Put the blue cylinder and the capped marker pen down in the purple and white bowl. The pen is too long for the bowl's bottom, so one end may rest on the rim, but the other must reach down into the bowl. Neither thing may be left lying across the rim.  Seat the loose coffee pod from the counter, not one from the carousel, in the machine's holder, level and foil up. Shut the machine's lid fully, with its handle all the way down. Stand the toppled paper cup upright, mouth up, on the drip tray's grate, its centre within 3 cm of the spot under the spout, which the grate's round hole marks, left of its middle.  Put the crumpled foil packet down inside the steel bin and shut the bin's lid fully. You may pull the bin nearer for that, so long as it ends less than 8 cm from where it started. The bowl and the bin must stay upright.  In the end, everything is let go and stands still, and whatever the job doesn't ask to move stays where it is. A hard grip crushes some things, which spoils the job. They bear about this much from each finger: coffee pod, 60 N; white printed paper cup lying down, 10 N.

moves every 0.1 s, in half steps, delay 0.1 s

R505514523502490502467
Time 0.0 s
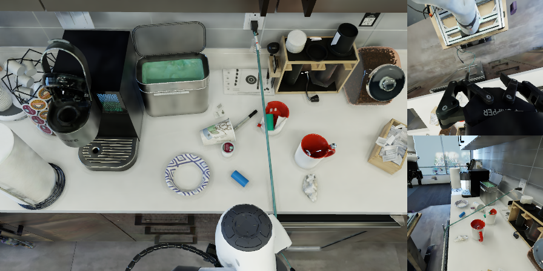C564 R518693262506599490405509531088e517626149

R510528547507478503467
R515542568509468504469
R520552580510464506480
R525554583509462504490
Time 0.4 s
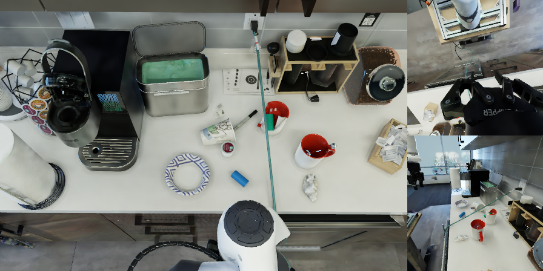C564 R518696268505600494403506522060e517624152

R525554583509462504500
R525552583509460504500
R523552583509460504500
R523552583509460502500
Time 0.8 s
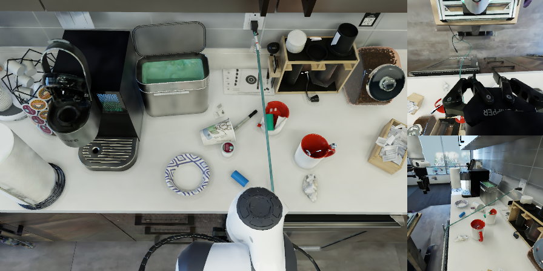C564 R521703280502600499400502504055e520619160

R523550583511460502500
R523550583511460502500
R523548585511460502500
R523546585511460502500
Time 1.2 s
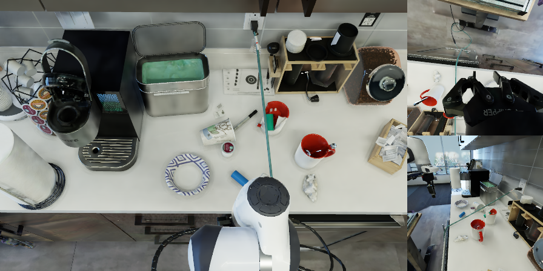C564 R523711291499600505401499486055e523616171

R524544589511460502500
R523544591511460504500
R521546592509460504500
R519546592510462506500
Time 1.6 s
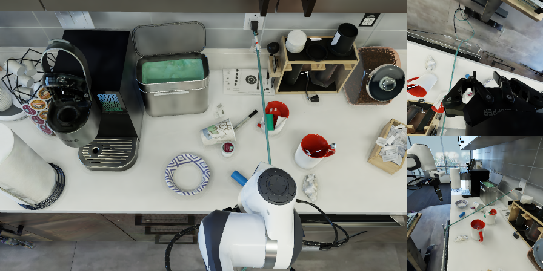C564 R526718302496599510406499467055e525613182

R515546595510462506500
R515546595510462508500
R515546595510462508500
R518546597512462508500
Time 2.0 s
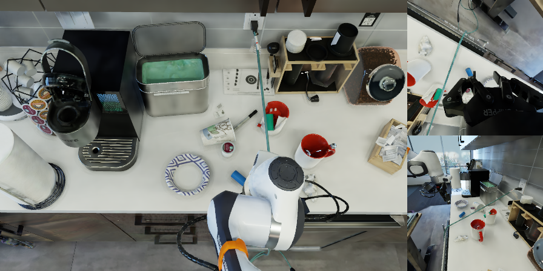C564 R529725313491599513413498450055e526612196

R518546597512462506500
R513534575509472504500
R511532569509476502500
R510528563509478502500
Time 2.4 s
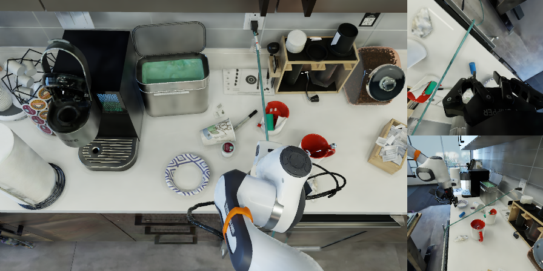C564 R531731324486598515423498436055e526614209

R509524559509478504500
R509518547507484503500
R507520539507488503500
R503520532504492501500
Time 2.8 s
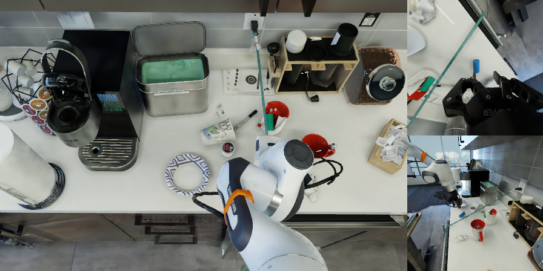C564 R532735330483597515429499429055e525615217

R500520527504494501500
R501518524504494501500
R499518525504496501500
R499516523506496501500
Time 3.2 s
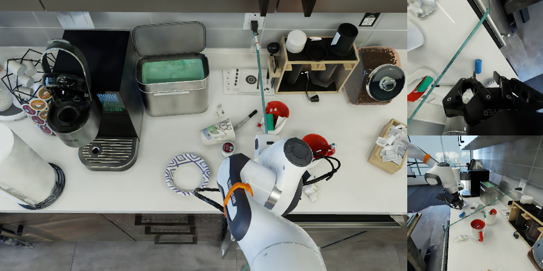C564 R532738332482597515431499427055e524617221

R499516523506496501500
R499512521504496501500
R498506517
R498502517
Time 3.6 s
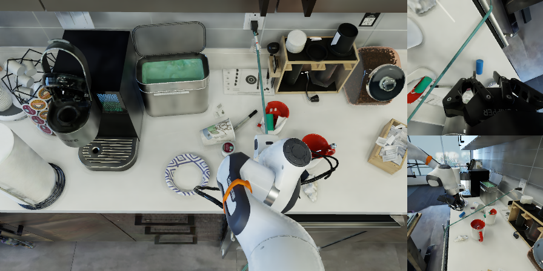C564 R532741333482597515432499426055e524617223

R497498515
R497498513
R496498511
R498498509
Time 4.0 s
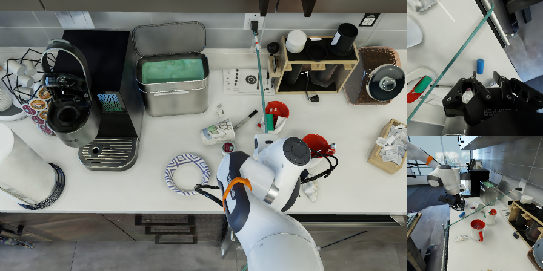C564 R532741334482597516433499426055e523618224

R499500506
hold
hold
hold
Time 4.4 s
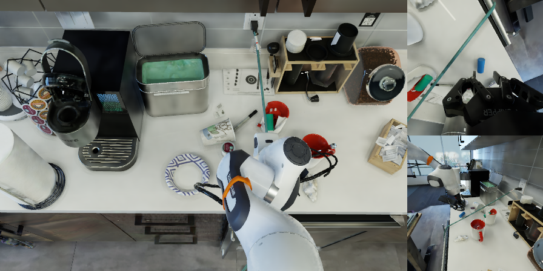C564 R532741335481597517433500426055e523618224

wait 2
R497526503
R495550507
R495554507
R497562507
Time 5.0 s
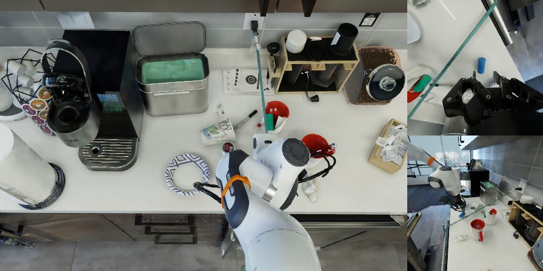C564 R531744336481597517433500426055e523619226

R497556507
R498548509
R500534508
R500528508
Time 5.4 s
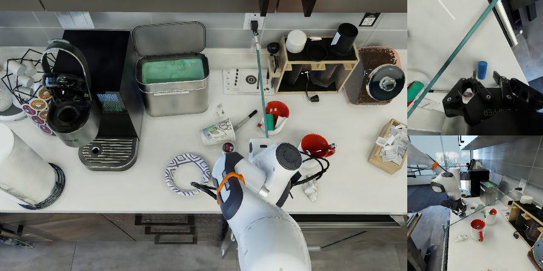C564 R530752337481597517433500426055e522621232

R500522508
R499520506
R499518506
R499518504
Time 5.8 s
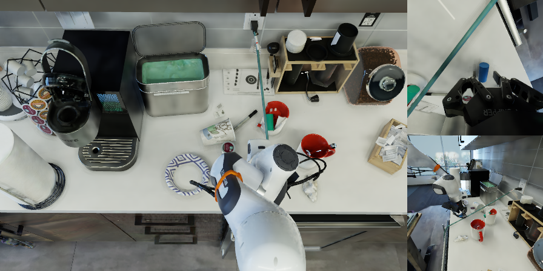C564 R530756338481597517433500426055e521623235

R499518504
R499516504
R501512504
R503506503
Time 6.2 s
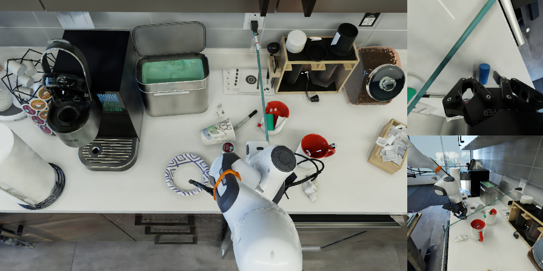C564 R529759338481597517433500426055e521624237

R503502503
hold
hold
hold
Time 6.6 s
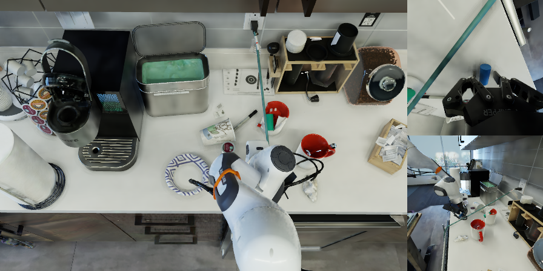C564 R529759338481597517433500426055e521625237

hold
hold
hold
hold
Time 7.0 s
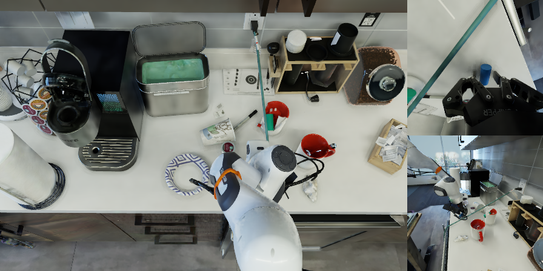C564 R529759339481597517433500426055e521625237

R500500498500498500460
R500500498500498500460
R500500498500500500460
R500500498500500500460
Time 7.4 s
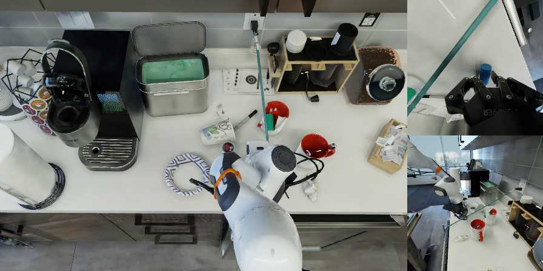C564 R529759339481597517433500425037e521625237

R500500498500500500468
R500500498500500500472
R500500498500500500472
R500500498500500500472
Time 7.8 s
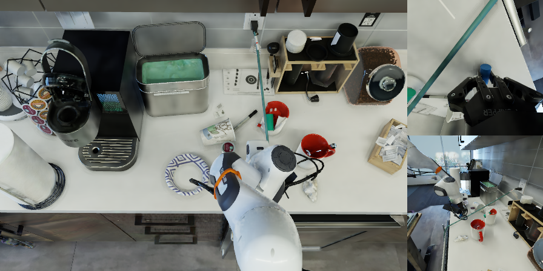C564 R529759339481597517433500425029e521624237

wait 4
R499476494500504500490
R498452492500506500490
R482440492500516500490
R467430491500526500490
R442440486498536500490
R423452486498544498490
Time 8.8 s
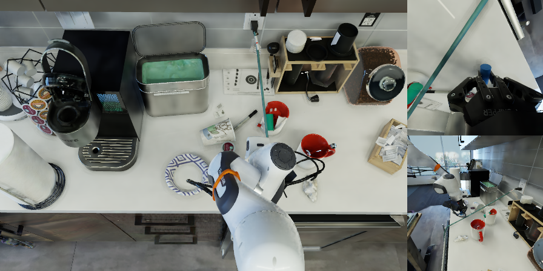C564 R527753340481596520428500431029e520623234

R413464489497550497490
R412470491497554497490
R413474495497556497490
R417472496500556498490
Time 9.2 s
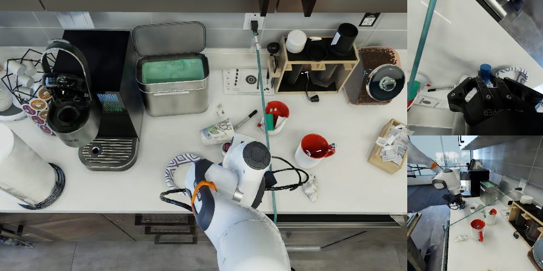C564 R513748341486596522414499449029e517621230

R420472498500558498490
R420472499500558498490
R426480500500554498490
R433488503502550498490
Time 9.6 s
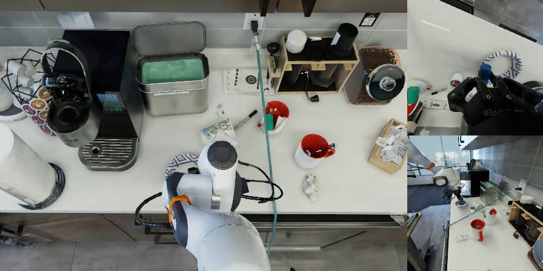C564 R499746342492597524403499474029e513620228

R448504506501542496490
R461522509501536496490
R478538513501526496490
R491548514501518494490
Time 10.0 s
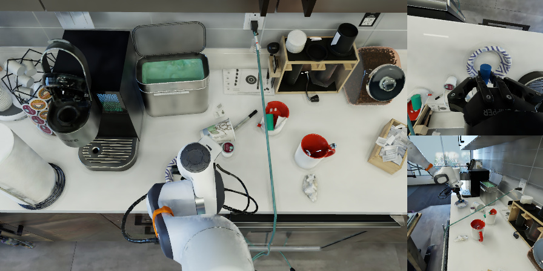C564 R489746341496597525400498493029e510621228

R502548516501512494490
R505536515501508494490
R503528516503506495490
R503520514503506495490
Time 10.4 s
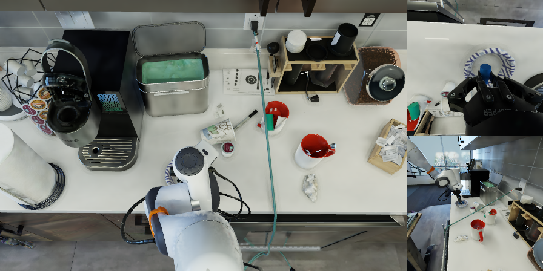C564 R488753341498597525400498498029e507623232

R503518512501504496490
R502518508
R500518508
R500520510
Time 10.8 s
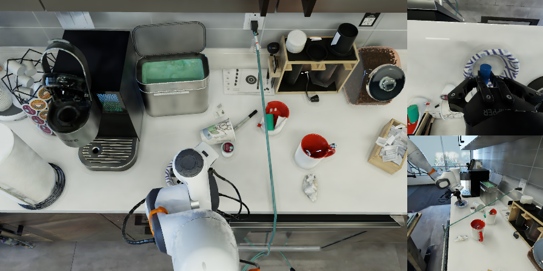C564 R488756341499597525400499499029e505624234

R498516511
R498510509
R498504509
R498500509
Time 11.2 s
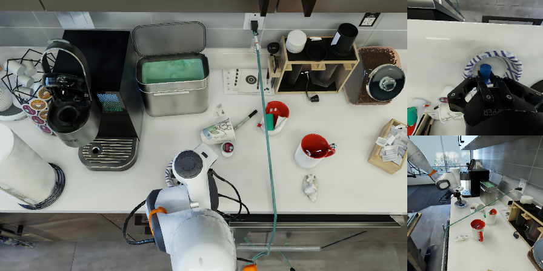C564 R488758341500597525400500499029e505625235

R498498509
R498498509
R497500507
R499502504
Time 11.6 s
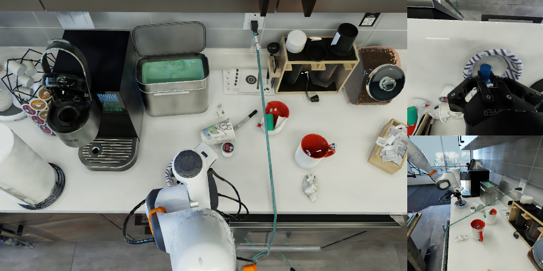C564 R488758342500597525400500500029e504625235

hold
hold
hold
hold
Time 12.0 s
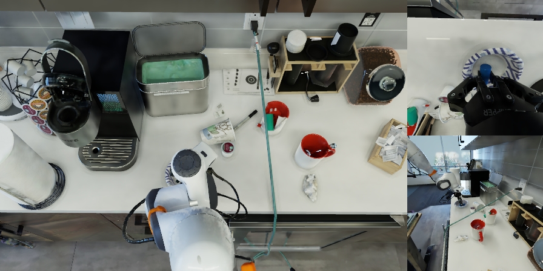C564 R488759343500597525400500500029e504626236

hold
hold
hold
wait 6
R500498498500500500514
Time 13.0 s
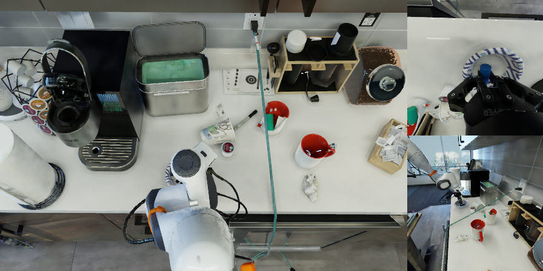C564 R488758343501597526400501500029e504626236

R500498498500500500512
R502494498500500500512
R502492498500500500505
R504466499
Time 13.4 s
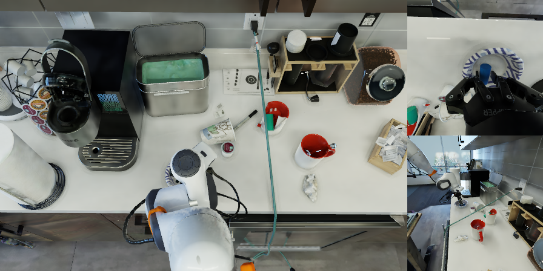C564 R488758343501597526400501500041e504626236

R508440500502502502500
R517422502504504501500
R527414502507506503500
R544420504509506502500
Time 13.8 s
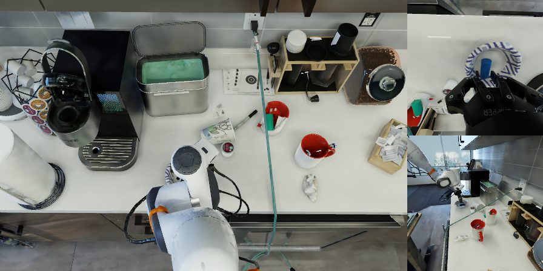C564 R490752345501596528400501501040e506624233

R554432504511508502500
R569446505515510501500
R575456506516510500500
R578460511521510501500
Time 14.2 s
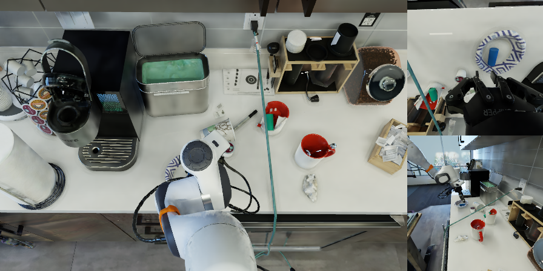C564 R498742348503594533400502505040e510621229

R575462514521510501500
R553472507517506502500
R544476506515506503500
R538478506515504503500
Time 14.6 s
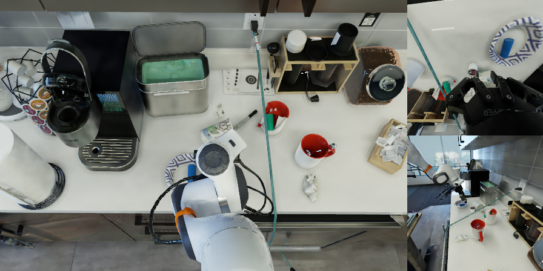C564 R510737351507591541401502511040e513619227

R537480508515504503500
R534482505513504503500
R526492505511502504500
R518498506509502502500
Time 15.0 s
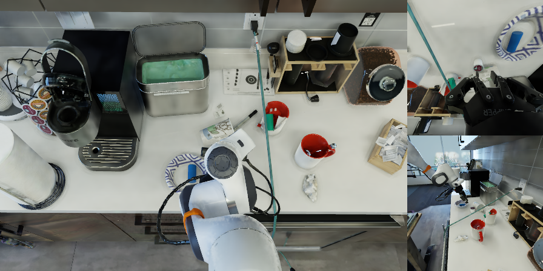C564 R515734354508589545401502513040e515619226

R512504506507500503500
R508508508507500503500
R509514512507500503500
R509518514507500503500
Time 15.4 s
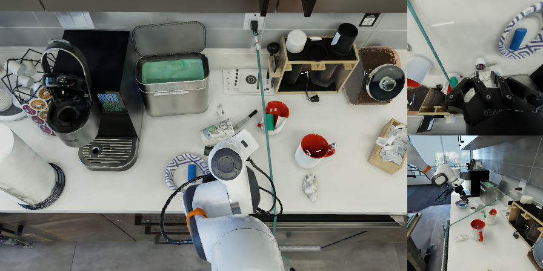C564 R517734354508588547401501515040e515619227

R507518513507500503500
R503514512
R500508508
R497506507
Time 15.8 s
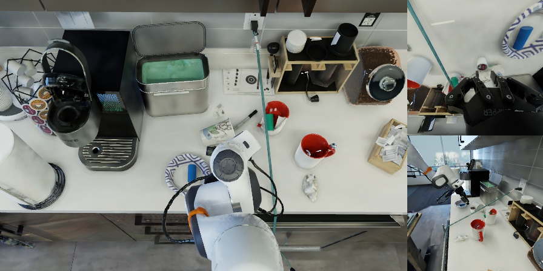C564 R519736355509587548401502515040e515620228

R497504507
R497504507
R499504504
R500504502
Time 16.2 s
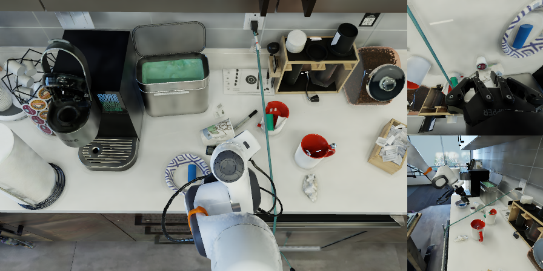C564 R519736356508587549401500516040e514620229

hold
hold
hold
hold
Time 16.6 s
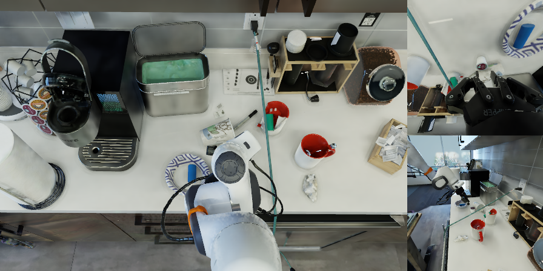C564 R519737356507587549401500515040e514620229

hold
R499508504500500500528
R500518510500500500528
R502528516500500500525
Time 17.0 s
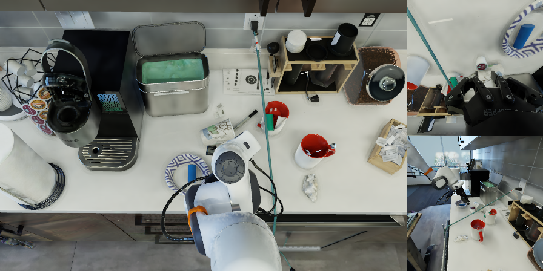C564 R519737356507587549401500515048e514621230

R503536522500500498515
R504538528500500498506
R505538534
R504538538
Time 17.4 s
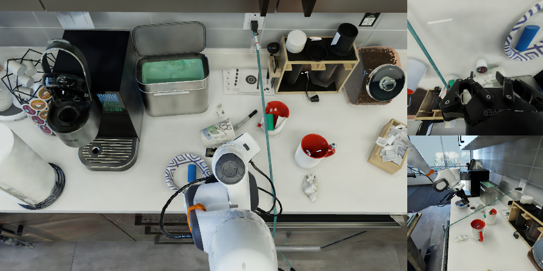C564 R519741357507587549401499514068e513622233

R504538538
R504534536
R504530534
R503524530
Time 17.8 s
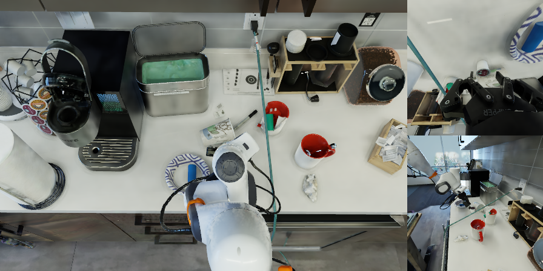C564 R519747360507587549401500514068e513625238

R502520528
R500518527
R500518527
R500518527
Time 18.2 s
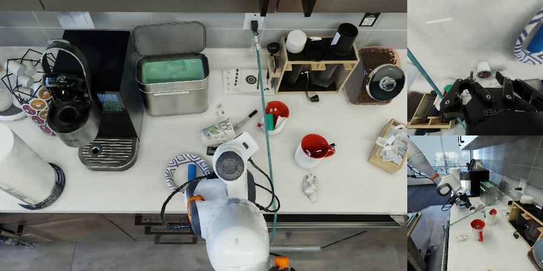C564 R520750362507587549401500514068e512628241

R501512522
R500508518
R500504516
R499502515
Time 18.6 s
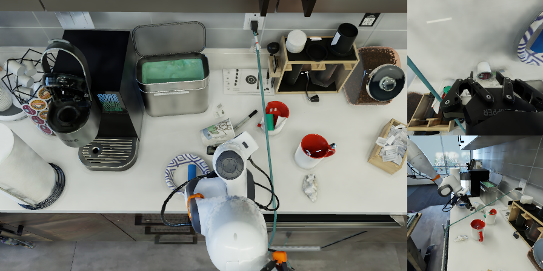C564 R520752363507587549401500514068e512629243

R499500513
R499500513
R500502510
R500502508
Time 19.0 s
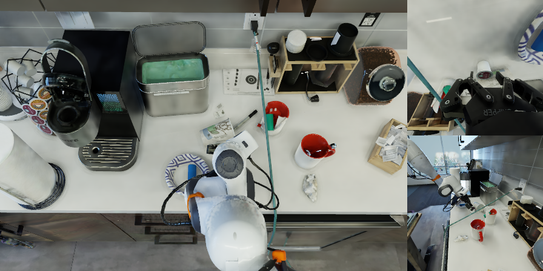C564 R520751364507587549401500514068e512629243

R501502504
hold
hold
hold
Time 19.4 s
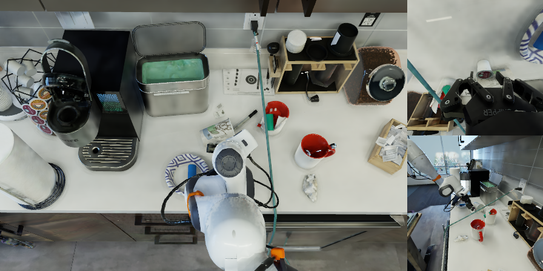C564 R520752365507586550401500514068e512630244

hold
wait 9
R500498498500500500460
R500498498500500500460
R500498498500500500460
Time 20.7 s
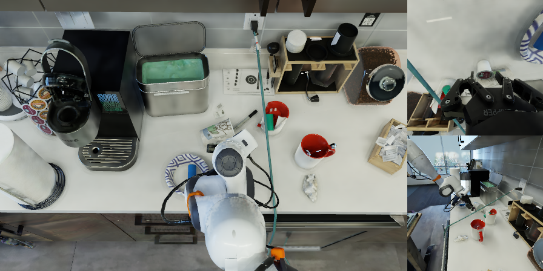C564 R520752365507587549401500514060e512630244

R500498498500500500460
R500498498500500500460
R500498498500500500460
R500498498500500500460
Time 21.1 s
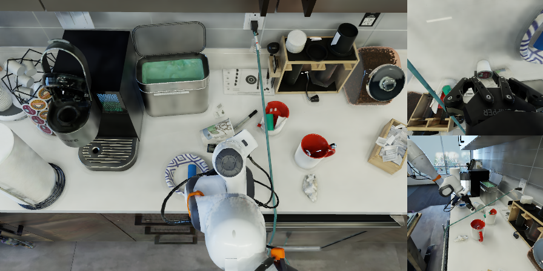C564 R520752365507587549401500514049e512630244

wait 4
R494474493
R489448488
R476428483
R465418479
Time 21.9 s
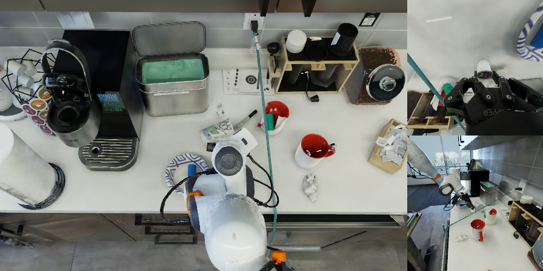C564 R519748365507587549401500514049e512628242

R449422474
R439432475500500500490
R431440476
R430444479500498500490
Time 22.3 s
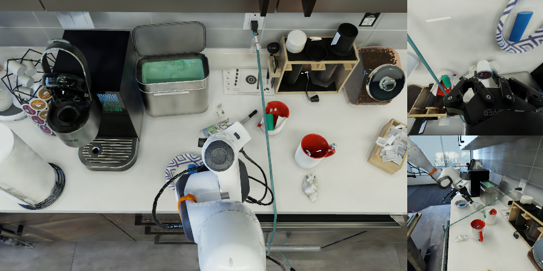C564 R511737363506587549401500513049e511623234

R429446483
R431444485
R431442487
R430440491
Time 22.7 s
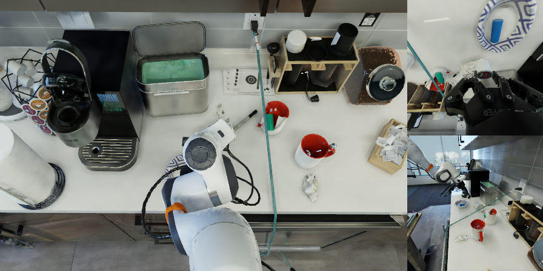C564 R499729360505587549401499512049e510620228

R429438495503500497490
R430436499
R431436501
R431436501503500495490
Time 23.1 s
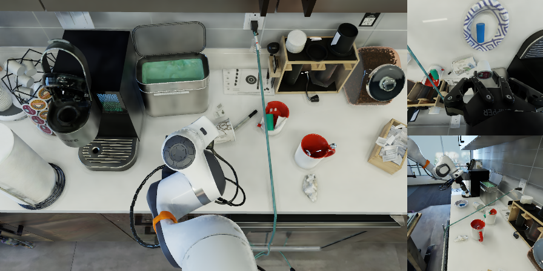C564 R487721358504587549401498511049e511618223

R429434502
R429434502503498497490
R427434504
R427434504
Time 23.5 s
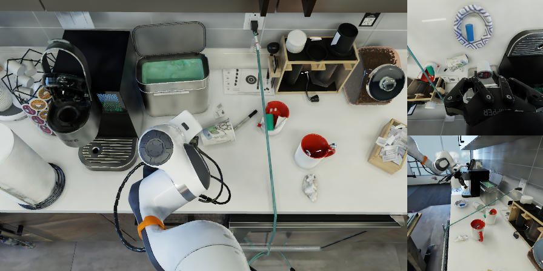C564 R476712356503588548400499509049e511617220

R427434504503498497490
R428432506
R428432506503498497490
R428432506503498497490
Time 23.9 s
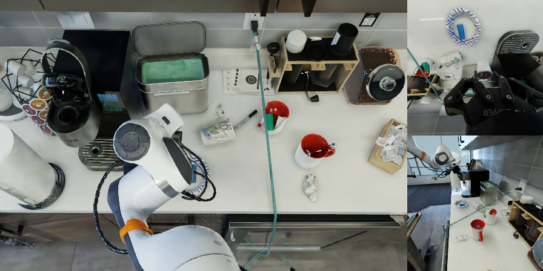C564 R466702355502588548400498506049e511616218

R426434506503498497490
R424434507504498499490
R422436507502498500490
R420438508502498500490
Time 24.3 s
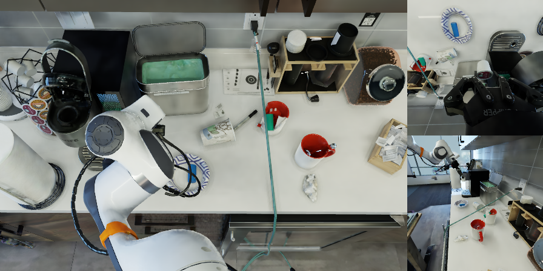C564 R455692353501587549400499503049e509616217

R416442509502498502490
R412448511502496502490
R409458514502496500490
R405464517502496498490
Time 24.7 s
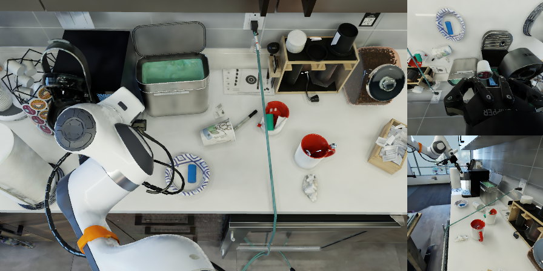C564 R445682351498587549400498500049e508616217

R400472520502494498490
R397476523502492498490
R395482524502492498490
R393486526502490498490
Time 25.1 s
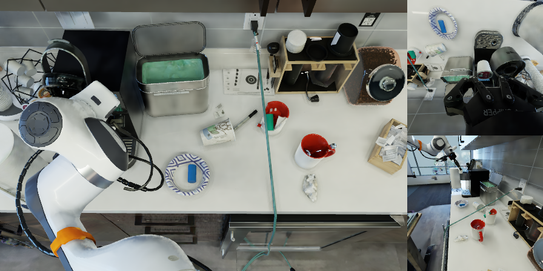C564 R433676350497587549400498497049e503618219

R392492528503488497490
R392496530503488495490
R398502537503488495490
R405506544501490496490
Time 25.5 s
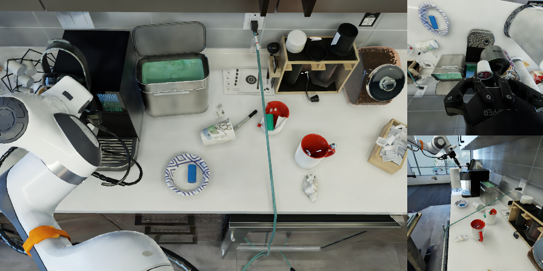C564 R420673350494587549400498491049e497621222

R426510543502494498490
R440512550
R450514552503496497490
R456514553
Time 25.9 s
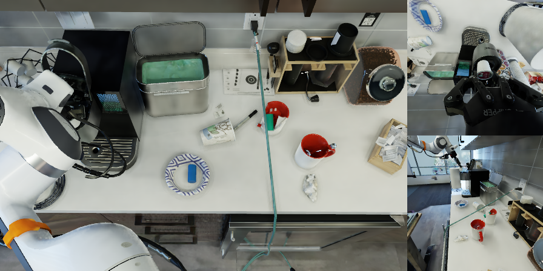C564 R411672353494587548401499488049e490626227

R460514550
R468514540
R471518535
R474522532
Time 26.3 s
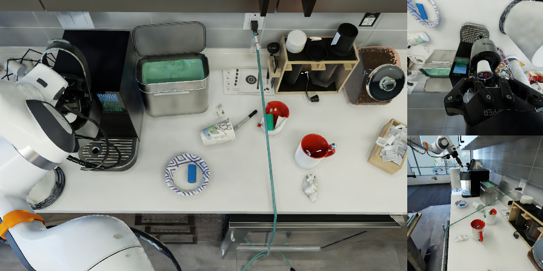C564 R408672357494587549401500488049e487629230

R474526532
R476530532
R476530532
R477526528
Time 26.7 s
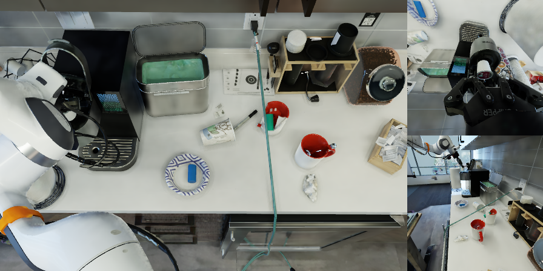C564 R407674359494587549401500488049e485631232

R479520523
R482516520
R482516518
R485514516
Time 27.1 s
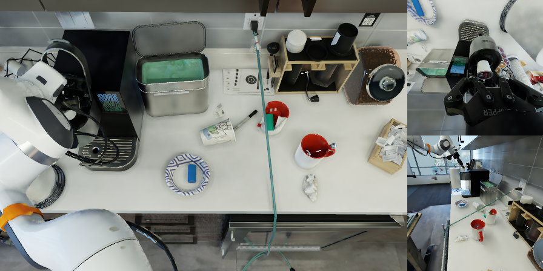C564 R406675360494587549401500488049e484633233

R489512513
R494506508
R497500503
R500496500
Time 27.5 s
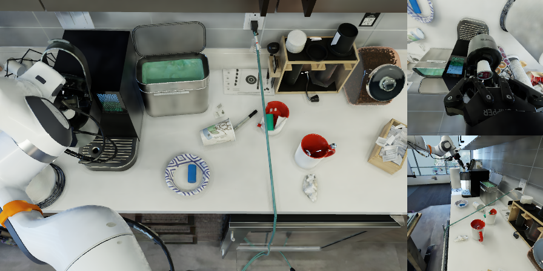C564 R404677362494587549401501487049e482635235

R502494498
R502496498
R503500495
R503500495
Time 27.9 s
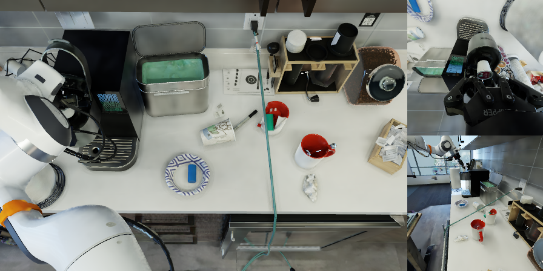C564 R404676362494587550401500487049e482635235

R503500495
R503500495
R503500495
R503500495
R503500495
R503502495
R503502495
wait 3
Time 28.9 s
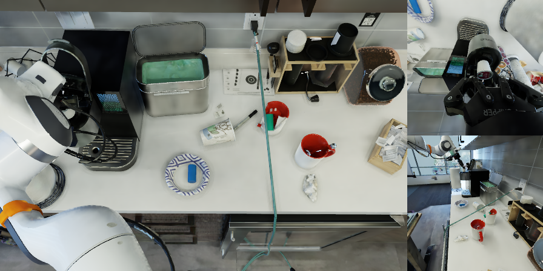C564 R405677362494587549401500487049e483634235

hold
R497500503
R497500503
R495500505
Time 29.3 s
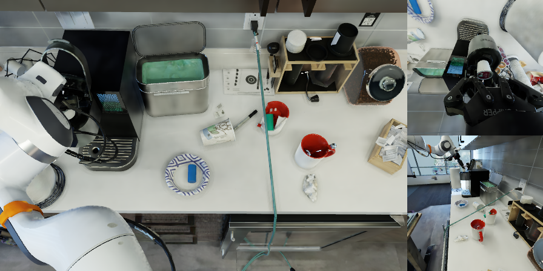C564 R405677361494587549401500487049e483634235

R493500506
R492504508
R490508508
R490514508
R492520510
R494522510
R494524510
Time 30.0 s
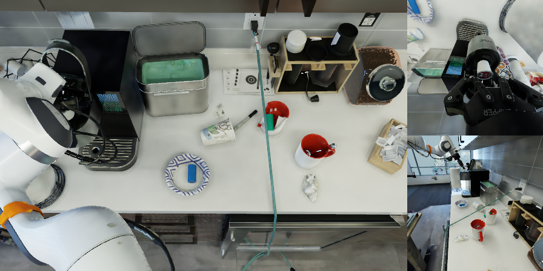C564 R404678361493587549401500486049e483634235

R494524510
R496520509
R496520509
R496522509
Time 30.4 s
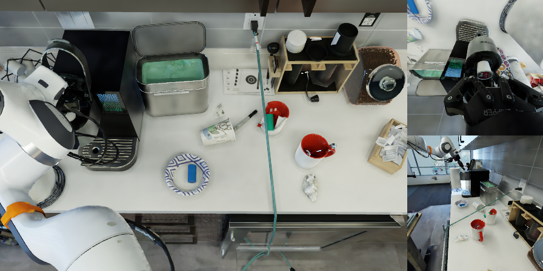C564 R404681361493587549401500486049e483634235

R496520509
R496520509
R497520507
R497520507
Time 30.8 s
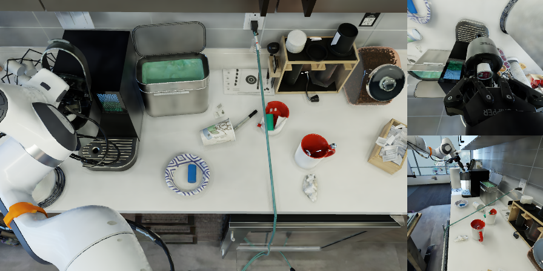C564 R404683361493587549401500485049e483634235

R497522507
R499524506
R499522506
R499524506
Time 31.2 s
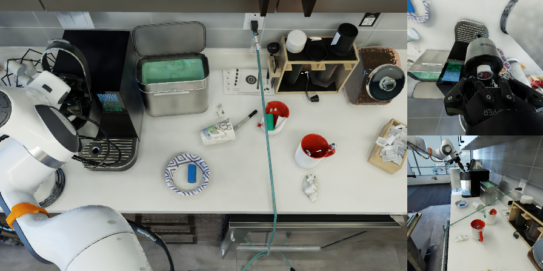C564 R403685362492587549401500485049e483634235

R501526504
R501526504
R501522504
R501518504
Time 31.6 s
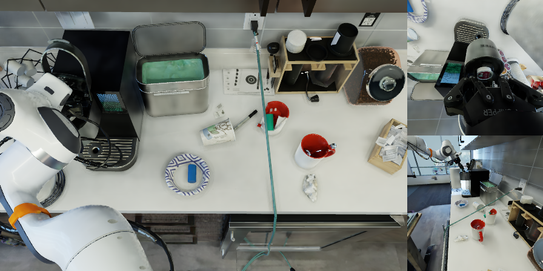C564 R403687362492587549401500484049e483634235

R501514504
R501512504
R501512504
R501512504
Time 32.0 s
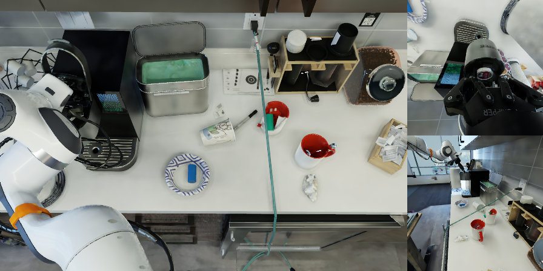C564 R403688362492587549401499485049e483634235

R500510502
R500508502
R500508502
R500508502
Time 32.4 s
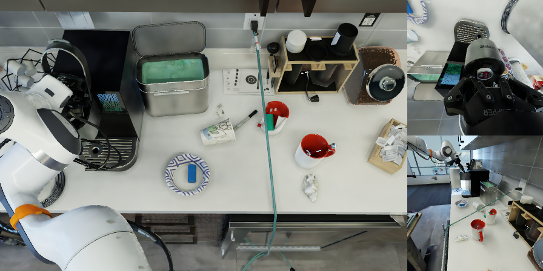C564 R403688362493586550401500487049e483634235

R500508502
R500508502498500498514
R500508502498500498514
R500508502498500498514
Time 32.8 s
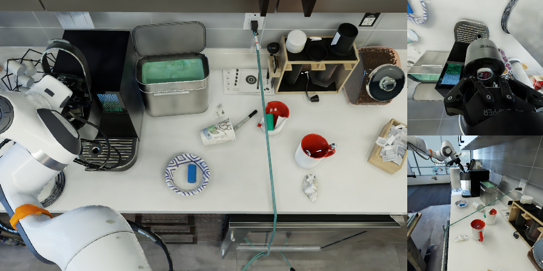C564 R403688362493586550401500487052e483634235

R502506502498500498507
R511480495500498500500
R516456488500496502500
R530436487505488505500
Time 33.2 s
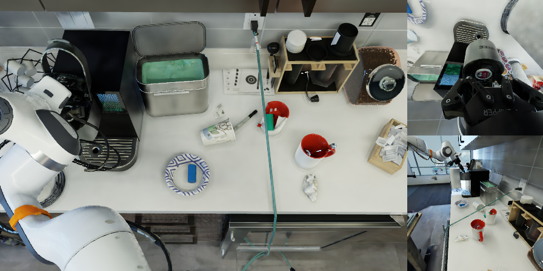C564 R403688362493586550401500486062e483634234

R544416484510478508500
R560406486515466513500
R573406488518458516500
R579412486521452520500
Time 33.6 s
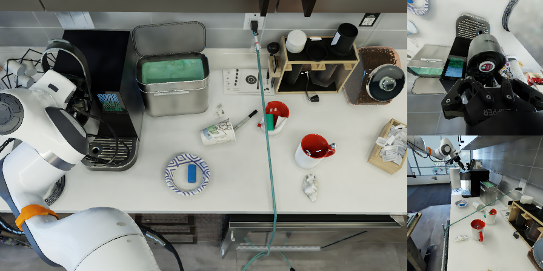C564 R407680363487583554402498479062e488630232

R580416484521450522500
R579420486525454521500
R575422489529458520500
R572424500533464521500
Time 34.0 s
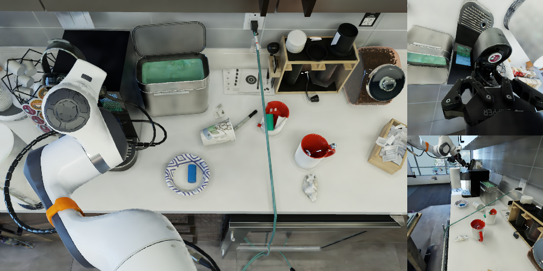C564 R418670365467576556410492458062e499622227

R570428509537468520500
R563434525539472520500
R558440538541474519500
R547448555541476517500
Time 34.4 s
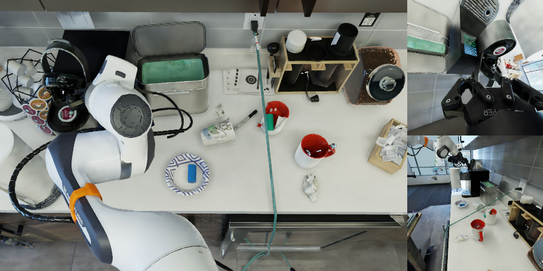C564 R426663368450562560418489443062e506619224

R540454567541476517500
R527460584538472516500
R516464601536468514500
R503468606530462514500
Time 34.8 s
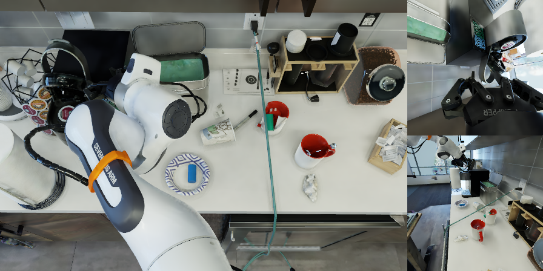C564 R432661375437548561427491432062e507621227

R496466601527464512500
R492464594523466511500
R491462570521476510500
R489460560519480510500
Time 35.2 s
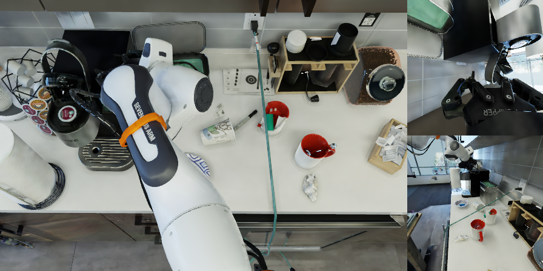C564 R433663386426541553440494420062e508627239

R489458550519482510500
R492458545516484509500
R497460544516484509500
R501462541516486509500
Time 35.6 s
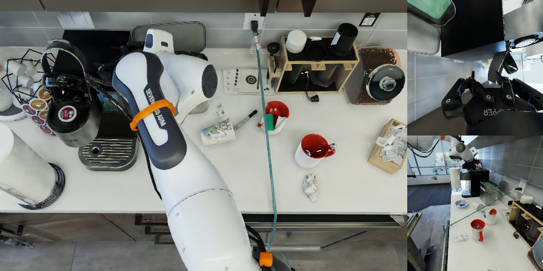C564 R431662391421538548446495416062e508632245

R501464539516486509500
R502464536514488507500
R502464534514488507500
R502464528514490507500
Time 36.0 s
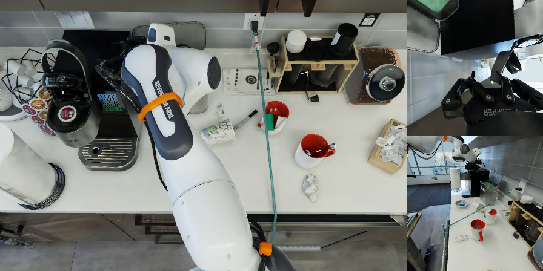C564 R431662395418536545451496413062e508636250

R503464522513492505500
R503464516513494503500
R503464512511496504500
R504464509511496504500
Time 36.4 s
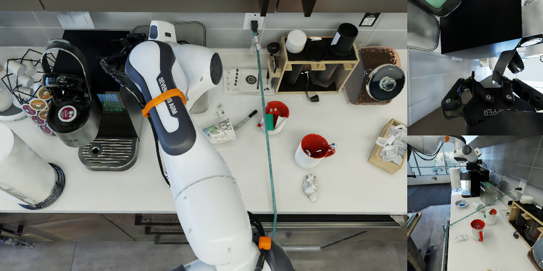C564 R431662397417534543453496412062e508638253

R506466509511496504500
R506472509509498502500
R506482507507498503500
R501492504
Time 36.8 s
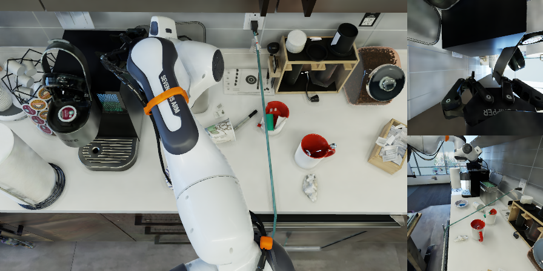C564 R431659398416532544454499411062e509639253

hold
hold
hold
hold
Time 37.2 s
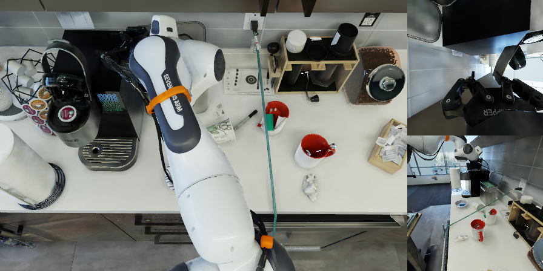C564 R431658398415531543454500411062e509639254

hold
hold
R490502500500502500460
R478504503500502500460
R466508504500502500460
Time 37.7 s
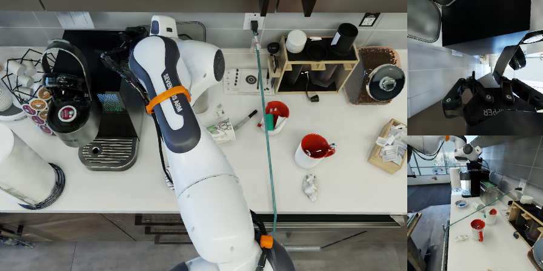C564 R431658398415531543455500411054e509640254

R459512509500502500460
R458514514500504498462
R459514517500504498472
R461514519500506498482
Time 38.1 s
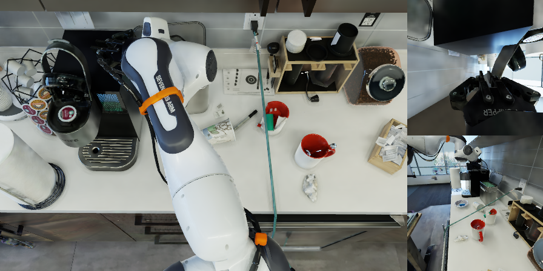C564 R425659397414530541457500410013e507641255

R462512521500506498492
R464508512498508498500
R466502504497508497500
R470492484497508497500
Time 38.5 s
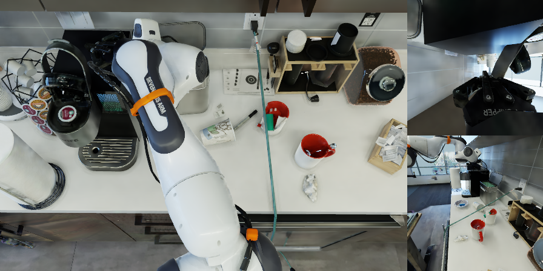C564 R419660398414529541457500410000e504644256

R474482465497508497500
R482476447497508495500
R490474426497506495500
R491478406495504495500
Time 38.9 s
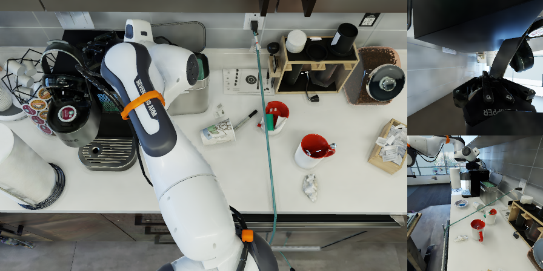C564 R415658396414528543456501410000e503642254

R492484393495504495500
R499500387497504495500
R505516386496504493500
R510532389496504493500
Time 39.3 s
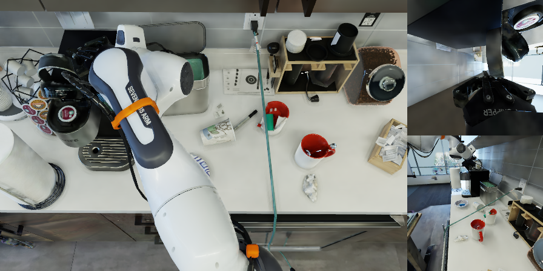C564 R412653385414527542456499410000e505634247

R513544393496504491500
R516554398498504490500
R517562402498506492500
R519570410498506492500
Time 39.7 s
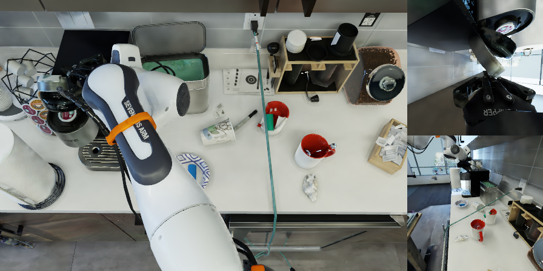C564 R411656373414528542456499410000e506627238

R520576418498506492500
R523560437498504492500
R524556450498504492500
R523550458500506492500
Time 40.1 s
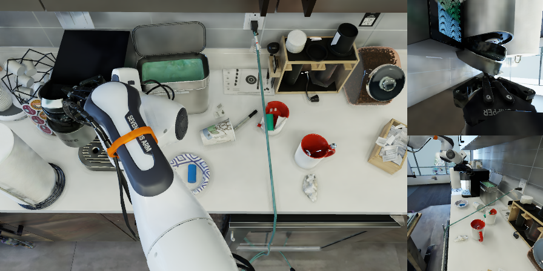C564 R410664365414528542456498410000e507623232

R523540466501506494500
R520540469501506494500
R521536473501506494500
R519534475500506492500
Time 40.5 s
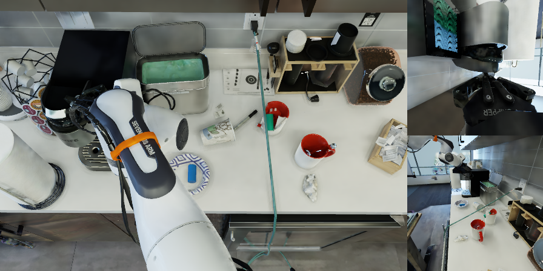C564 R410670362414528542456499410000e508622231

R520526479498506492500
R520522481499506494500
R520522481499506494500
R520524481501506494500
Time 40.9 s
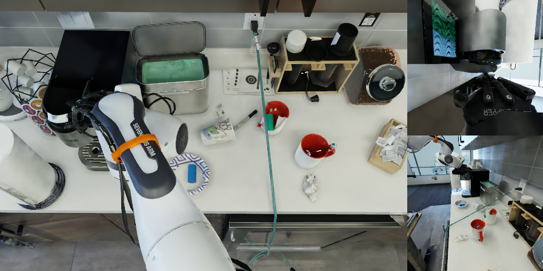C564 R410673360414529542456498410000e508622231

R518528482501504494500
R519524483501504494500
R519520485499504494500
R519518485499504494500
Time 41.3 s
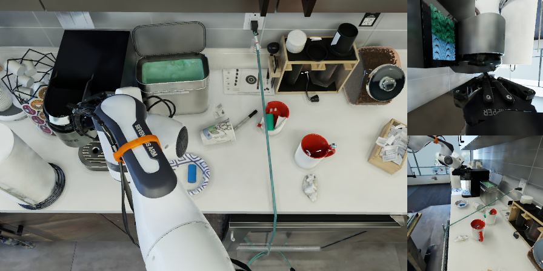C564 R410674360414529542456499410000e508622231

R519518485499504494500
R519518485499504494500
R519518485499504494500
R520518487499504494500
R518518490499504494500
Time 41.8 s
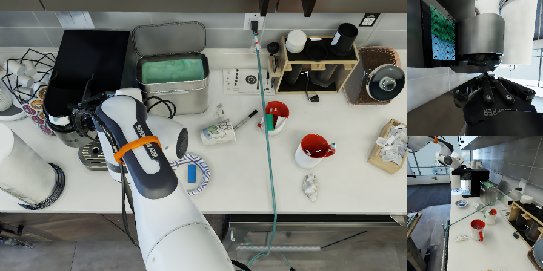C564 R410674359414529542456499410000e508622230

R515518493499504494500
R511520495499502494500
R510520498
R508522498
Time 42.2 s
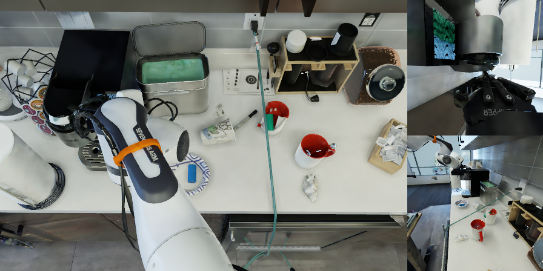C564 R411674358415529543455500411000e508621229

R508522498
R508522498
R520502500495504497540
R533484501493506497540
R550484503485514499540
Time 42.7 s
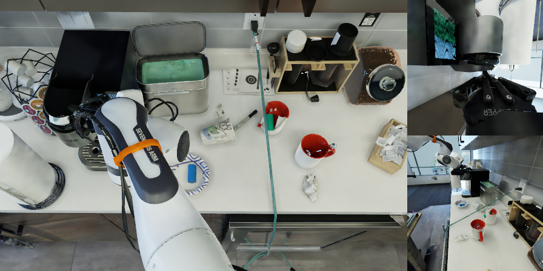C564 R412673358415529544454500411007e508621228

R563486508478520501540
R570500509470526503540
R570508509466530505540
R570516509462534506540
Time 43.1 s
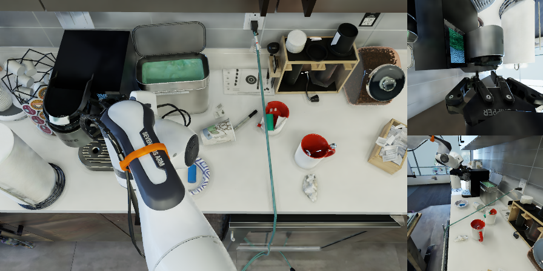C564 R422675360420534550445491417046e510619225

R570520511461536507538
R570522511459536509528
R569520513459538509519
R569522515459538509509
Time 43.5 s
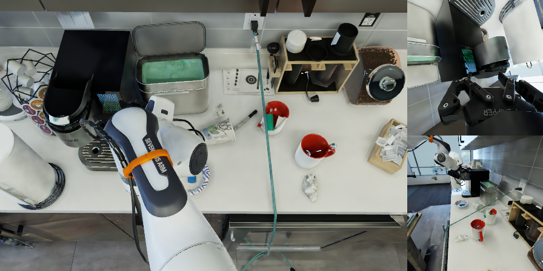C564 R433682361429542557431475433084e511618223

R569522515461538509500
R567522514461538511500
R567522514459538511500
R567524514459538511500
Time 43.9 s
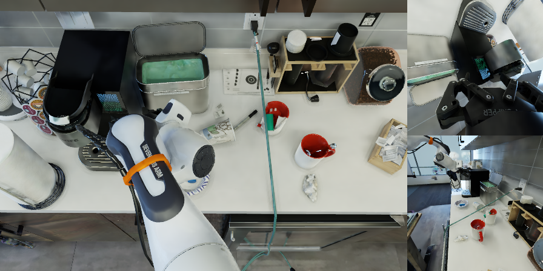C564 R445689363440552560420461454089e512618222

R565524516459540511500
R565526516459540509500
R565528514459540509500
R563530515459540509500
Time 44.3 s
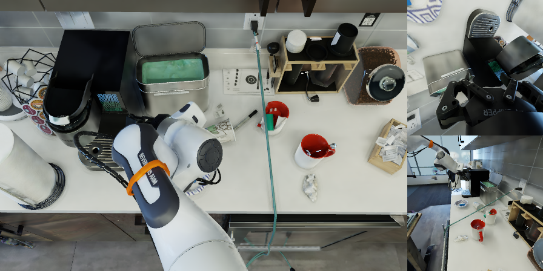C564 R457696364450563559415452479089e513618223

R561532515459540509500
R556536514457538510500
R554538514457538510500
R553540519457538510500
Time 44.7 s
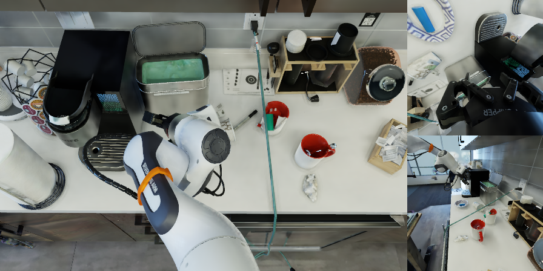C564 R469702365459573555415448506089e514618223

R552540523457538508500
R549538528457540508500
R547534535457540508500
R544534541456540506500
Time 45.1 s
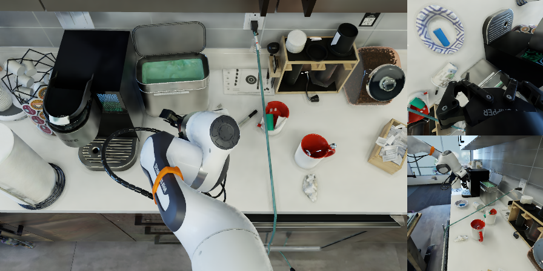C564 R479710364466582545421449533089e515619226

R545532543456540506500
R543532548458540503500
R544532550457540501500
R544532552457542499500
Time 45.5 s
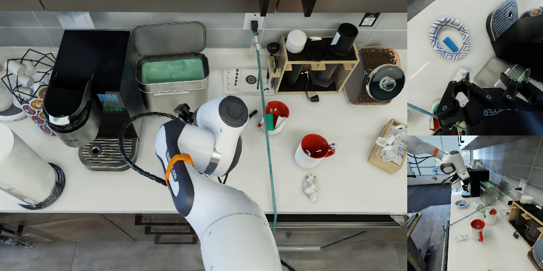C564 R488716366470589533431456557089e516622232

R544530552457542499500
R547530553456542497500
R547530555456542497500
R549532555456542496500
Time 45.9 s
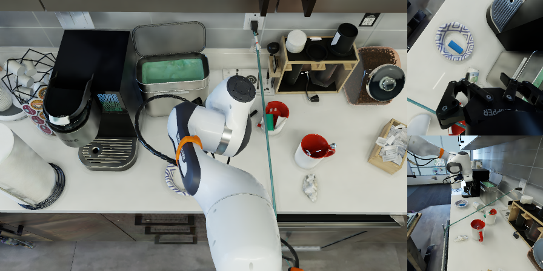C564 R495722369472594519445468577089e516627241

R552532556456542496500
R551532554458538495500
R546530551462534494500
R535526545468530493500
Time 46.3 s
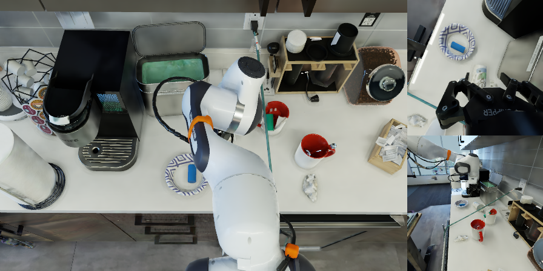C564 R503727372472596504461485591089e516636251

R521526540478522493500
R509522533484516493500
R502520526488510492500
R499514521490508494500
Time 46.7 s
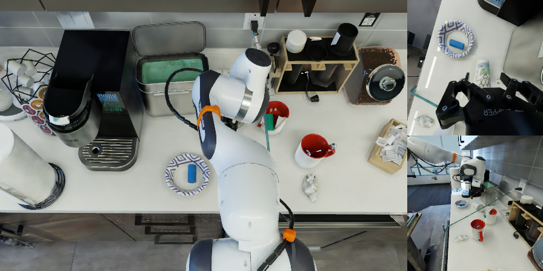C564 R507731375473596497469495595089e518645259

R500512518490508494500
R502512516492508494500
R501514514492508494500
R499508513493508495500
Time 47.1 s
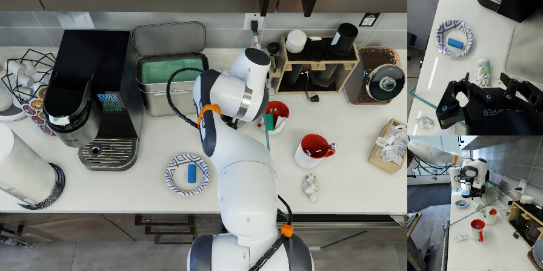C564 R508734376473596495471497596089e518648261

R496502511495506495500
R496498511495506495500
R494494510495504495500
R494494510495504495500
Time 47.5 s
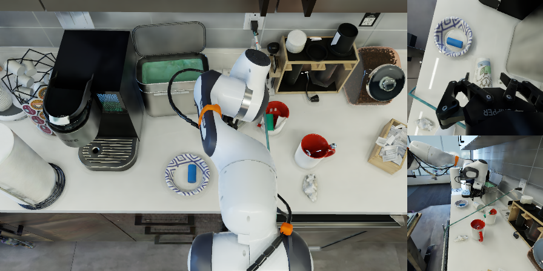C564 R508736377473596494472498596089e518649262

R494496510495504495500
R497496513497504495500
R499494515
R499490513
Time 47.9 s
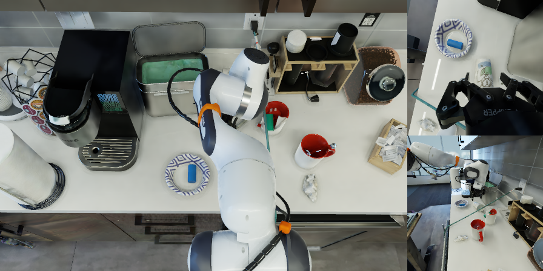C564 R507736377473596492474501597089e518651263

R500490508
R501492504
R504496499
R503500497
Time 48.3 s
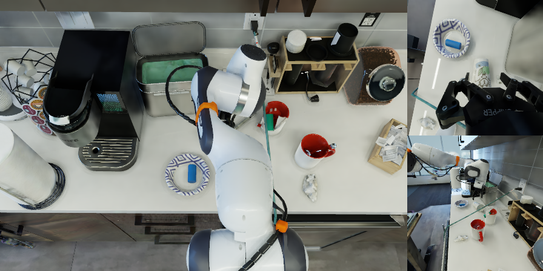C564 R507735378475596493474501597089e518652264

R503502495
R501502496
R499502496
R499500496
R499500496
R499500496
R499500496
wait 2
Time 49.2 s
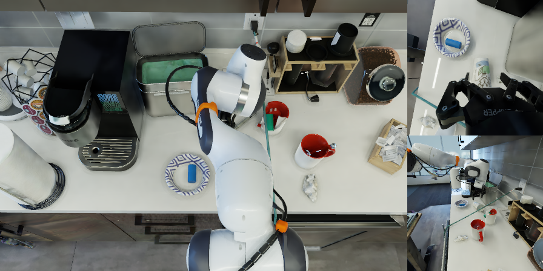C564 R507735378475597492474501597089e518652264

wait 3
R498526498
R498550498
R498552500502502502500
R497558507
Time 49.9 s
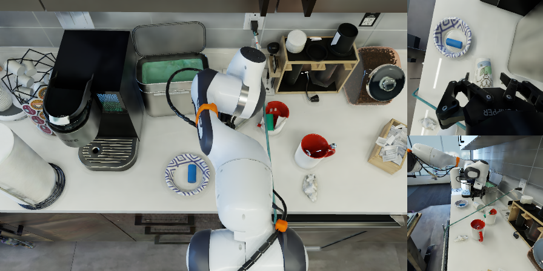C564 R508738377475596491475502597089e518653264

R496556511
R495552513
R495544515
R495538515
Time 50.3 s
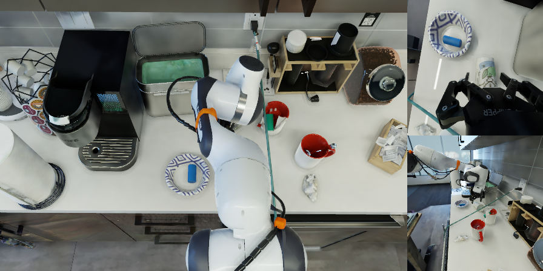C564 R508745376475597491476503597089e517653265

R496534517506498501500
R496530517506498501500
R496530517507498503500
R496528517507498503500
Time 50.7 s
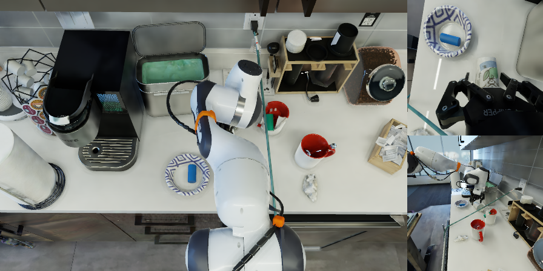C564 R508749376476597491476503597089e517654265

R498530517505498503500
R498526517
R496522519505498503500
R496516519507498503500
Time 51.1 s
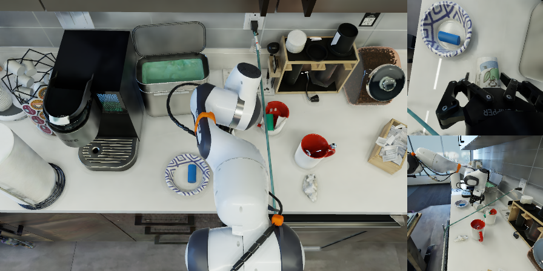C564 R508752375476597490476504597089e517655266

R497512521507500503500
R497508521507500503500
R496508519507500503500
R496508519507500503500
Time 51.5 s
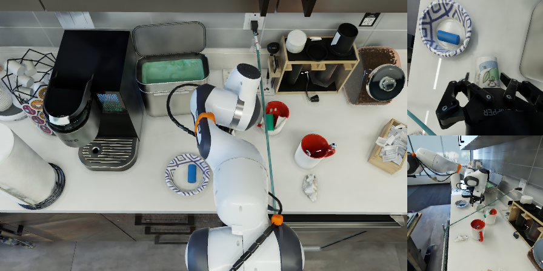C564 R508753376476597491476503597089e517655266

R495508515
R494506512
R495504507
R497500505
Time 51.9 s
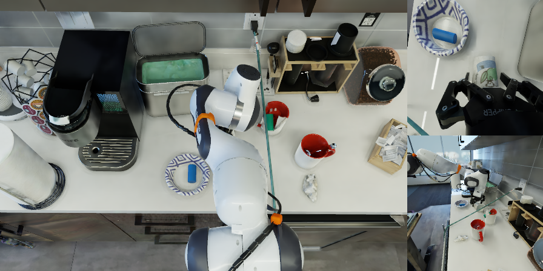C564 R507754377476597493476501597089e517656266

hold
hold
hold
hold
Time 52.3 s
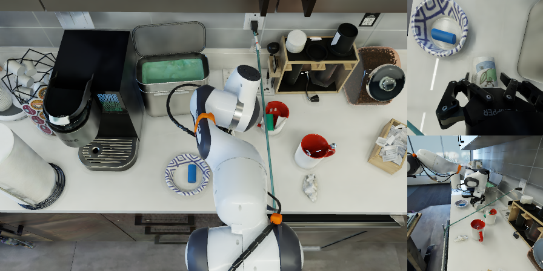C564 R507754378475597494476500597089e517656266

hold
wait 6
R500500498498498500485
R500500498498498500485
R500500498498498500488
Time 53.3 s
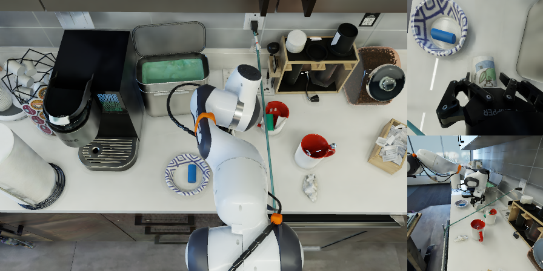C564 R507754378475597494476500597081e517656266

hold
R499500496
R499500496
hold
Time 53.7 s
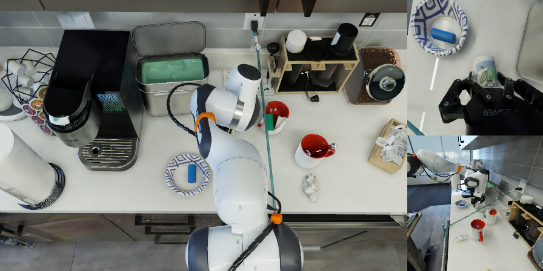C564 R507754378475597493475500597074e517657266

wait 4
R502502500
R502506500
R502508500
R502510500
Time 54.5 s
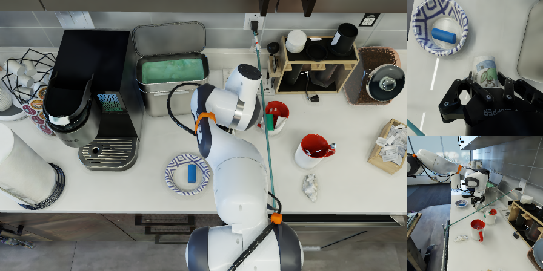C564 R507754378475597493475501597074e517657267

R500510500
R500510502
R500512502
R500514502
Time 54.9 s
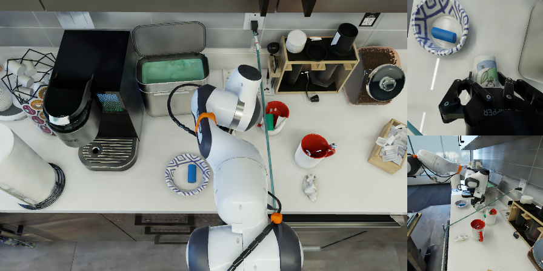C564 R507755378475596492475501597074e517657267

R501516504
R501518504
R503518503
R503518505
R503518505
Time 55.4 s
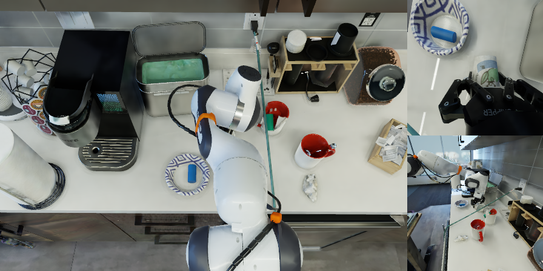C564 R507756377475596492475502597074e517658267

R503520505
R503524505
R503526505
R500500500500500500500
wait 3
R491492498502500498500
R483484496
R478472495505500485500
R480460492508500472500
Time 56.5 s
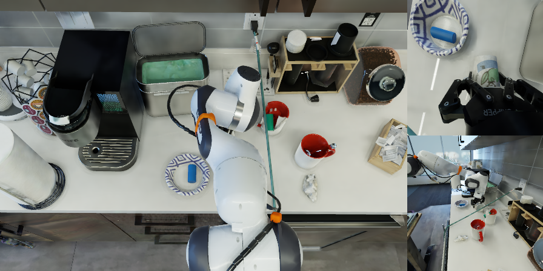C564 R506756377475596492474501597074e516658267

R484448491511502457500
R487442489514504446500
R488440484516502443500
R489442480518500445500
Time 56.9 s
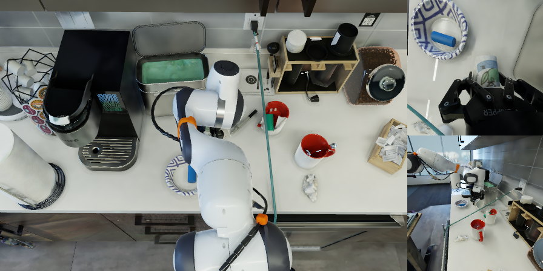C564 R503750378492600495472503596074e510654264

R485446479522496450500
R482450475524492454500
R471452472526486459500
R462454466525480464500
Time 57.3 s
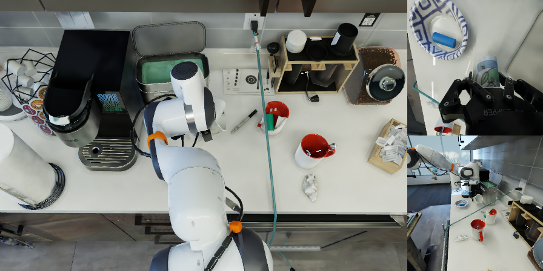C564 R498743378517599504469502595074e500648258

R448458460526474470500
R439460458525468474500
R432462454526462478500
R428464453526460480500
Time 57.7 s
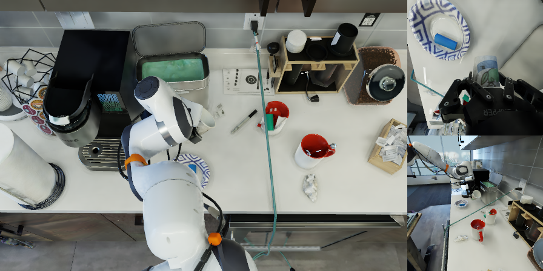C564 R489738375531593518455498589074e493642251

R426466451527458482500
R425468449525458484500
R423474448525458484500
R421478448524460487500
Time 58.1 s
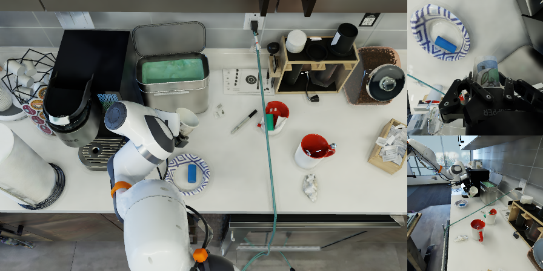C564 R477734372536586535437495578074e489636243

R421484448524460487500
R419490450524460488500
R418496453524462488500
R418502453524462488500
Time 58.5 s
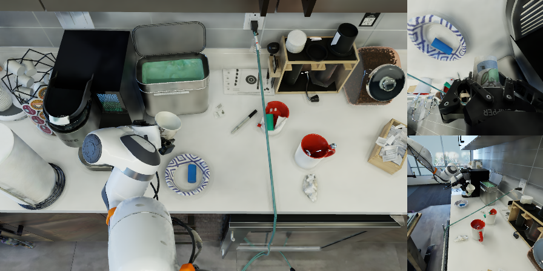C564 R465732368536578551423494563074e486633236

R416508453524464490500
R414512454523464493500
R413516458523466493500
R412520464521468493500
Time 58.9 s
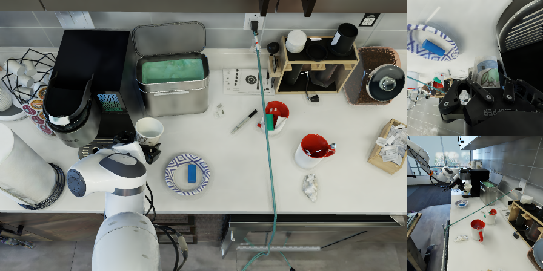C564 R452733363532568566413494549074e482633231

R411520471521468493500
R408522473521468493500
R407516478519468494500
R404512483519466494500
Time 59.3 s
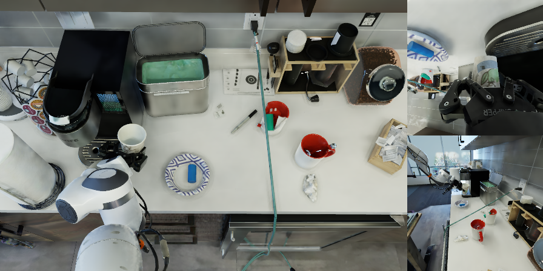C564 R440735360526558577407495535074e476635228

R399504490519466494500
R398500494519466494500
R397496497517466494500
R397494498515466495500
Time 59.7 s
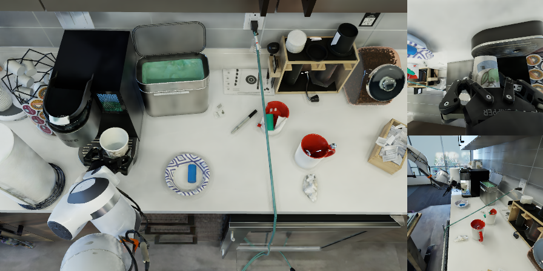C564 R427735359517549585402497522074e471638226

R403496505513468495500
R408500510511470495500
R434504507506478499500
R441512511504482499500
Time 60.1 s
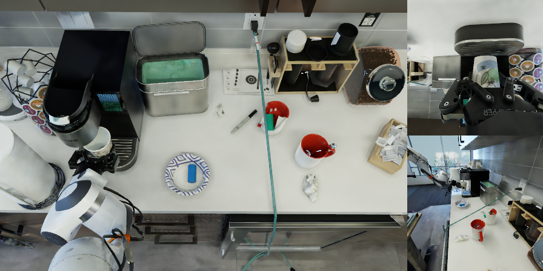C564 R415733360508542591400500509074e466642226

R447518512502484500500
R452518513500484500500
R458524514500486500500
R466526514498488502500
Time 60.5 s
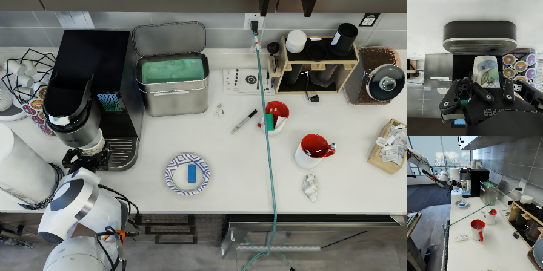C564 R409734362505539592400501505074e464646227

R470528511497490503500
R473528508497490503500
R476528503497490503500
R477530499495490503500
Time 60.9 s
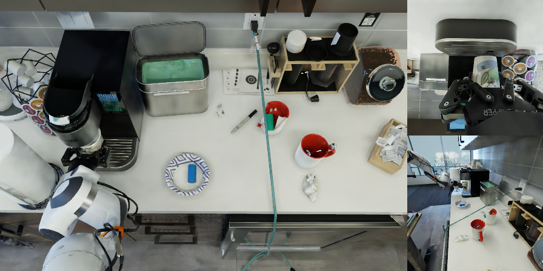C564 R407736365504538593400502504074e462650229

R480530494495492503500
R482526492495492503500
R484520491495492503500
R484516491495492503500
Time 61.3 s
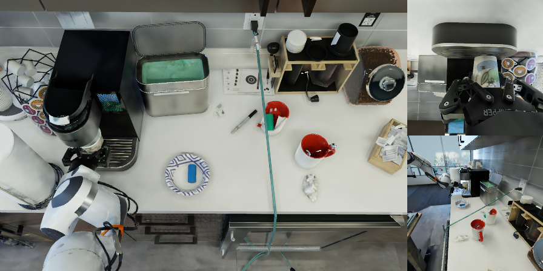C564 R406739366504538593400502504074e461652230

R485512489495492503500
R485512489495492503500
R485512489495492503500
R485512489495492503500
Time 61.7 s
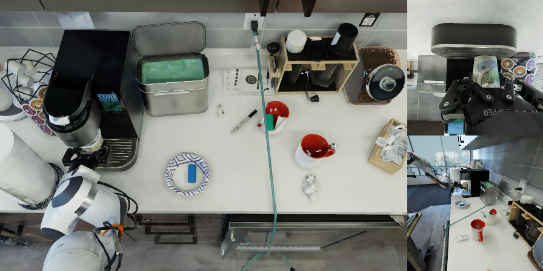C564 R406739366504538593400502503074e461652230

R490508490497494503500
R494504493
R497502497
R499502496
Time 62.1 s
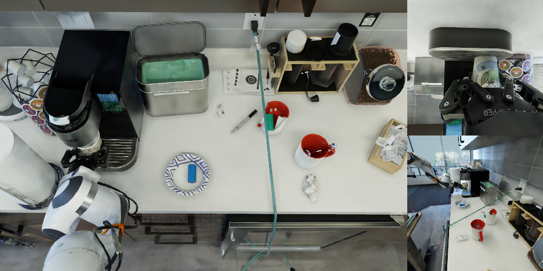C564 R404740365501539592400500501074e461652230

hold
hold
hold
R502498498500500500514
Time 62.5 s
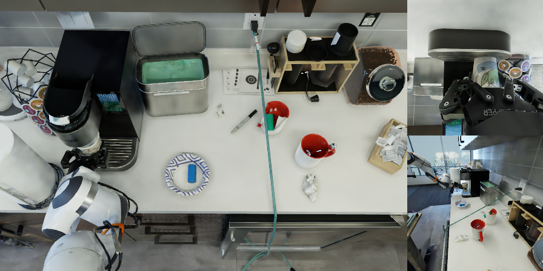C564 R404741365500539592400500500074e461652230

R502498498500500500514
R502498498500500500512
R502498498
R502494473
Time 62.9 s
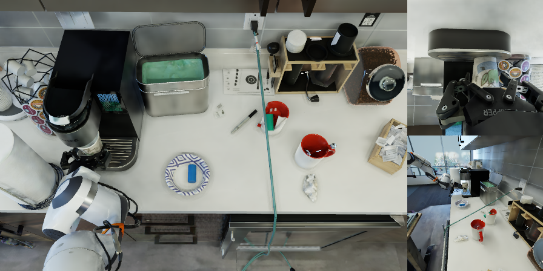C564 R404741365500539592400500500088e461652230

R503488448
R505484423
R512478405
R529474411498506500500
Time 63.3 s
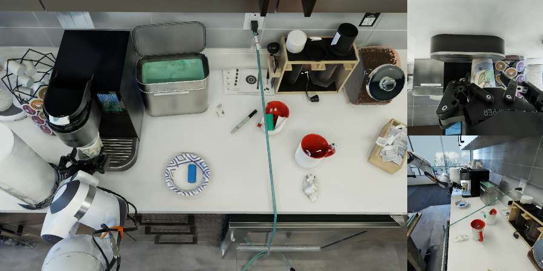C564 R402741360498540592400499498088e461650228

R548476422498508500500
R572480447494512501500
R591484465493514504500
R607488484491516504500
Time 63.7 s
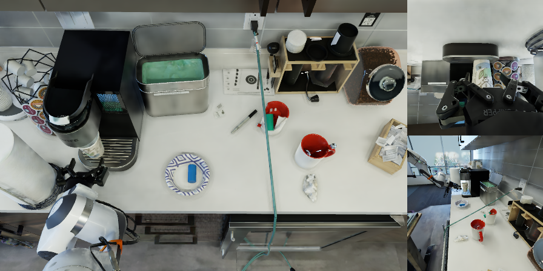C564 R405739350499543590400498500088e464642223

R614490495491516506500
R615494503489516507500
R614496505485516507500
R610498508484516510500
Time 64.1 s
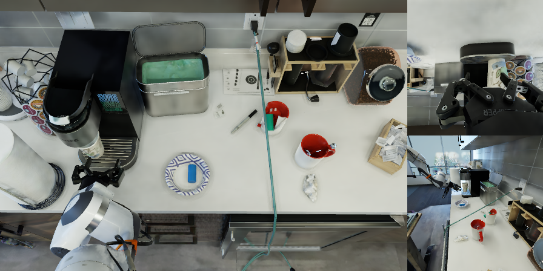C564 R420739350504546588400495507088e470637223

R607498509482518510500
R605498511479522509500
R605498511477524509500
R603500512475526508500
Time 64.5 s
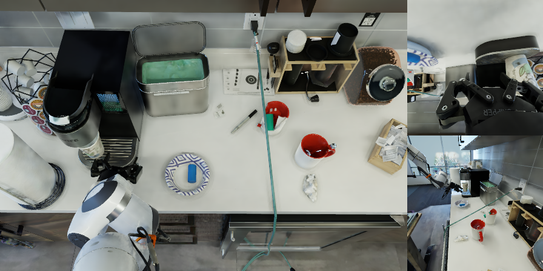C564 R434739353509553584402491516088e477633226

R602500514473526508500
R600502517471528507500
R596502517469528507500
R595504520469528507500
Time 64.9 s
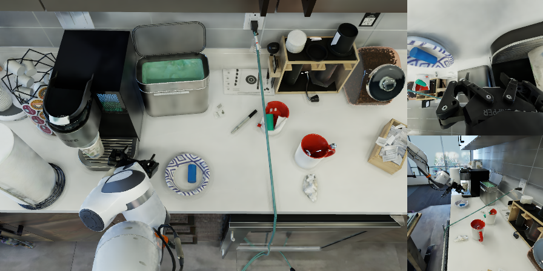C564 R449739357517563575405489531088e483631229

R595504520471528507500
R595506522472526504500
R598504525474526502500
R596504528476524501500
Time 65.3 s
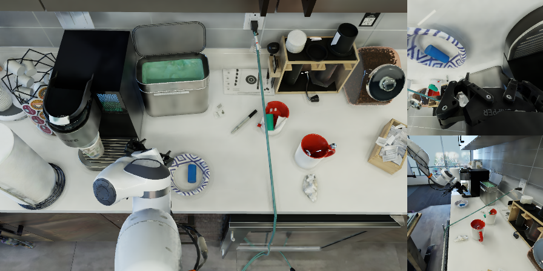C564 R462740362523573564411490544088e489630234

R594506528478524501500
R594506528480520500500
R592508528481518498500
R592512528483516498500
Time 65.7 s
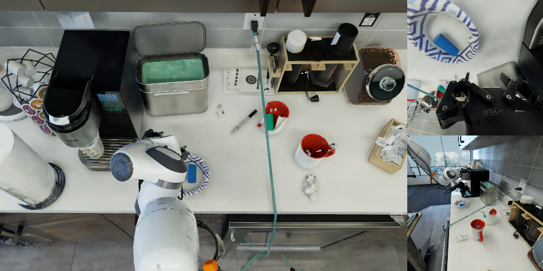C564 R475740367527579555416492553088e494630237

R591514529485514499500
R589518531487514499500
R589520533487512499500
R590522535487512499500
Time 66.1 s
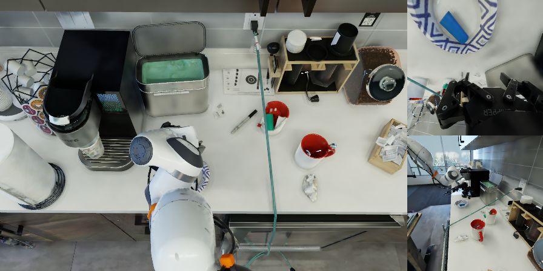C564 R489739371529581550419493558088e498631241

R588524538487510499500
R588524538487510499500
R588524538487510499500
R588524538487510499500
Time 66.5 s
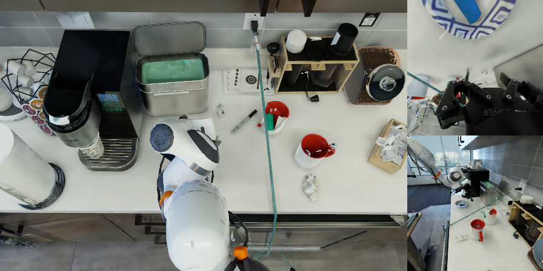C564 R502740376531583547422494562088e502633244

R586524538485512499500
R586526538485512499500
R584526538486510501500
R559526528488508501500
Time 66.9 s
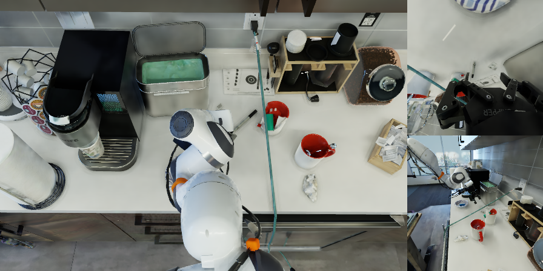C564 R516740382533584543425496566088e505635249

R553526525488506501500
R544528521490506500500
R541528519488506501500
R534526515490506500500
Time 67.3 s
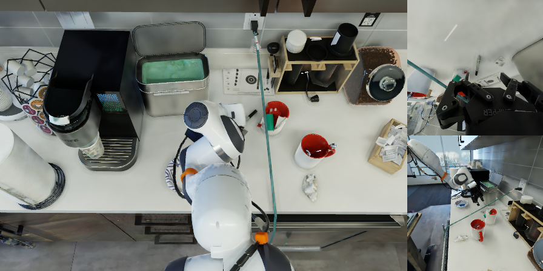C564 R524741386534585541426497567088e508638252

R527532512490504500500
R521536510490504500500
R516538509490504502500
R514538509490504502500
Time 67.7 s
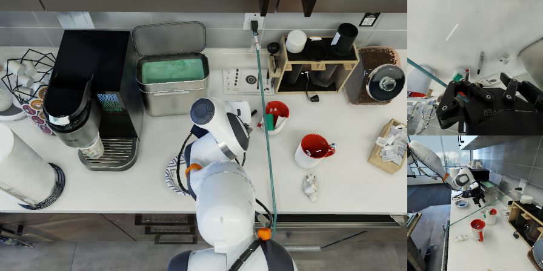C564 R528742388535585540427498568088e509640254

R514536507490502502500
R514536507490502502500
R514536507490502502500
R512532506492502502500
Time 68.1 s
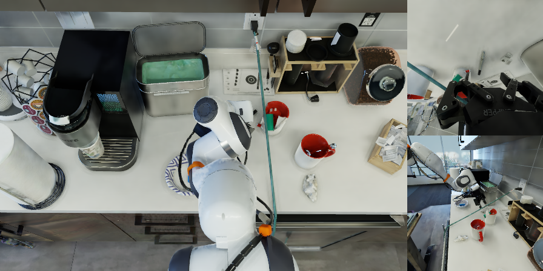C564 R530744389535585539427498569088e510642256

R507528503492502502500
R502524500492502502500
R500522500492502502500
R500522498492502502500
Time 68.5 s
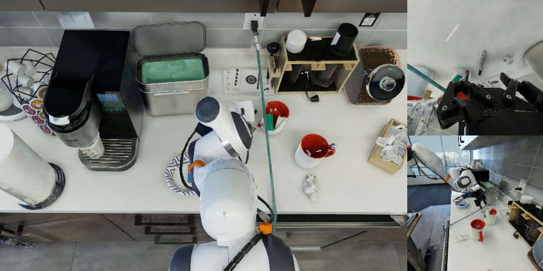C564 R531745390535585539428498569088e510643257

R502522498492502502500
R502520498492502502500
R502514500
R502506500
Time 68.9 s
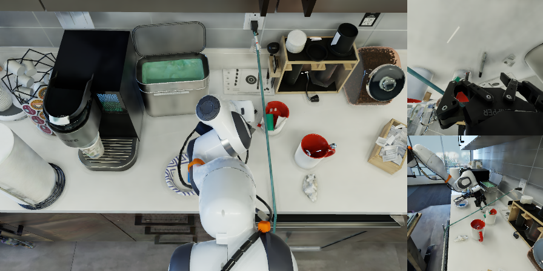C564 R531748390534587536428499569088e510645258

hold
hold
hold
hold
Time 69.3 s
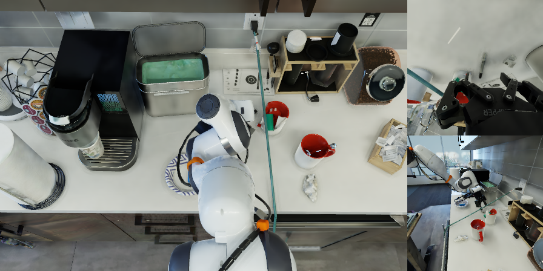C564 R532748390534587535428500570088e510645259

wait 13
R506518509500502500460
R512534518500504500460
R515540521500506500460
R516548527502504500460
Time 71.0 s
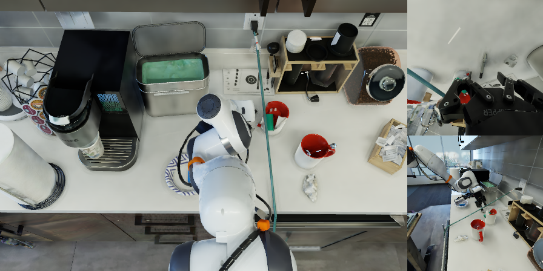C564 R532749390535587535429500570070e510646259

R514546534502504500469
R512542536504504499479
R508532535504502499490
R505528534
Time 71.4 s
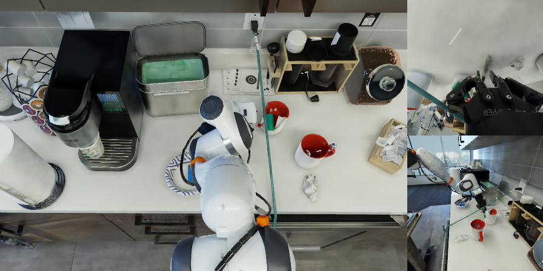C564 R535754391535587533430502571034e511649261

R505526532
R505528532
R505528532
R505530532
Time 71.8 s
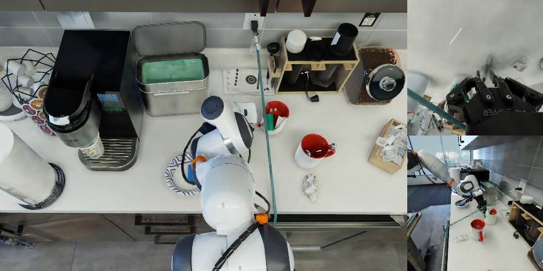C564 R536757392536587533430502571034e511651263

R505526530
R502522528
R500516527
R497512525
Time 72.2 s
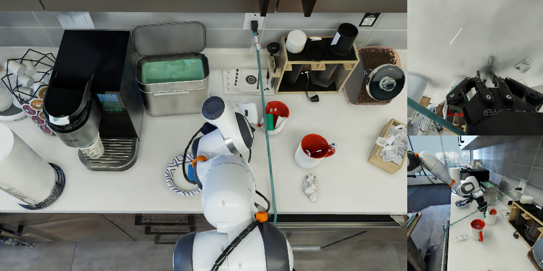C564 R537759393536587533430502571034e511653264

R497512525
R499512523
R499512521
R500510516
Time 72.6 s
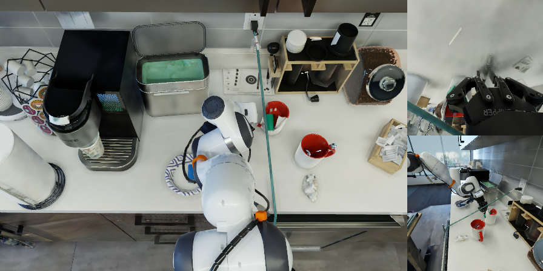C564 R536759394536587533430502571034e511654265

R500506510
R499502506
R500502500
hold
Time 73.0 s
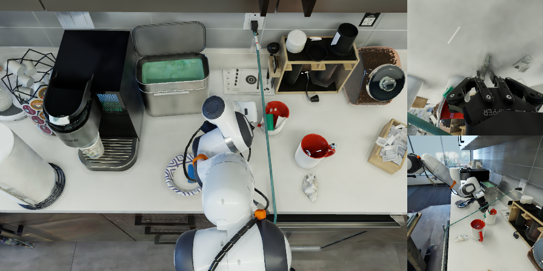C564 R537760396536587535430500571034e511656266

R499500496
R499500494
R499500494
R499500494
R499500494
R499500494
R499500494
R499500494
R499500494
R499500494500500500466
R499500494500500500466
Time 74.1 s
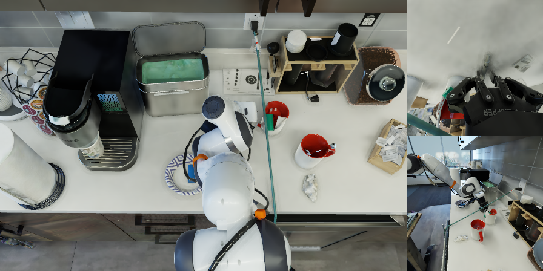C564 R537760396536587535430500571033e511656266

R499502494500500500468
R499502494500500500479
R499502494500500500489
R499502494498500500489
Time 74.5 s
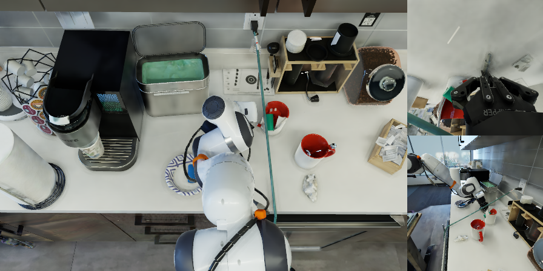C564 R537760396536587535430500571011e511656266

R499502496498500500489
R499502496
R499502496
R499502496
R499502496
R491484488
R483466477498498500490
R469454464494492501490
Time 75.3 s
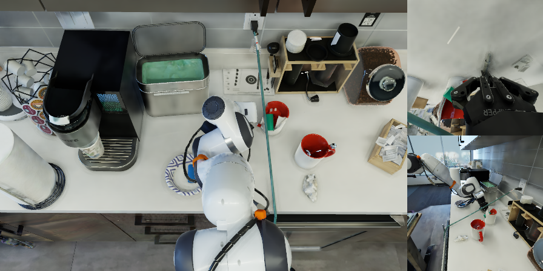C564 R536760396535587535430500571011e511655265

R459444454494488501490
R452442443490480502490
R451444435488474503490
R451448429488472503490
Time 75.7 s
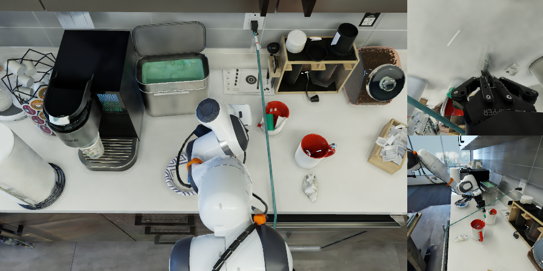C564 R528757389532589534427500568010e510649261

R451452427488470503490
R451452427488468503490
R451454429488468503490
R452454433490468502490
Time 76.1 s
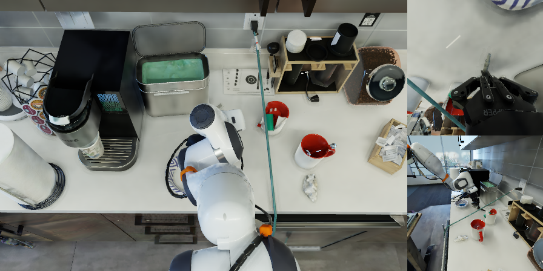C564 R519753378525592531419503558010e510640254

R455454434490468502490
R456454434489468505490
R457452436489470505490
R457452436489470505490
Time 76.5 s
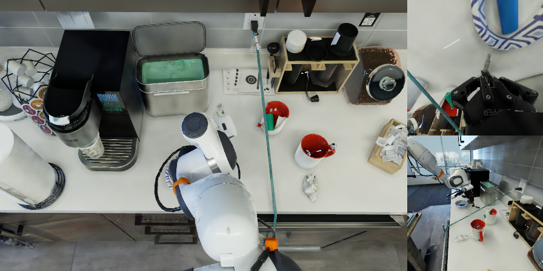C564 R509751367519594528411504545010e511633247

R459452435489472505490
R459454435487472505490
R459454435487472505490
R459454437487472505490
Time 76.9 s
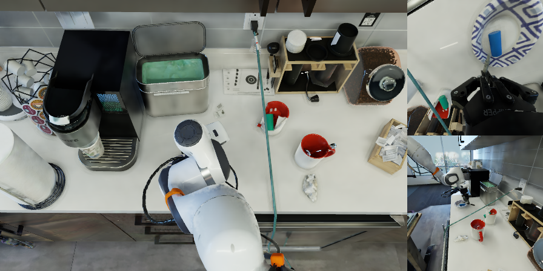C564 R499748357512596525405504532010e513627240

R459452437487472505490
R458452440487472505490
R458452440489472505490
R461456443489472505490
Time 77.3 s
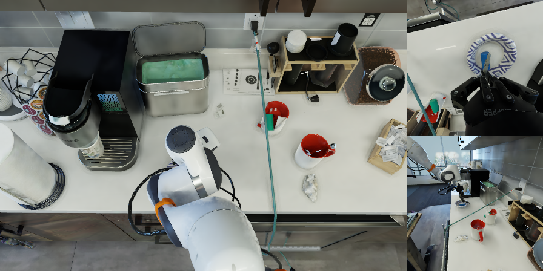C564 R490745345506598519402503518010e513623234

R462460447489474505490
R470476458491478504490
R477490468493480504490
R491508486495486503490
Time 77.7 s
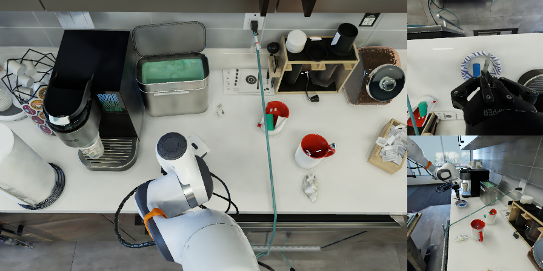C564 R482744335502599514400502506010e513620229

R500514500497492503490
R505514513500494502490
R503508524
R501508533505498503490
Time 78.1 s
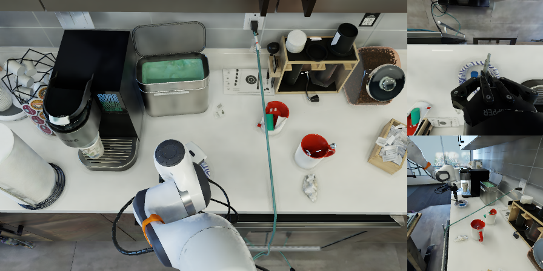C564 R481748330502600510400502501010e513620228

R502506536505498503490
R503506540505498503490
R503506540505498503490
R503506542507498503490
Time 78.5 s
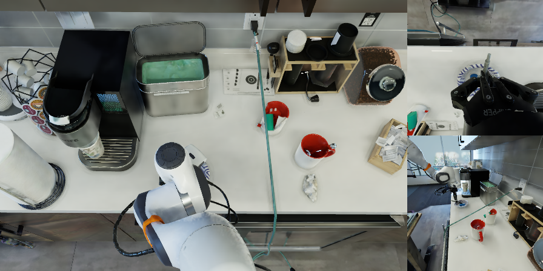C564 R481751329502600509400502501010e512621229

R503504542507498503490
R505500542507498503490
R507498539505498503490
R508498537
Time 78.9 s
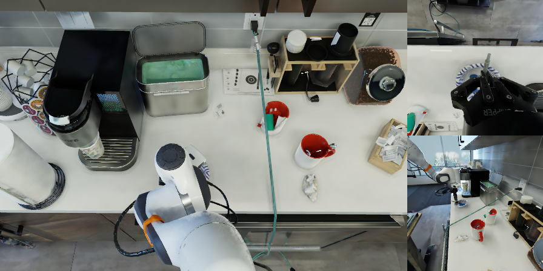C564 R480752329501600510400501501010e512621230

R508496537
R506494538505498503490
R506492538507498503490
R504492536
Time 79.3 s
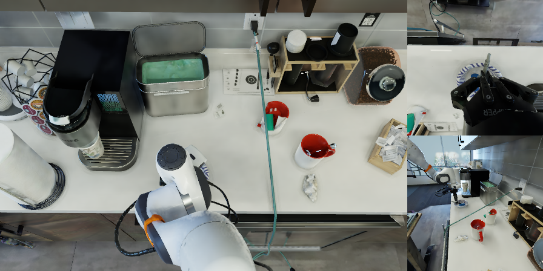C564 R481753330501599510400501500010e512621231

R500492529
R498494519
R496496511
R497498503
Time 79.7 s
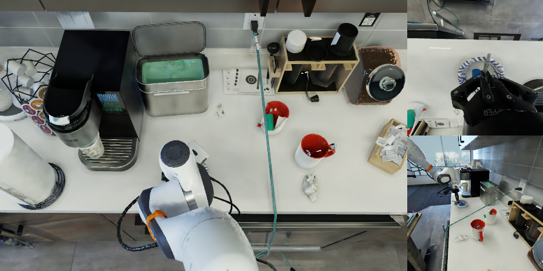C564 R481752334500599512400500500010e513622232

hold
R499500496
R499500496
R501500496
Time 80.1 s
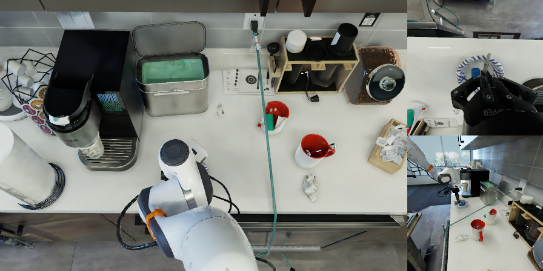C564 R481752334500599513400500500010e513622233

R501500496
R501500496
R501500496
R501500496
R501500496
R501500496
R501500496
R501500496
R501500496
R501498496
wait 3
R500498498498502500514
R500496498498502500511
R500492498500500500511
R500488500
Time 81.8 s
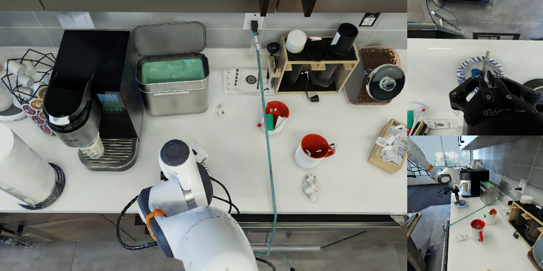C564 R481752334500599512400500500021e513622232

R501464506
R505440511
R508424525504500499500
R511416539506498499500
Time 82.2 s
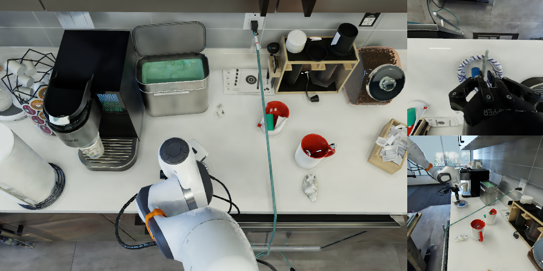C564 R481748334500599512400500501021e513621231

R516424554510498500500
R521434567512496499500
R524444579512496499500
R525450585512496499500
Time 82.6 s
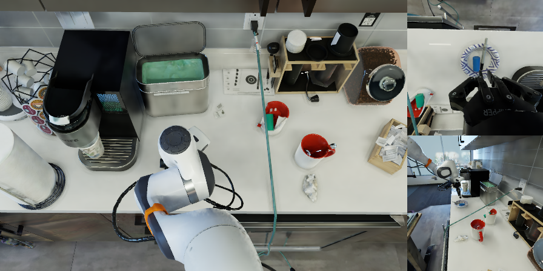C564 R482737341499598518400500500021e514620228

R526452590512496499500
R525456595514496499500
R526460597514496499500
R524464599514496499500
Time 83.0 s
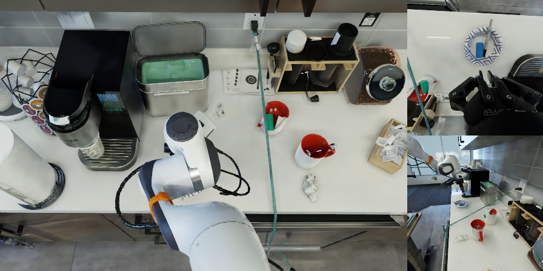C564 R486728351499597525400499499021e515620229

R525464603514496499500
R524464605514496499500
R524462607516496498500
R524462607516496498500
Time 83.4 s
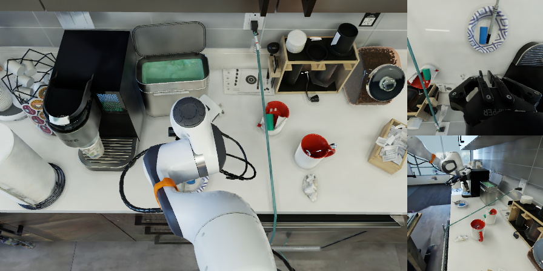C564 R489720363498595531400499498021e515622232

R522462608516496498500
R522462608516496498500
R522462608516496498500
R524464609516496498500
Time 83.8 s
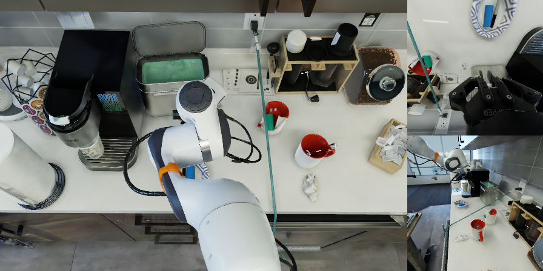C564 R492713375498592538400499496021e516624236

R524464609516494500500
R524464609516494500500
R523464610516496500500
R523462610518496500500
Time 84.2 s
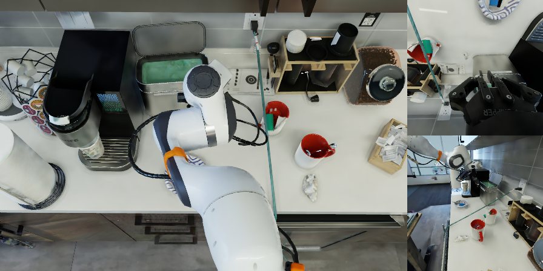C564 R495705386497589545400499495021e517628241

R521464610518496500500
R521464610518496500500
R521464610516496500500
R521464610516494500500
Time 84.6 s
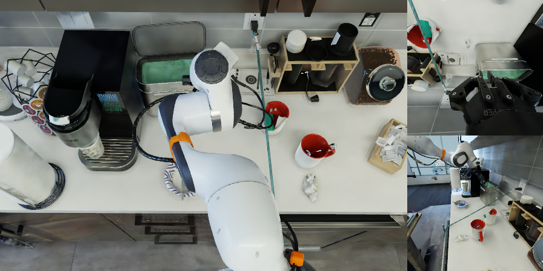C564 R499698398496586552400499494021e517632247

R513480587512496499500
R508496562508496498500
R501508539
R497512525
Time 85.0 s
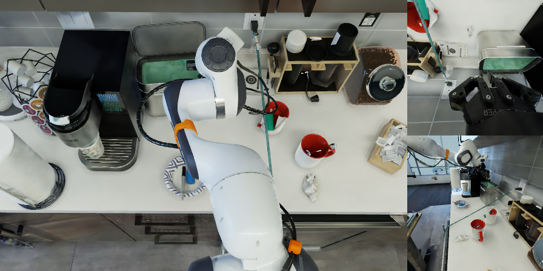C564 R501693408496582557400500493021e518637252

R500512518
R502510516
R501510514
R502508510
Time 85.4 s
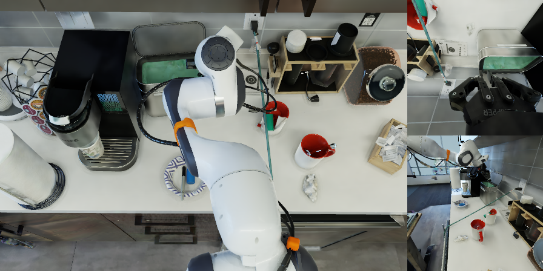C564 R501693410495582557400500492021e517639254

R501506506
hold
hold
R502496498
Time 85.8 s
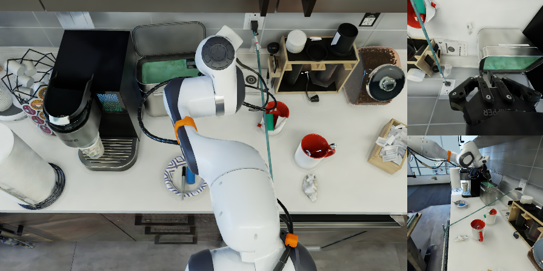C564 R501694411495582557400500491021e517640255

R501498496
R501498496
R501500496
R501500496
R501500496
R501500496
R501500496
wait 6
R500508500498500500540
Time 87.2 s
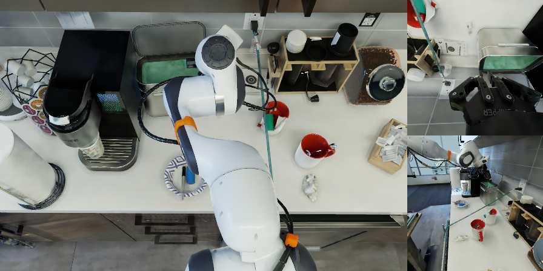C564 R501694411495582557400500491021e517640255

R501514504500500500540
R500522510500500500538
R500530516500500500528
R499538525502500500519
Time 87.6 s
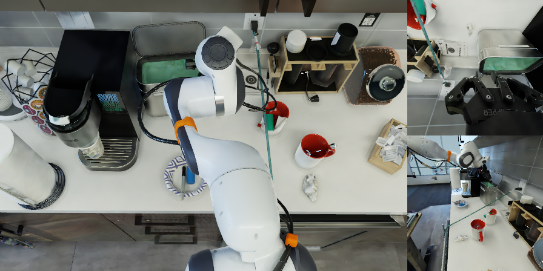C564 R501696411495583556400500491048e517640256

R499546531502500500509
R497554540
R496558548
R496554556507502503500
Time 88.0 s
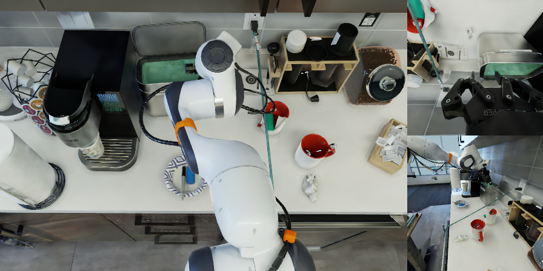C564 R501702411496584554400500491062e517643257

R495548559509502502500
R494538557511502502500
R495526552511500502500
R496518548511500502500
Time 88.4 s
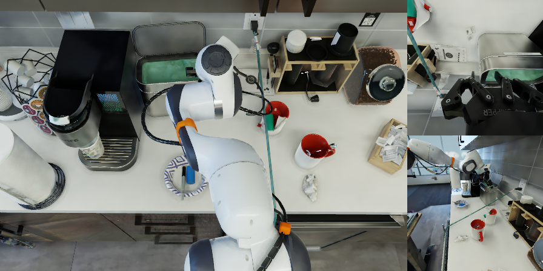C564 R501710414495584553400500491062e517647261

R496514544508500500500
R496514544508500500500
R495516542508500500500
R495518542508500500500
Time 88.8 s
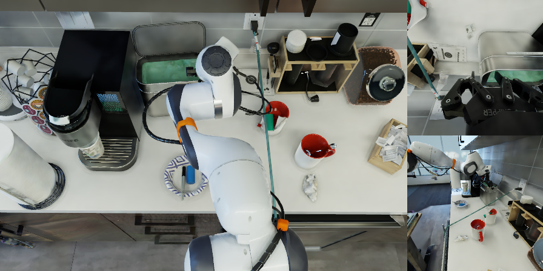C564 R501712416495584554400500491062e517650263

R495518540508500500500
R494512536508500500500
R493508532508500500500
R492504530508500500500
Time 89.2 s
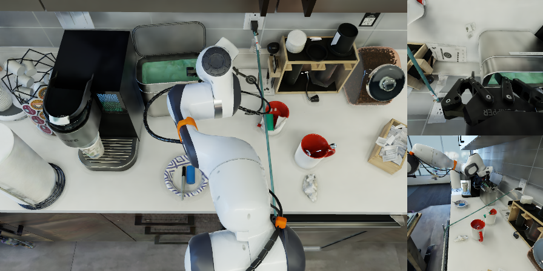C564 R501714418495584554400500492062e517653264

R492502528506500501500
R494502528506500501500
R494502526506500501500
R493504522
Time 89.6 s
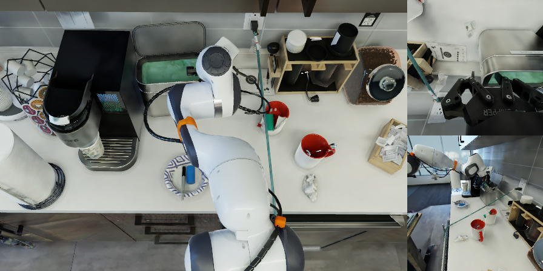C564 R501714419495584555400500492062e517654265

R494502518
R496498511
R499496506
R502494502
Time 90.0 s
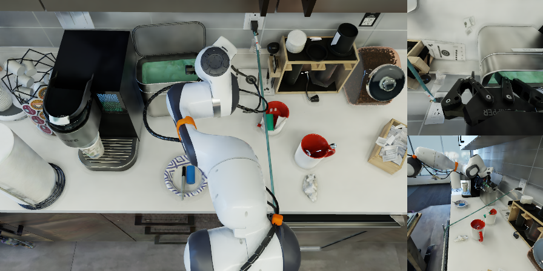C564 R500715421495583556400500491062e516657267

R504496499
R503498497
R503500495
R503502495
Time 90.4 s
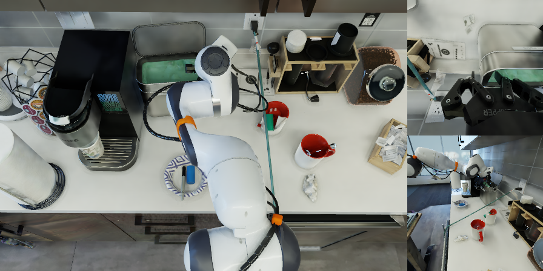C564 R500714422495582557400500491062e516657267

R501502496
R501502496
R499500496
R499500496
R499500496
R501500496
R501500496
R501500496
R501500496
R499500496
R499500496
R499498496
R499498496
R499498496
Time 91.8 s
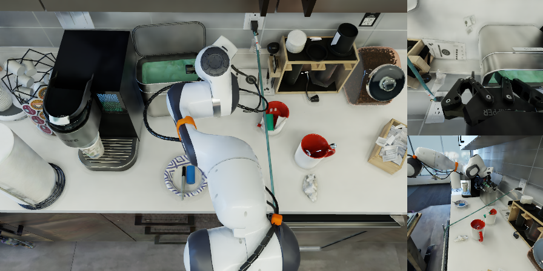C564 R500715422495582557400500491062e516657267

hold
hold
hold
hold
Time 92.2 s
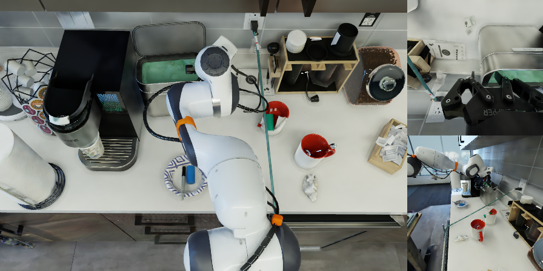C564 R500715421495582556400500491062e516656266

hold
hold
R500500502500500500460
R500498502500500500460
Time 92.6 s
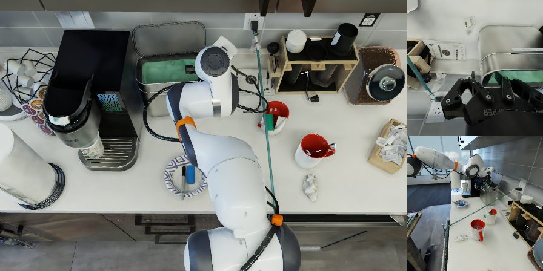C564 R500715421495582556400500491061e516656266

R500500502500500500460
R500500502500500500460
R500500502500500500461
R500500502500500500472
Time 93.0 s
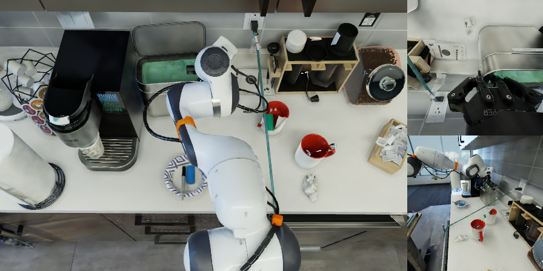C564 R500715421495582556400500491024e516656266

R500500502500500500480
R500500502500500500480
R500500502500500500480
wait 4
R503500485
R503500469
R506500452
R508500435
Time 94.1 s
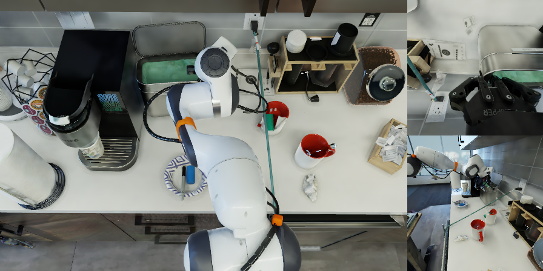C564 R500715421495582557400500491020e516655266

R508500426
R508500424
R507500429
R503500442
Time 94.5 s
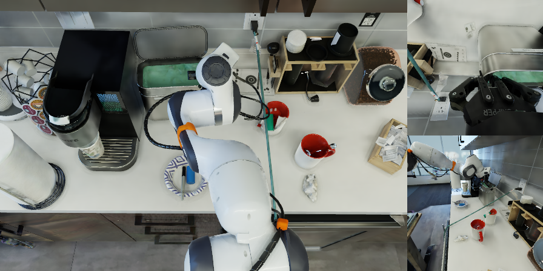C564 R501715415495582558400500492020e517648262

R503500448
R502498452
R503498456
R501498457
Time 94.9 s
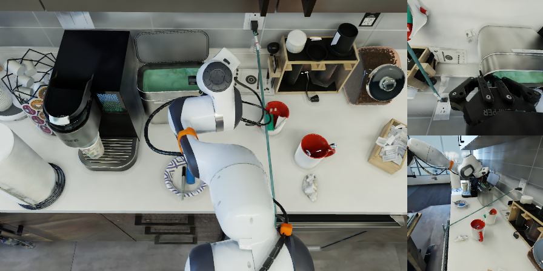C564 R501715411495582557400500492020e518644258

R501498459
R501498461
R501498467
R500498473
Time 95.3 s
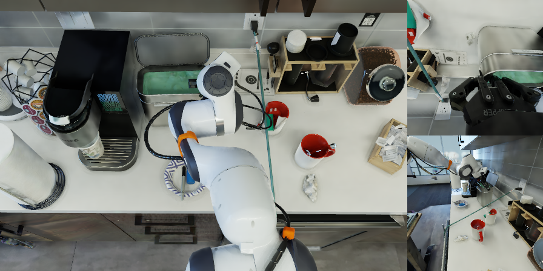C564 R502715408495582557400500492020e518641256

R499498478
R500498480
R498498482
R498498484
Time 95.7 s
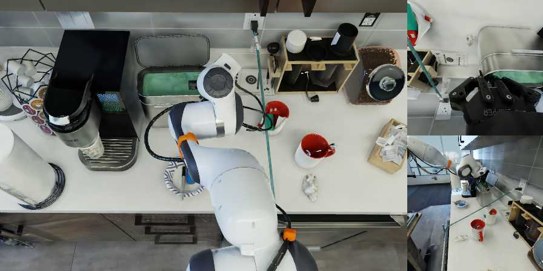C564 R502715406495582557400500492020e518640255

R499498486
R499498488
R498498492
R499498494
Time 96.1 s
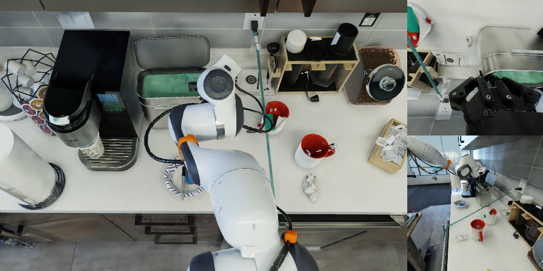C564 R502715405495582556400500492020e518639254

hold
hold
hold
R499498504
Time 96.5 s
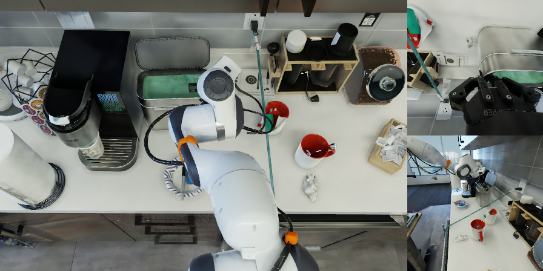C564 R502715404495583556400500492020e518638253

R499498504
R499498504502500500532
R499498504502500500532
R499498504502500500531
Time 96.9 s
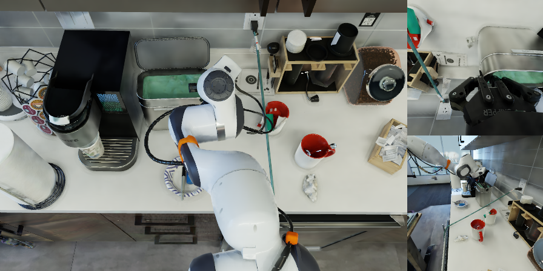C564 R502715404495582556400500491021e518638253

R498500502500500500530
R500502502500502500520
R502504502500502500510
R506482492498502502500
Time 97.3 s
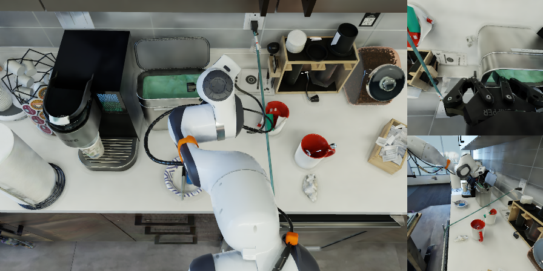C564 R501714404495582557400500491052e518638253

R508460482499504504500
R519444465498510511500
R526438449496516517500
R536446432492522528500
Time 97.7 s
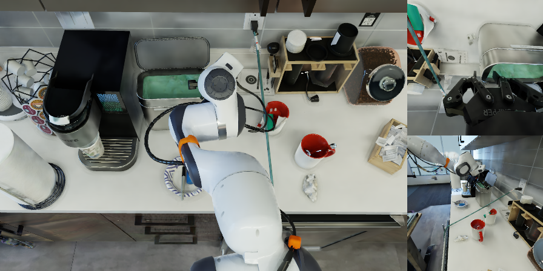C564 R503709404495581558400499493052e519636251

R542458421490528537500
R550470413487532542500
R553478408487534544500
R553484406488536546500
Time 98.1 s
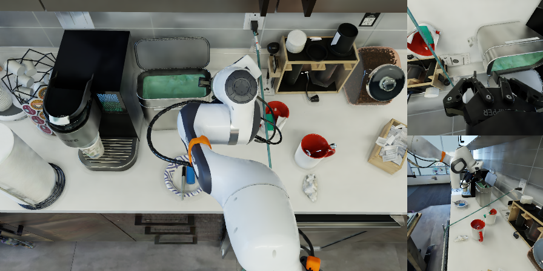C564 R510701396490581558401484506052e522629243

R551488407486536546500
R550492411486536546500
R548496413486536546500
R549502417486536546500
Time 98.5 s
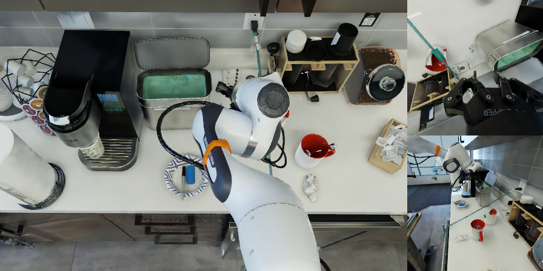C564 R520699385484580557410465524052e525623234

R548506420484536547500
R547512424484536547500
R547516426482536547500
R546522430481538545500
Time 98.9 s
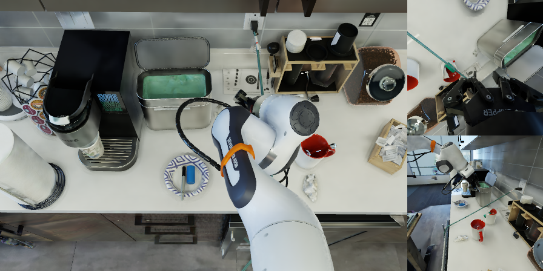C564 R530701375478580556424450542052e526619227

R547526434481538545500
R548532438479538546500
R548534440479538546500
R548536442479538546500
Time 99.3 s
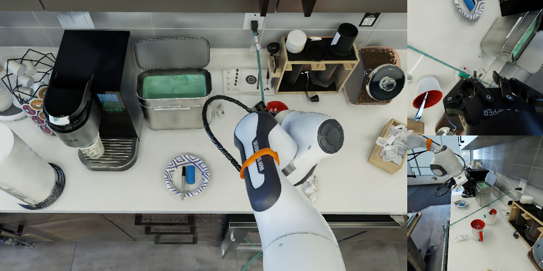C564 R539707366473580553445442560052e528618224

R549536446479538546500
R547534446479536546500
R546532449480536548500
R547532453482538547500
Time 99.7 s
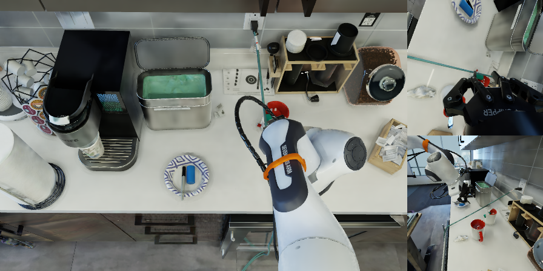C564 R548715357468580550468441574052e530618222

R547532455482538547500
R548532457481540545500
R550534460483540545500
R551534462483542543500
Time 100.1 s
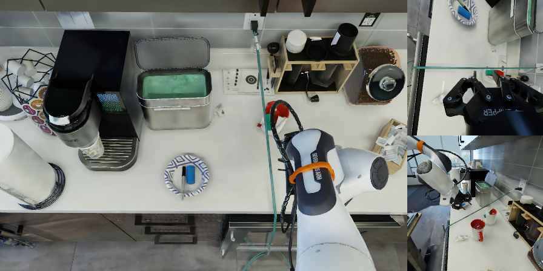C564 R558722348462579549494445584052e533618222

R551534464483542543500
R553534463484544540500
R554532465484544540500
R556530465486546538500
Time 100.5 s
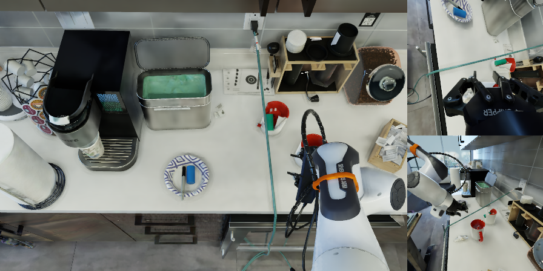C564 R567728340460577550520455587052e536618222

R558528465486546538500
R558526465486546536500
R558526465486548536500
R560524464485548534500
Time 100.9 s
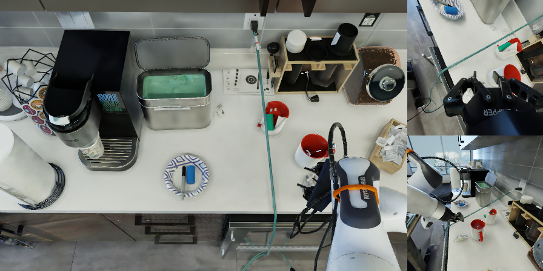C564 R577735331461576551545467583052e539619222

R560524464485550534500
R562524464485550534500
R559522468487548532500
R543514482492536526500
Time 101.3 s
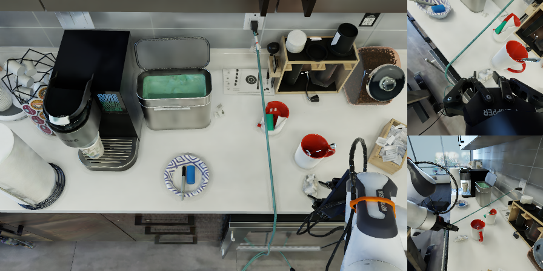C564 R587740323464577553567482572052e541619221

R537512490495532524500
R530510495497528521500
R528508498496528519500
R529508500498524519500
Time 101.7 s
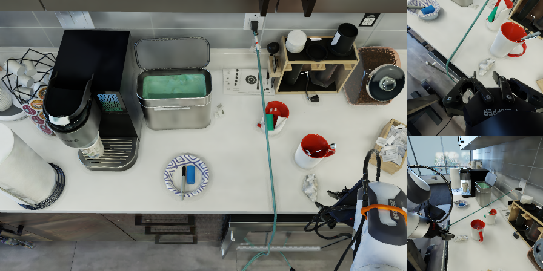C564 R592744317466577554578491562052e543620221

R520502508499518515500
R514504515501514512500
R509506523503512512500
R506508525502512510500
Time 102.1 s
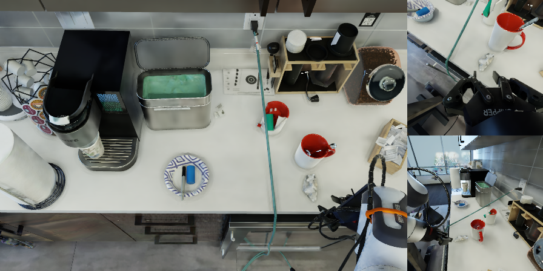C564 R595746315467577554583496556052e544621222

R508510527502512510500
R509512529502512508500
R511512530504510507500
R511508532503510505500
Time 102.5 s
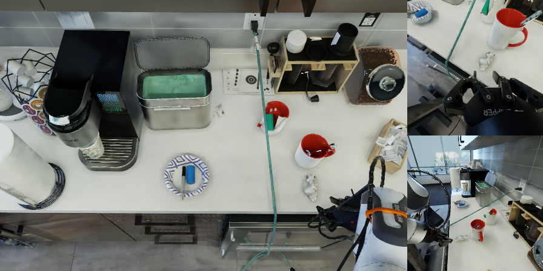C564 R594748315466577554584499554052e545621223

R513502532503508505500
R513498532505508503500
R514494534505506503500
R514494534505506503500
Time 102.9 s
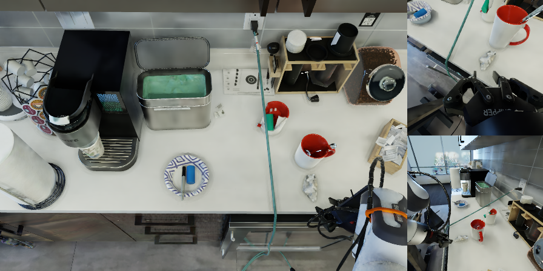C564 R594750315466577554585500553052e545622224

R513494532505506503500
R510496528505506503500
R506500519
R502502510
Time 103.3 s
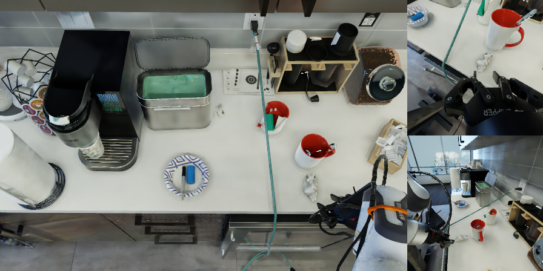C564 R596749318467575557586500551052e546622225

hold
hold
R498496498
R498496498
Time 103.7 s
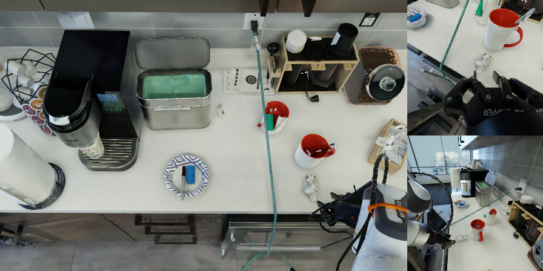C564 R596749319467575557586500550052e547623226

R498496498
R498496498
R498496498
R497496497
R497496497
R497496497
R497496497
R497496497
R497496497
R497496497
R497498497
R497498497
R497500497
R499500496
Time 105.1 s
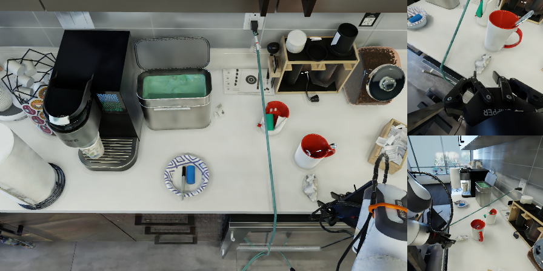C564 R596749319467575557586500550052e546623226

R499500496
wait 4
R499508504498498500517
R496514509498498500517
R493520514498496498514
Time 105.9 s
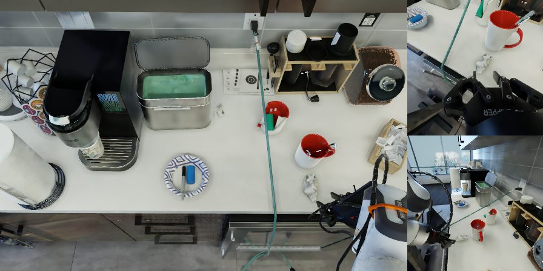C564 R595749319466575557586500550059e546623225

R492528520
R489536525
R491542531
R493546534
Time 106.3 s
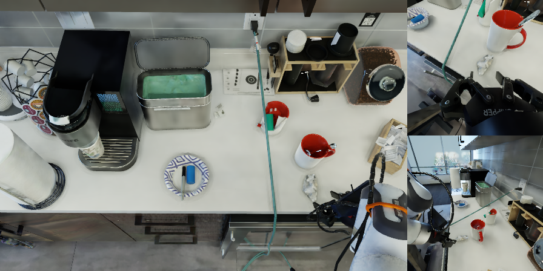C564 R593750320465575556586501552068e546623226

R498546537
R504544536
R509536531501500494500
R511534530503498493500
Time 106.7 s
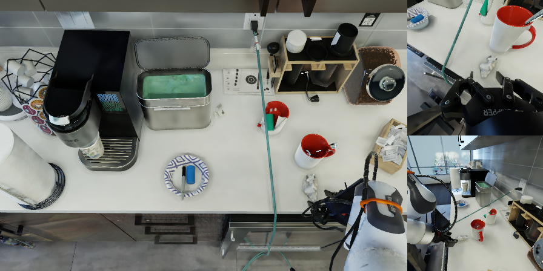C564 R590753322463575556586503552068e547625229

R513532530502498491500
R511534530502498491500
R509536531500500492500
R510534528500500492500
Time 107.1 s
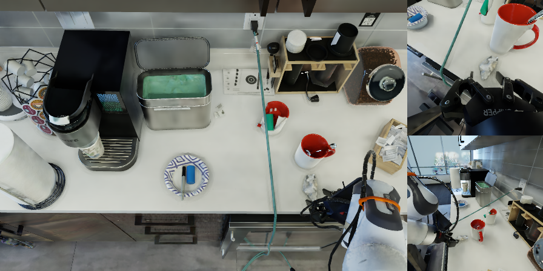C564 R590755323463574556585503552068e548626230

R512530526500500492500
R513526524500500492500
R515522521500500492500
R515522519500500492500
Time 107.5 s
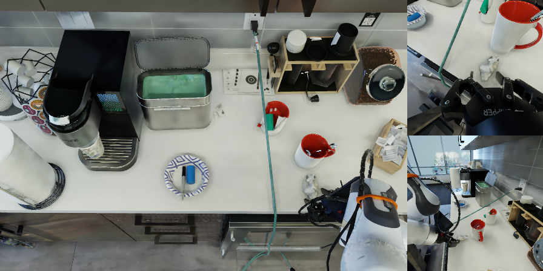C564 R589757324463574556586503552068e548627231

R515522519500500492500
R510520518501498494500
R507516513
R506508507
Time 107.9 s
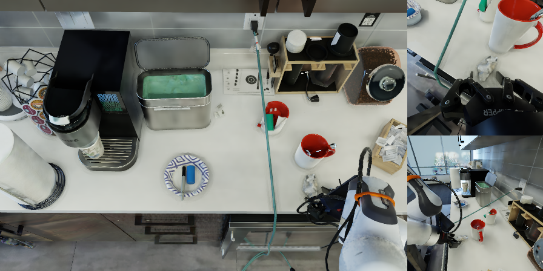C564 R590759326465575556585501552068e549628233

R504502501
R502496500
R500494498
R499494496
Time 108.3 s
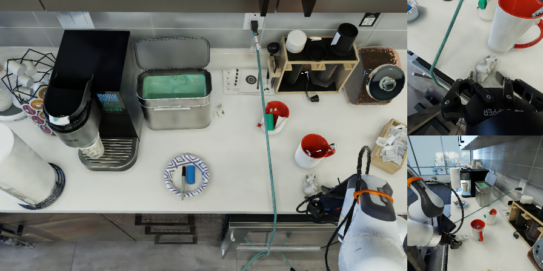C564 R591760327466576556585500552068e549629234

R499496496
R499496496
R499496496
R499496496
R499496496
R499496496
R497496497
R497496497
R497496497
R495496497
R495498495
R495498495
R495500497
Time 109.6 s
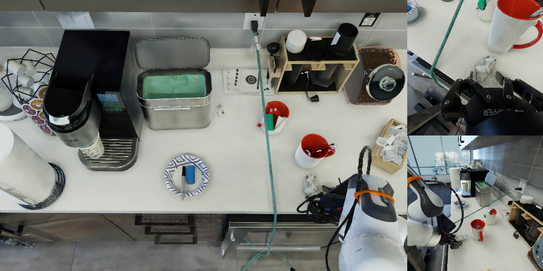C564 R591759327466575556585500552068e549629234

hold
hold
hold
hold
R500500500500500500460
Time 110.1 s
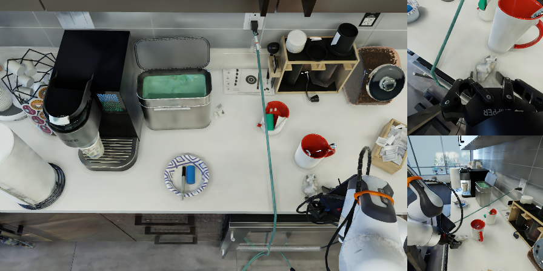C564 R591759327466575556585500552068e549628234

R500500500500500500460
R500500500500500500460
R500500500500500500460
R500500500500500500460
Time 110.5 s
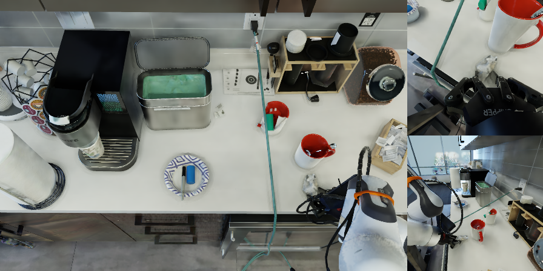C564 R591759327466575556585500552040e549628234

R500500500500500500465
R500500500500500500475
R498508498498500502484
R495514497
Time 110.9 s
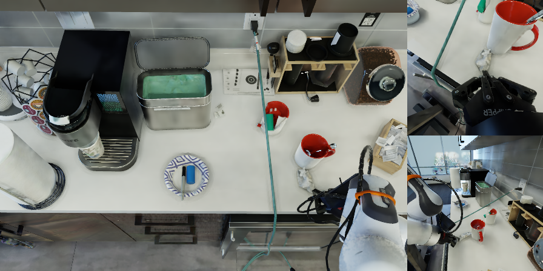C564 R591758327466575557585499552002e549628233

R498512498
R501508504
R503504505
R504500507
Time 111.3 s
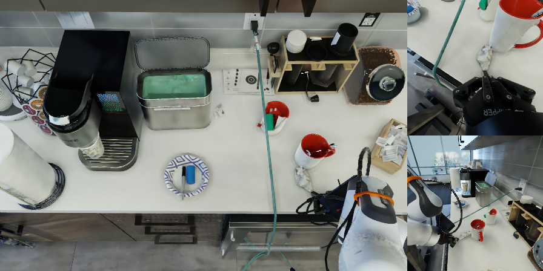C564 R591759326465575556585501552000e549628233

R504500507
R506500507
R505500505
R500474502501500496500
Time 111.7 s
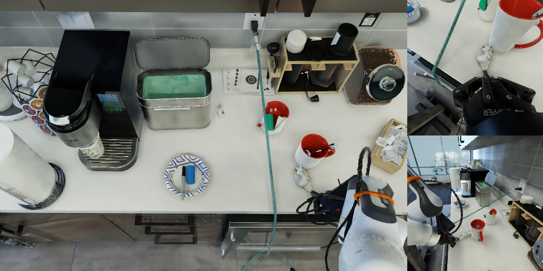C564 R591759326465575556585501552000e549628233

R495448497503498493500
R482428492505494487500
R468412485507492478500
R447414475509486467500
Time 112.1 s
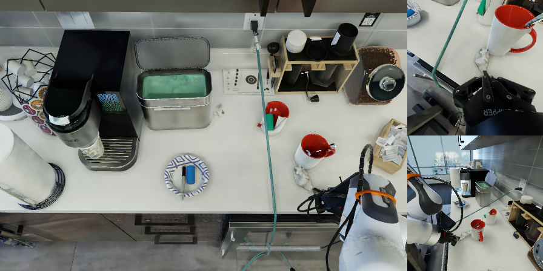C564 R591755328466574558585498553000e547627232

R433420466511480459500
R423428468513476456500
R420432471514476454500
R424434482517474455500
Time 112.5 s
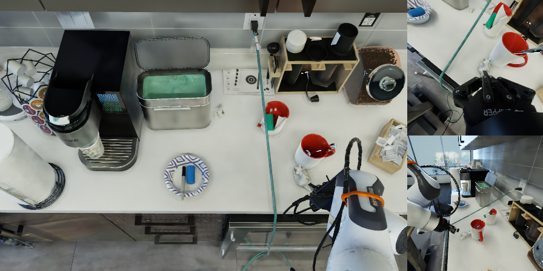C564 R583744329472576559578481560000e540620224

R428436490517472455500
R433436501515470458500
R437438510516468460500
R436438518514468462500
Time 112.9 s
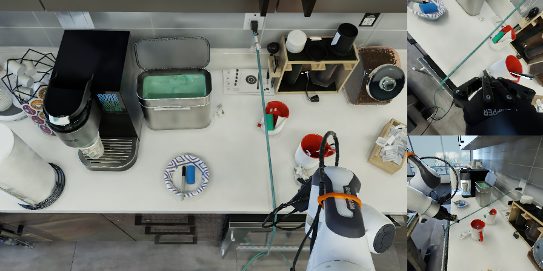C564 R573736331477575562563463568000e533616217

R440440524514466462500
R440440526514466460500
R443440527514466460500
R443438531514466460500
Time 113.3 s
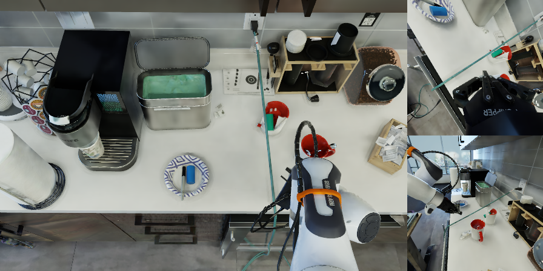C564 R563728337477574564544450574000e529615214

R446438535513464458500
R449438536513464458500
R449438538513464458500
R449438538514464460500
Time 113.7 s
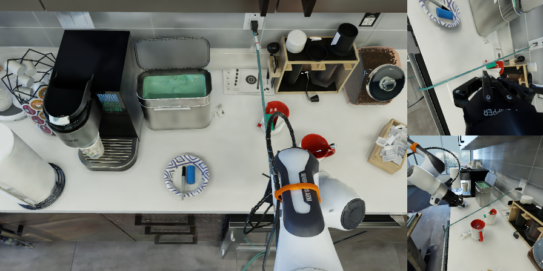C564 R553720344478573565522439576000e526614212

R450438540516464460500
R450438540516464460500
R450438540515464458500
R448438542515464458500
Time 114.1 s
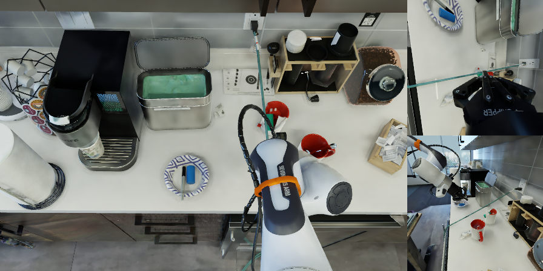C564 R544712351477572565498432574000e524614212

R448438542516464460500
R447440545516464460500
R447444547515464458500
R448448551513464456500
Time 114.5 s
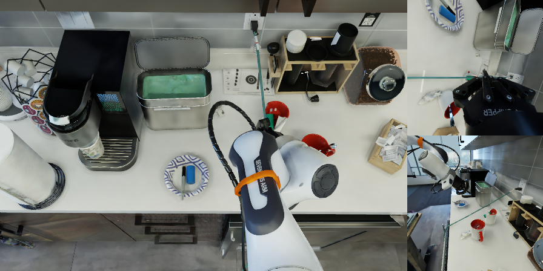C564 R534703358476571566474430567000e523614212

R444454553513464456500
R443460558511464457500
R442464562511464459500
R441468566509466457500
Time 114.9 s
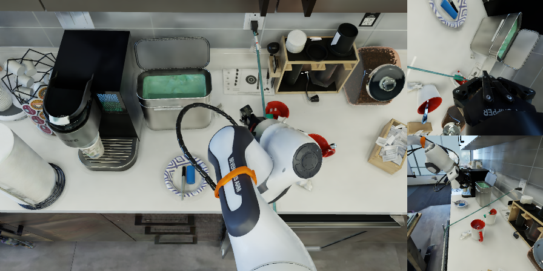C564 R525697364477573564450434556000e522615214

R438470569507466457500
R434472570507466457500
R430474571505464458500
R428476572503464458500
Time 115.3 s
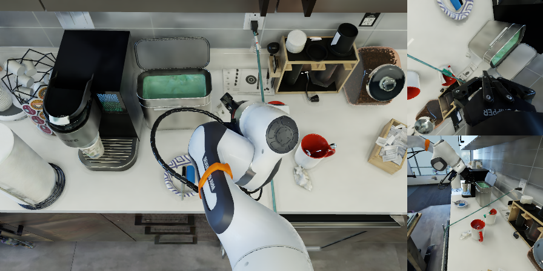C564 R516693372481576562428446544000e522616220

R427478570501464459500
R427478570501464459500
R428478572501464459500
R428478572501464457500
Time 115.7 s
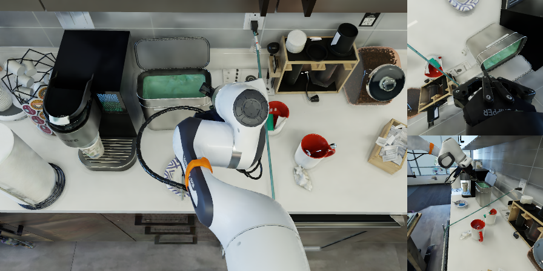C564 R505691381485579559412463529000e522619228

R428478573501462457500
R427480576501464457500
R427480576501464459500
R448484561503474469500
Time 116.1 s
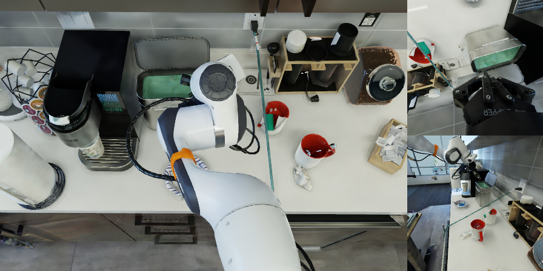C564 R494689389491583556403481512000e520624236

R453488558503478475500
R460492552503480477500
R460492550503480477500
R468492540502484483500
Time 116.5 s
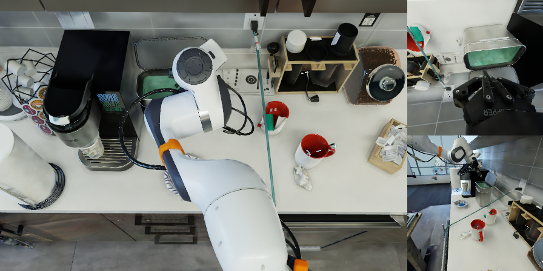C564 R488689396495584555400491503000e517629244

R469494536503488487500
R474496532504490489500
R477496528504492489500
R477496526504492489500
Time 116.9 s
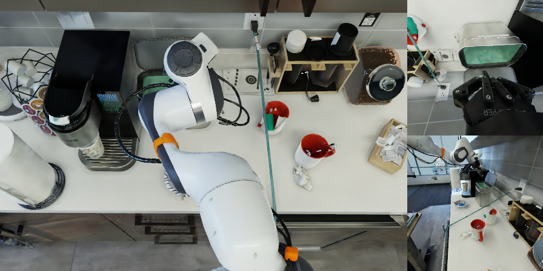C564 R484690400495584554400495500000e516633248

R477494524504492489500
R478494521504492489500
R478494521504494491500
R480494519504494491500
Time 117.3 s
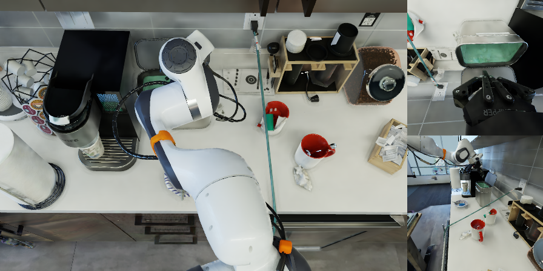C564 R482691402496584554400496498000e514636251

R485492514502494491500
R488490511502494491500
R492488508502494491500
R491488506504494491500
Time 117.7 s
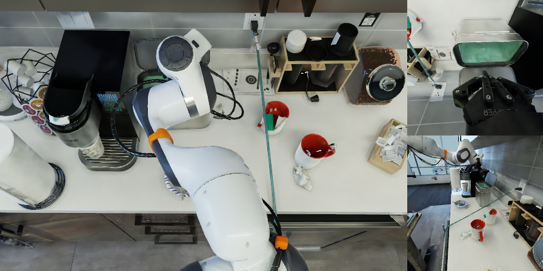C564 R480691404496584554400497498000e514638253

R493488504505494493500
R490490502505494493500
R492490502503496493500
R494492501
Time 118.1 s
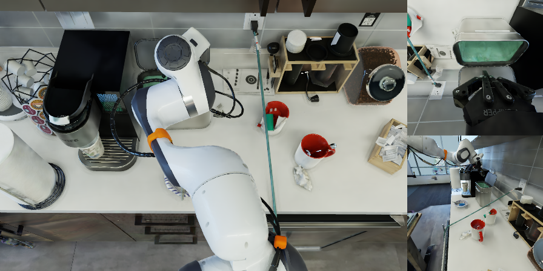C564 R480691404497584555400498497000e513638253

R498496500
hold
R504502499
R504502499
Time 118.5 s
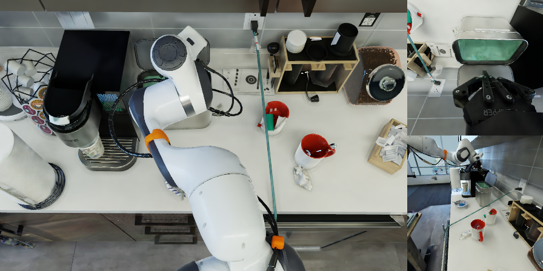C564 R479690405498583556400500496000e513638253

hold
hold
hold
R521512485499512513540
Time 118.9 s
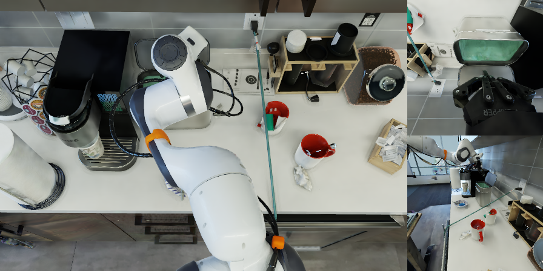C564 R479690404498583555400501496000e513638253

R542522468497524523540
R561534453495536534540
R568536440495542540540
R572534427495546542540
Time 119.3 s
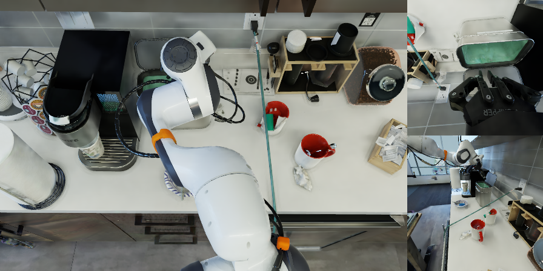C564 R485694403497584554400493506027e515637252

R570532419495546542539
R567532415496548544530
R567532413496548544520
R569532413497548544511
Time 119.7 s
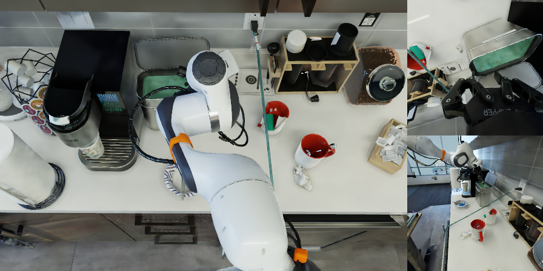C564 R496699397493585552407476527065e519631246

R571532412497548542500
R571532414497550542500
R571530414497550542500
R569530415497550542500
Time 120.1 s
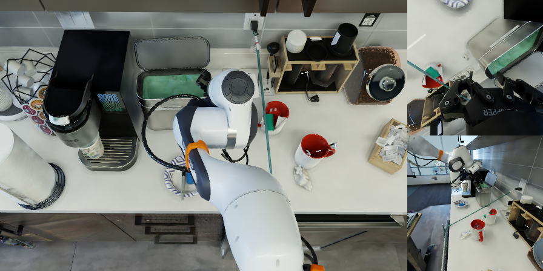C564 R506705389488585551421460547071e522627240

R569530417497550542500
R568530417497550542500
R568528419497550542500
R568528419497550540500
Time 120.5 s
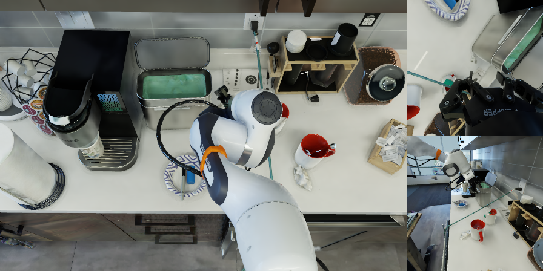C564 R517711380482584551442449563071e525623235

R570528421496550538500
R571528423496550538500
R573528422496550538500
R573528422498550535500
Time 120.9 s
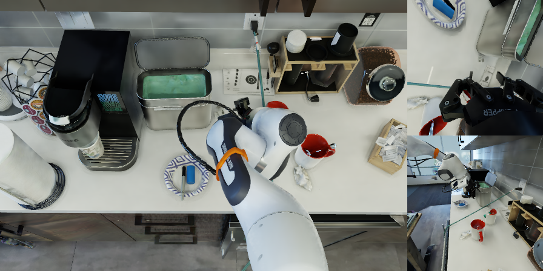C564 R527716372478582553469443576071e527621231

R575530424498550535500
R575530424497550533500
R575530424495548534500
R575530424495548534500
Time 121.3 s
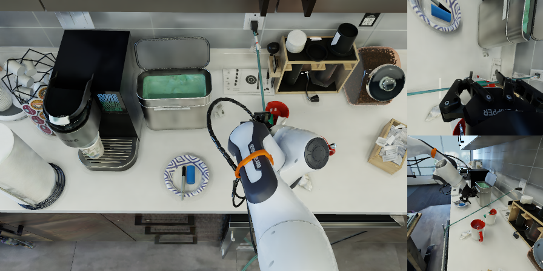C564 R537722365474579556498442581071e529620228

R575530422495548534500
R575530422494548536500
R574530420494548536500
R572530420494548538500
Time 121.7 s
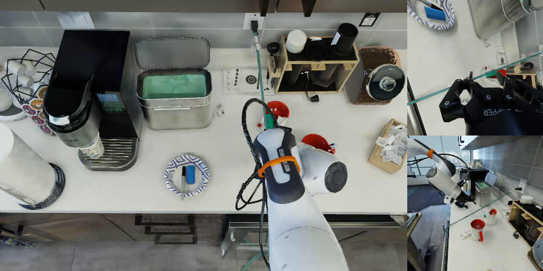C564 R549727357474576559525446580071e531619226

R570528421494548538500
R570528421495548540500
R568528421493548541500
R568528421493548541500
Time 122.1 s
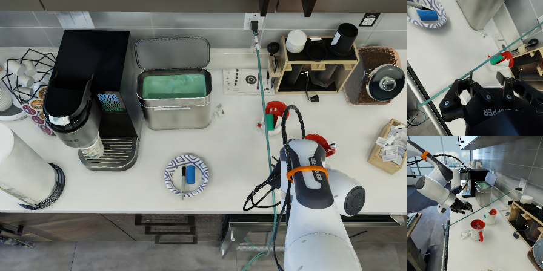C564 R560733349474573563550455574071e533619225

R569528423493550543500
R567530425493552543500
R567532425491552543500
R568534427491552543500
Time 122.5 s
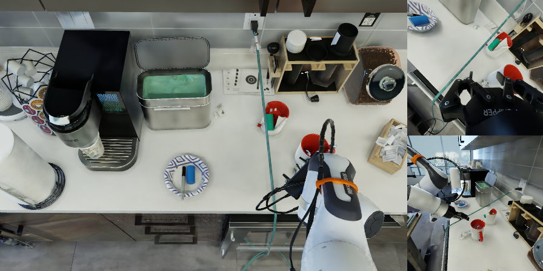C564 R571738341474570566572468562071e536619224

R565534432491550543500
R547528446493540532500
R541526454494536530500
R532524460496532528500
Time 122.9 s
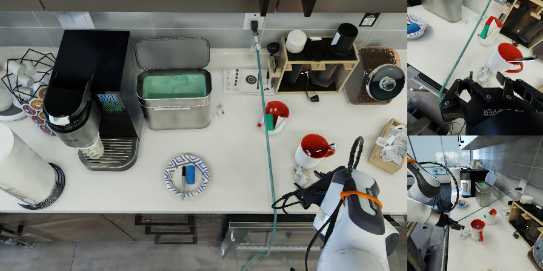C564 R580742334476569569586483548071e539620223

R530524460495530526500
R529522463495528524500
R520516469496522517500
R512516479497520515500
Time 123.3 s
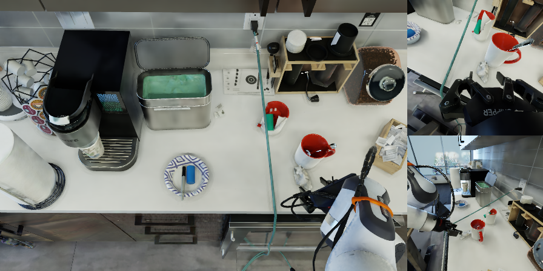C564 R585745330476568570591491539071e541621224

R507516486497518513500
R506520490497516513500
R506522492497516513500
R509522496499516513500
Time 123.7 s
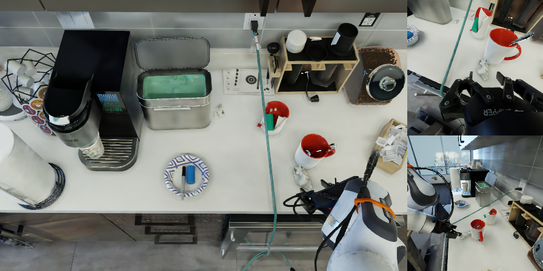C564 R585747330476567570593495536071e542621225

R510522500499516513500
R510516500498516511500
R510512498500514508500
R509506494499512506500
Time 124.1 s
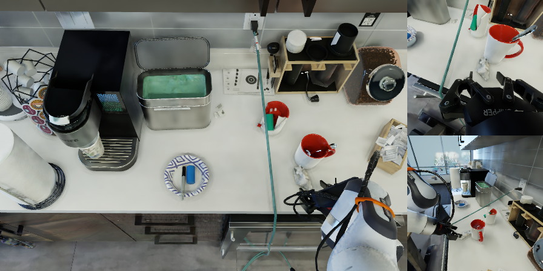C564 R585749330476567570594497534071e543622226

R506504492499512506500
R506502492499510506500
R506504492499510506500
R506504490499510504500
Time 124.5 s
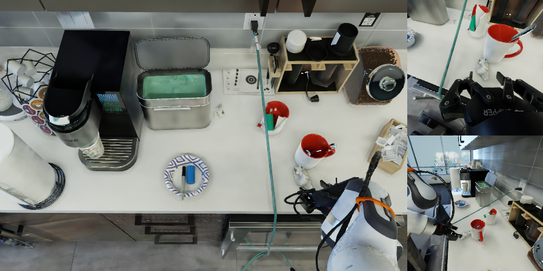C564 R586749331477567571595498533071e544623227

R504504491498506502500
R502504491
R498502492
R497500495
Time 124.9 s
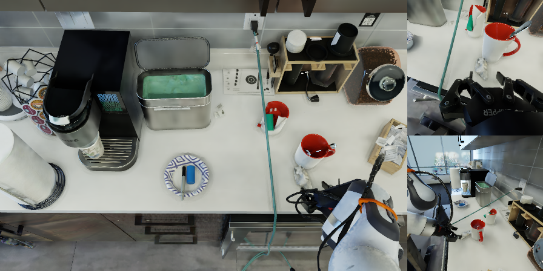C564 R587750330478566572596500530071e544623227

R497500497
hold
hold
hold
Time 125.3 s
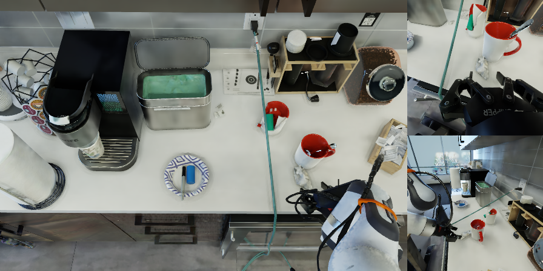C564 R586750330478566571596500530071e544623227

hold
hold
R500496498
R500496498
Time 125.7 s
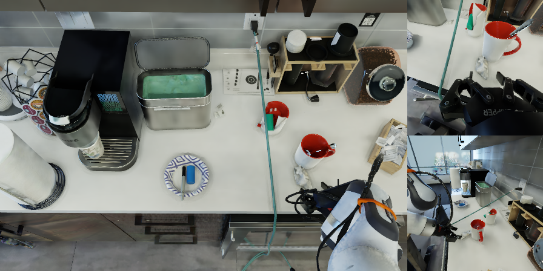C564 R587750330478567571596500529071e544623227

R500496498
hold
hold
hold
hold
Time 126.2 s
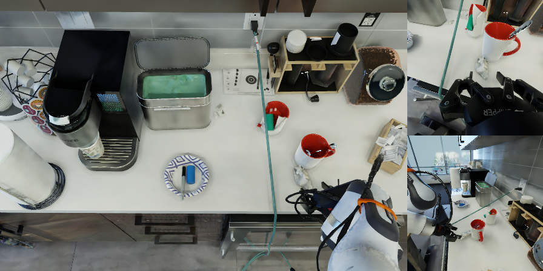C564 R586750330478567571596500529071e544623227

hold
R495516515
R492526528500498500500
R491532535
R495538540500498500500
R500540545
R504540544
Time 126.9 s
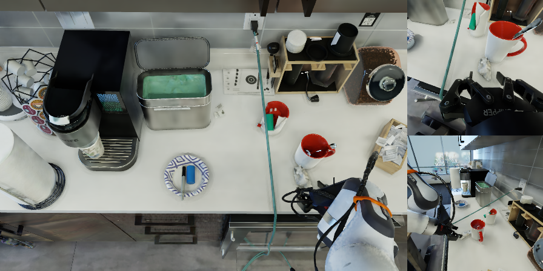C564 R584752331477567570595501531071e544623228

R507534539
R506532538
R508528535
R506528536
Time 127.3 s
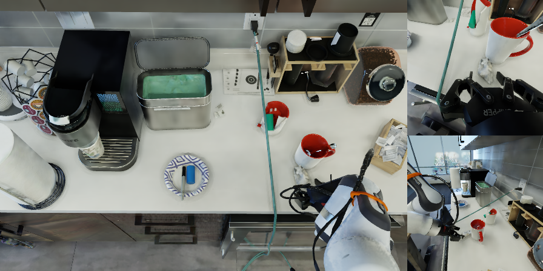C564 R583755334476567570595502531071e546625231

R506528536
R504530536
R505526532
R508524527
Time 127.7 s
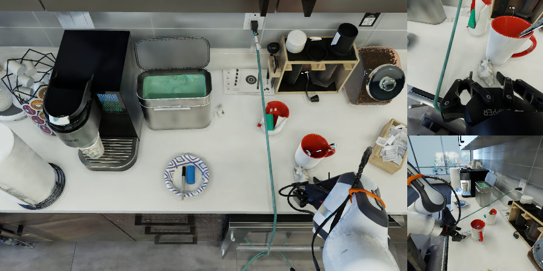C564 R583756336476567570595502531071e547627233

R509520523
R509516521
R509516521
R509516521
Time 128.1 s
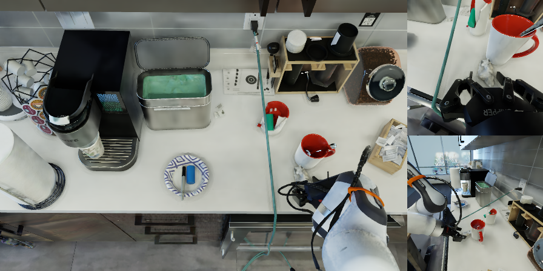C564 R583757337476567570595502531071e547627234

R508516517
R507514511
R506508507
R504502501
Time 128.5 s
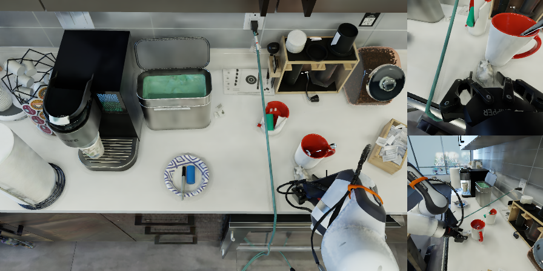C564 R583759339477567571595500531071e548629236

R502496500
R500494498
R499494496
R497494497
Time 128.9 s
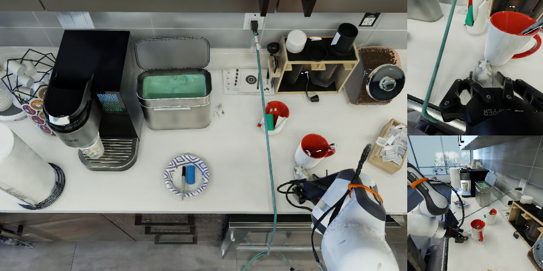C564 R584760340477567571595500531071e548629236

R497494497
R497494497
R497494497
R497494497
R497496497
R497496497
R497498495
R497500495
R497500495
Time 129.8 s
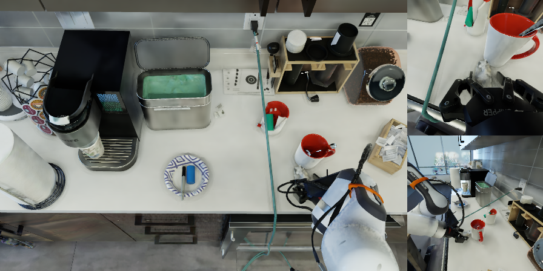C564 R584759340477567571595499531071e548629236

R497500497
hold
hold
hold
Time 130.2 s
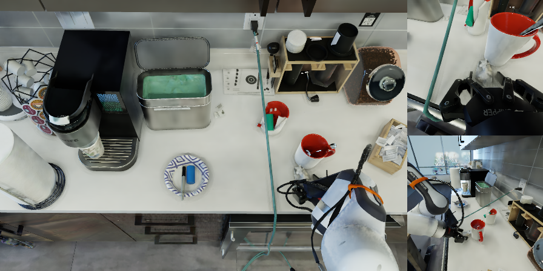C564 R584759339477567571595500531071e548629236

hold
R497502505
R496502511
R496502511
R498502509
R500502508
R502502508
R502502508
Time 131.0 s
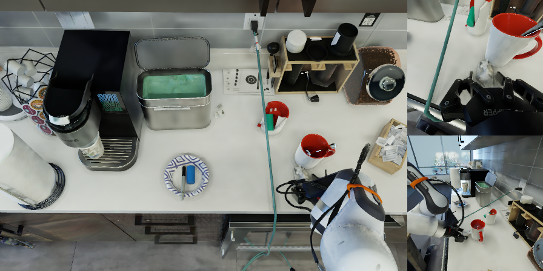C564 R583759340477567571595500531071e548629236

R502502508
R502502508
R502502508
R504502507
R503502505
R503504503
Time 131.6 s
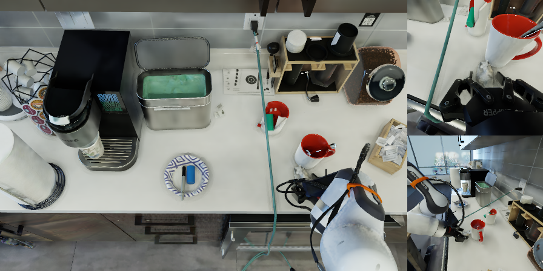C564 R583759340477567571595500531071e548629236

R502506502
R502506502
R502506502
R502504502
hold
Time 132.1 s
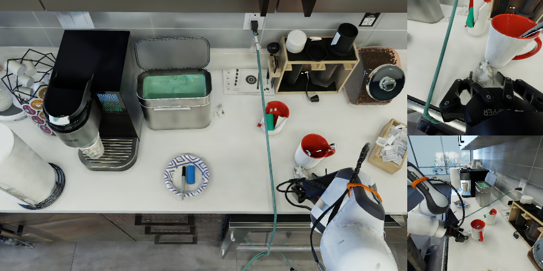C564 R583759340477567571595500531071e548629236

hold
R500500500500500500460
R500500500500500500460
R500500498500500500460
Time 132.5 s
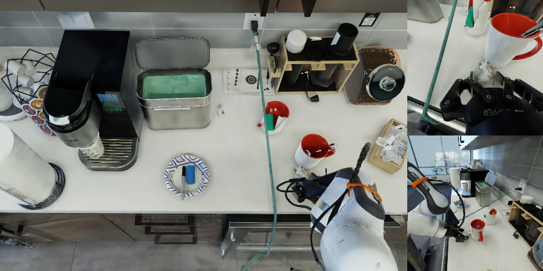C564 R583759341477567571595500531063e548630237

R500500498500500500460
R500500498500500500460
R500500498500500500460
R500500498500500500460
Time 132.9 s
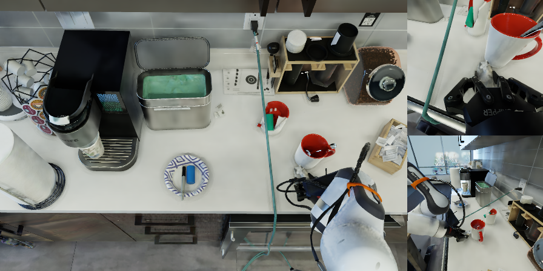C564 R583759341477567571595500531047e548630237

R500500498500500500460
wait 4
R502488489
R506476480
R508462472
R510446461
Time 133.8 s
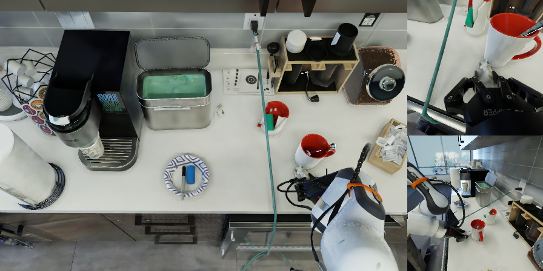C564 R584759340477566571595500530047e548629236

R508432453
R503424448
R496438456
R488456464498494502490
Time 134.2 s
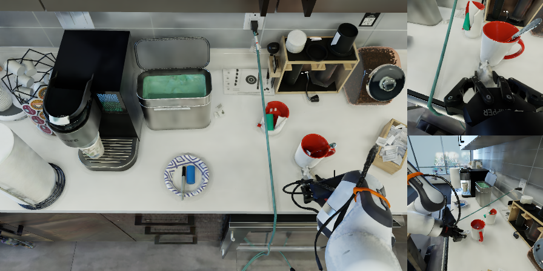C564 R587752337480567572596499528047e546626232

R482474473499494504490
R481486480499494504490
R484490483499494504490
R484490485499494504490
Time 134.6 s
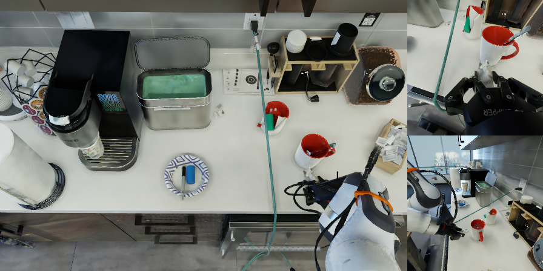C564 R587749335480567571596499528047e544624229

R487488489501494504490
R492488492
R495492495
R498496498
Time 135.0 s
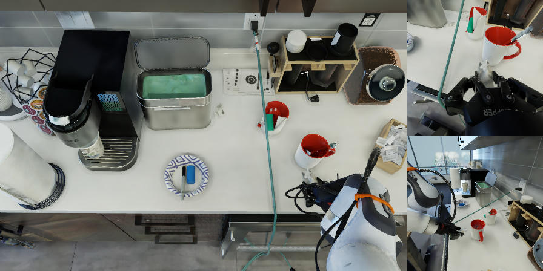C564 R586748333477566571595500531047e544623227

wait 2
R501504504
R501504504
R502504502
R502504502
R502504502
R502504502
R502504502
R502504502
R502504502
R501502504
R501502504
R503502503
R503500503
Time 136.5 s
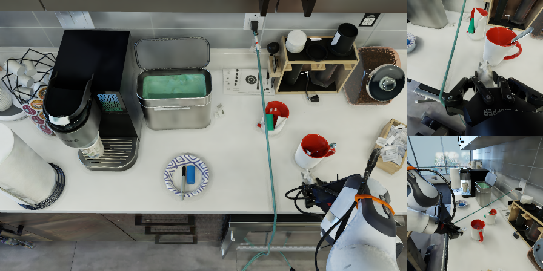C564 R585748333476566571595501531047e543622227

R503500503
R503500503
R503500503
R500476500499498496490
R497454495501494494490
R482442500501484485490
R466434504503476479490
R449436509506468472490
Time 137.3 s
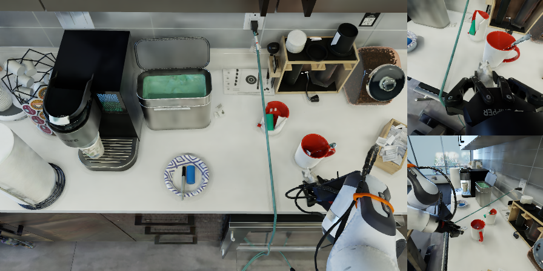C564 R585744334476567570593497535047e542622226

R437444512507464468490
R433452513506460464490
R433458511505458460490
R434460509505458458490
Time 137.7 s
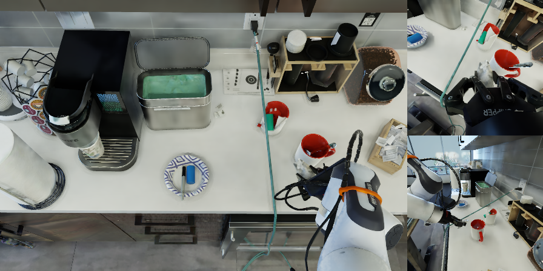C564 R577736339472568568585484551047e538619223

R436458508507458457490
R439458510507458457490
R439458510507456457490
R439458512509456457490
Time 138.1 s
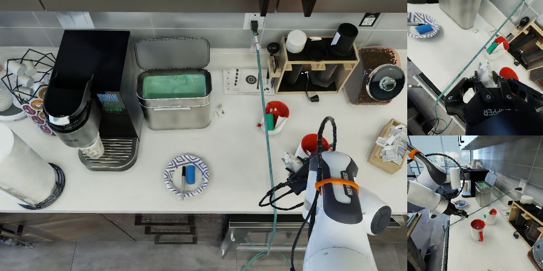C564 R568731343471571564568468566047e534618221

R440456514509456457490
R440454517509456459490
R441452519509458459490
R442448523509458459490
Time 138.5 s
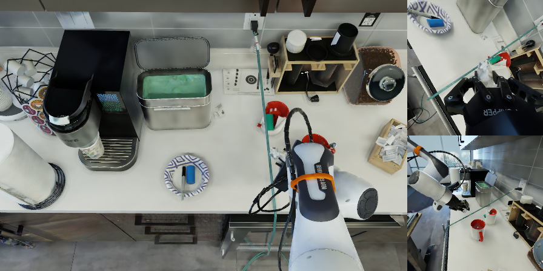C564 R558725346471574560545455577047e531617219

R442448525511456459490
R441446528511456459490
R441446530511456459490
R441444532511456459490
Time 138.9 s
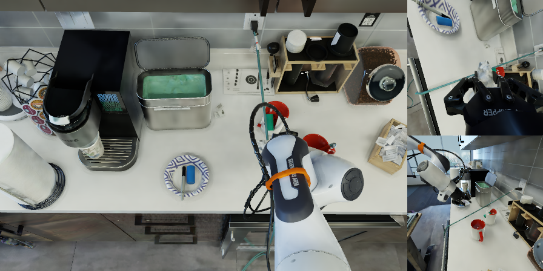C564 R548718351472577557519446582047e528616218

R441444532511456459490
R442442534511456459490
R440442534511456459490
R440442536512456460490
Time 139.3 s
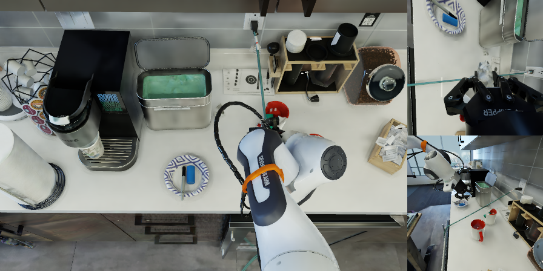C564 R539711357475580554491442581047e526616217

R441442538512456460490
R439446538510456461490
R439450540510456461490
R438456543510456461490
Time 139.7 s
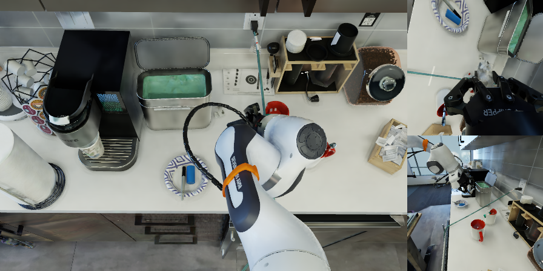C564 R529703363479582553463443573047e524616218

R437462547508456463490
R436470551506456464490
R434474554506454464490
R433480556506454462490
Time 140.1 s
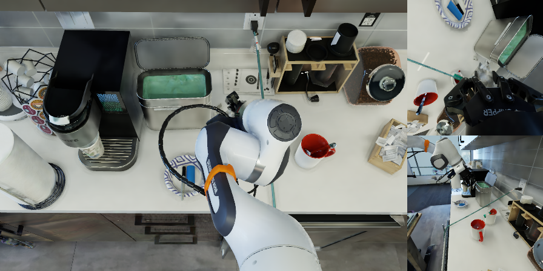C564 R520696369484583553440449561047e523616220

R433482558506452462490
R434486560504452462490
R434488560504452462490
R432490562504454462490
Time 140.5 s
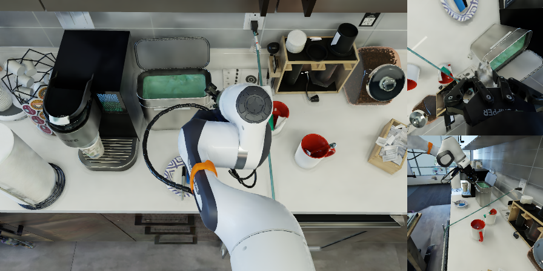C564 R509693376488584553420460545047e523619226

R432492564504454462490
R430492565504452462490
R431492567504452462490
R431494567504454462490
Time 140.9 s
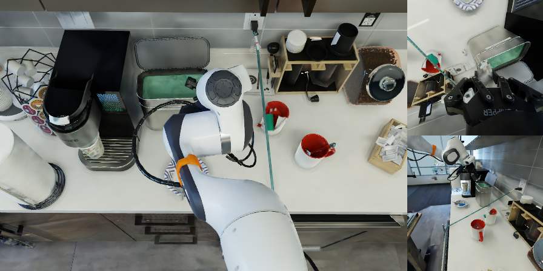C564 R499692384493584554407475526047e521622233

R431494569504456462490
R437500565503462469490
R444502560503468475490
R456506553501474479490
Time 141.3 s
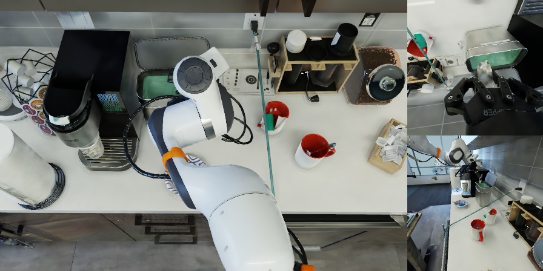C564 R489691393496583555401490507047e519627241

R474504539500482484490
R481504533499486488490
R484504528498490490490
R485504524498492492490
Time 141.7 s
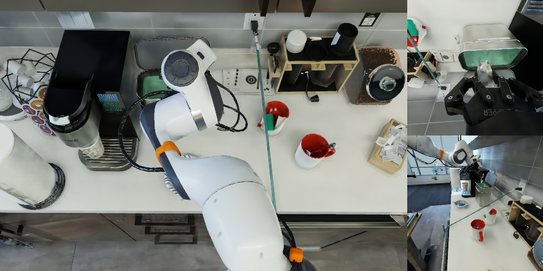C564 R483692398497583556400496500047e517632247

R486504522498492492490
R486506520498492492490
R488506519498492492490
R487504517499492494490
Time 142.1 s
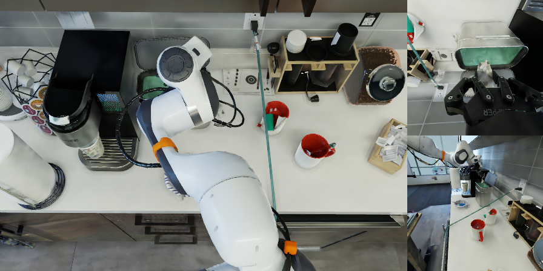C564 R481693401497583556400497499047e516635250

R489504517499492494490
R494502512499494494490
R497500507499494494490
R501500504499494494490
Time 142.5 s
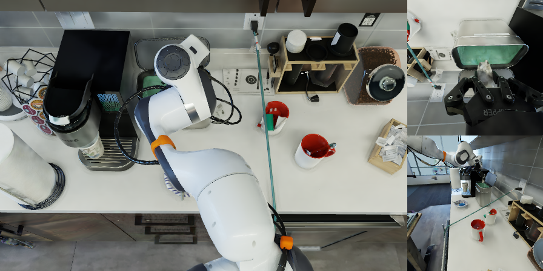C564 R479694403497583556400497498047e516636252

R500498502499494494490
R502498502499494494490
R502500500498494492490
R502500500499496494490
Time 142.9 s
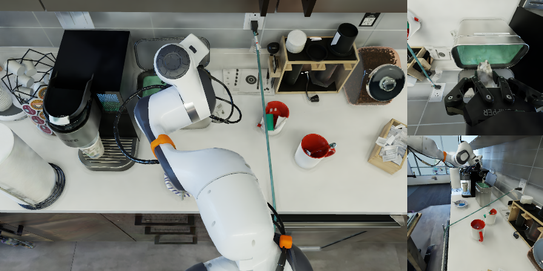C564 R479694403497583556400498497047e515637252

hold
hold
hold
hold
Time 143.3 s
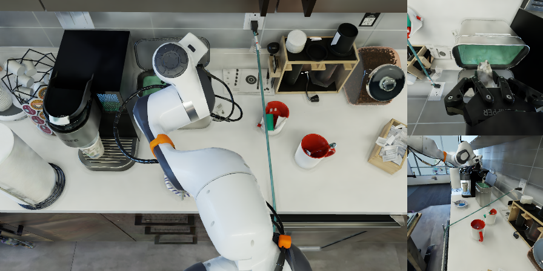C564 R479694403498583555400500496047e515637252

hold
R499528504496500499490
R500558508490500500490
R499582515485500499490
R499594521484500502490
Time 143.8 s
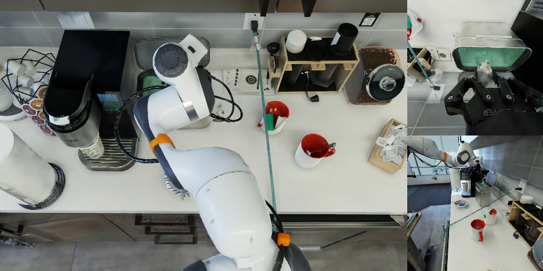C564 R480698403499585553400501496047e515639254

R497596523484500502490
R495594526484500502490
R495592526482500502490
R493590524482500504490
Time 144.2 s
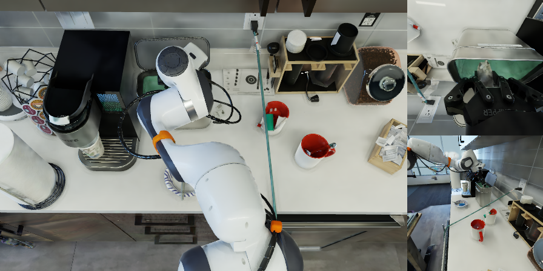C564 R481713405500590545400502496047e514647260

R492588526482500504490
R491582525485500505490
R489562523489500507490
R488552519492500508490
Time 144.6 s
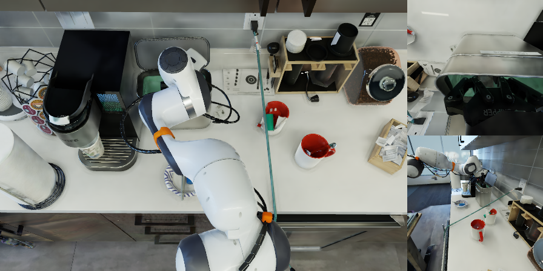C564 R481727407502593536400504496047e512658266

R489542517492500508490
R489536515492500508490
R489530515494500508490
R489526515495500507490
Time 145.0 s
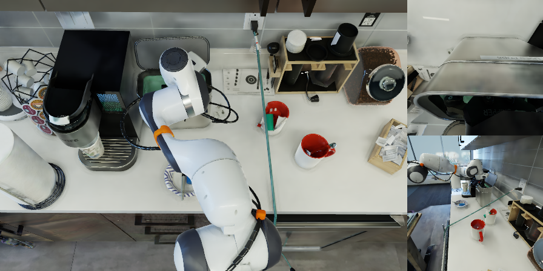C564 R481734408502595531400504495047e510666270

R491524514498500509490
R490520512500500508490
R492520510498500509490
R492526508497500507490
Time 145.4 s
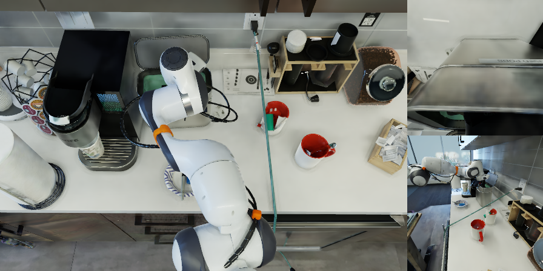C564 R481736409502595530400503495047e509672272

R492530508497500507490
R492528508499502506490
R493524506500502508490
R493518504500502508490
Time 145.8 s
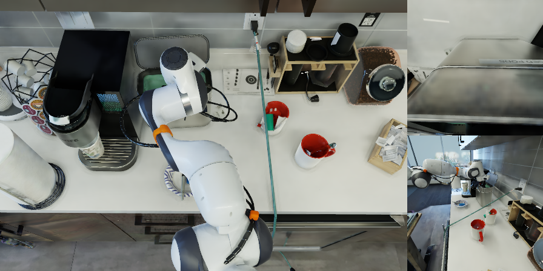C564 R481738409502596529400503495046e508675272

R492516502498500509490e501516504
R492514502497500507490e501514504
R492514502497500507490
R494512501e500510502
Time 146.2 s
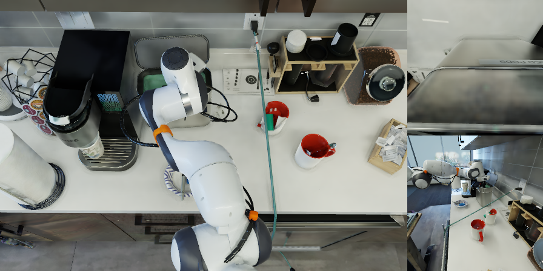C564 R480739409501596529400502495046e508677273

R496508501e502502502
R498504500
hold
Re504490499
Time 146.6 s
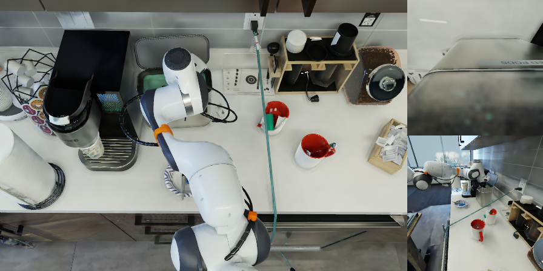C564 R480740410499596528400500495046e508679273

Re503488497
Re503486497
Re505486497
Re506484499
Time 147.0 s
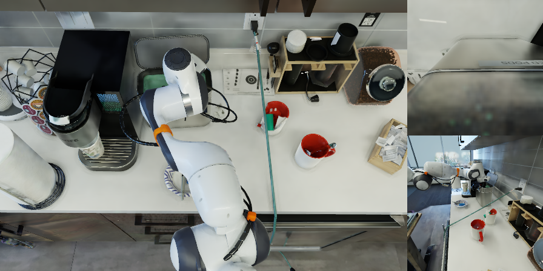C564 R480740410499596528400500495046e507679273

Re506484499
R500498498500500500516e503484497
R500498498500500500516e503484497
R500498498500500500516
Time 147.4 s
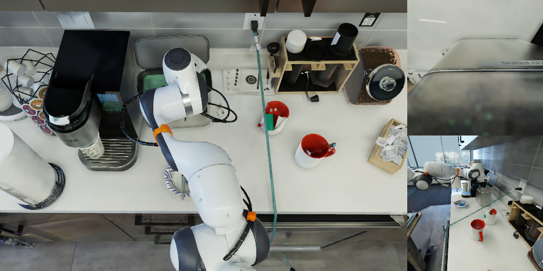C564 R480740410499596528400500495050e507679273

R500496498500500500509
R501474496504500501500
R501452496508500500500
R502426491513500501500
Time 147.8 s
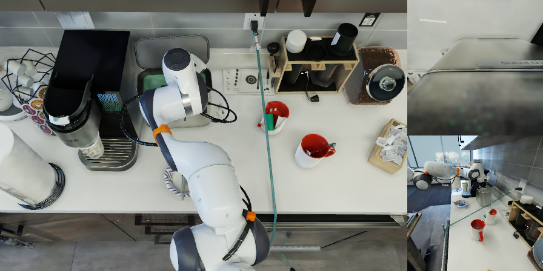C564 R479740410499596529400500494062e507678273

R504406483515502501500
R509396475516504500500
R509394469516504500500
R510398463516504500500
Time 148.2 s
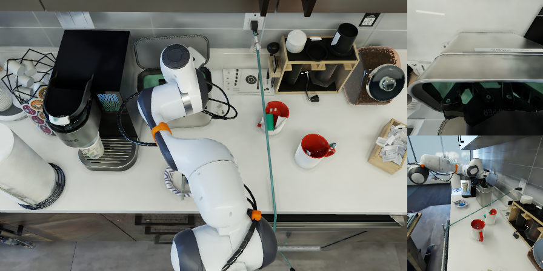C564 R478728411497593536400500493062e509666270

R510402461516504500500
R510404461518504500500
R508404461518504500500
R508404463520504500500
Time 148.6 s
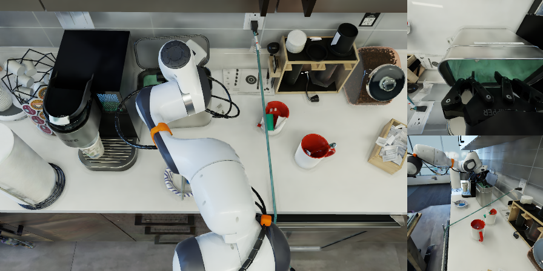C564 R479714409496590544400499494062e511653264

R507404466520504498500
R507406478522502499500
R508408488524502499500
R510414506529500500500
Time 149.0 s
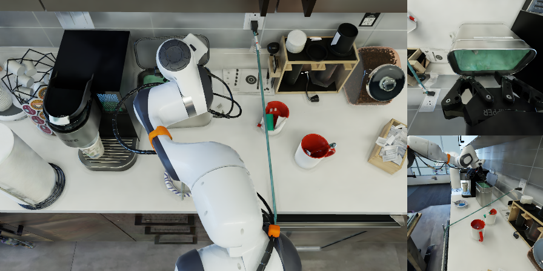C564 R479700406496586551400498494062e513643258

R509420521533498499500
R509426539535496500500
R507430552537494500500
R507430560539494501500
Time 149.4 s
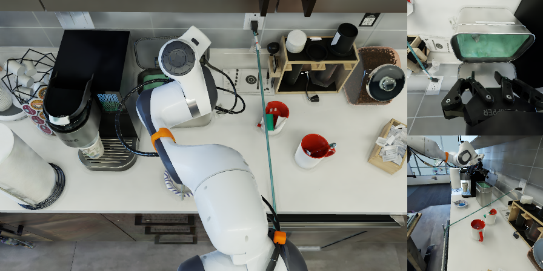C564 R480689411494578563400498493062e514640255

R505430567541492501500
R503432575541490501500
R501432580543488499500
R498448564533490499500
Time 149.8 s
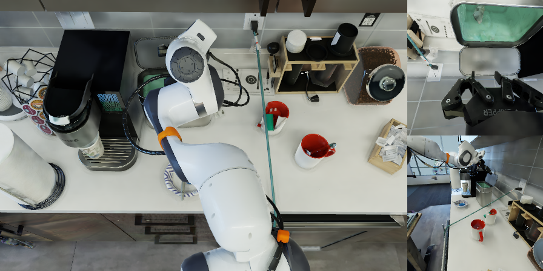C564 R482680418491566575401498490062e515641256

R496464546522494497500
R492476528514496499500
R488478519512496497500
R487480515510496498500
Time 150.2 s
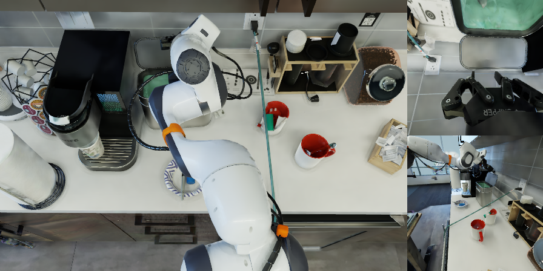C564 R483677424490560580401499488062e515645259

R489482513510496498500
R488488511506496499500
R492494508
R497498505
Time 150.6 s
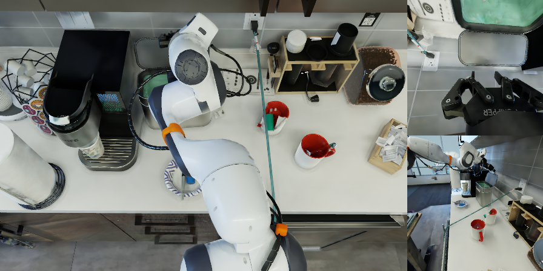C564 R482675425489557581401500487062e515646260

hold
R504500499
hold
hold
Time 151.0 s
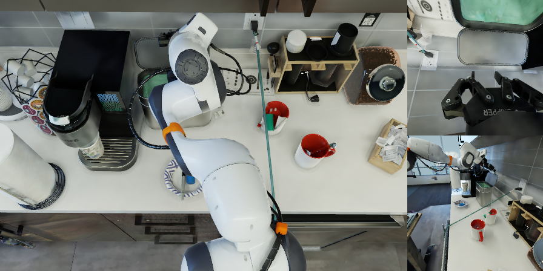C564 R482674426489556582401500486062e516647261

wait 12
R495512515502498500500
R491522533502496502500
R485532553504494501500
R480536568507494503500
R483538563507494505500
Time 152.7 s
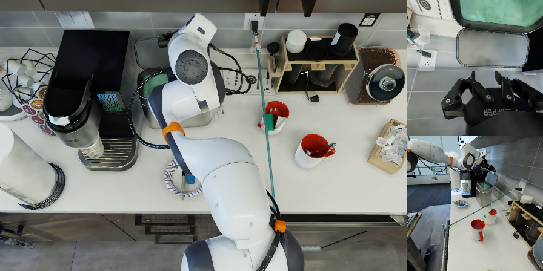C564 R480677428488556582401501484062e515650262

R487540552505496505500
R493530522505498505500
R497518497
R501514467
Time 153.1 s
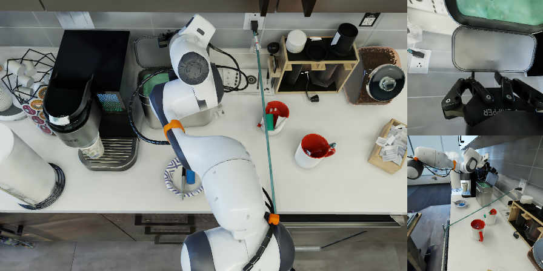C564 R479681433485553583402501482062e515657267

R506510445
R512512424494502501500
R516514408492504500500
R518524400492506500500
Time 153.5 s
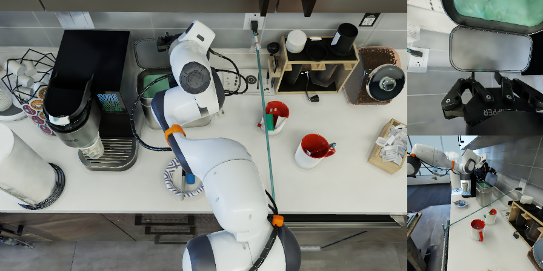C564 R478680429483550585402501480062e516652263

R522534395490506502500
R522548395490506502500
R522560395490506502500
R523562394490506500500
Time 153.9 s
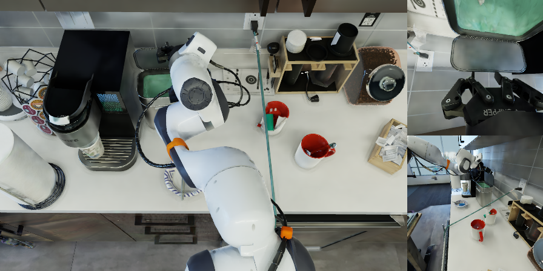C564 R479679418483549585402501480062e517640255

R523562392488506501500
R525554392488506501500
R525542400488506503500
R522526413492506502500
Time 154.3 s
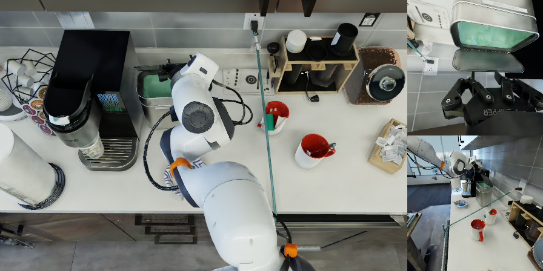C564 R480685405484551584402502480062e517631246

R515506437495504503500
R509492449
R507486457
R506486464
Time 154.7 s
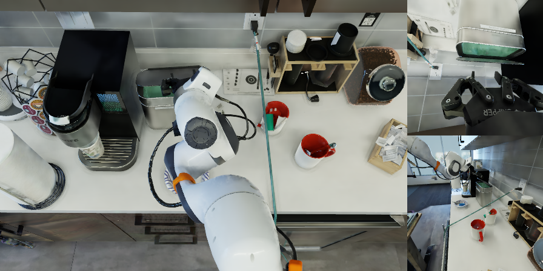C564 R482688396484554583402501481062e517626240

R505488468
R506488472
R505488474
R503488477
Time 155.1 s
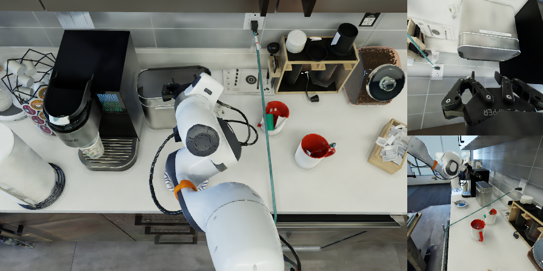C564 R483687391484554582402501481062e517624236

R501486479
R501486485
R500486492
R499488496
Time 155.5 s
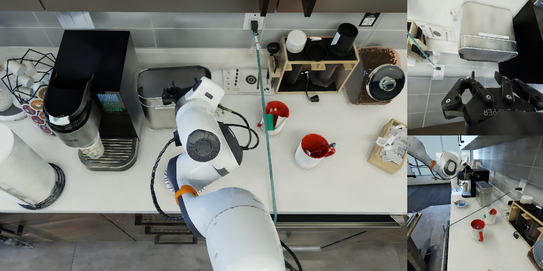C564 R484687389484555582402501481062e517623234

R500488500
R500490500
R498494502
R498496502
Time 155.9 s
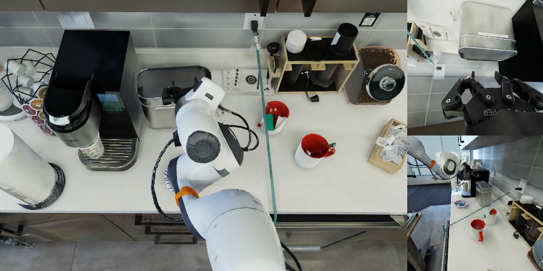C564 R484686388485554583402500482062e517622233

hold
hold
hold
hold
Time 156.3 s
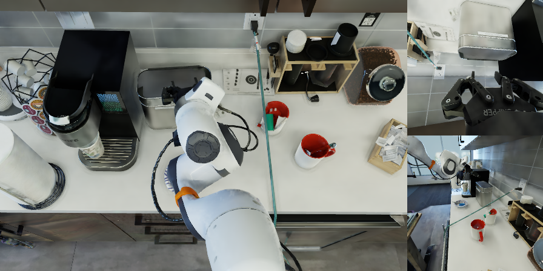C564 R484686388485554583402500482062e517622233

hold
hold
hold
hold
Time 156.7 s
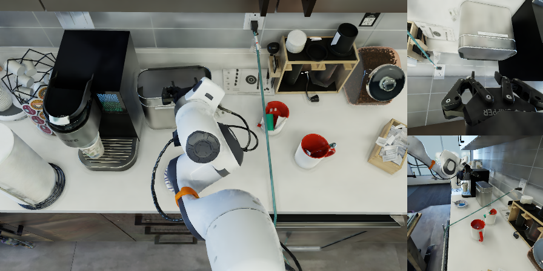C564 R484686388485554583402500482062e517622233

hold
hold
hold
hold
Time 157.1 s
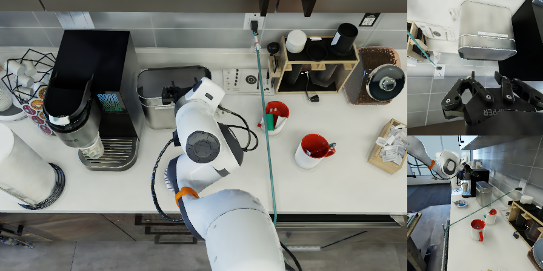C564 R484686388485554583402500482062e517622233

hold
hold
hold
hold
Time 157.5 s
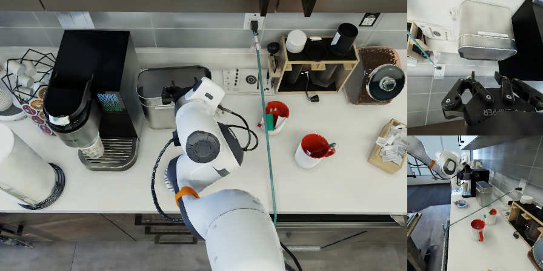C564 R484686388484554583402500482062e517622233

done
